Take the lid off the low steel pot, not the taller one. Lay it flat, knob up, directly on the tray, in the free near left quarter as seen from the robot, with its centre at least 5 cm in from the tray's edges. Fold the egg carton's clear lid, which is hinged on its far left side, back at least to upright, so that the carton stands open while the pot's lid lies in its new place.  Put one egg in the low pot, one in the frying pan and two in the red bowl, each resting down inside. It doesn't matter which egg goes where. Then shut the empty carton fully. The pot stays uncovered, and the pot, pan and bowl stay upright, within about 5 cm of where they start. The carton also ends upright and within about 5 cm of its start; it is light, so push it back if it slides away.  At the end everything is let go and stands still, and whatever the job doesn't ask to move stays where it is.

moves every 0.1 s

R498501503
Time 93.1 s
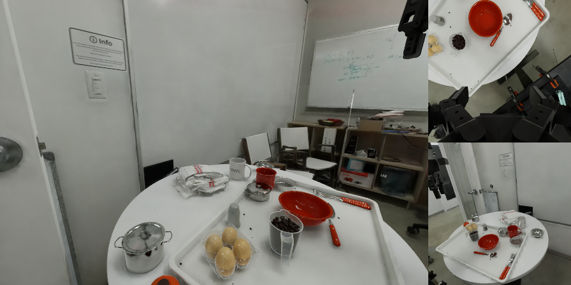C515 R600482339500600499599500516085

R493503513500503500500
R484506527500507500500
R475512542500511500500
R467519553500513500500
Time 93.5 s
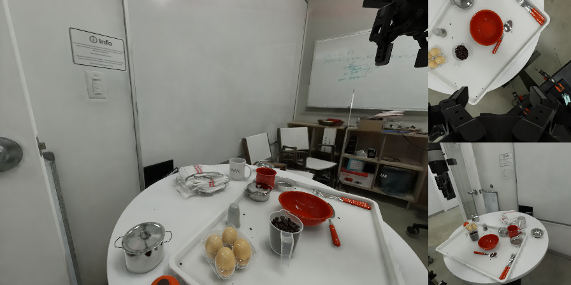C515 R594485350500600499600500507085

R461529563500515499500
R455539570500517499500
R450551575500519499500
R448563575500521500500
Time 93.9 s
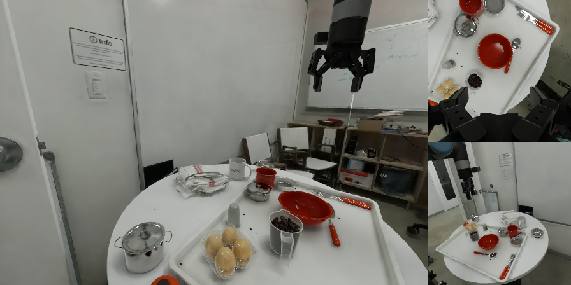C515 R578499376500600500599500485085

R447575573500521500500
R449586568500521500500
R450594561500521500500
R455600551500521500500
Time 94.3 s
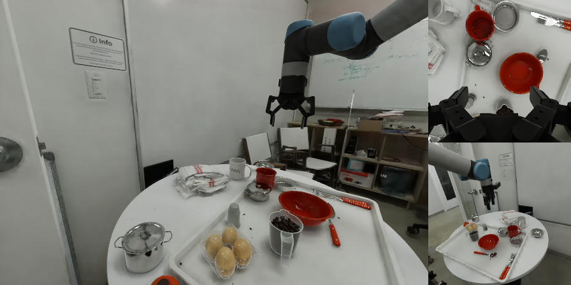C515 R560529400500600501591500459085

R460600541500519500500
R467597532499517499500
R473588523499515499500
R480576515499513499500
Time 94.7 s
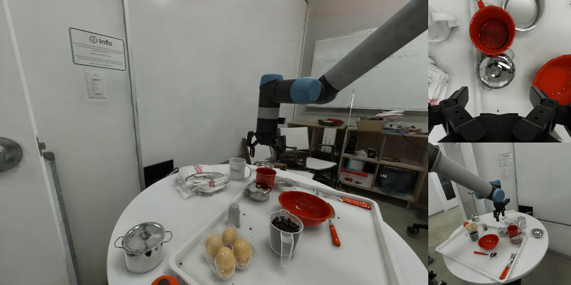C515 R548562412500600500581500441085

R486559508500509500500
R492538504500506500500
R496518500
R499506498
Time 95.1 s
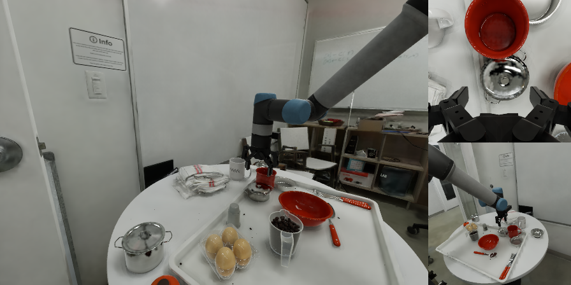C515 R545574414500600501576501435085

R500502498
R500502498
R500502498
R500502498
R500502498
R500502498
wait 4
R503506498500500500460
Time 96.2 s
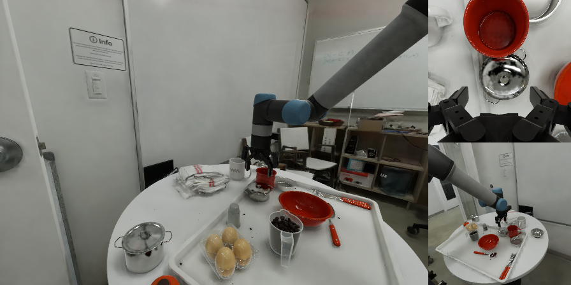C515 R545575414500600500576500435084

R505511497500500500460
R506515496500500500460
R506513498500500500469
R504514499500500500480
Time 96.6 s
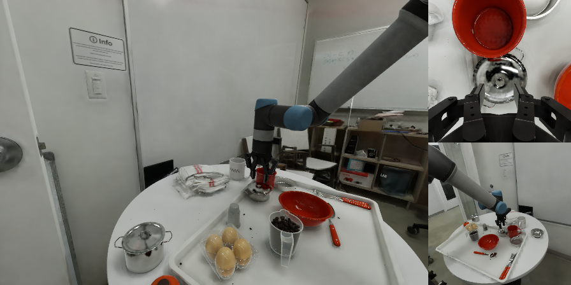C515 R547579412500600500576500435038

R503515501500500500490
R502517502
R501510502
R501506502
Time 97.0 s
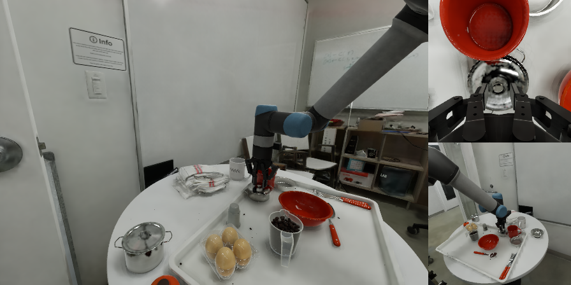C515 R547584412500600500576500435032

R501503503
R501503503
R501502502
R500501503500500500468
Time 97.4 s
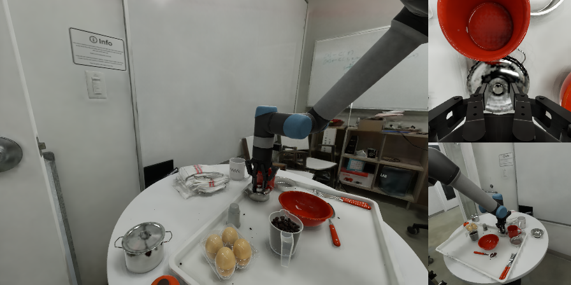C515 R547585412500600500576500435030

R500501503500500500468
R500500503500500500471
R502497500500500500485
R502497502501500500485
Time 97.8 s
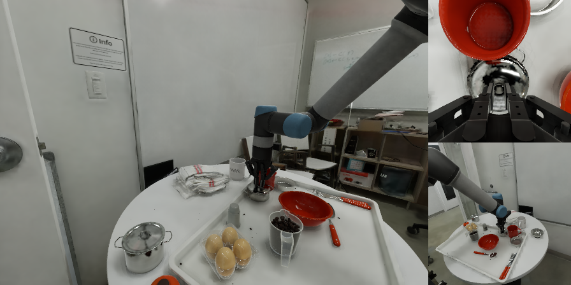C515 R547585412501600500577500436015

R502497502501500500485
R501494502
R500491502
R500486500
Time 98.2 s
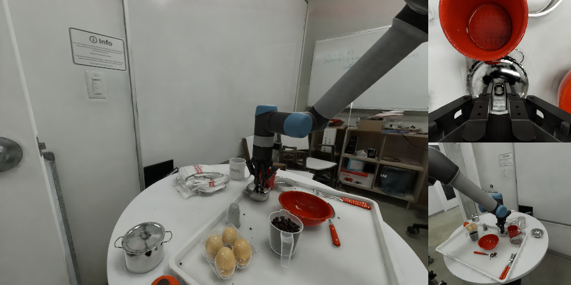C515 R547584412501600500577499436015

R499484498
R499482495
R498482494
R498482493
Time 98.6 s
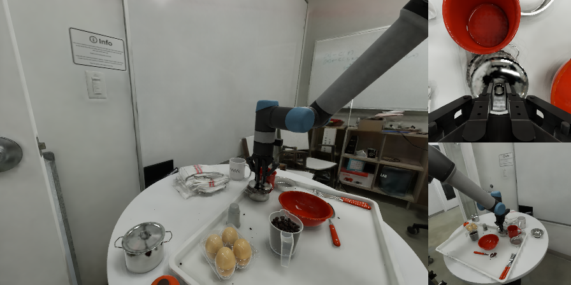C515 R547579409501600500576499436015

R498481494
R498480496
R498479497
R498479497
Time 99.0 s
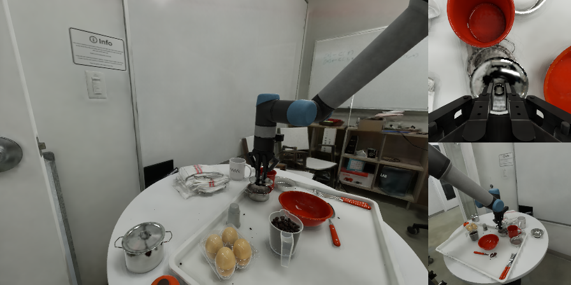C515 R547574407501600500576499436015

R499479497
R499484498
R499490500
R499495501
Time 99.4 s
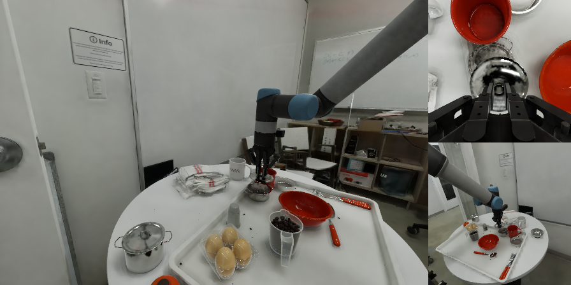C515 R547570406501600500576499436015

R500495501
R500495502
R500495502
R499497502
R500498501
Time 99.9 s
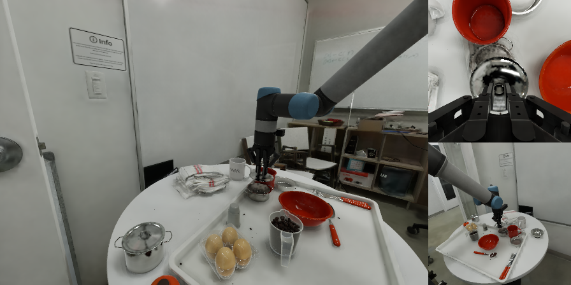C515 R546569407501600501576500436015

hold
hold
R499500495
R498501477500503500490
R498502451500506500490
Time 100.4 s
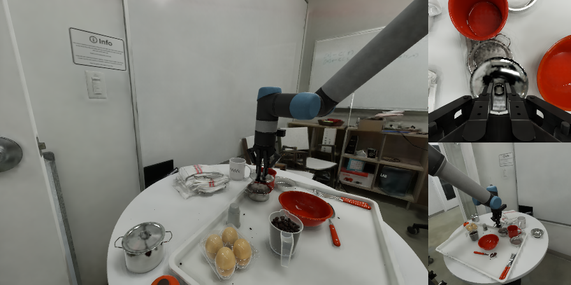C515 R546570402501600501575500434015

R499503425500509500490
R503504406500510500490
R510504392500512500490
R520503385500513501490
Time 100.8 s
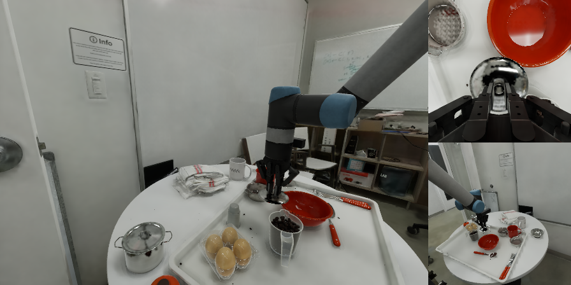C515 R548571369501600500566500425015

R529502384500513501490
R536501389500513501490
R540501400500512500490
R540501416500510500490
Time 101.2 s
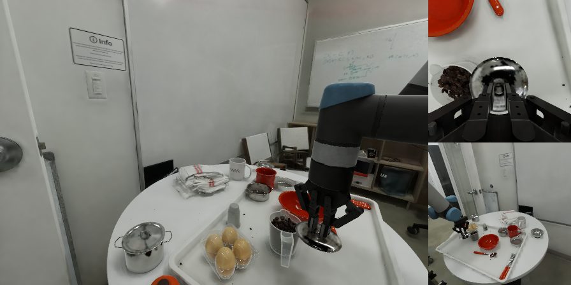C515 R561572330500600500553500415015

R534500436500507500490
R522500460500505500490
R510500482
R502501495
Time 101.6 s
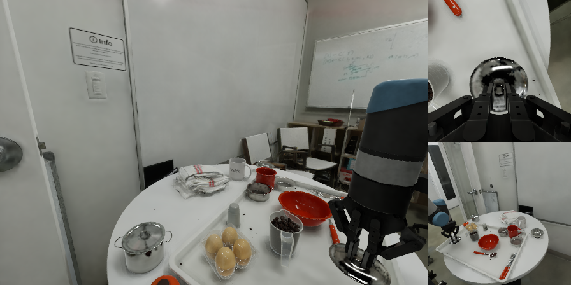C515 R569571317500600500548500412015

hold
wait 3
R501506499
R501512499
R501517499
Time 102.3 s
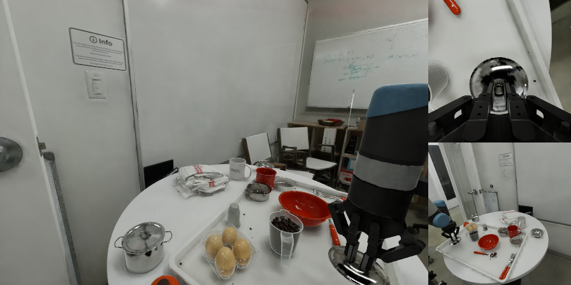C515 R568574317500600501548501412015

R500518500
R501518499
R501518499
R501518499
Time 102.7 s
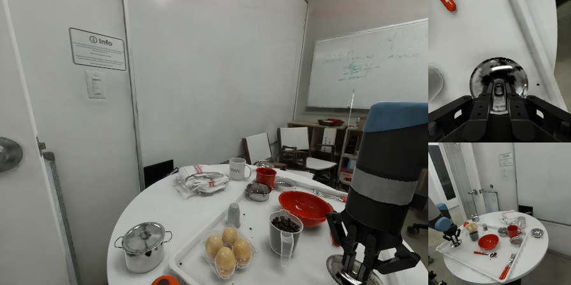C515 R569580317500600501548501412015

R501513500
R500513500
R500513500
R500518500
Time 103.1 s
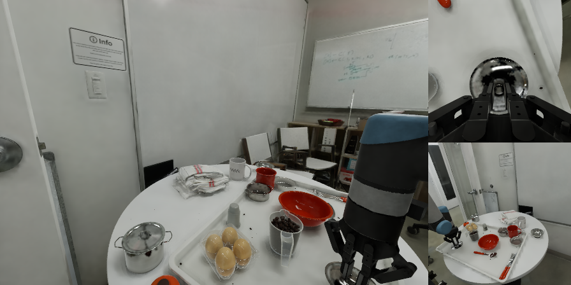C515 R569584317500600501548500412015

R500518500
R500518500
R500518500
R500518500
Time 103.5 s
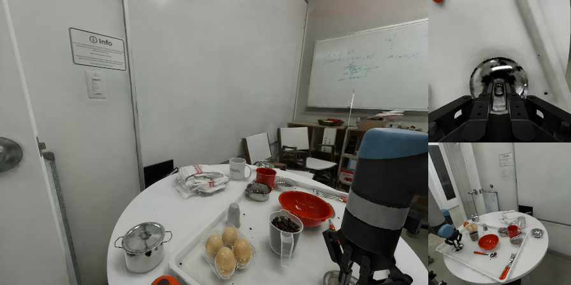C515 R569590317500600501548500412015

R500512500
R500508500
R500505500
R500506500
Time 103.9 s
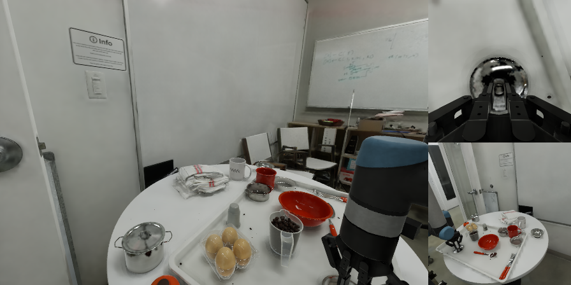C515 R569593317500600501548500412015

R500504500
R500503500500500500519
R500502500500500500519
R500502500500500500519
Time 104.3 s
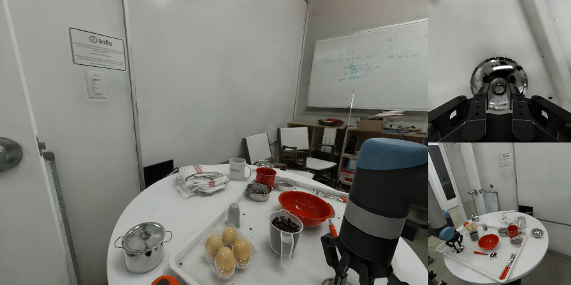C515 R569594317500600501548501412029

R500501500500500500510
R500496500500500500517
R500491500500500500517
R500485500500500500540
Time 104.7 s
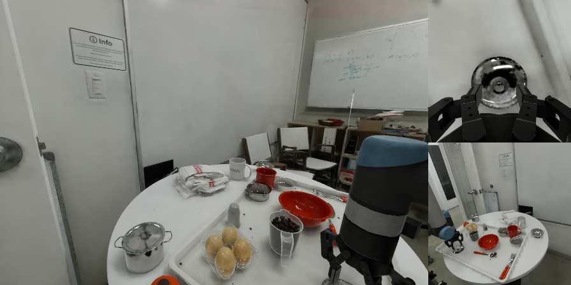C515 R569592317500600501548500412051

R500484500500500500536
R500482500500500500533
R500483500500500500520
R500482500500500500508
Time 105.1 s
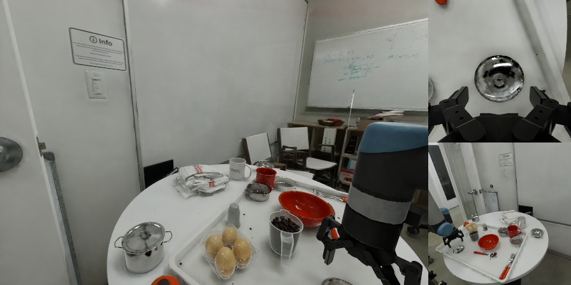C515 R569587317500600501548500412085

R500484500
R500484500
R500484500
R500482500
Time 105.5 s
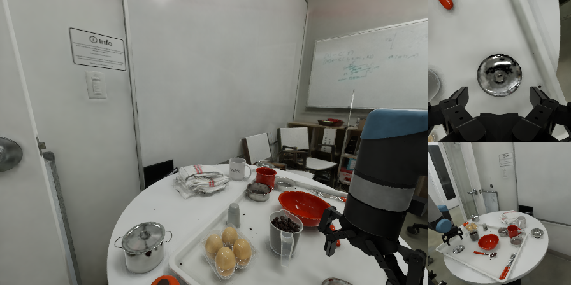C515 R569581317500600500548500412085

R500482500
R501482500
R501484499
R501490500
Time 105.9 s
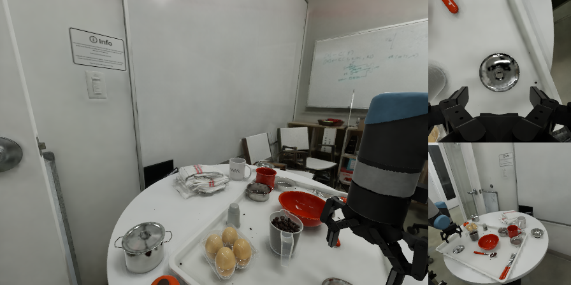C515 R569575317500600501548500412085

R500496500
hold
hold
R489500505498500502500
R459502519494499507500
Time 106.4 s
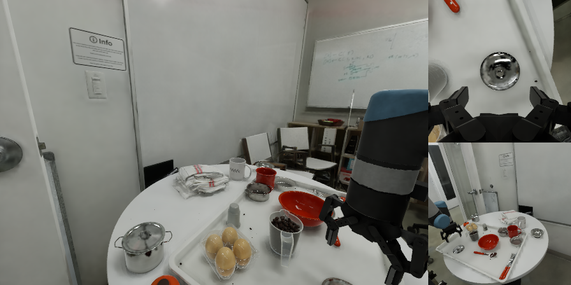C515 R566575318499600499548500412085

R421504538489498515500
R395504556486497521500
R393502564486497524500
R409499561489497521500
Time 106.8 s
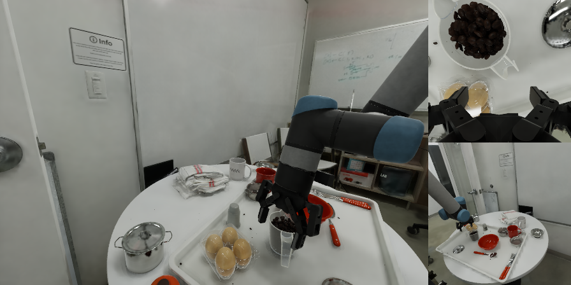C515 R532576337475595484552499414085

R440499544493498515500
R473499521497499507500
R494501506
hold
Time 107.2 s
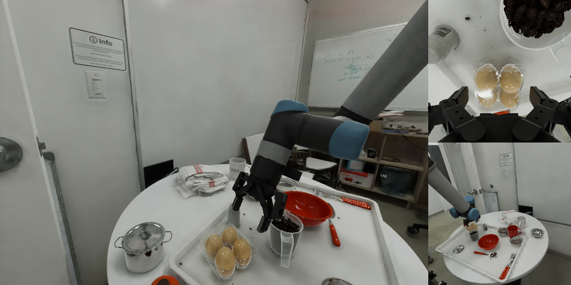C515 R521575344466592479553501415085

hold
hold
R504500504502500496470
R508500506505500492470
R510499508507500488473
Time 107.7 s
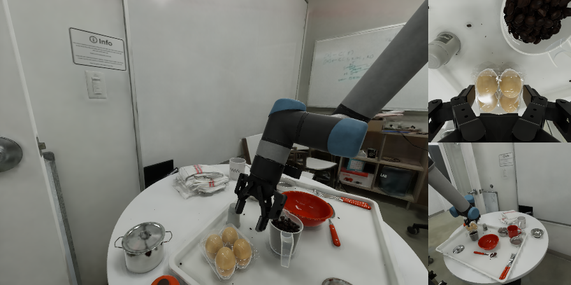C515 R523576346472594482553500415061

R510498507508500488488
R505503505505500492500
R502509502502500497500
R498514500
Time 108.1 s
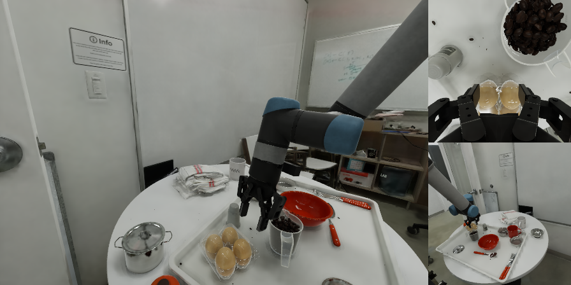C515 R525578347480597487553500415055

R499515499
R499515500
R499516499
R499517499
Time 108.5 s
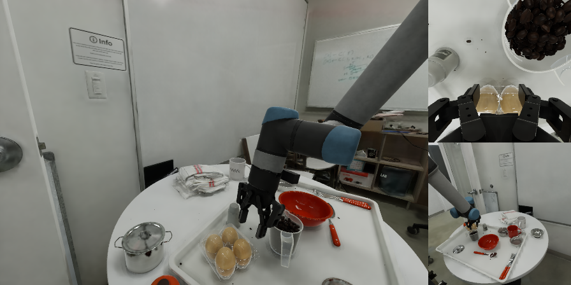C515 R525583347480597487553500415055

R500517499
R500517500
R499516500
R499514500
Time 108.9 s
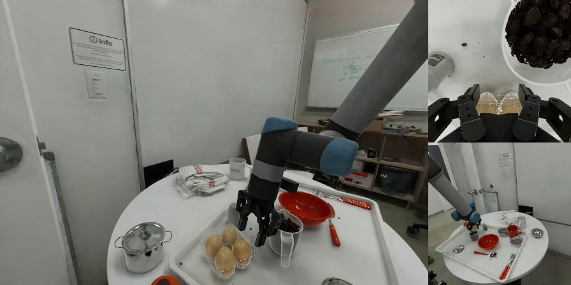C515 R525589347480597487553500415055

R499511500
R498507499
R496504498
R495501497
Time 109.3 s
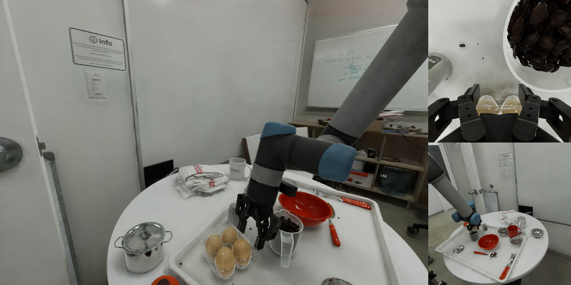C515 R524591347480597487553500415055

R495501496
R495501496
R495501496
R495499497
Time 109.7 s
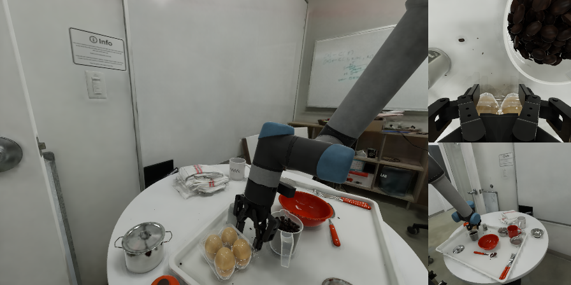C515 R522591346480597487553500415055

R497497497
R497493497499500502500
R496490497498500504500
R495485497497500505500
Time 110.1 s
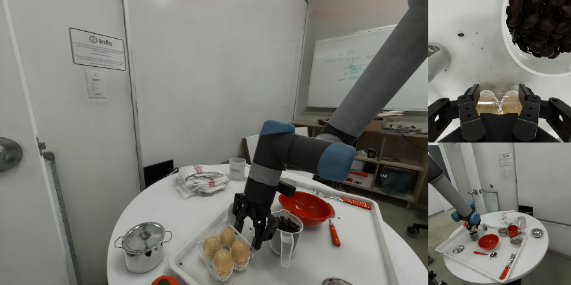C515 R521589345477596486553500415055

R495483497497500505500
R497487499498500504500
R497488499
R497486499
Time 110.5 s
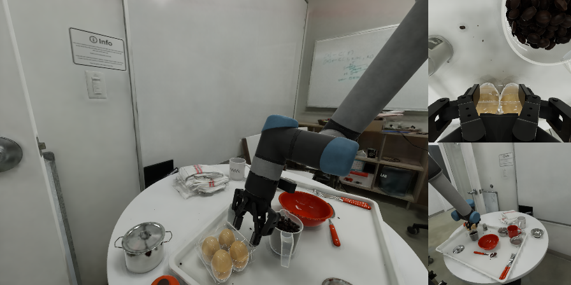C515 R520585345474595483553500415055

R497483498
R496483498499500502500
R495483497
R494482496
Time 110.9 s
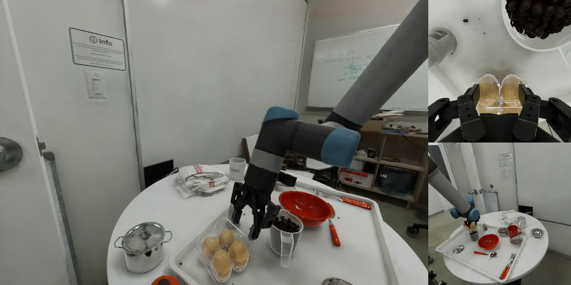C515 R519580344472594482553500415055

R495484496
R493485496
R491485495
R490484495
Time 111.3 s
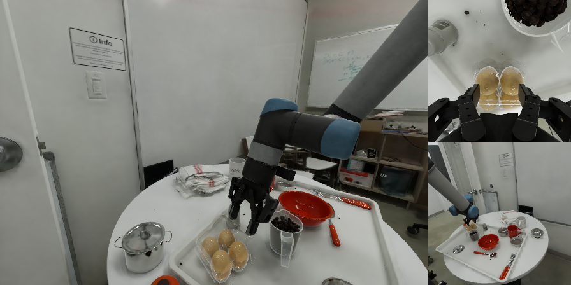C515 R517575342472594482552500415055

R490483494
R492487496
R491487495
R490488495501500499500
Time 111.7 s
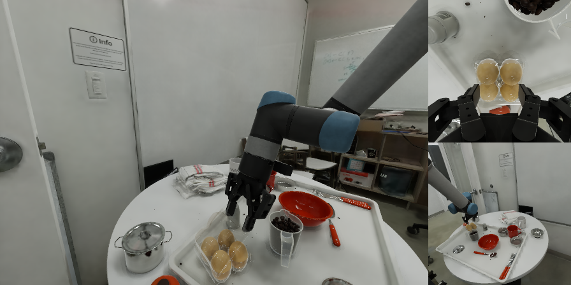C515 R514572341472594482552499415055

R488486493502500498500
R488486493503500497500
R490487494503500498500
R488488494502500497500
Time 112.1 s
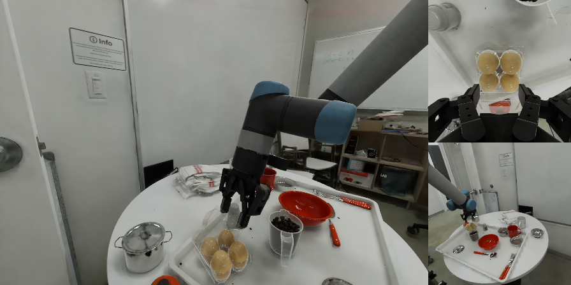C515 R511568339475596485552500415055

R487490493502500497500
R485489492503499496500
R487491491503499496500
R488492492503500496500
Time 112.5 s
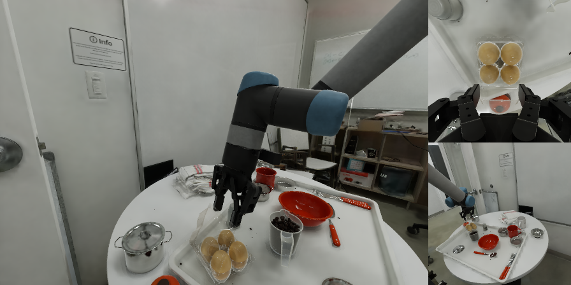C515 R506565336480597488553500415055

R488493492502500497500
R487495492502500497500
R486496491502500497500
R485497490502500497500
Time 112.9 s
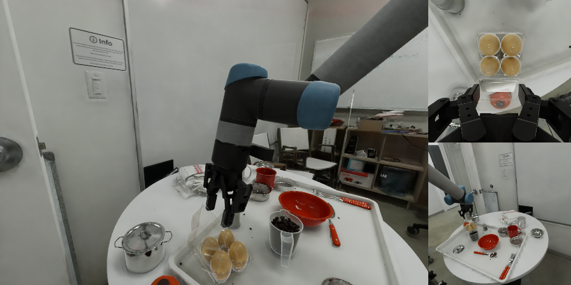C515 R502563334484598490552500415055

R487498491502500497500
R488499492
R490501492501500498500
R490501492501500498500
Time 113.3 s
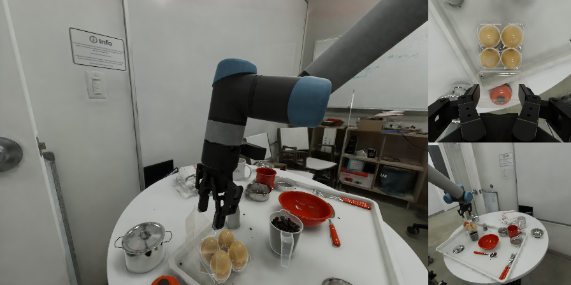C515 R498562331486599492553500415055

R491502492
R491501494501500498500
R493501495
R494501495
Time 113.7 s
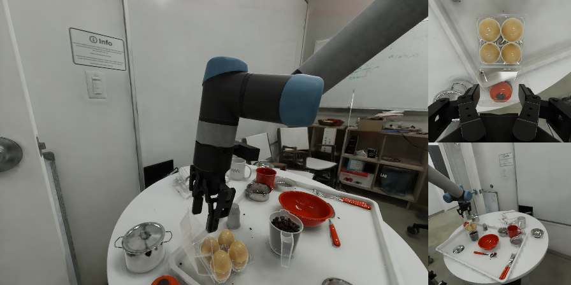C515 R495563329488599493552500415055

R495502495501500499500
R494502495
R494502495
R495502496500500499500
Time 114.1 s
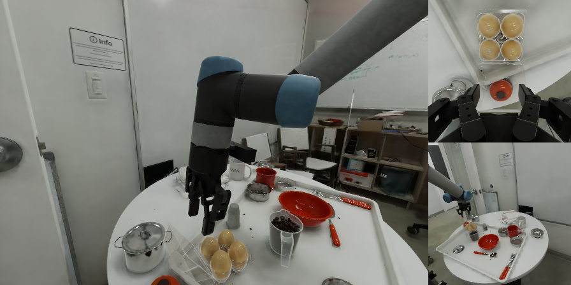C515 R493563328489599494552501415055

R496502496
R497502497
R498495497
R499489498
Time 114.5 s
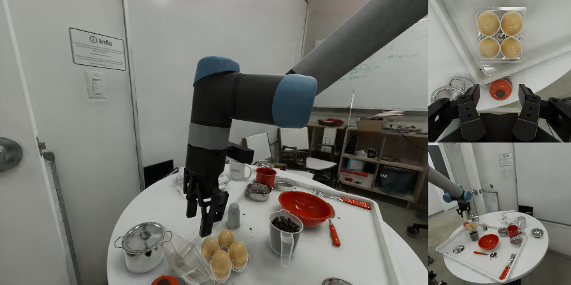C515 R492563327489599494552500415055

R499487498
R499492499
R499496499
R499497499
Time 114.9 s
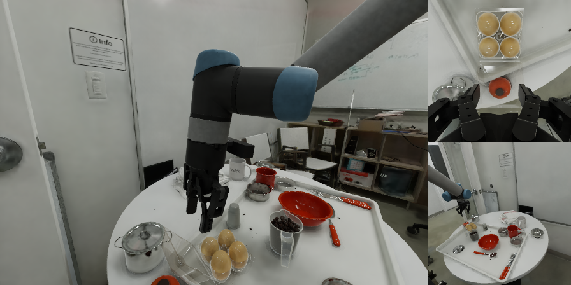C515 R492561327490599494552500415055

R499497499
R499497499
R499497499
R499498500
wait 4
R500501501500501499500
R502505503500506498500
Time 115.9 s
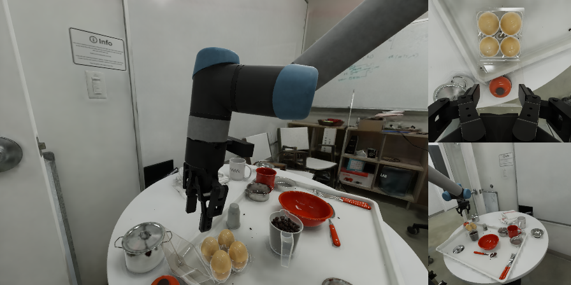C515 R492560327490599494552500414055

R504510507500513497500
R506517510500521496500
R508523513500526495500
R509526515500529494500
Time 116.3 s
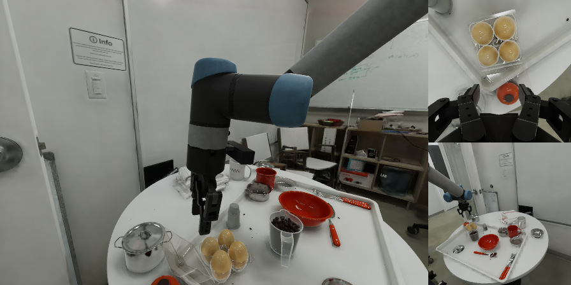C515 R494565331493600496528498404055

R510528516500531495500
R510527517501531495500
R511526516501529495500
R510523514501525495500
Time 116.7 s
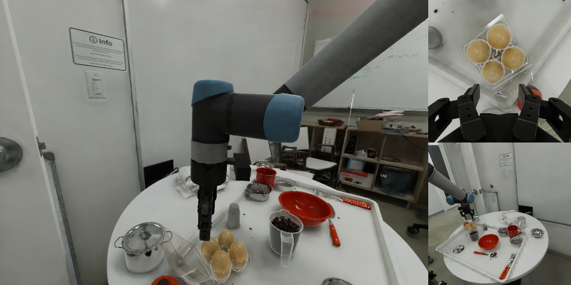C515 R497573336498600499492499400055

R509520510501520497500
R506514507501513498500
R504509504500506499500
R503506502
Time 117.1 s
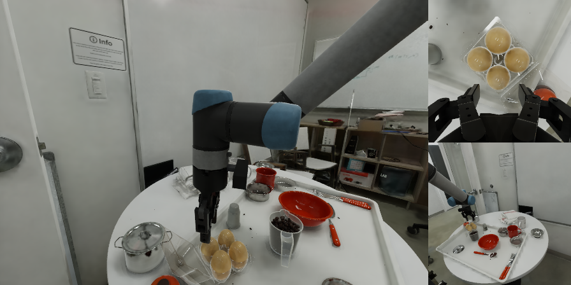C515 R498576338500600500477500403055

R502505501
R502505501
R502505501
R502504501
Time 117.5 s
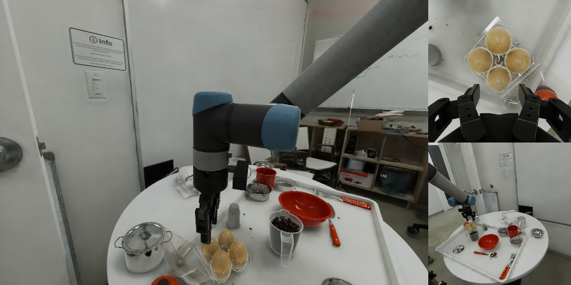C515 R498577338500600500477500403055

R501502500
hold
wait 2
R500505500
R500508500
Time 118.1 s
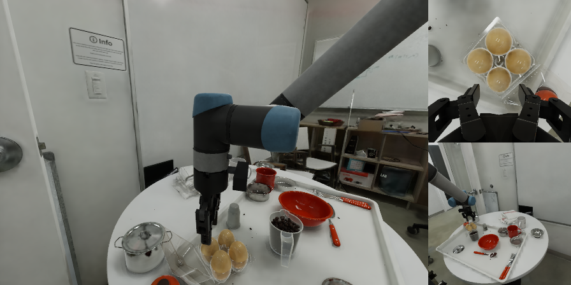C515 R498578338500600500477500403055

R500513500
R500515500
R500517500
R500515500
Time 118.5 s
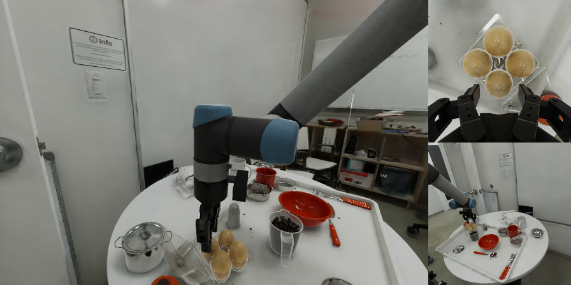C515 R499583338500600500477500403055

R500510500
R499507501
R499504501
R499503501
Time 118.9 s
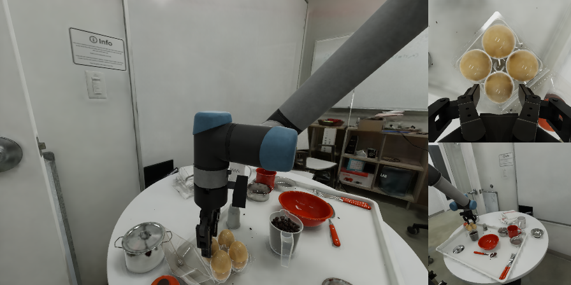C515 R499586338501600500477500403055

R499501500500500500460
R499500500500500500460
R499500500500500500460
R499499501500500500463
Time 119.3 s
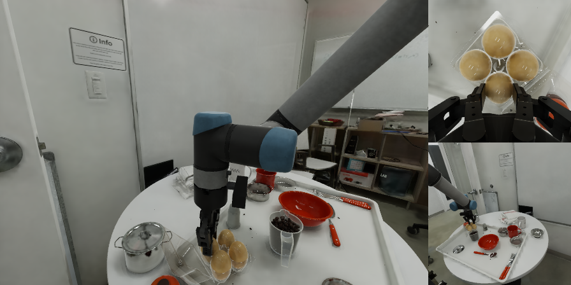C515 R499586338501600500477500403037

R499499500500500500463
R500499500500500500463
R500496500
R500492500
R499486500
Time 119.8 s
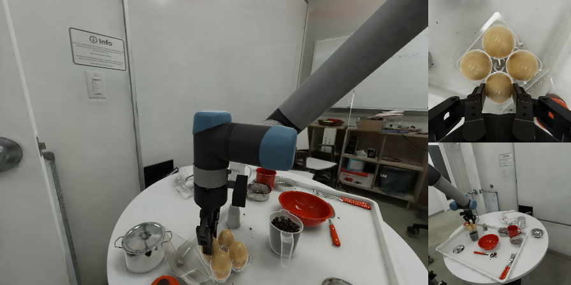C515 R499585338501600500477500403037

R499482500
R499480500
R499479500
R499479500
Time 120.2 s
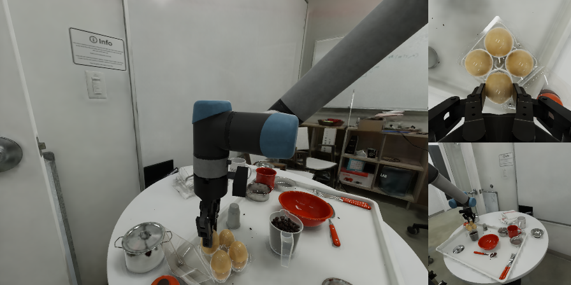C515 R499580338501600500477500403037

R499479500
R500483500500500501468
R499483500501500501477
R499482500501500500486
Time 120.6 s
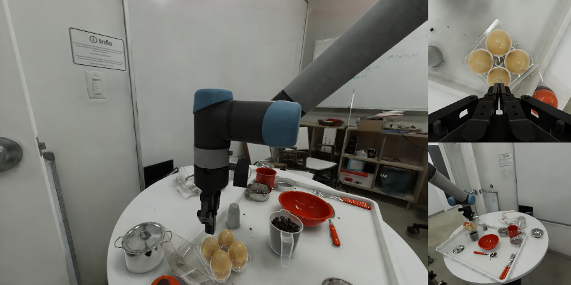C515 R499575338501600500477500403002

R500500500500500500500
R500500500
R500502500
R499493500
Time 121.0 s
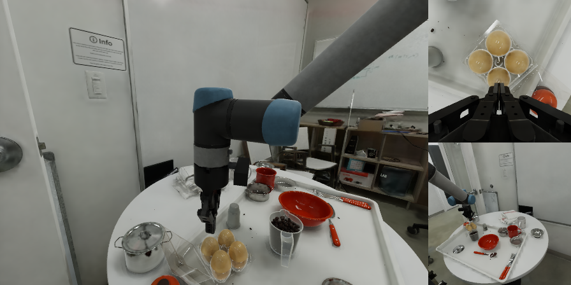C515 R499575338501600499477499403001

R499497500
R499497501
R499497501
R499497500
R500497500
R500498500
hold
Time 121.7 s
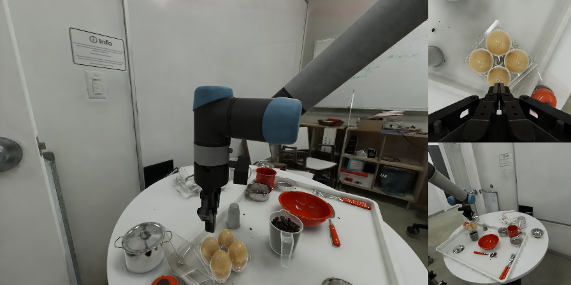C515 R499574338501600499477500403001

hold
hold
R500500500501500500540
R500500500501500500540
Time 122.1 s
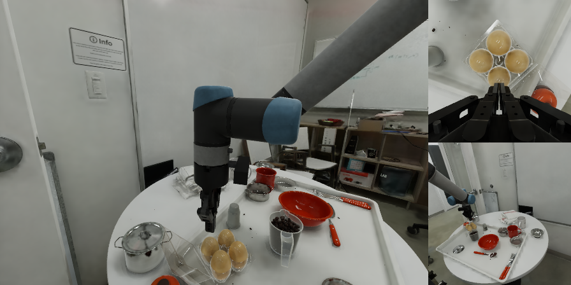C515 R499574338501600500477500403009

R500500500500500500540
R500500500500500500539
R500500500500500500527
R499499500500500500515
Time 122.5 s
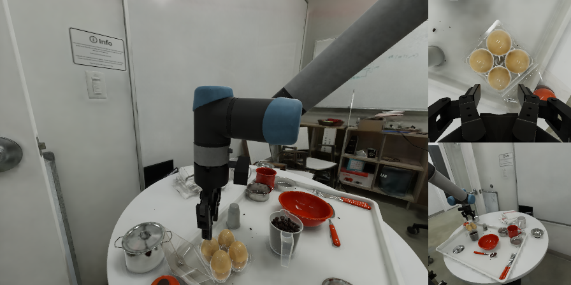C515 R499574338501600500477500403054

R500500500
hold
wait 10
R499505500
R499511500
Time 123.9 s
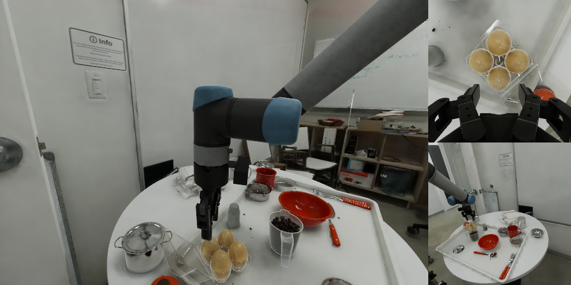C515 R499575338501600500477500403055

R499515501
R499515501501500500500
R500511500
R500510500
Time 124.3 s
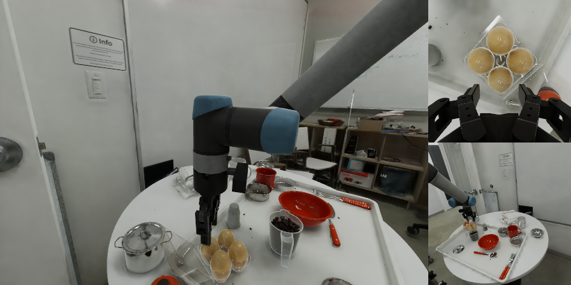C515 R498578339500600501477501403055

R501511498
R500513498
R501512498
R501511498
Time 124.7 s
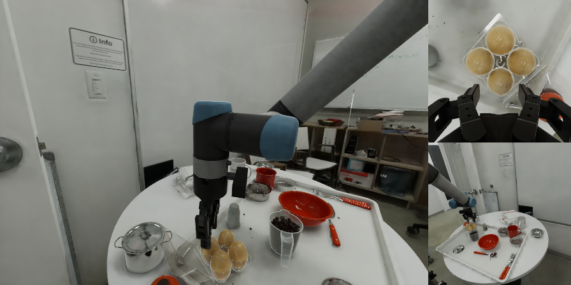C515 R498581339500600501477501403055

R501510498
R501510498
R501510498
R500508498
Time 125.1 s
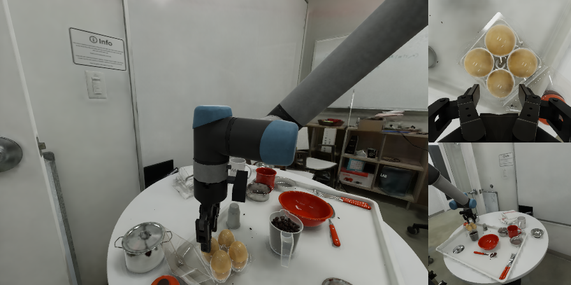C515 R498583339500600501477501403055

R500508499
R500507499
R501508498
R501507498
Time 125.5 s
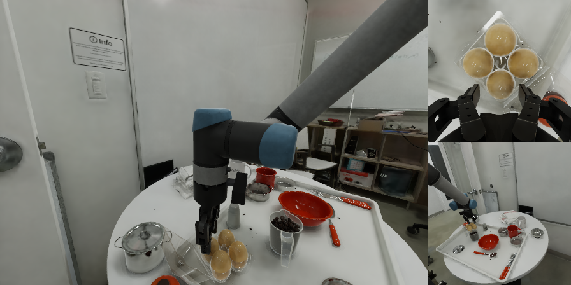C515 R498584339500600501477501403055

R501507498
R501506498500500499460
R501505498500500499460
R501504498500500500460
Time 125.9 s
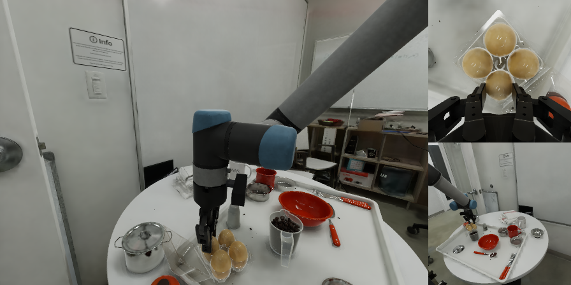C515 R498585339500600501477501403036

R501504498500500500463
R501504498500500500465
R501504498500500499465
R501502498500500499465
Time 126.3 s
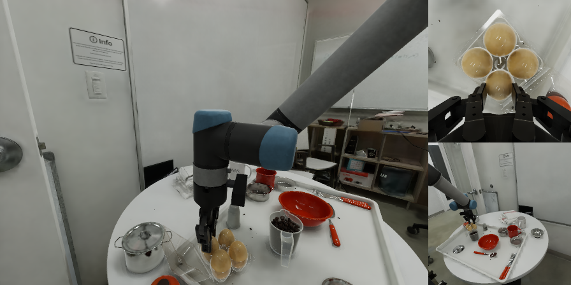C515 R498585339500600501477501403035

R501501498
R501498498
R501495498
R501495498
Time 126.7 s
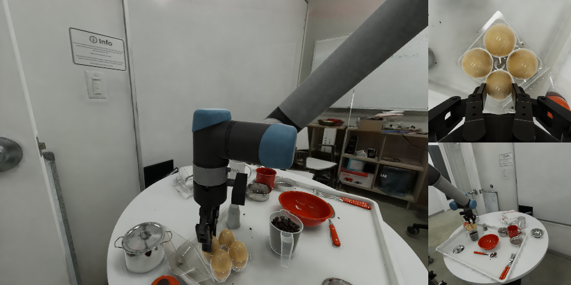C515 R498584339501600501477501403035

R500497498
hold
hold
R500493499
R500487499
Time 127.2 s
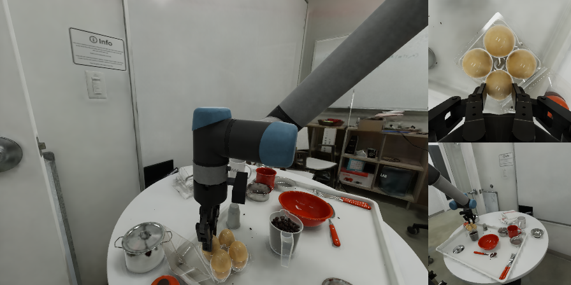C515 R499583339501600501477501403035

R500482499
R499482499
R500482499
R500482499
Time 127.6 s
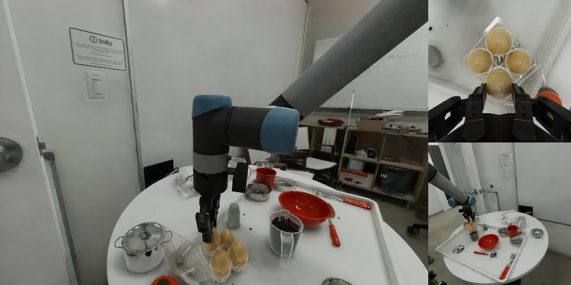C515 R499577338501600501477501403035

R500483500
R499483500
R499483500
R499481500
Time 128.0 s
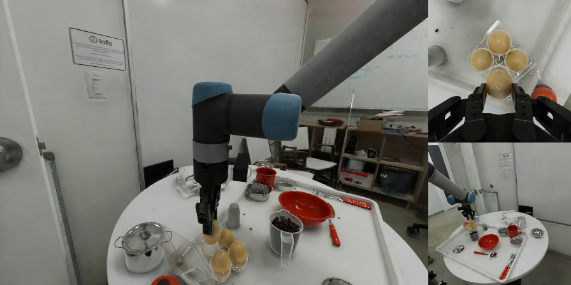C515 R499572338501600501477501403035

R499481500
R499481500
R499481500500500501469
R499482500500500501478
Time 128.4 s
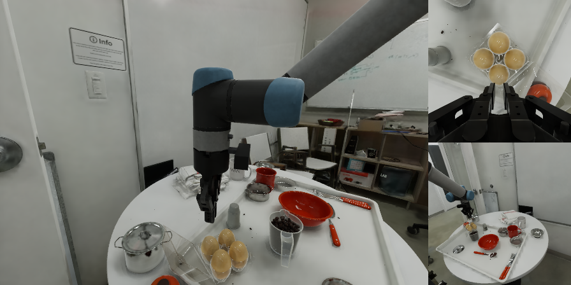C515 R499566338501600501477501403007

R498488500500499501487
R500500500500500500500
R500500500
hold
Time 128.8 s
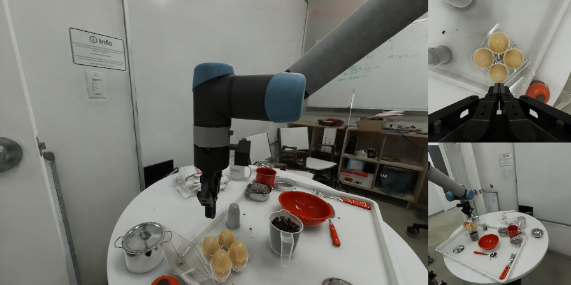C515 R499564338501600501477501403001

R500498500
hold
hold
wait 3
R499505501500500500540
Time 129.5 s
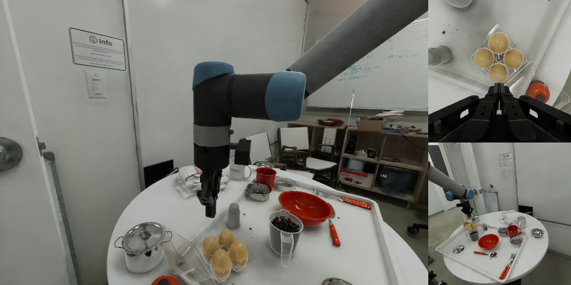C515 R499564338501600501477501403001

R499511503500500500540
R499514503499501500540
R500515502499501500534
R500516501499500500522
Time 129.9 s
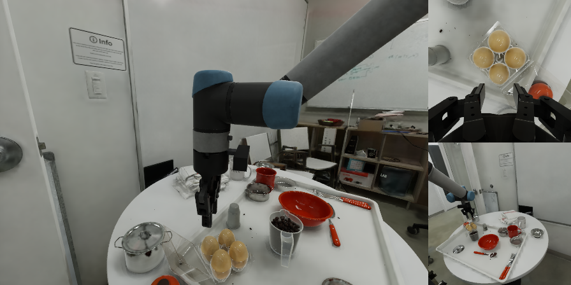C515 R498568339500600500476500403045

R500516501500500500510
R501517500
R502518500
R502518499
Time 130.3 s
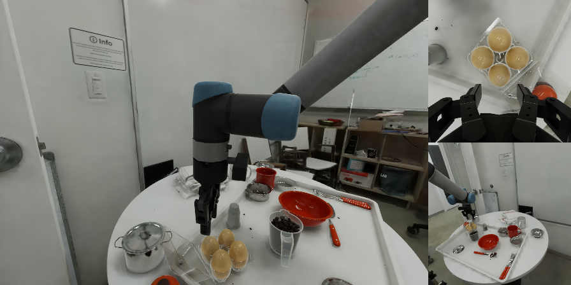C515 R498573339500600500476500403050

R502517499
R502515499
R502515500
R502514499
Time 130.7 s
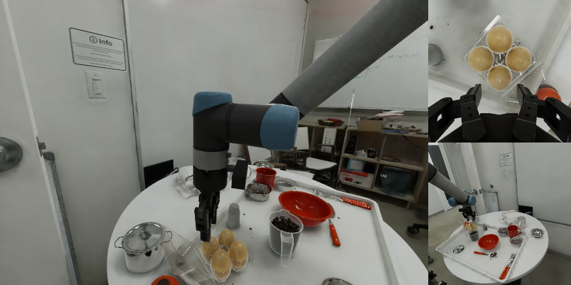C515 R498577339500600500476500403050

R502513499
R502512499
R502512499
R502511499
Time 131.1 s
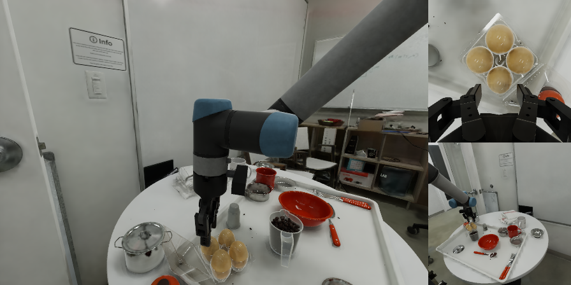C515 R498580339500600500476500403050

R502510499
R502509499
R502509499
R502508499
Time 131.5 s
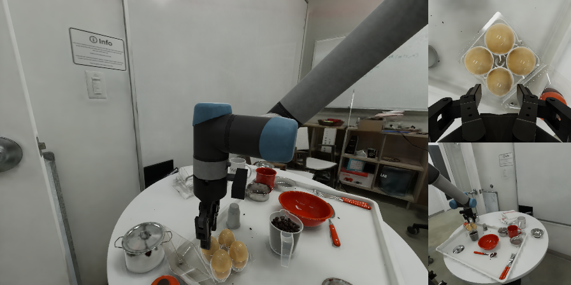C515 R498582339500600500476500403050

R502508499
R502508499
R502508499
R502507499
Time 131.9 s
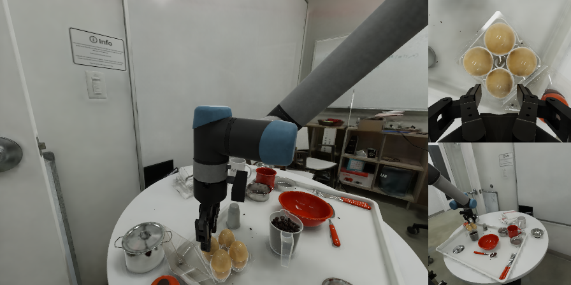C515 R498583339500600500476500403050

R501506499
R501506499
R501506500
R502506499
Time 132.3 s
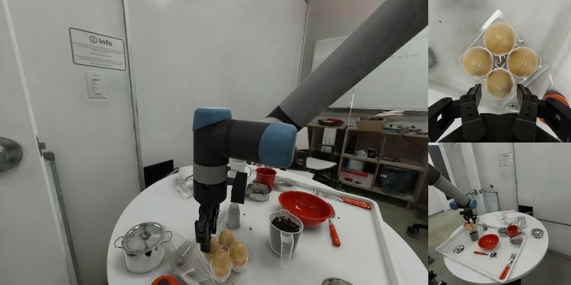C515 R498584339500600500476500403050

R502506499
R502506499
R502507500
R502506499
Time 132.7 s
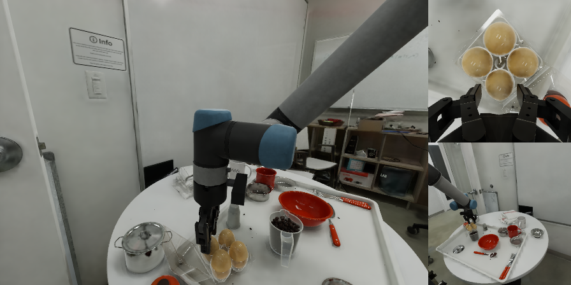C515 R498585339500600500476500403050

R502506499
R501505499
R501505499
R501505499
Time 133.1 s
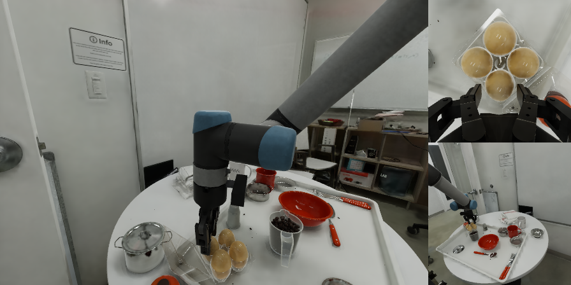C515 R498585339500600500476500403050

R502504499
R501504499
R501502500
hold
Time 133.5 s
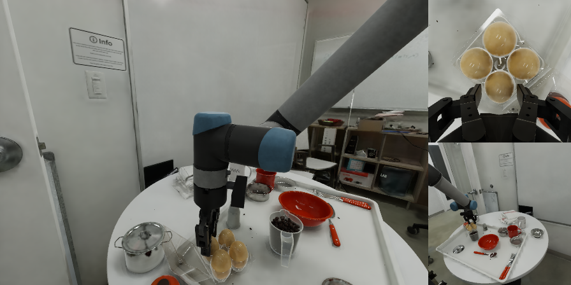C515 R498586339500600500476500403050

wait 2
R501501499
R501502499
R501502499
hold
R500500500500500500460
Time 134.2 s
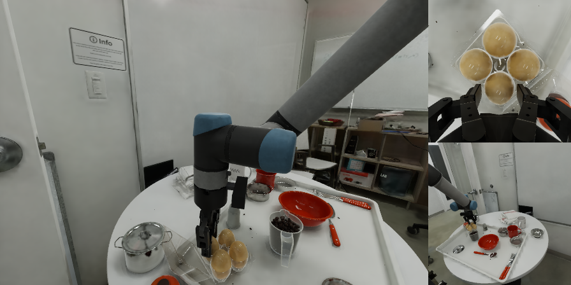C515 R499587339500600500476500403049

R500500500500500500460
R500500500500500500460
R500499500500500500462
R500499500500500500462
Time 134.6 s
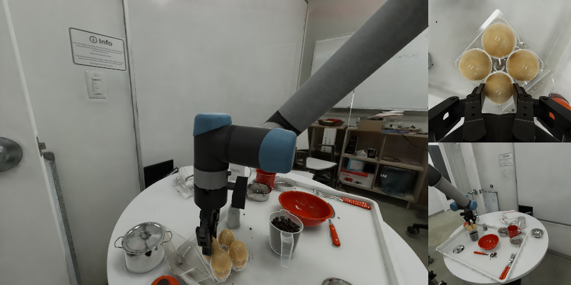C515 R499587339500600500476500403038

R500499500500500500462
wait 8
R500497500
R500496500
R500495500
R500495500
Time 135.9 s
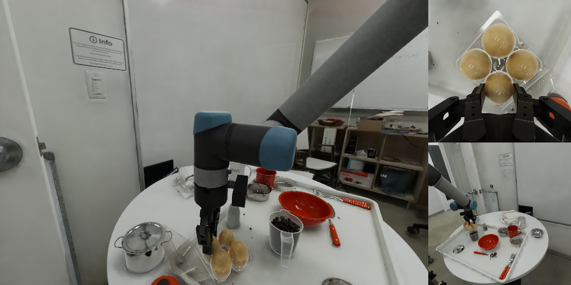C515 R499586339501600500476500403038

R500494500
R500494500
R499496500
hold
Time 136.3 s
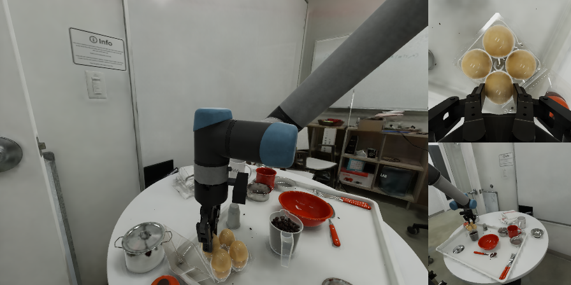C515 R499584339501600500476500403038

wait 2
R499494500
R499488500
R499483500
R500482500
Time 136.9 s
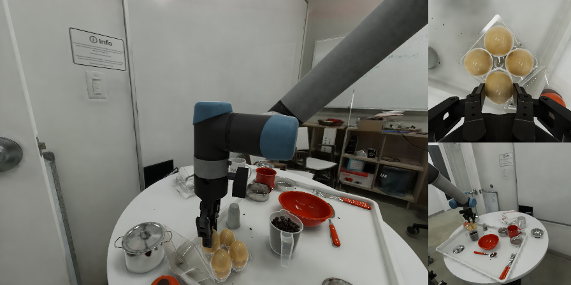C515 R499580339501600500476500403038

R500482500
R500485500
R500485500
R500484500
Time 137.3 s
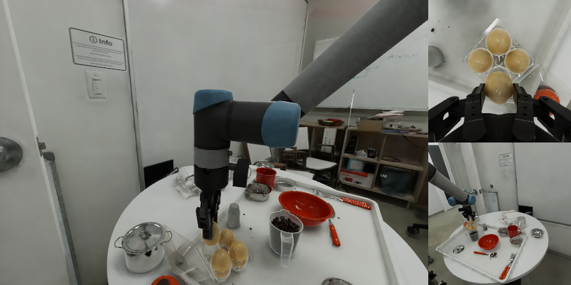C515 R499575339501600500476500403038

R499482500
R499485500
R499485500
R499484500
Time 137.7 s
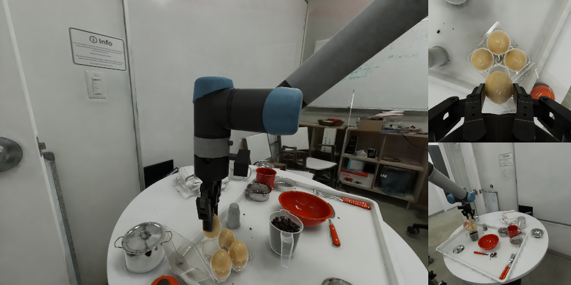C515 R499569339501600500476500403038

R499482501
R499484501
R499490501
R499495501
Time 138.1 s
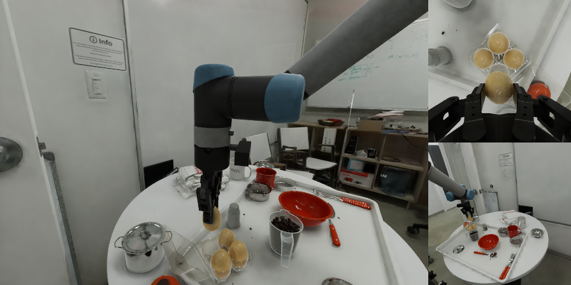C515 R499565339501600500476500403038

R499498501
R499498501
hold
R502500503
R509499512500498500490
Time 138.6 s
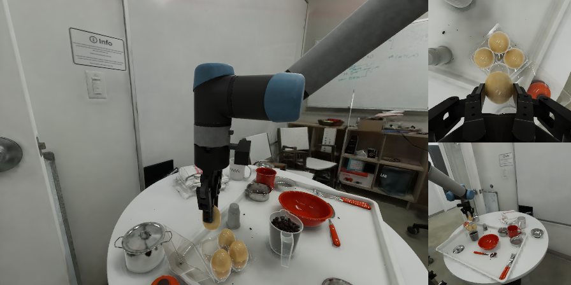C515 R499565339501600500476500403038

R521499524500495500490
R533499537500493500490
R545500545500491500490
R555499551500490500490
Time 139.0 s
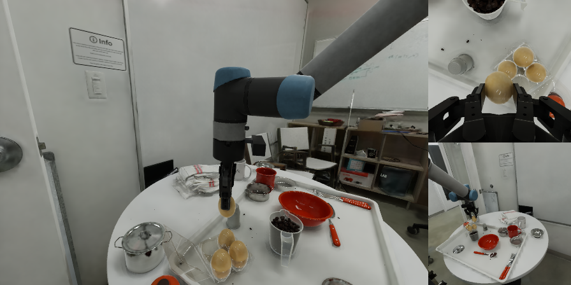C515 R511564352501600500485500401038

R565499553500488500490
R572499552500488500490
R577500549500487500490
R580500543500487500490
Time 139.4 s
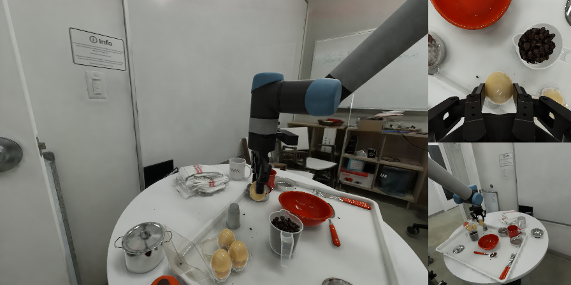C515 R536564370501600500501500400038

R581500538500486500490
R580500530500487500490
R575500523500487500490
R569501516500489500490
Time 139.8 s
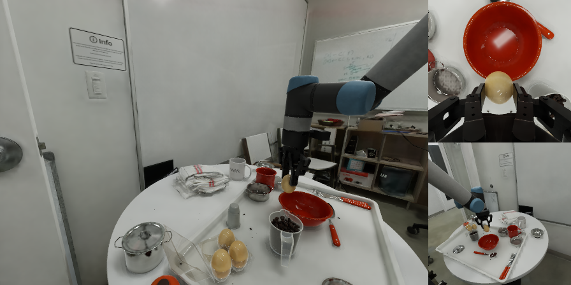C515 R564563380500600500517500401038

R560501511500490500490
R550501507500492500490
R537501504500494500490
R523501502500496500490
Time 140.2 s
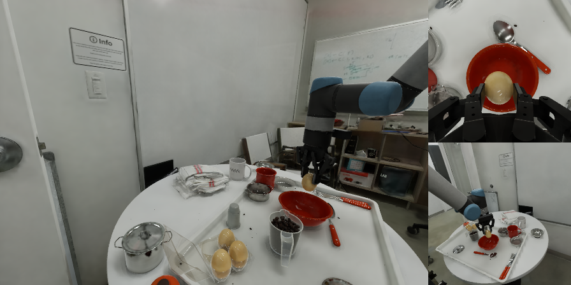C515 R581564383500600500527500404038

R510501500
R503501499
hold
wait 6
R501506500
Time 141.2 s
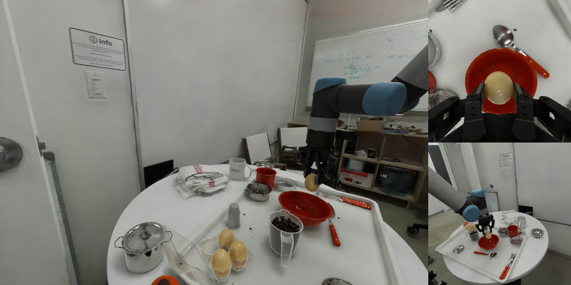C515 R582564383500600500528500404038

R500512501
R500517501
R500518501
R500518500
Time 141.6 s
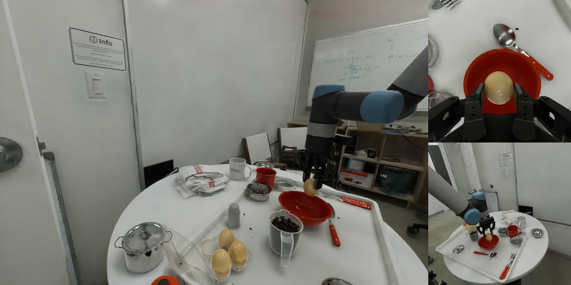C515 R582569384500600501528501404038

R501519500
R501519500
R501513500
R500513499
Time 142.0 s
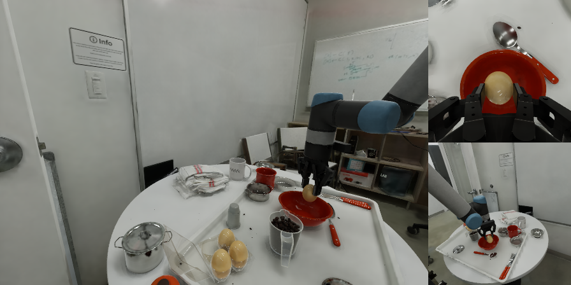C515 R582574384500600501528501404038

R500514499
R500519499
R500518499
R500519499
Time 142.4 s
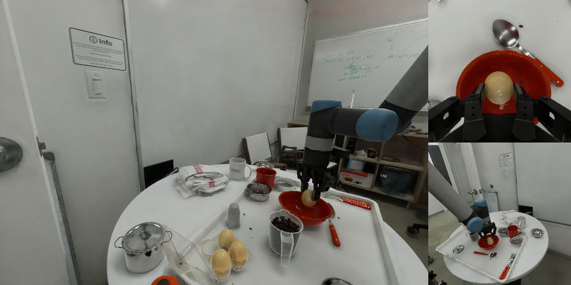C515 R582579384500600501528501404038

R500519499
R500514499
R500510500
R500506500
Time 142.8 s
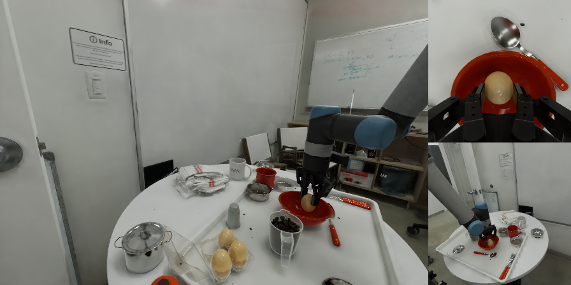C515 R582583384500600500528500404038

R500506500
R500505500
R500504500
R500503500
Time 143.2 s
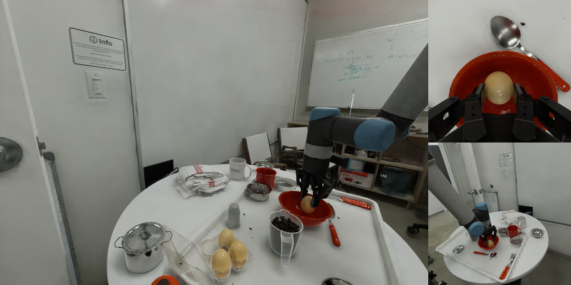C515 R582585383500600500528500404038

R500502500500500500517
R500502500500500500517
R500501500500500500517
R500501500500500500510
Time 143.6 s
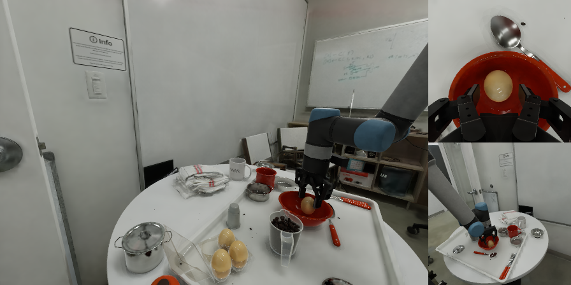C515 R582585383500600500528500404055

hold
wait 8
R500496500
R500492500
R500486500
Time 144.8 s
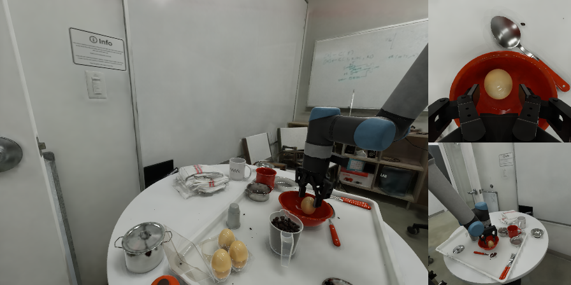C515 R582584384500600500528500404055

R500483500
R500482500
R500482500
R500482499
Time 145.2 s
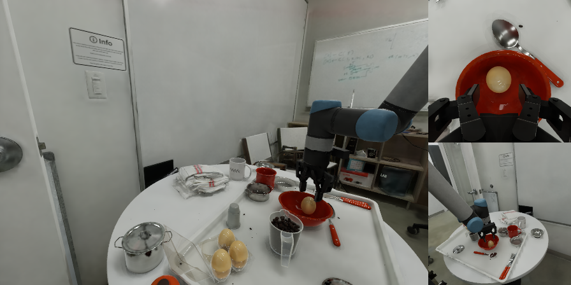C515 R582578384500600500528500404055

R500481499
R500485500
R500491500
R500497500
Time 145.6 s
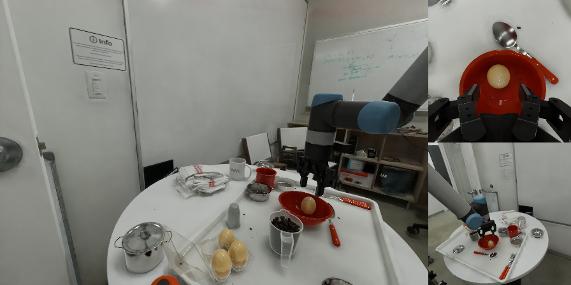C515 R582574384500600500528500404055

R500498500
R500498500
hold
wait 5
R491500497500499500500
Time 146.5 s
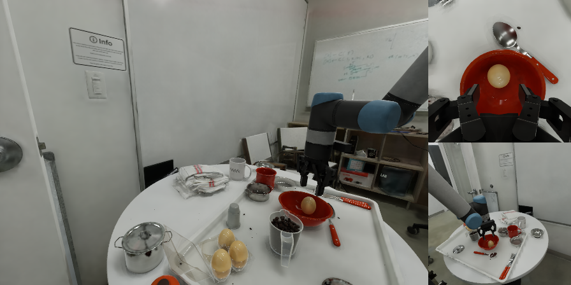C515 R582574384500600501528500404055

R465500491500496500500
R429501478500491500500
R396502460500487500500
R376503437499485499500
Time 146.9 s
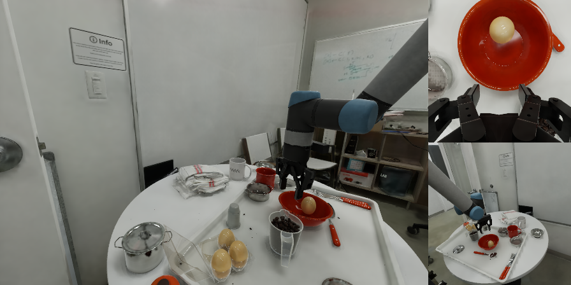C515 R556573374500600501538501408055

R368503416499484499500
R415503439500490499500
R423504430500490500500
R430503423500490500500
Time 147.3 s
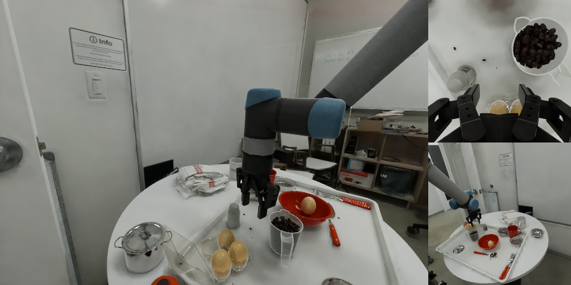C515 R522573350500600500551500414055

R417503404500488500500
R450503432500492500500
R478504467500496500500
R495503490
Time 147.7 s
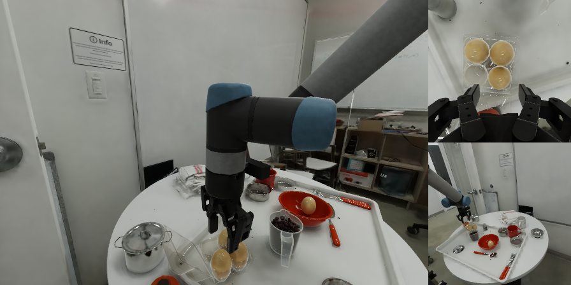C515 R505573328500600501559501419055

R499503499
R500503499
R500503499
R500503499
R500502499
hold
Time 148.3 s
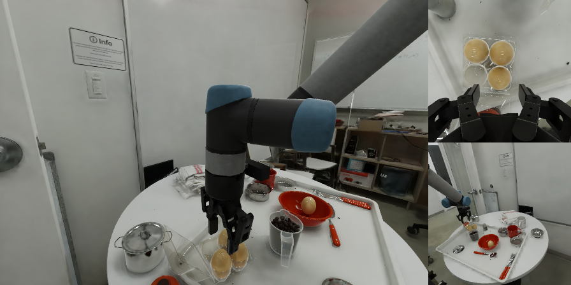C515 R505574328500600501559500419055

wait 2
R500505500
R500510500
R500513500
R500512500
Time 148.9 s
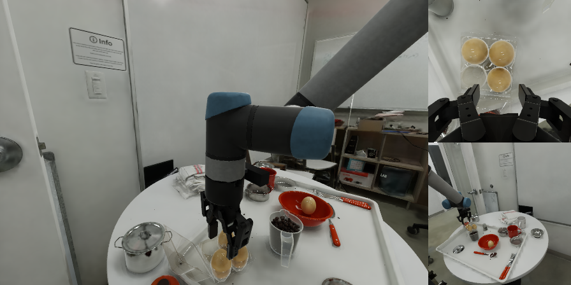C515 R505577328500600501559500419055

R500510500
R500509500
R500508500
R500508500
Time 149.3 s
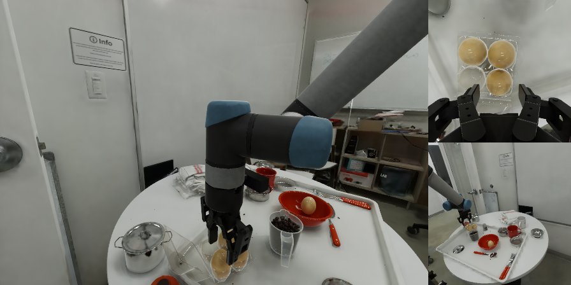C515 R505581328500600500559500419055

R500507500
R500506500
R500505501
R499505501
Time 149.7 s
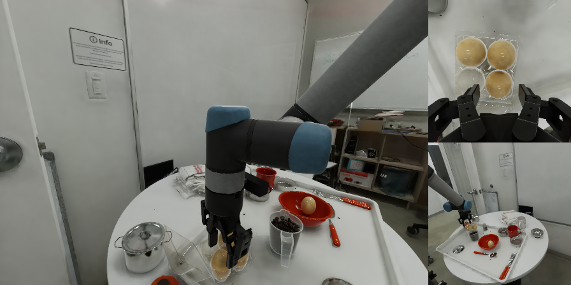C515 R505583328500600500559500419055

R499505501
R499504500
R500503500
R500503500
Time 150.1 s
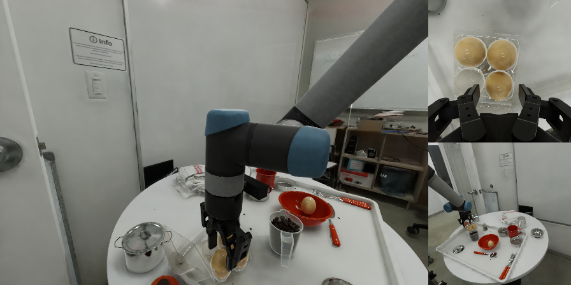C515 R505584328500600501559500419055

R500503501
R500503501
R500503501
R500503501
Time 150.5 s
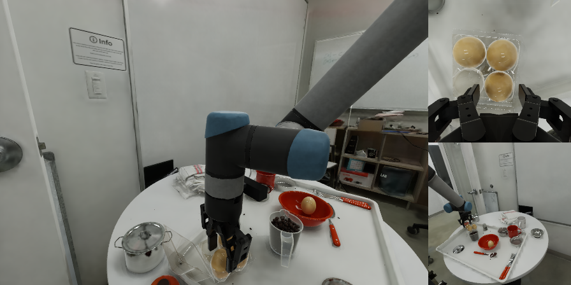C515 R505585328500600500559500419055

R500502501
R500502501
R500502501
R500503501
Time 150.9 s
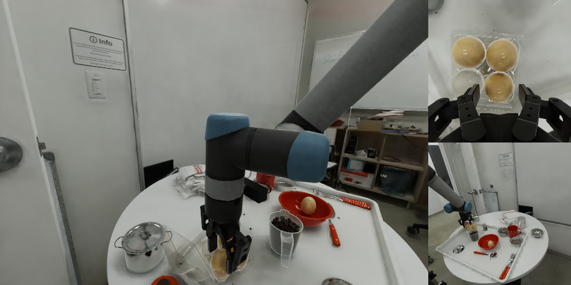C515 R505586328500600500559500419055

R500503501
R500503501
hold
hold
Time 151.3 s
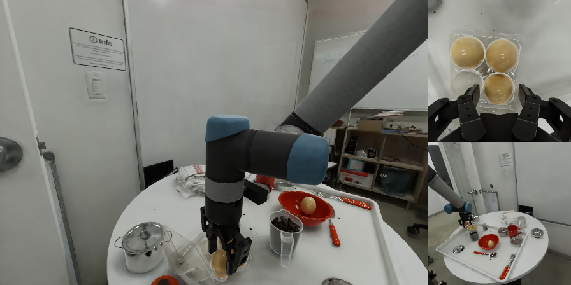C515 R505587328500600500559500419055

hold
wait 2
R500499501500501500460
R500499501500501500460
R500499500500500500460
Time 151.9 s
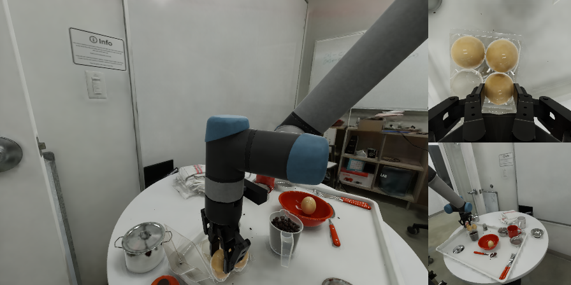C515 R505587328500600500559500419039

R500499500500500500461
R500499500500500500461
R500499500500500500461
hold
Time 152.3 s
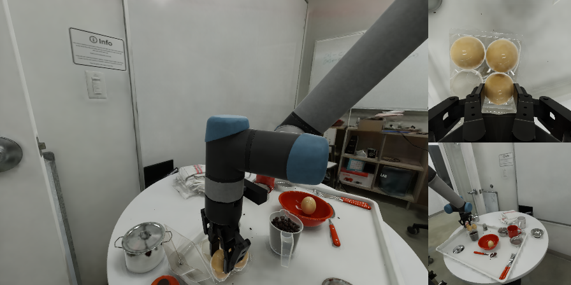C515 R505587328500600500559500419039

hold
R500497500
R500495500
R500491500
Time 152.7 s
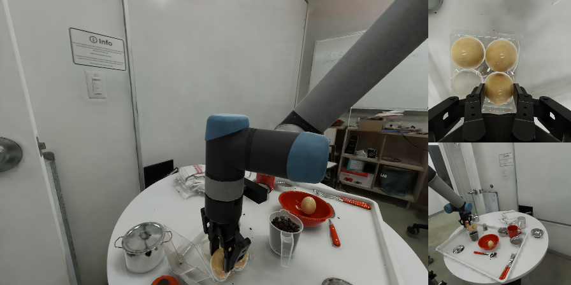C515 R505586328500600500559500419039

R500487500
R500484500
R500482500
R500482500
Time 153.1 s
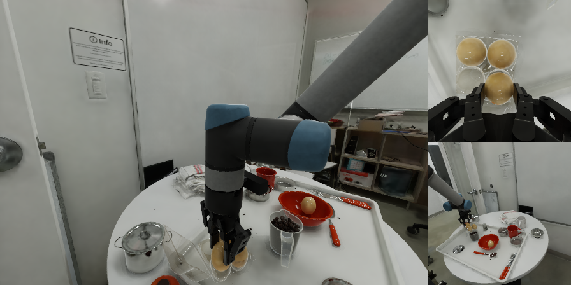C515 R505581328500600500559500419039

R500482500
R500487500
R500487500
R500485500
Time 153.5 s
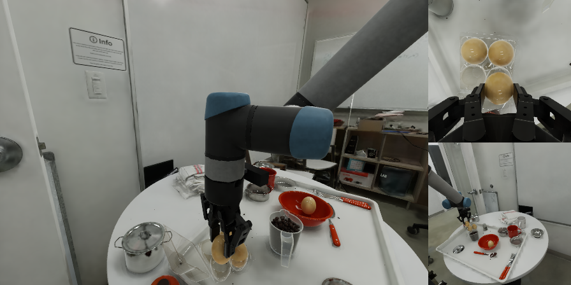C515 R505576328500600500559500419039

R500481500
R500481500
R500486500
R500486500
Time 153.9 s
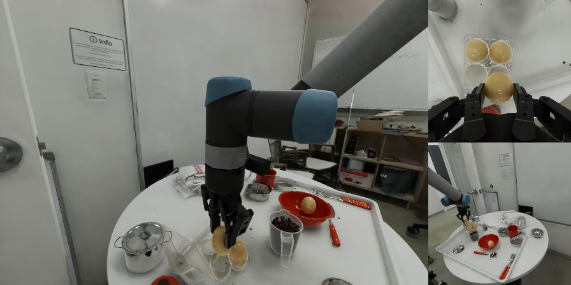C515 R505571328500600500559500419039

R500485501
R499481501
R499481501
R499486500
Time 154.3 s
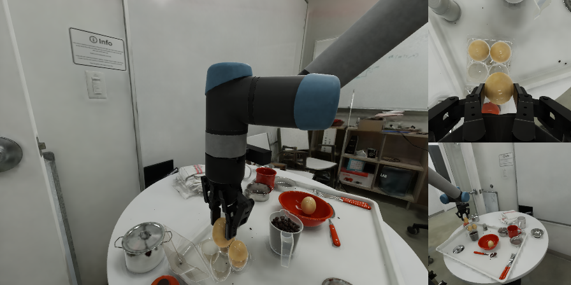C515 R505565328501600500559500419039

R499492500
R499497500
R499498500
R499498500
R499498500
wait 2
R502499510500502500490
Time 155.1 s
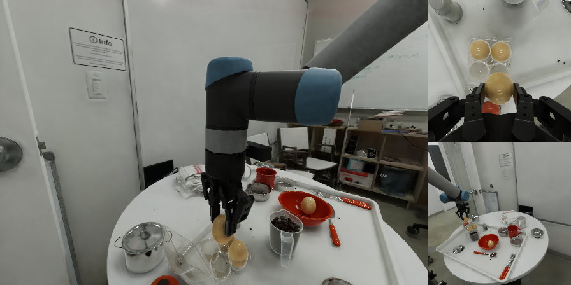C515 R505564329500600500559500419039

R510499538500509500490
R523500577500518500490
R541500614500527500490
R561501639500533500490
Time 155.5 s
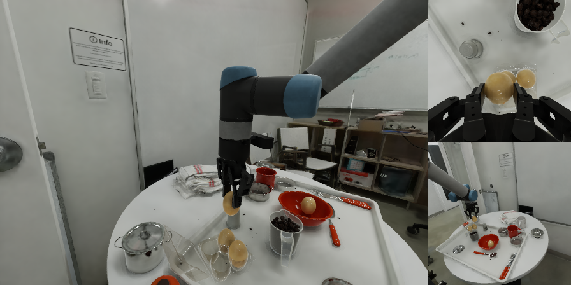C515 R514564357500600501539500408039

R546502595500523500490
R560503599500525500490
R578503606499528500490
R572503596499526499490
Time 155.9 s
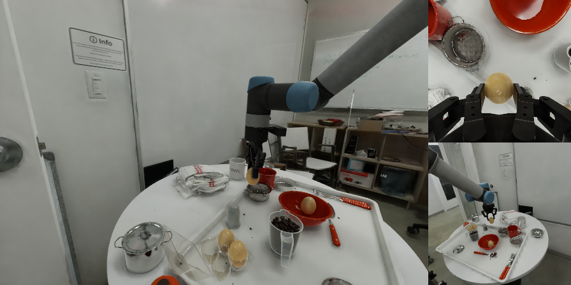C515 R538563396500600501505501400039

R578504585499525499490
R586505580500526499490
R578505571500522500490
R570504554499519500490
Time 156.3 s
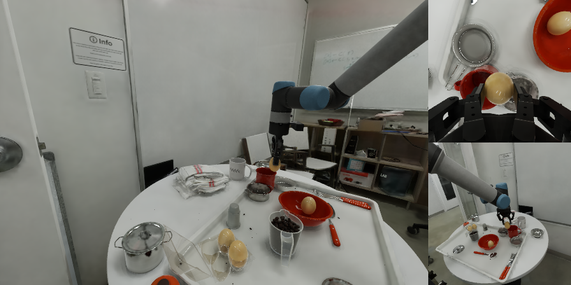C515 R565563422500600501478501403039

R561504542499516500490
R564504542499517500490
R529505517500507500490
R508504504
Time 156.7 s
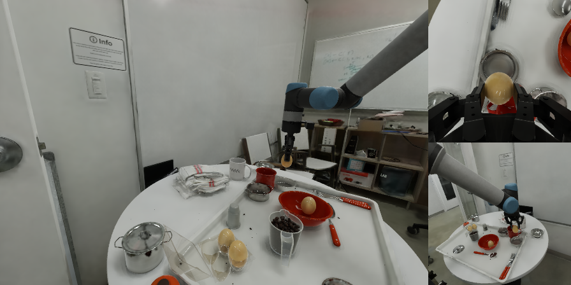C515 R581563434500600501463501407039

R501504499
R501504499
R501504499
R501504499
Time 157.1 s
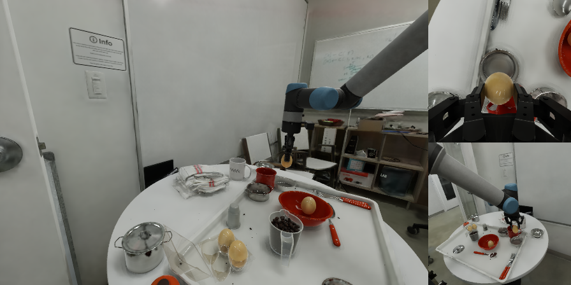C515 R581563433500600501463501407039

R501503499
R501502499
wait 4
R500507500500500502490
R500512501501500504490
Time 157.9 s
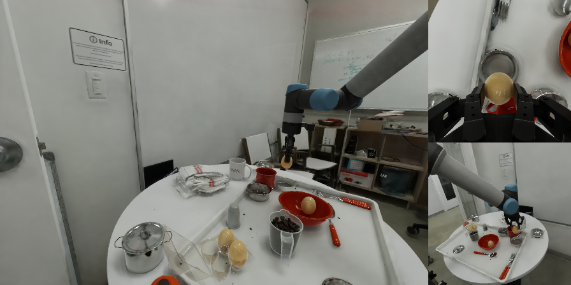C515 R582565433499600500463500407039

R500517501502500506490
R500517500503500506490
R500517500502500506490
R500517500502500506490
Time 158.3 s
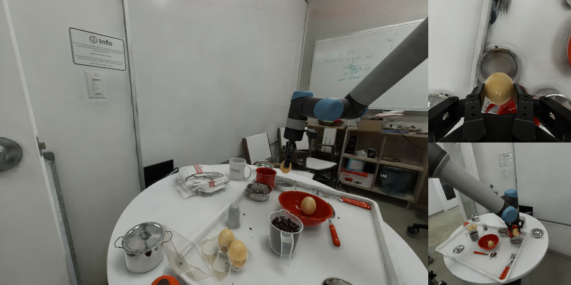C515 R582571433493600503463500407039

R500516501502500506490
R500511500502500504490
R499511500502500506490
R498512500503500509490
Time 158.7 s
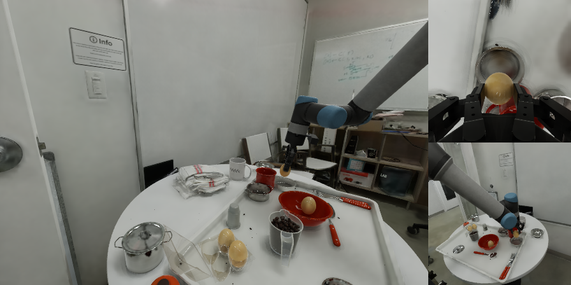C515 R582576434485599506463500407039

R498517500504500513490
R499512500504500510490
R499513500504500510490
R499513500504500510490
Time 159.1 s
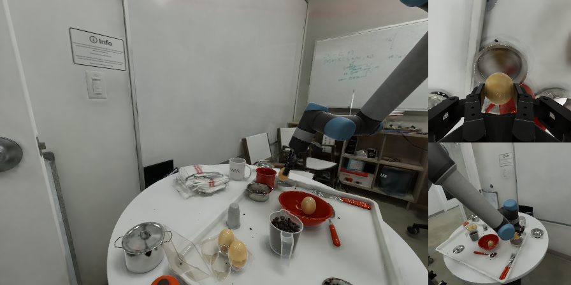C515 R581581434472595511463500407039

R499517500504500512490
R499512500503500509490
R499509500502500505490
R499505500
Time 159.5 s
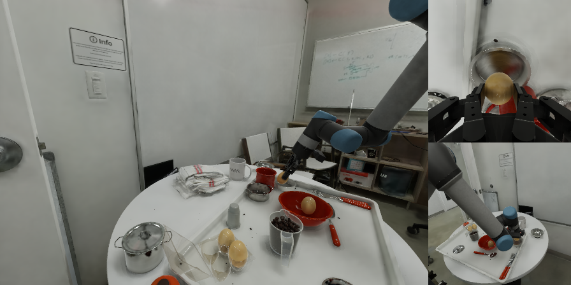C515 R581585434463592515463500407039

R499504499
R499503499
hold
hold
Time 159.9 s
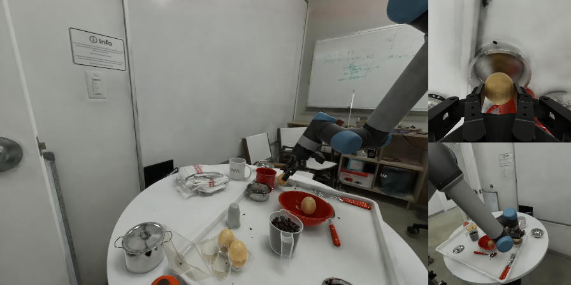C515 R581586434463592515463500407039

R499500500500500501516
R499500500500500501516
R500500500500500500516
R500500500500500500510
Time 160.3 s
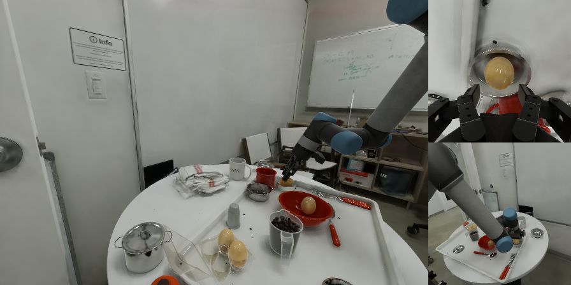C515 R581586434463592515463500407055

hold
hold
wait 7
R500496500
R500492500
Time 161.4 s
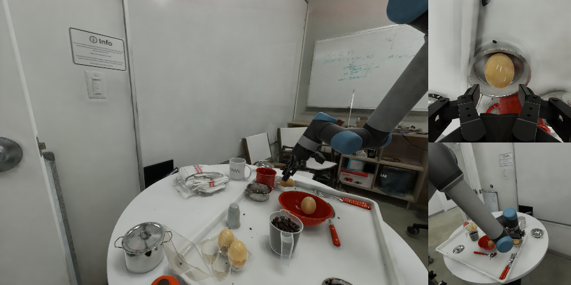C515 R581586434462591515463500407055

R500486501
R500483501
R500481501
R500481500
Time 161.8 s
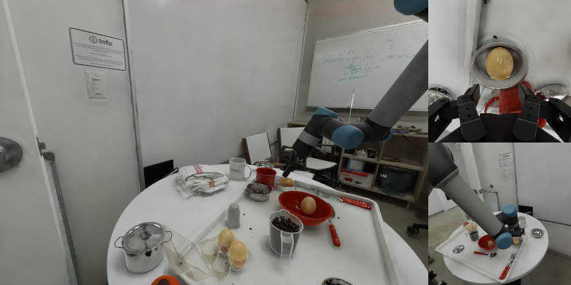C515 R581580434462591515463500407055

R500486500
R500486500
R500485500
R500481500
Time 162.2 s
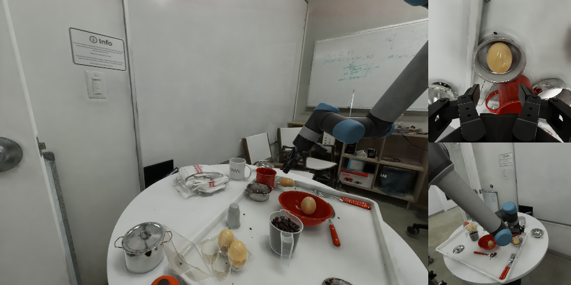C515 R581576434462591515463500407055

R500481500
R500486500
R500492500
R500497500
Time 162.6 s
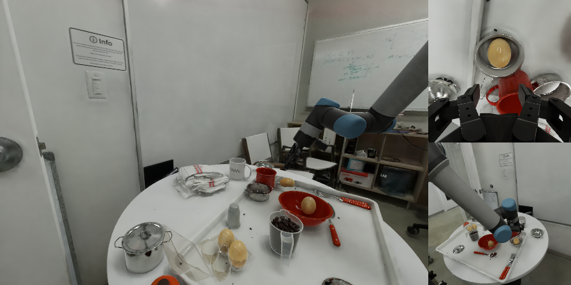C515 R581572434462591515463500407055

R500497500
R500497500
hold
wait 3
R493501495499500499500
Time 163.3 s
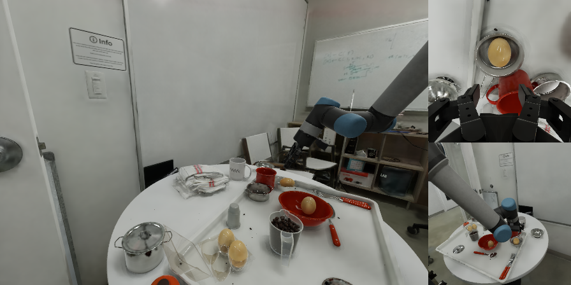C515 R581571434462591515463500407055

R474503481496500498500
R447506460493500495500
R422507436491500493500
R407508414490500490500
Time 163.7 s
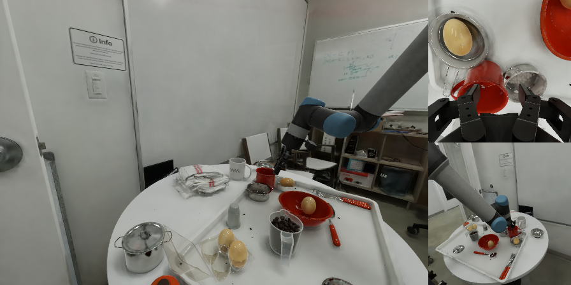C515 R562574418469595507463494407055

R402508394490501488500
R406507380492501486500
R441504418496501490500
R449503415498500490500
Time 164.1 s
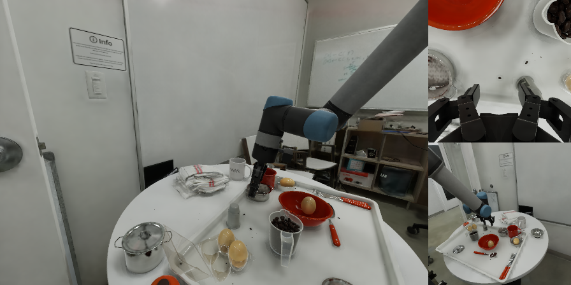C515 R534577382483599498460491409055

R454502408499500490500
R445502376500500487500
R461501392502501489500
R474500415503501491500
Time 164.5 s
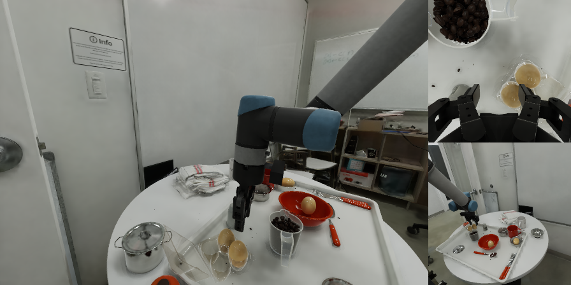C515 R518578344497600498459497409055

R484499446502500495500
R492498476
R497498494
R498499500
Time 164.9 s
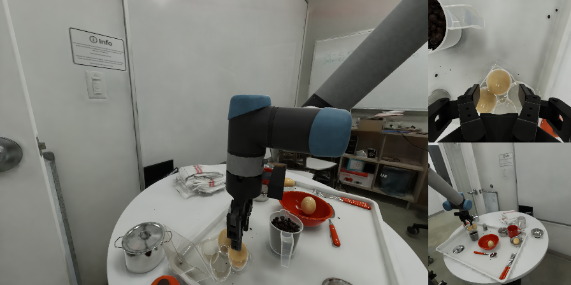C515 R516577335501600500459500409055

R498499500
R498499500
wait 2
R498504501
R498507502
R498508502
R500508501
R500509500
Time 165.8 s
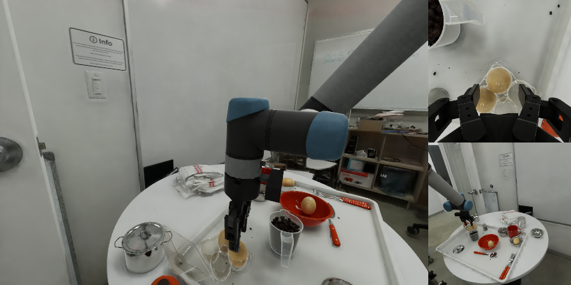C515 R515579335500600500459500409055

R501510500
R501510500
R501509500
R502509500
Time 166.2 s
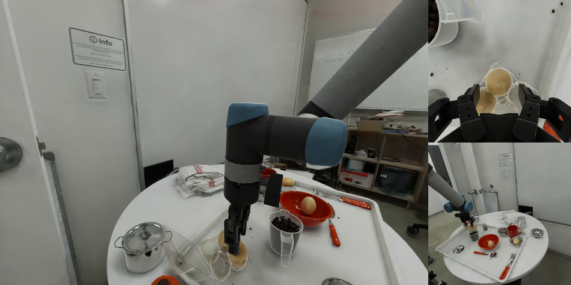C515 R515581335500600500459500409055

R502508500
R501508500
R501508500
R501508500
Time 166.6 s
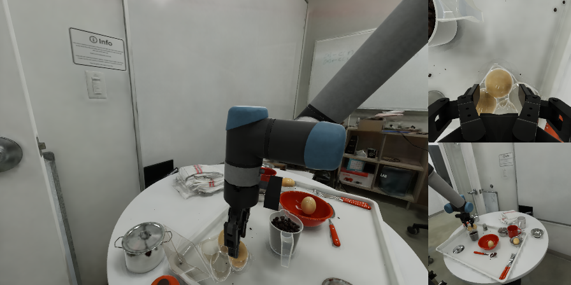C515 R515583335500600500459500409055

R502507500
R502506500
R502506500
R502507500
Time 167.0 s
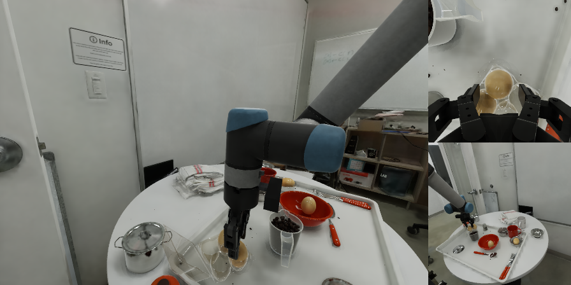C515 R515584335500600500459500409055

R502507500
R502506500
R501506500
R501506500
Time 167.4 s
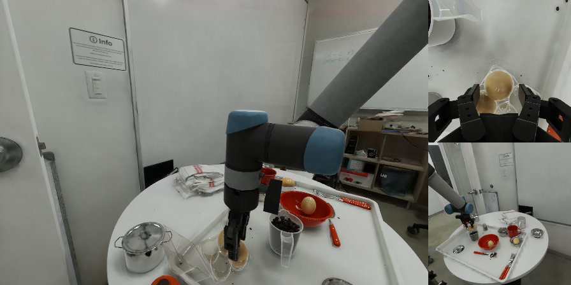C515 R515585335500600500459500409055

R501506500
R502506500
R502506500
R502506500
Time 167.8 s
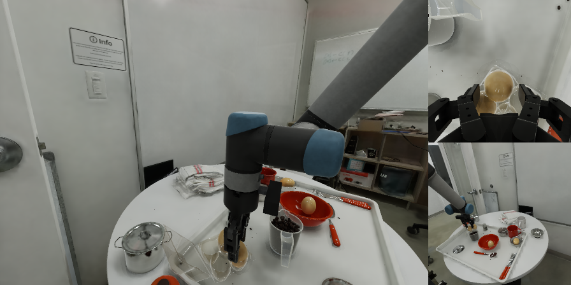C515 R515586335500600500459500409055

R502505500
R502504500
R501503500
R501503500
R501503500
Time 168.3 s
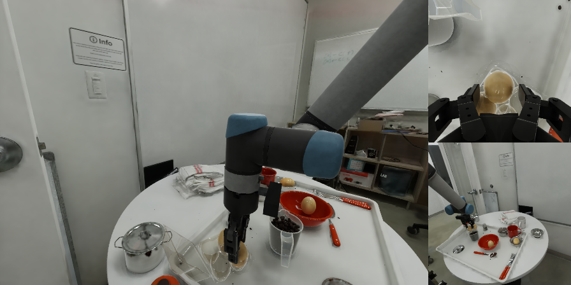C515 R515586335500600500459500409055

R501502500
hold
hold
hold
R501500500500500500460
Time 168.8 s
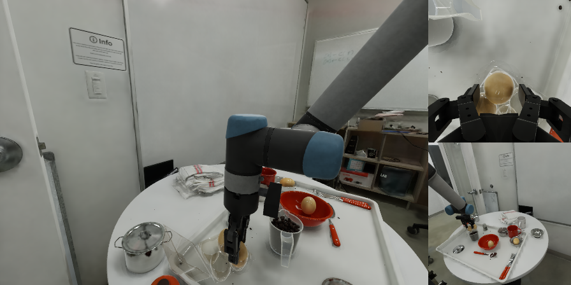C515 R515587335500600500459500409053

R501499500500500500460
R500499500500500500460
R500499500500500500462
R499498500500500500461
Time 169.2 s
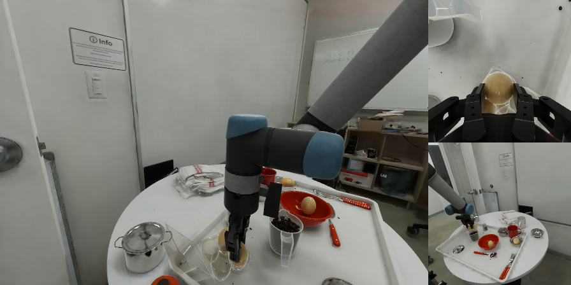C515 R515587335500600500459500409039

R500499500500500500461
hold
hold
R499497500
R499495500
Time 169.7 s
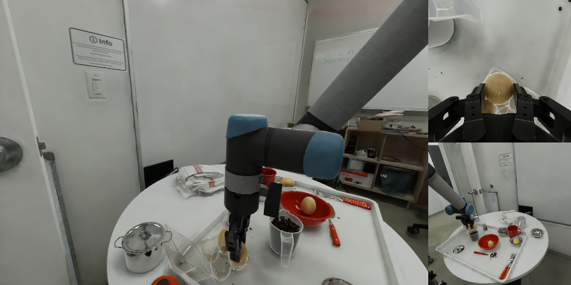C515 R515587335501600500459500409039

R499490500
R499487500
R499483500
R500483500
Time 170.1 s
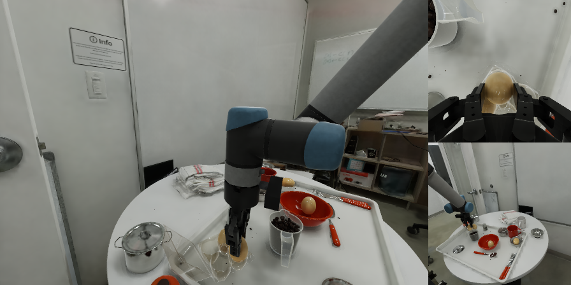C515 R515582335501600500459500409039

R500482500
R500483500
R500487500
R500487500
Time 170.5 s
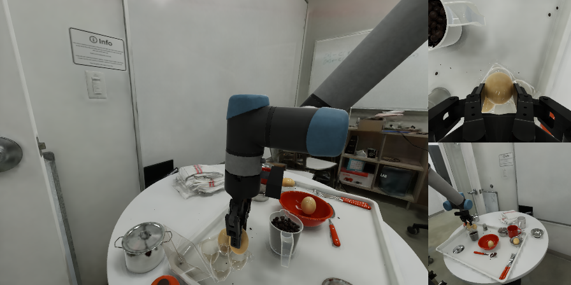C515 R515577335501600500459500409039

R500485500
R500482500
R500482500
R499487500
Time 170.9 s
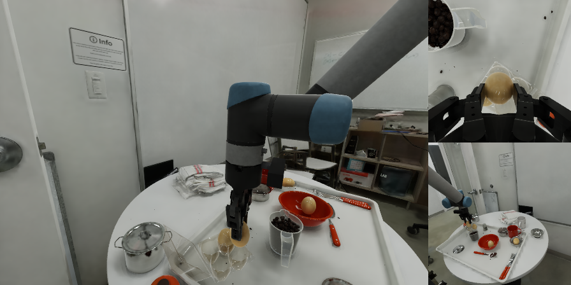C515 R515572335501600500459500409039

R499486500
R499485500
R499481500
R499481501
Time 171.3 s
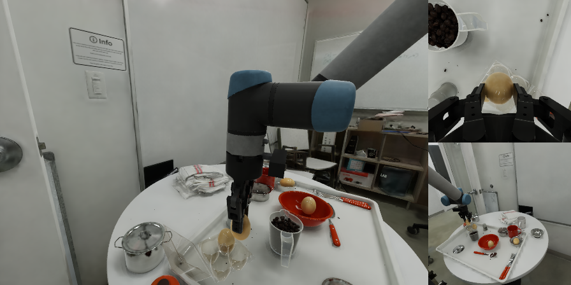C515 R515567335501600499459500409039

R498486501
R498492501
R498497500
R499498500
R499498500
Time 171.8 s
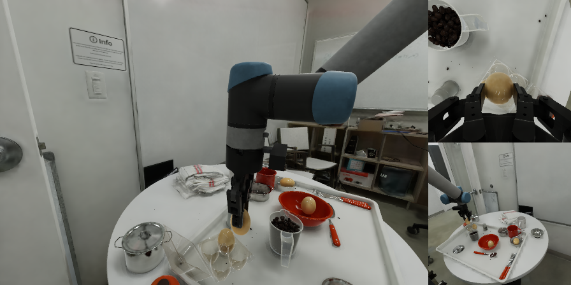C515 R515564335501600500459500409039

hold
R500499502
R500500507500497500490
R502501516500494500490
R503502526500491500490
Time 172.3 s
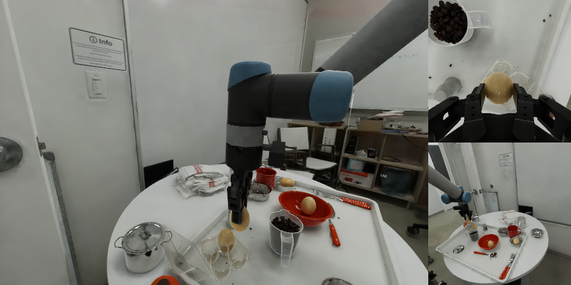C515 R515564338500600500463500407039

R506504534500489500490
R508505541500486500490
R512506547500483499490
R514507552500482499490
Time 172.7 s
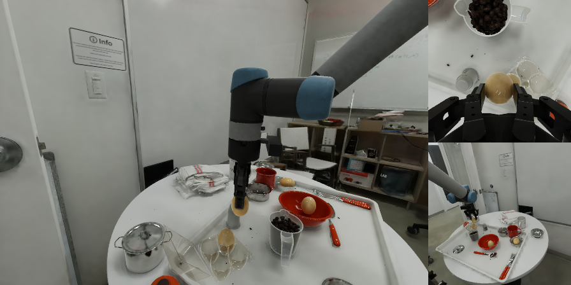C515 R518564353500600500481500402039

R517508555500481499490
R520508558500480500490
R523508560499479500490
R525509560499478499490
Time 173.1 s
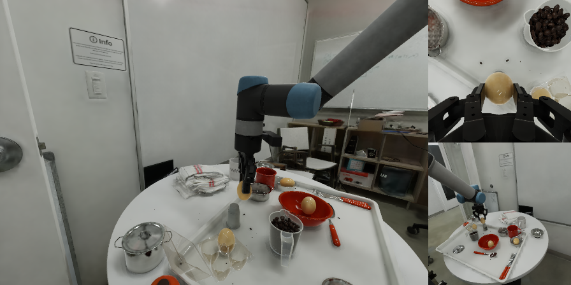C515 R525566374500600500506500400039

R527509559499478499490
R529509557500479499490
R530509555500480500490
R530509551500481500490
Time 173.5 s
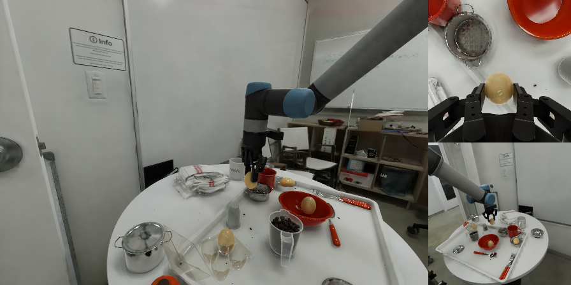C515 R534567394500600501532501405039

R530509546499482500490
R528508541499484499490
R525507534499486499490
R521507528500489499490
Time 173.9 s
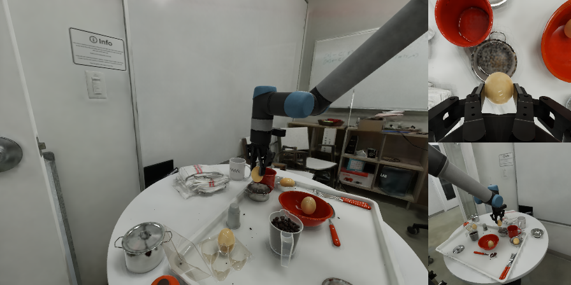C515 R543569408500600501550500413039

R517506520500492500490
R512506513500495500490
R506505505
R503505501
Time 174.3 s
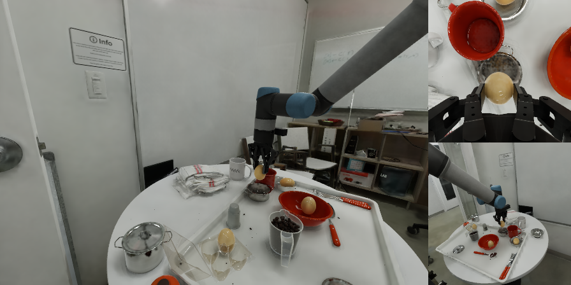C515 R547569413500600501555501416039

R502505500
R502504500
R501504499
R501503499
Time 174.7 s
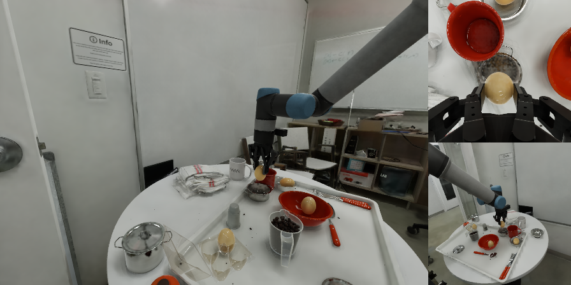C515 R547570413500600501555501416039

R501502500
hold
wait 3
R500507500502500495490
R501512501505500491490
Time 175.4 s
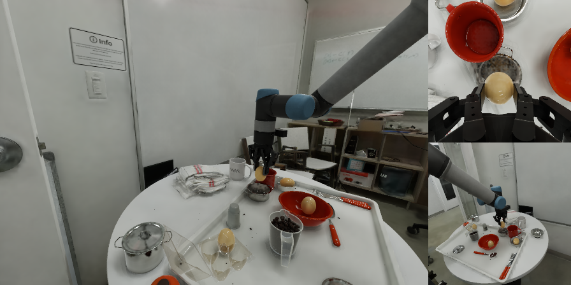C515 R548571413503600502555500416039

R501517501508500487490
R501510501506500492490
R499510500505500493490
R499511500505500492490
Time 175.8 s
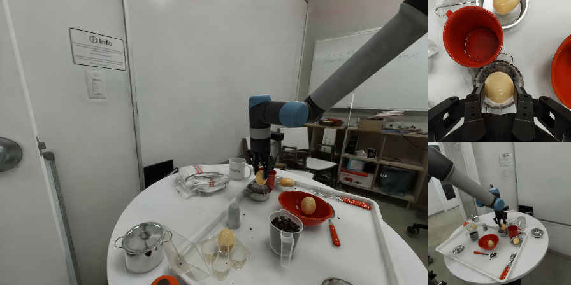C515 R548576413514599509555500416039

R499516500508500489490
R499512500506500491490
R499512500506500492490
R499512501506500492490
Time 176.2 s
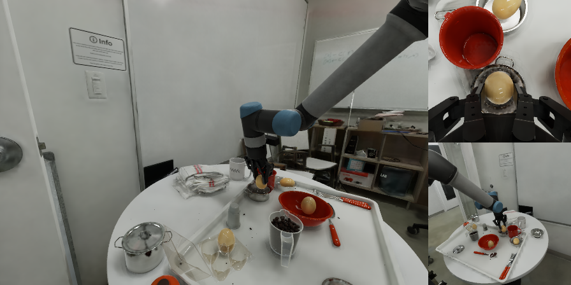C515 R549581413526595516554500416039

R499514500507500490490
R498511500506500491490
R498508500503500495490
R498506500
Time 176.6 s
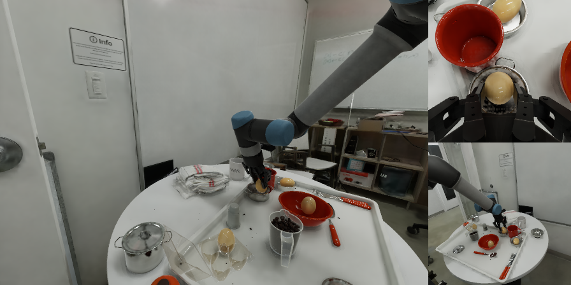C515 R549585414535591522554500416039

R498504500
R498503499
R498501500
hold
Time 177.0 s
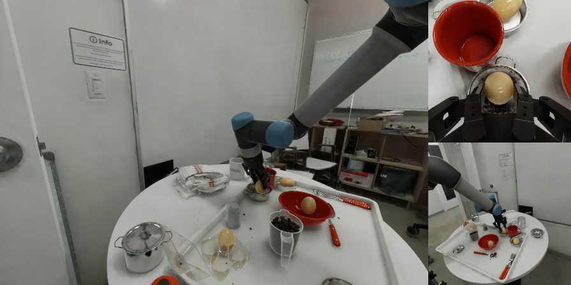C515 R549586414534591522554500416039

R498500500501499500516
R498500499501499500516
R499500499501499500516
R499500499500500500510
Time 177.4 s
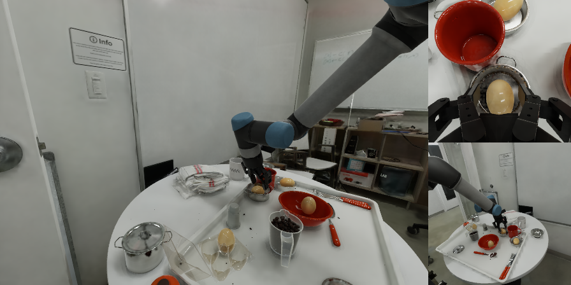C515 R548586414534591523555500416055

hold
hold
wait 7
R500496500
R500492500
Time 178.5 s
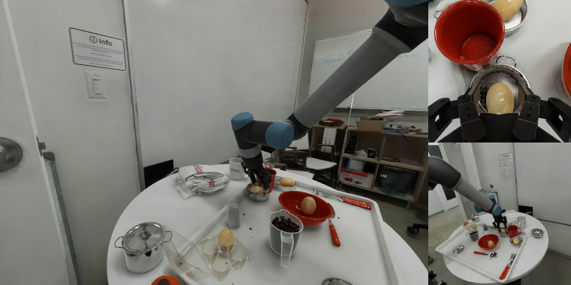C515 R548586413534591523555500416055

R500486500
R500483500
R500481500
R500480501
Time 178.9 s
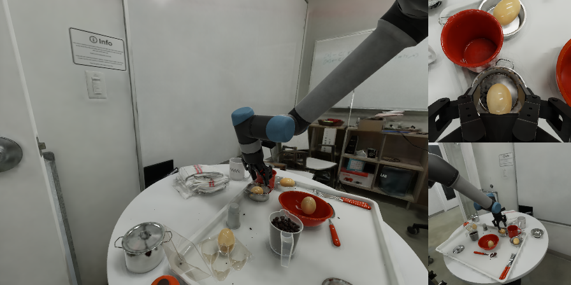C515 R548581413534591522555500416055

R500483501
R499489501
R500495501
R500497501
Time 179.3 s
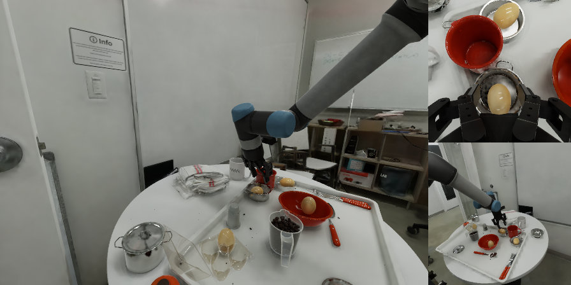C515 R548578413534591522555500416055

R500497501
R499496501
R499496501
R500497501
R500498501
hold
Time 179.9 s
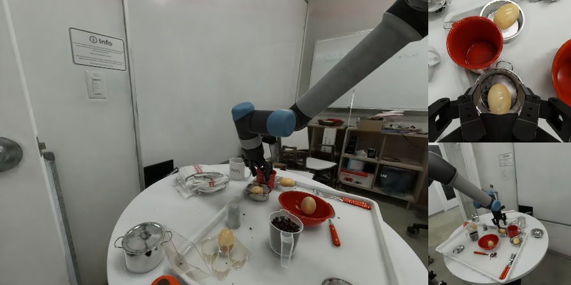C515 R548578413534591523555500416055

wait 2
R488499495
R456496476499500501500
R414492445499501502500
R380488408498501503500
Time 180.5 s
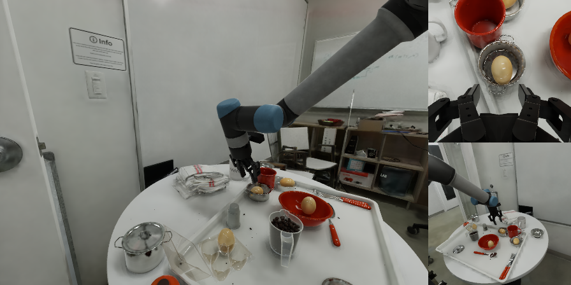C515 R529575402533592522554501416055

R414493429
R411490408499501502500
R409486381
R419487392
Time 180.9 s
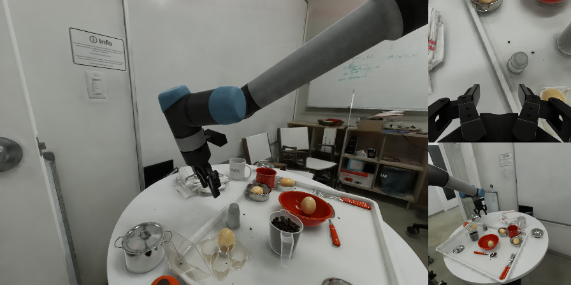C515 R494568366531593521553502415055

R436487386498501499500
R448486382
R454488395
R474492417500501499500
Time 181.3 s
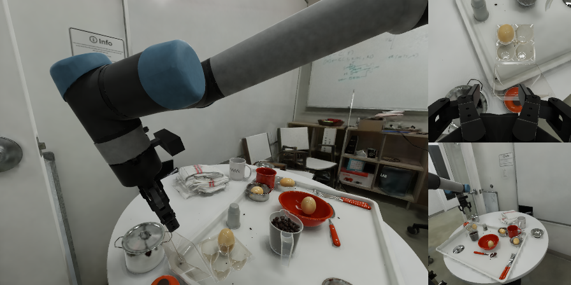C515 R477562330531593520552500415055

R487496446
R488497454
R498504487
R501506498
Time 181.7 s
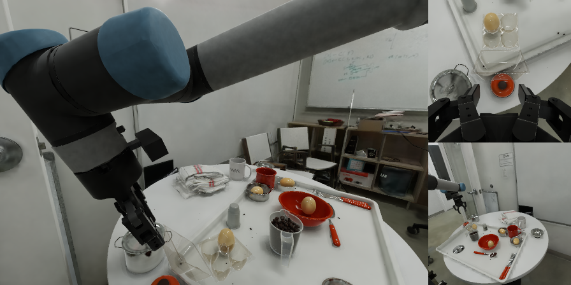C515 R473560318532593520552501414055

R501506498
R501506499
R500504499
R500502499
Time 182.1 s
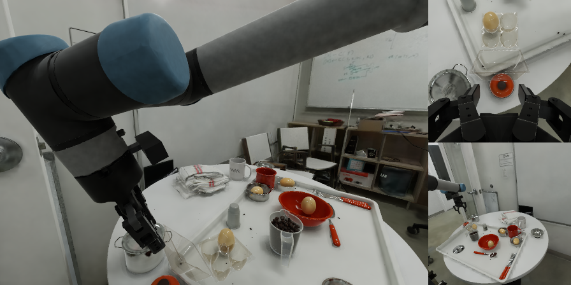C515 R473561317532593519552500414055

hold
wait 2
R500506500500500500491
R499512499500500500491
R498517499500500500492
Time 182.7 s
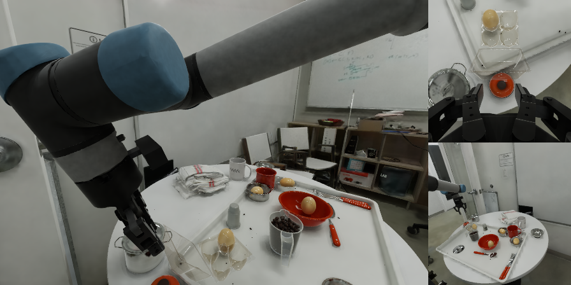C515 R473564317532593519552500414045

R498517498
R498517499
R498517498
R498514499
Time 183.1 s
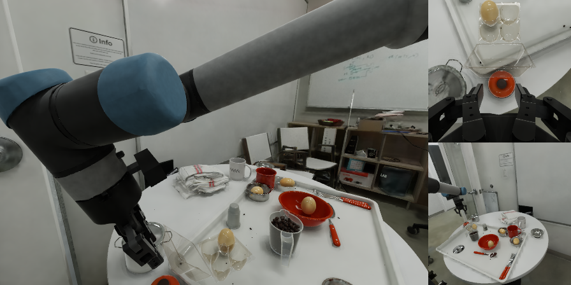C515 R473570317532593519552500414045

R499513500
R501513501
R502516502
R504517502
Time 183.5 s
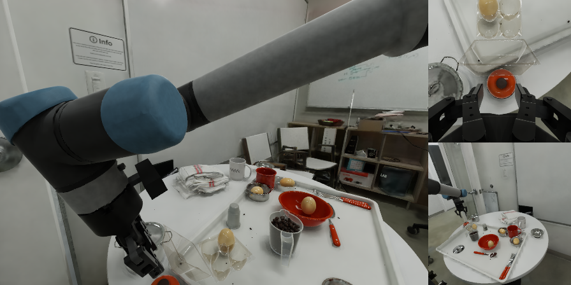C515 R473575316532593519552500414045

R504517503
R504513503
R504507505
R506502506
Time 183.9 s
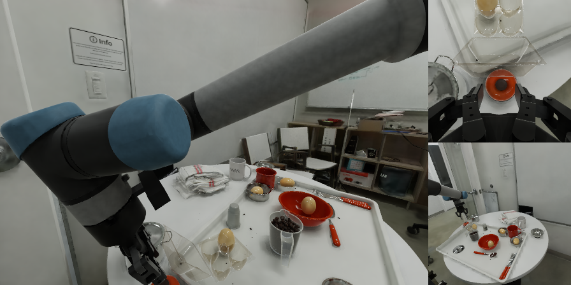C515 R474579317532593519552500414045

R508497507
R508491507
R508485508
R507482508
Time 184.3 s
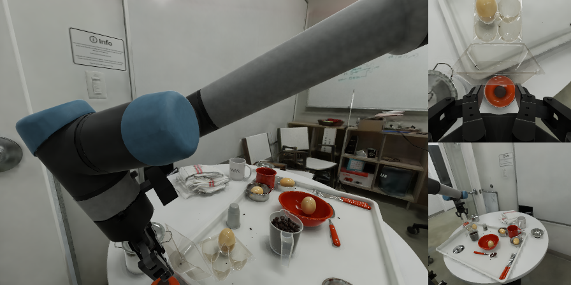C515 R477577318533593519552499414045

R506483508
R506483508
R508484509
R508483509
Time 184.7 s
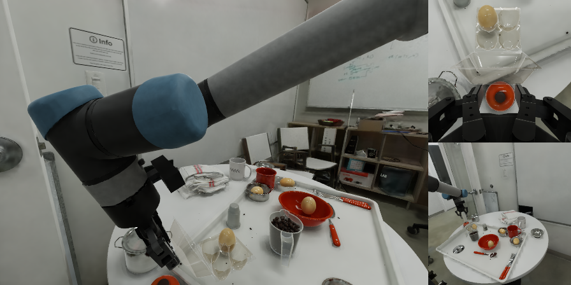C515 R480573320533593519552499414045

R509484509499500503500
R509484509498500505500
R511484510497500507500
R507488508498501505500
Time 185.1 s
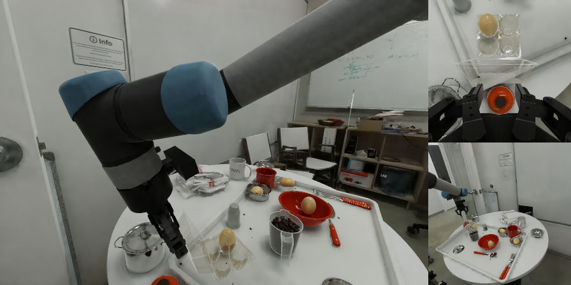C515 R483569322528595517552500414045

R508489508497501506500
R508489508496501508500
R511487510495500510500
R508489509496500508500
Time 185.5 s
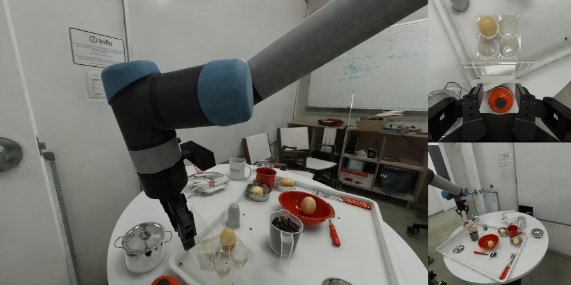C515 R486567324519597511551500414045

R508491508496500507500
R508492508496500508500
R509491508495500508500
R508492508496500508500
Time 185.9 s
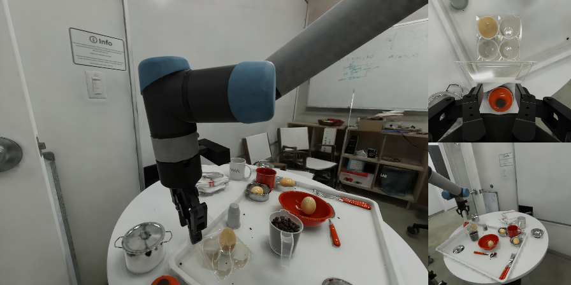C515 R489565326511599506552500414045

R506493506497500505500
R505493505497500507500
R504491505495500509500
R503486504496501508510
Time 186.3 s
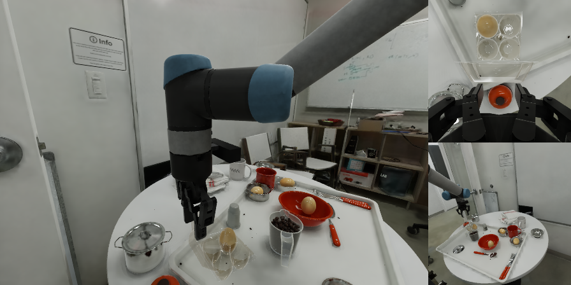C515 R491564327502600501552500414046

R501481504498501504510
R500478502501501500509
R500479502
R499485502
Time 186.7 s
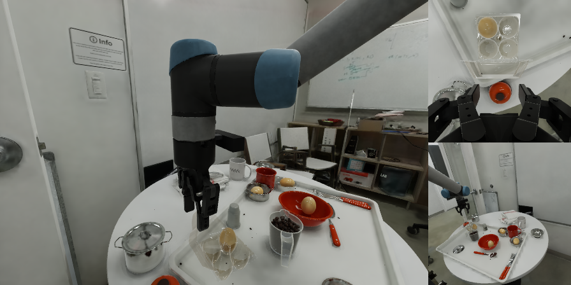C515 R491559327501600500551499414055

R499491502
R499495502
R500495502
R499495502
R500496502
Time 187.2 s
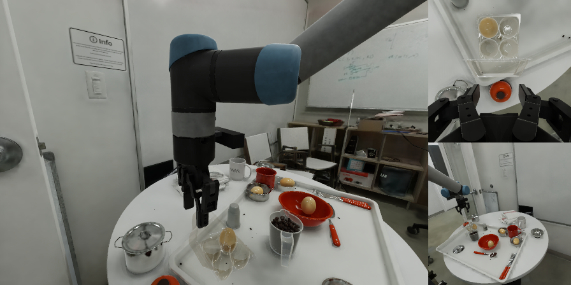C515 R491557327501600500551500414055

R500497502
R500498501
hold
hold
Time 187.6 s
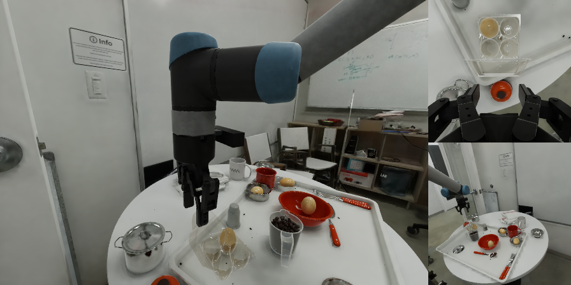C515 R491557327501600501551500414055

hold
R511501513500498500500
R536505539500495500500
R559508560500492500500
R558508554500492500500
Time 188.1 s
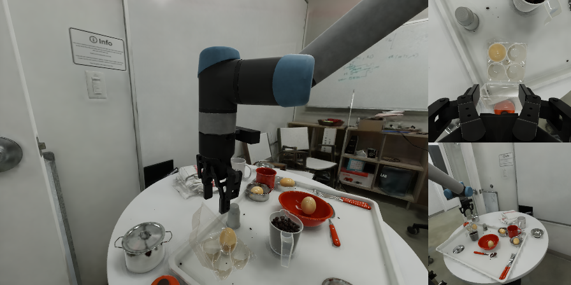C515 R504559341501600501556500417055

R532504528500495500500
R510501507
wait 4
R500507500
R501513500
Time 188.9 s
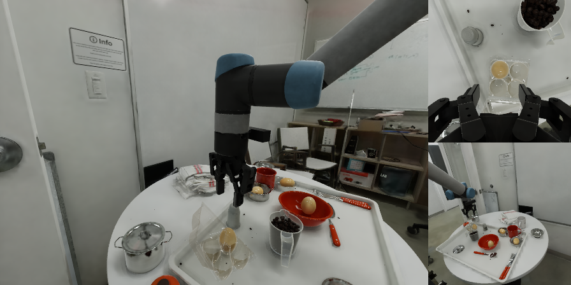C515 R509560345500600501559500419055

R501518500
R502519499
R501520500
R502521499
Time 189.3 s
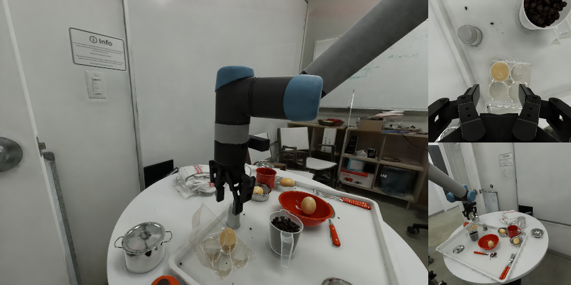C515 R509565345500600501559501419055

R502520500
R502519499
R502520500
R502521499
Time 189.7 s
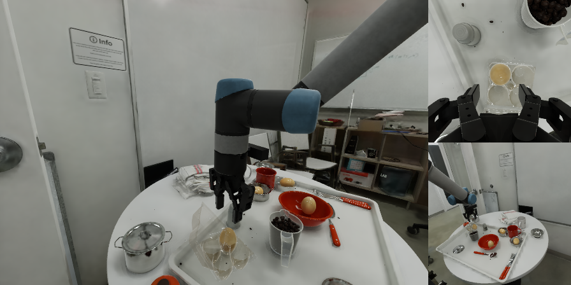C515 R509571345500600501559501419055

R502521499
R502519499
R502518500
R503516499
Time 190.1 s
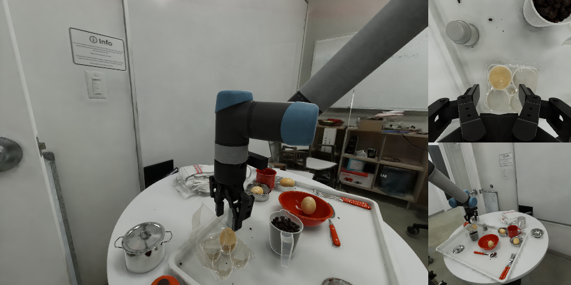C515 R509576346500600501559501419055

R503515500
R502512499
R501511500
R501511500
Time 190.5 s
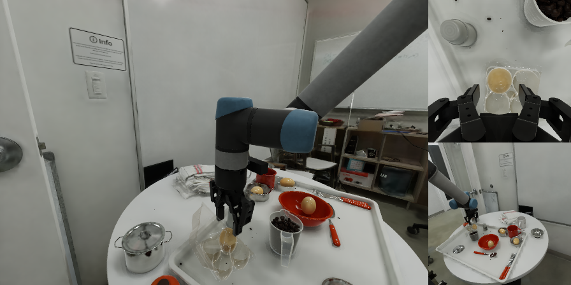C515 R510579345500600501559500419055

R501511500
R501511500
R501510500
R501510500
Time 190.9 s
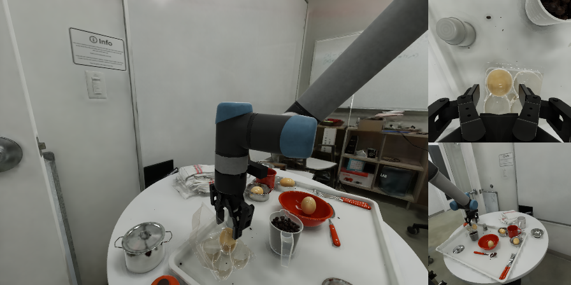C515 R510581345500600501559500419055

R501509500
R501508500
R501507500
R501507500
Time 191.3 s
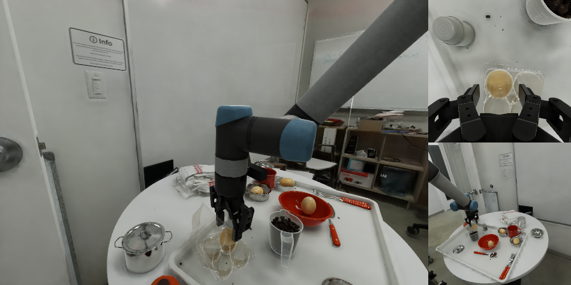C515 R510583345500600501559500419055

R501507500
R501507500
R501507500
R501507500
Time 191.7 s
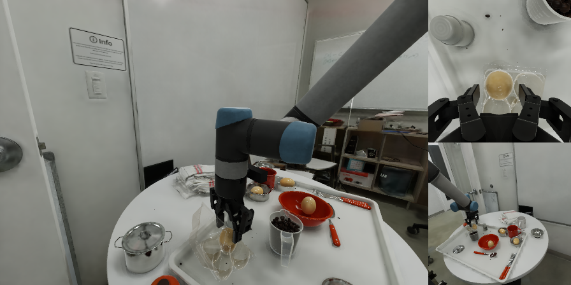C515 R510584345500600501559500419055

R500507500
R500506500
R500506500
R501506500
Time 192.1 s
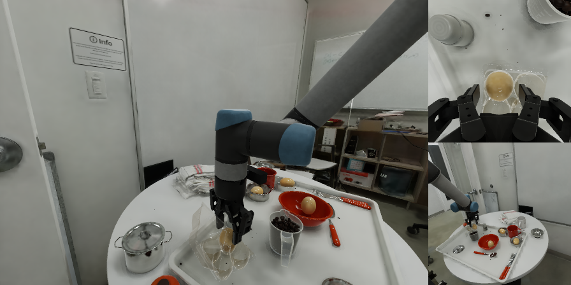C515 R510585345500600501559500419055

R501506500
R501506500
R501506500
R501506500
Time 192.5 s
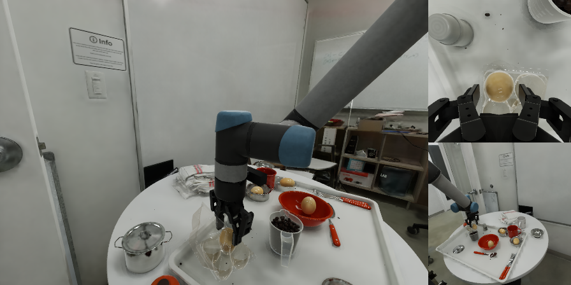C515 R510586345500600501559500419055

R501505500
R501504500
R501504500
R500503500
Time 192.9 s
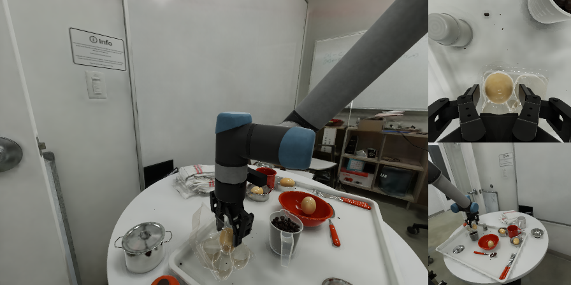C515 R510587345501600501559500419055

hold
hold
hold
hold
R500499500500500500460
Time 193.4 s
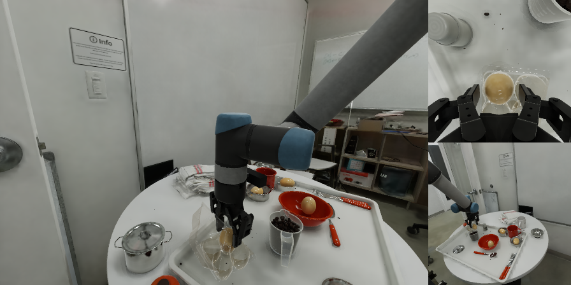C515 R510587345501600501559500419054

R500498500500500500460
R500498500500500500460
R500498500500500501461
R500498500500500501461
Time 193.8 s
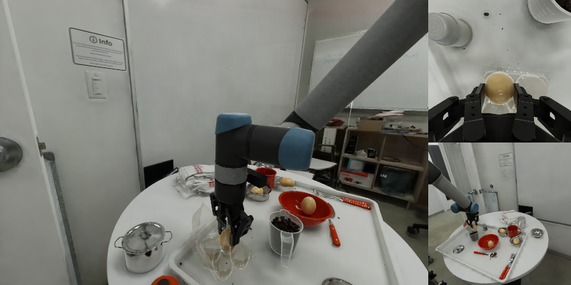C515 R510587345500600501559500419039

R500498500500500500461
hold
R499498500
R499497500
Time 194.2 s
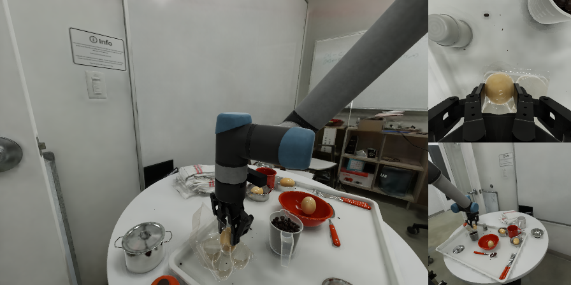C515 R510587346501600500559500419039

R499495500
R500491500
R500488499
R500484499
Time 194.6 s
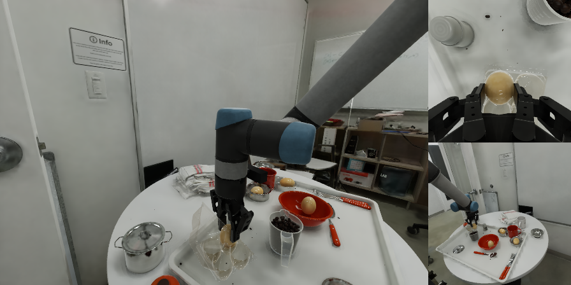C515 R510584346501600501559500419039

R500483499
R500483499
R500483499
R500485499
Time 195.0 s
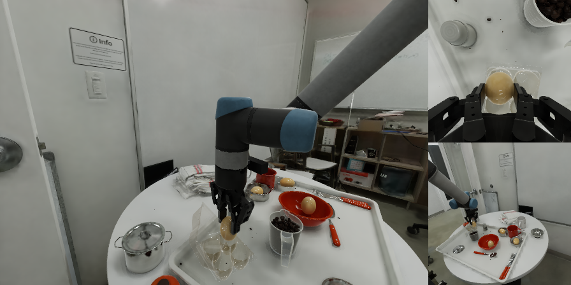C515 R510578346501600501559500419039

R500485499
R500485499
R500483499
R500482499
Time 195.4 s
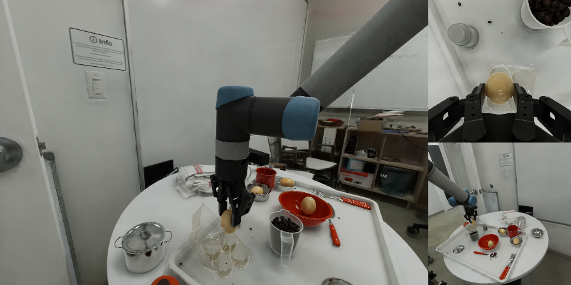C515 R510573346501600501559500419039

R500485499
R499485500
R499484500
R499481500
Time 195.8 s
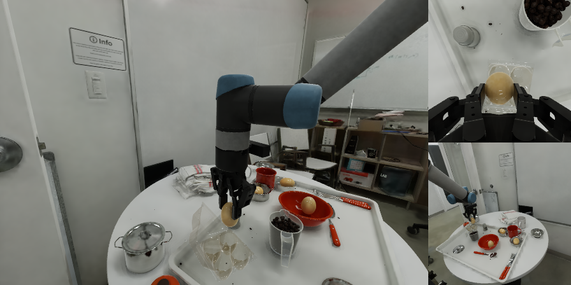C515 R510567345501600500559500419039

R499481499
R499484500
R499491500
R499496500
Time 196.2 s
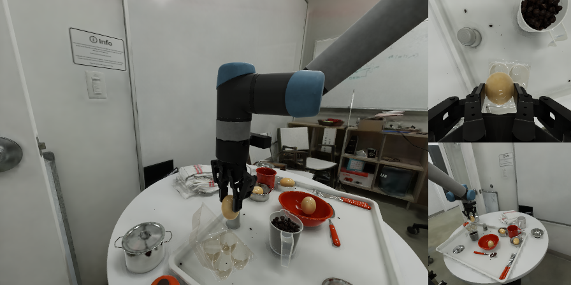C515 R510563345501600500559500419039

hold
hold
R512499512500503501490
R545500539500508501490
R590501569500516500490
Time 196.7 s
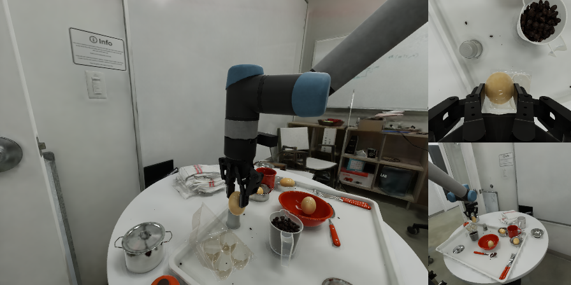C515 R519563353500600500554500416039

R627501581500521500490
R591501553500515500490
R592501539500514500490
R584502527500513500490
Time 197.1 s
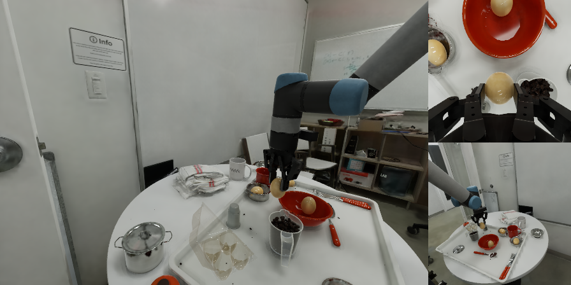C515 R555563373500600500536500407039

R590502524500514500490
R542501510500507500490
R511500502
hold
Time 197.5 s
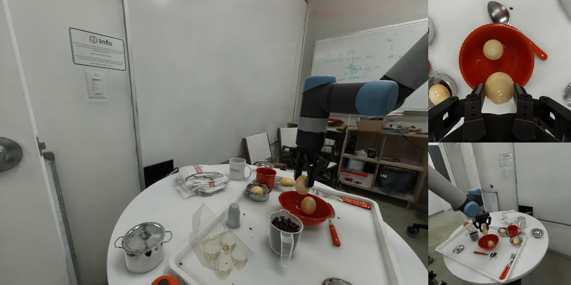C515 R571563377500600500527500404039

hold
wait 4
R501507500
R501513500
R501518500
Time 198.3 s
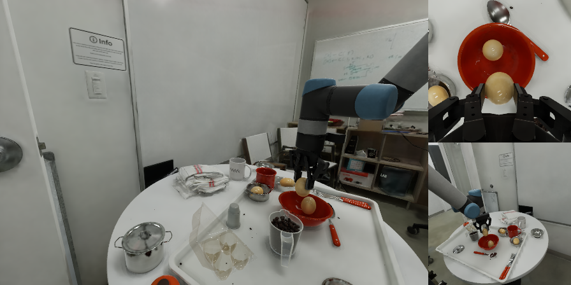C515 R571566377500600500527500404039

R500518499
R500518499
R500518500
R501519500
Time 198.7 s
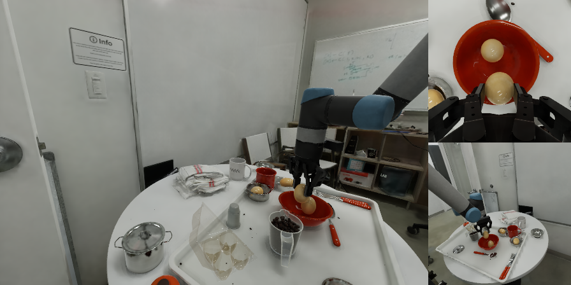C515 R571572377500600500527500404039

R501513499
R501513499
R500513499
R500518500
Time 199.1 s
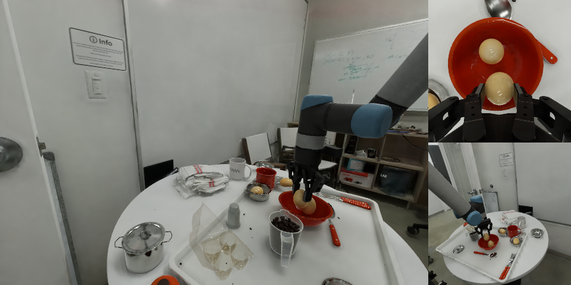C515 R571576377500600500527500404039

R500518500
R500518500
R500516500
R500514500
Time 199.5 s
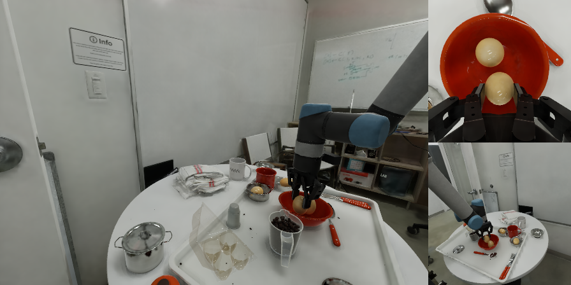C515 R572582377501600500527500404039

R500510500
R500508500
R500505500
R500505500
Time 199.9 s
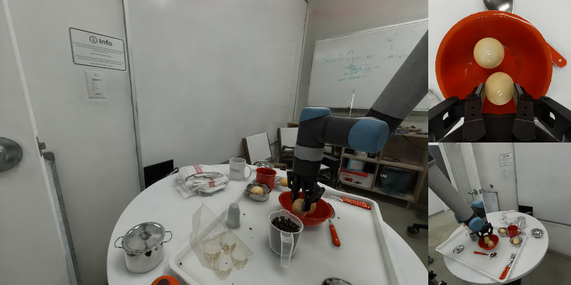C515 R572584377500600500527500404039

R499503501
R500503500
R500502501500500500516
R500502500500500500516
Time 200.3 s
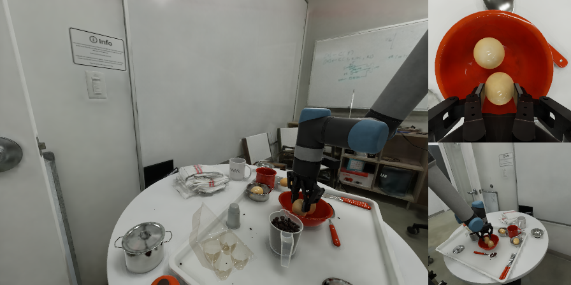C515 R572585377500600500527500404042

R500502500500500500516
R500501500500500500510
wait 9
R499496500
R499492500
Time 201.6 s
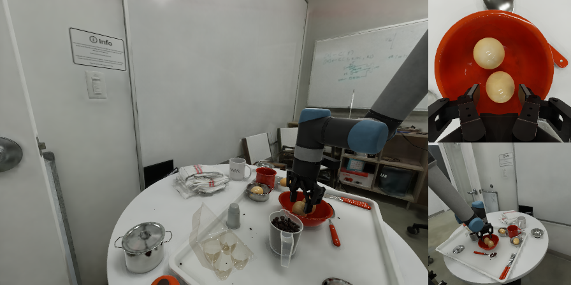C515 R572585377501600500527500404055

R500487500
R500483500
R500481500
R499481500
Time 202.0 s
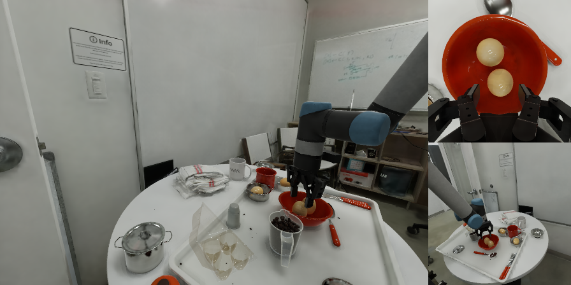C515 R572580377501600500527500404055

R500486500
R500491500
R500496500
R500497500
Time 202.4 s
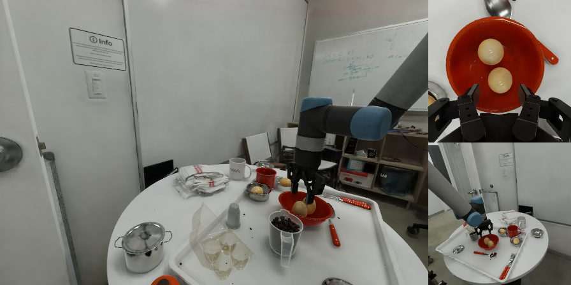C515 R572577377501600500527500404055

R500498500
R500498500
R500498500
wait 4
R490498499500499500500
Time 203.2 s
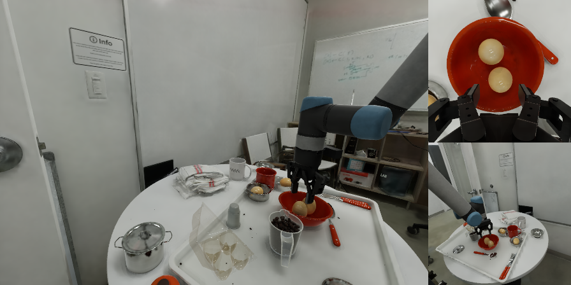C515 R571577377500600500527500404055

R462493495500497500500
R423486486500493500500
R387479470500490500500
R365471447500488500500
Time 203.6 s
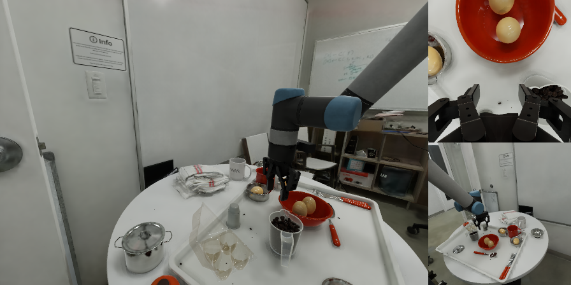C515 R543570371500600500535500406055

R408480458500493500500
R407476441500492500500
R406472424500492500500
R415474432500492500500
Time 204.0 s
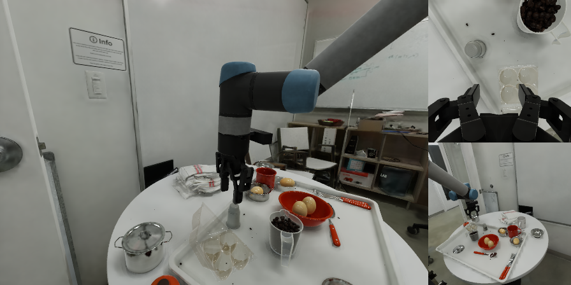C515 R507560348500600501545501411055

R433478430500494499500
R447480434499494499500
R446479430500494500500
R477492466499497500500
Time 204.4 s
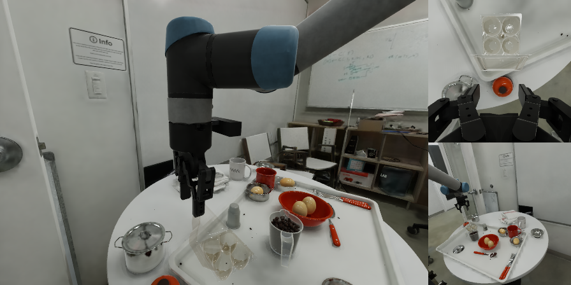C515 R488552326500600501551500414055

R494501491
R499504499
R499504499
R499503499
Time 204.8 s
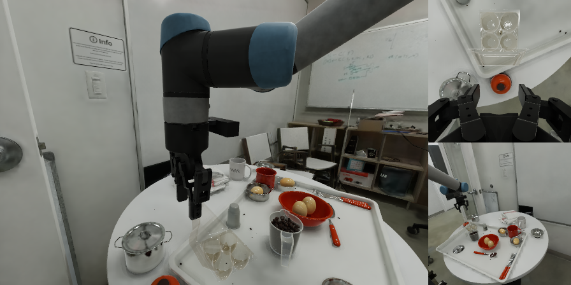C515 R488552325500600500551500414055

R499502500
hold
hold
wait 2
R500506500500500500490
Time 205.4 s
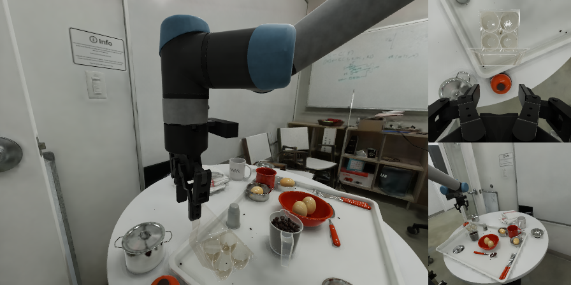C515 R487552325500600500551500414054

R500512500500500500490
R501517500500500500491
R501518500
R502518500
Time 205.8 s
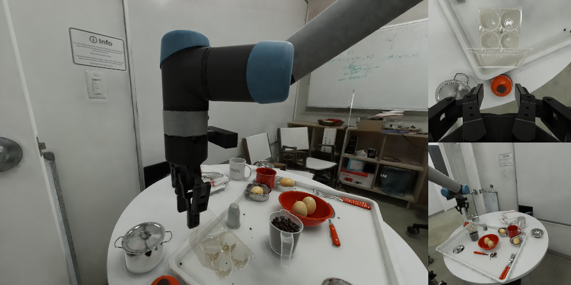C515 R487558325500600500551500414045

R501518500
R502516500
R505515502
R509514504
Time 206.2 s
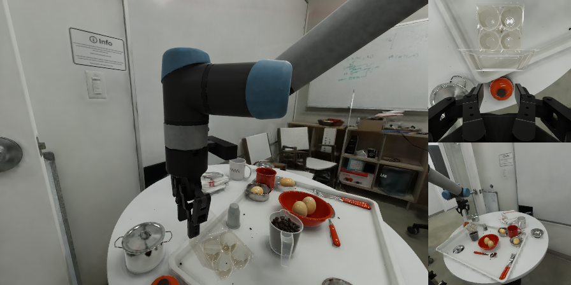C515 R488563326500600500551500414045

R510512505
R511507506
R513502508
R516500509
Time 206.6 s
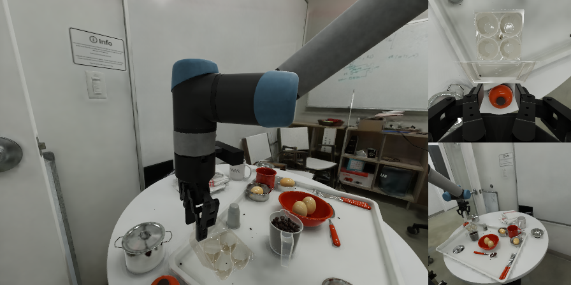C515 R492565328501600500551500414045

R516498510
R515497510
R513496510
R513497510
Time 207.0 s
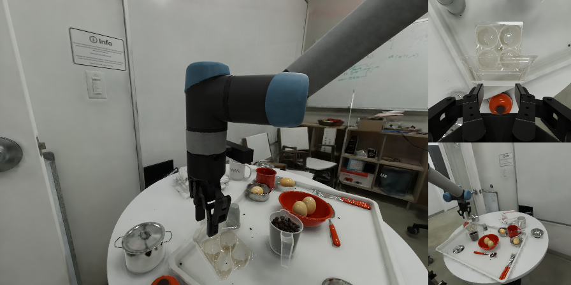C515 R497566330501600500551499414045

R514499509
R514499510
R509498506
R507498506
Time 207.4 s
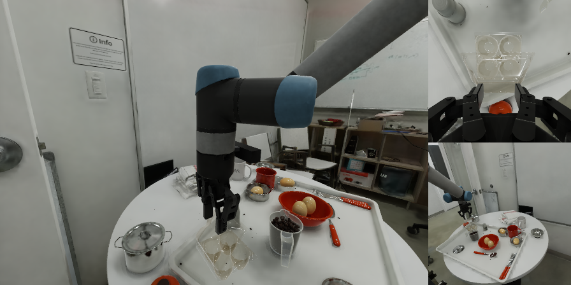C515 R501566333501600500551499414045

R507500506
R509500507
R509500507
R507499505
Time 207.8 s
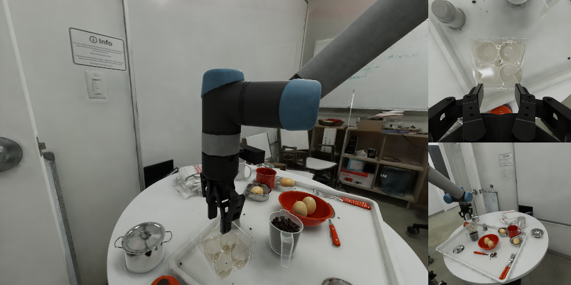C515 R503568334501600500551499414045

R506499505
R505499505
R506499505
R506499505
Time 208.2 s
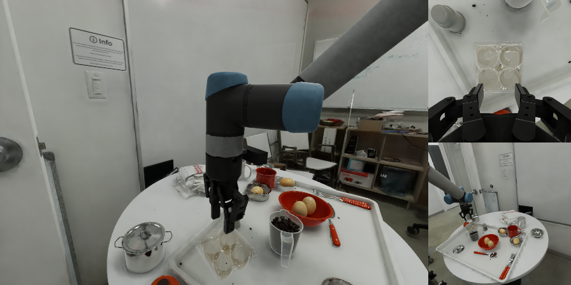C515 R505569335501600500551499414045

R506499504
R504499504
R504498504501500500520
R503497504501500501520
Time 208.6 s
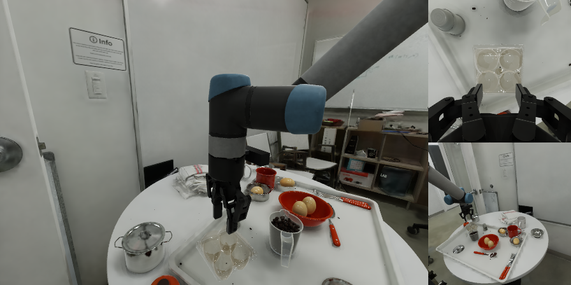C515 R507569336501600500552500414053

R504497504501500500518
R504497504500500501505
R503497503
R504492504500500501520
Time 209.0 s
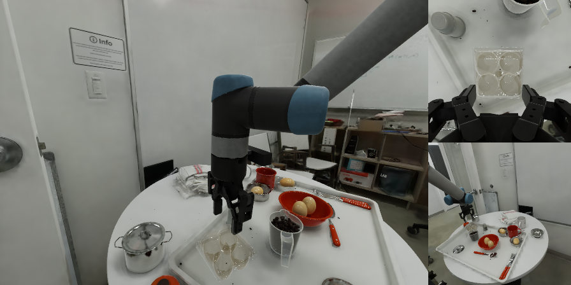C515 R508569337500600500552500414066

R504487504500501500520
R504488504500501500518
R502493502501500500506
R500496502
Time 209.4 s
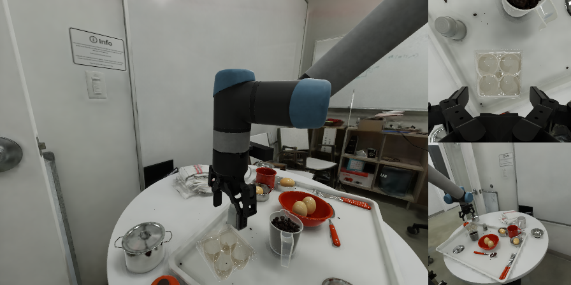C515 R508567337501600500551500414085

R500497501
R500497501
R500497501
R501497501
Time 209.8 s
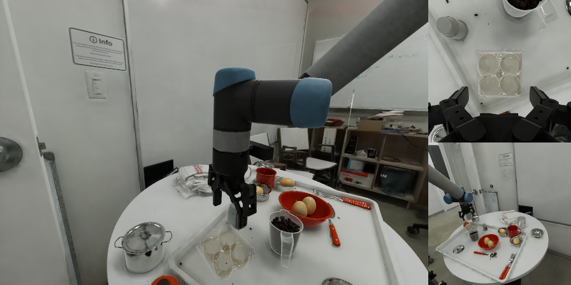C515 R508566338500600501552500414085

hold
hold
hold
hold
R505491499
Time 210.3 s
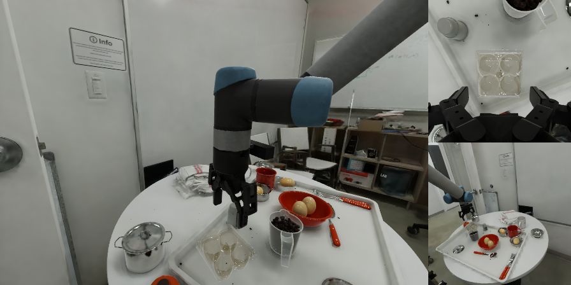C515 R509566338500600501552500414085

R519468494
R538442487
R552428481
R554434480
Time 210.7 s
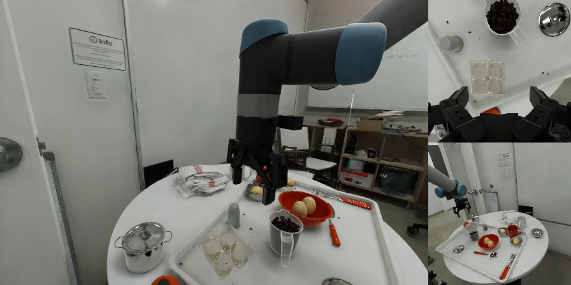C515 R522547333500600501552500414085

R541455484
R521480492
R506496497
R500501500
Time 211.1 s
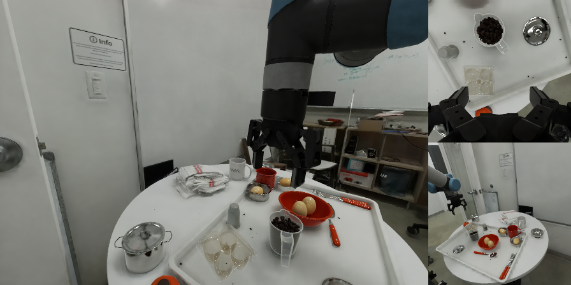C515 R530538330500600501552501414085

hold
hold
hold
hold
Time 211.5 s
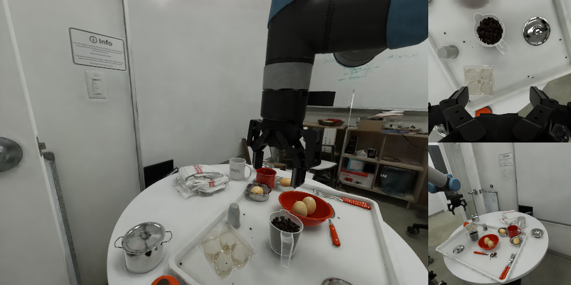C515 R530538330500600501552501414085

hold
hold
hold
hold
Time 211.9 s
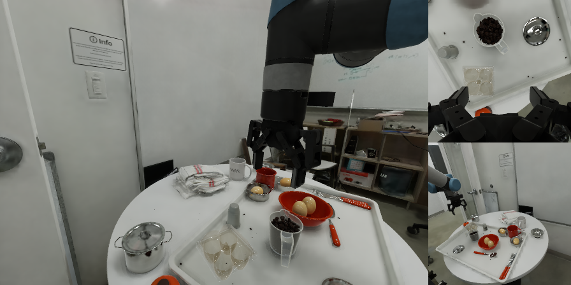C515 R530539330500600501552500414085

hold
hold
hold
hold
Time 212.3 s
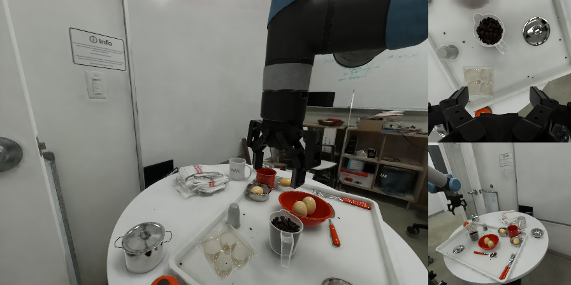C515 R530539330500600501552500414085

done
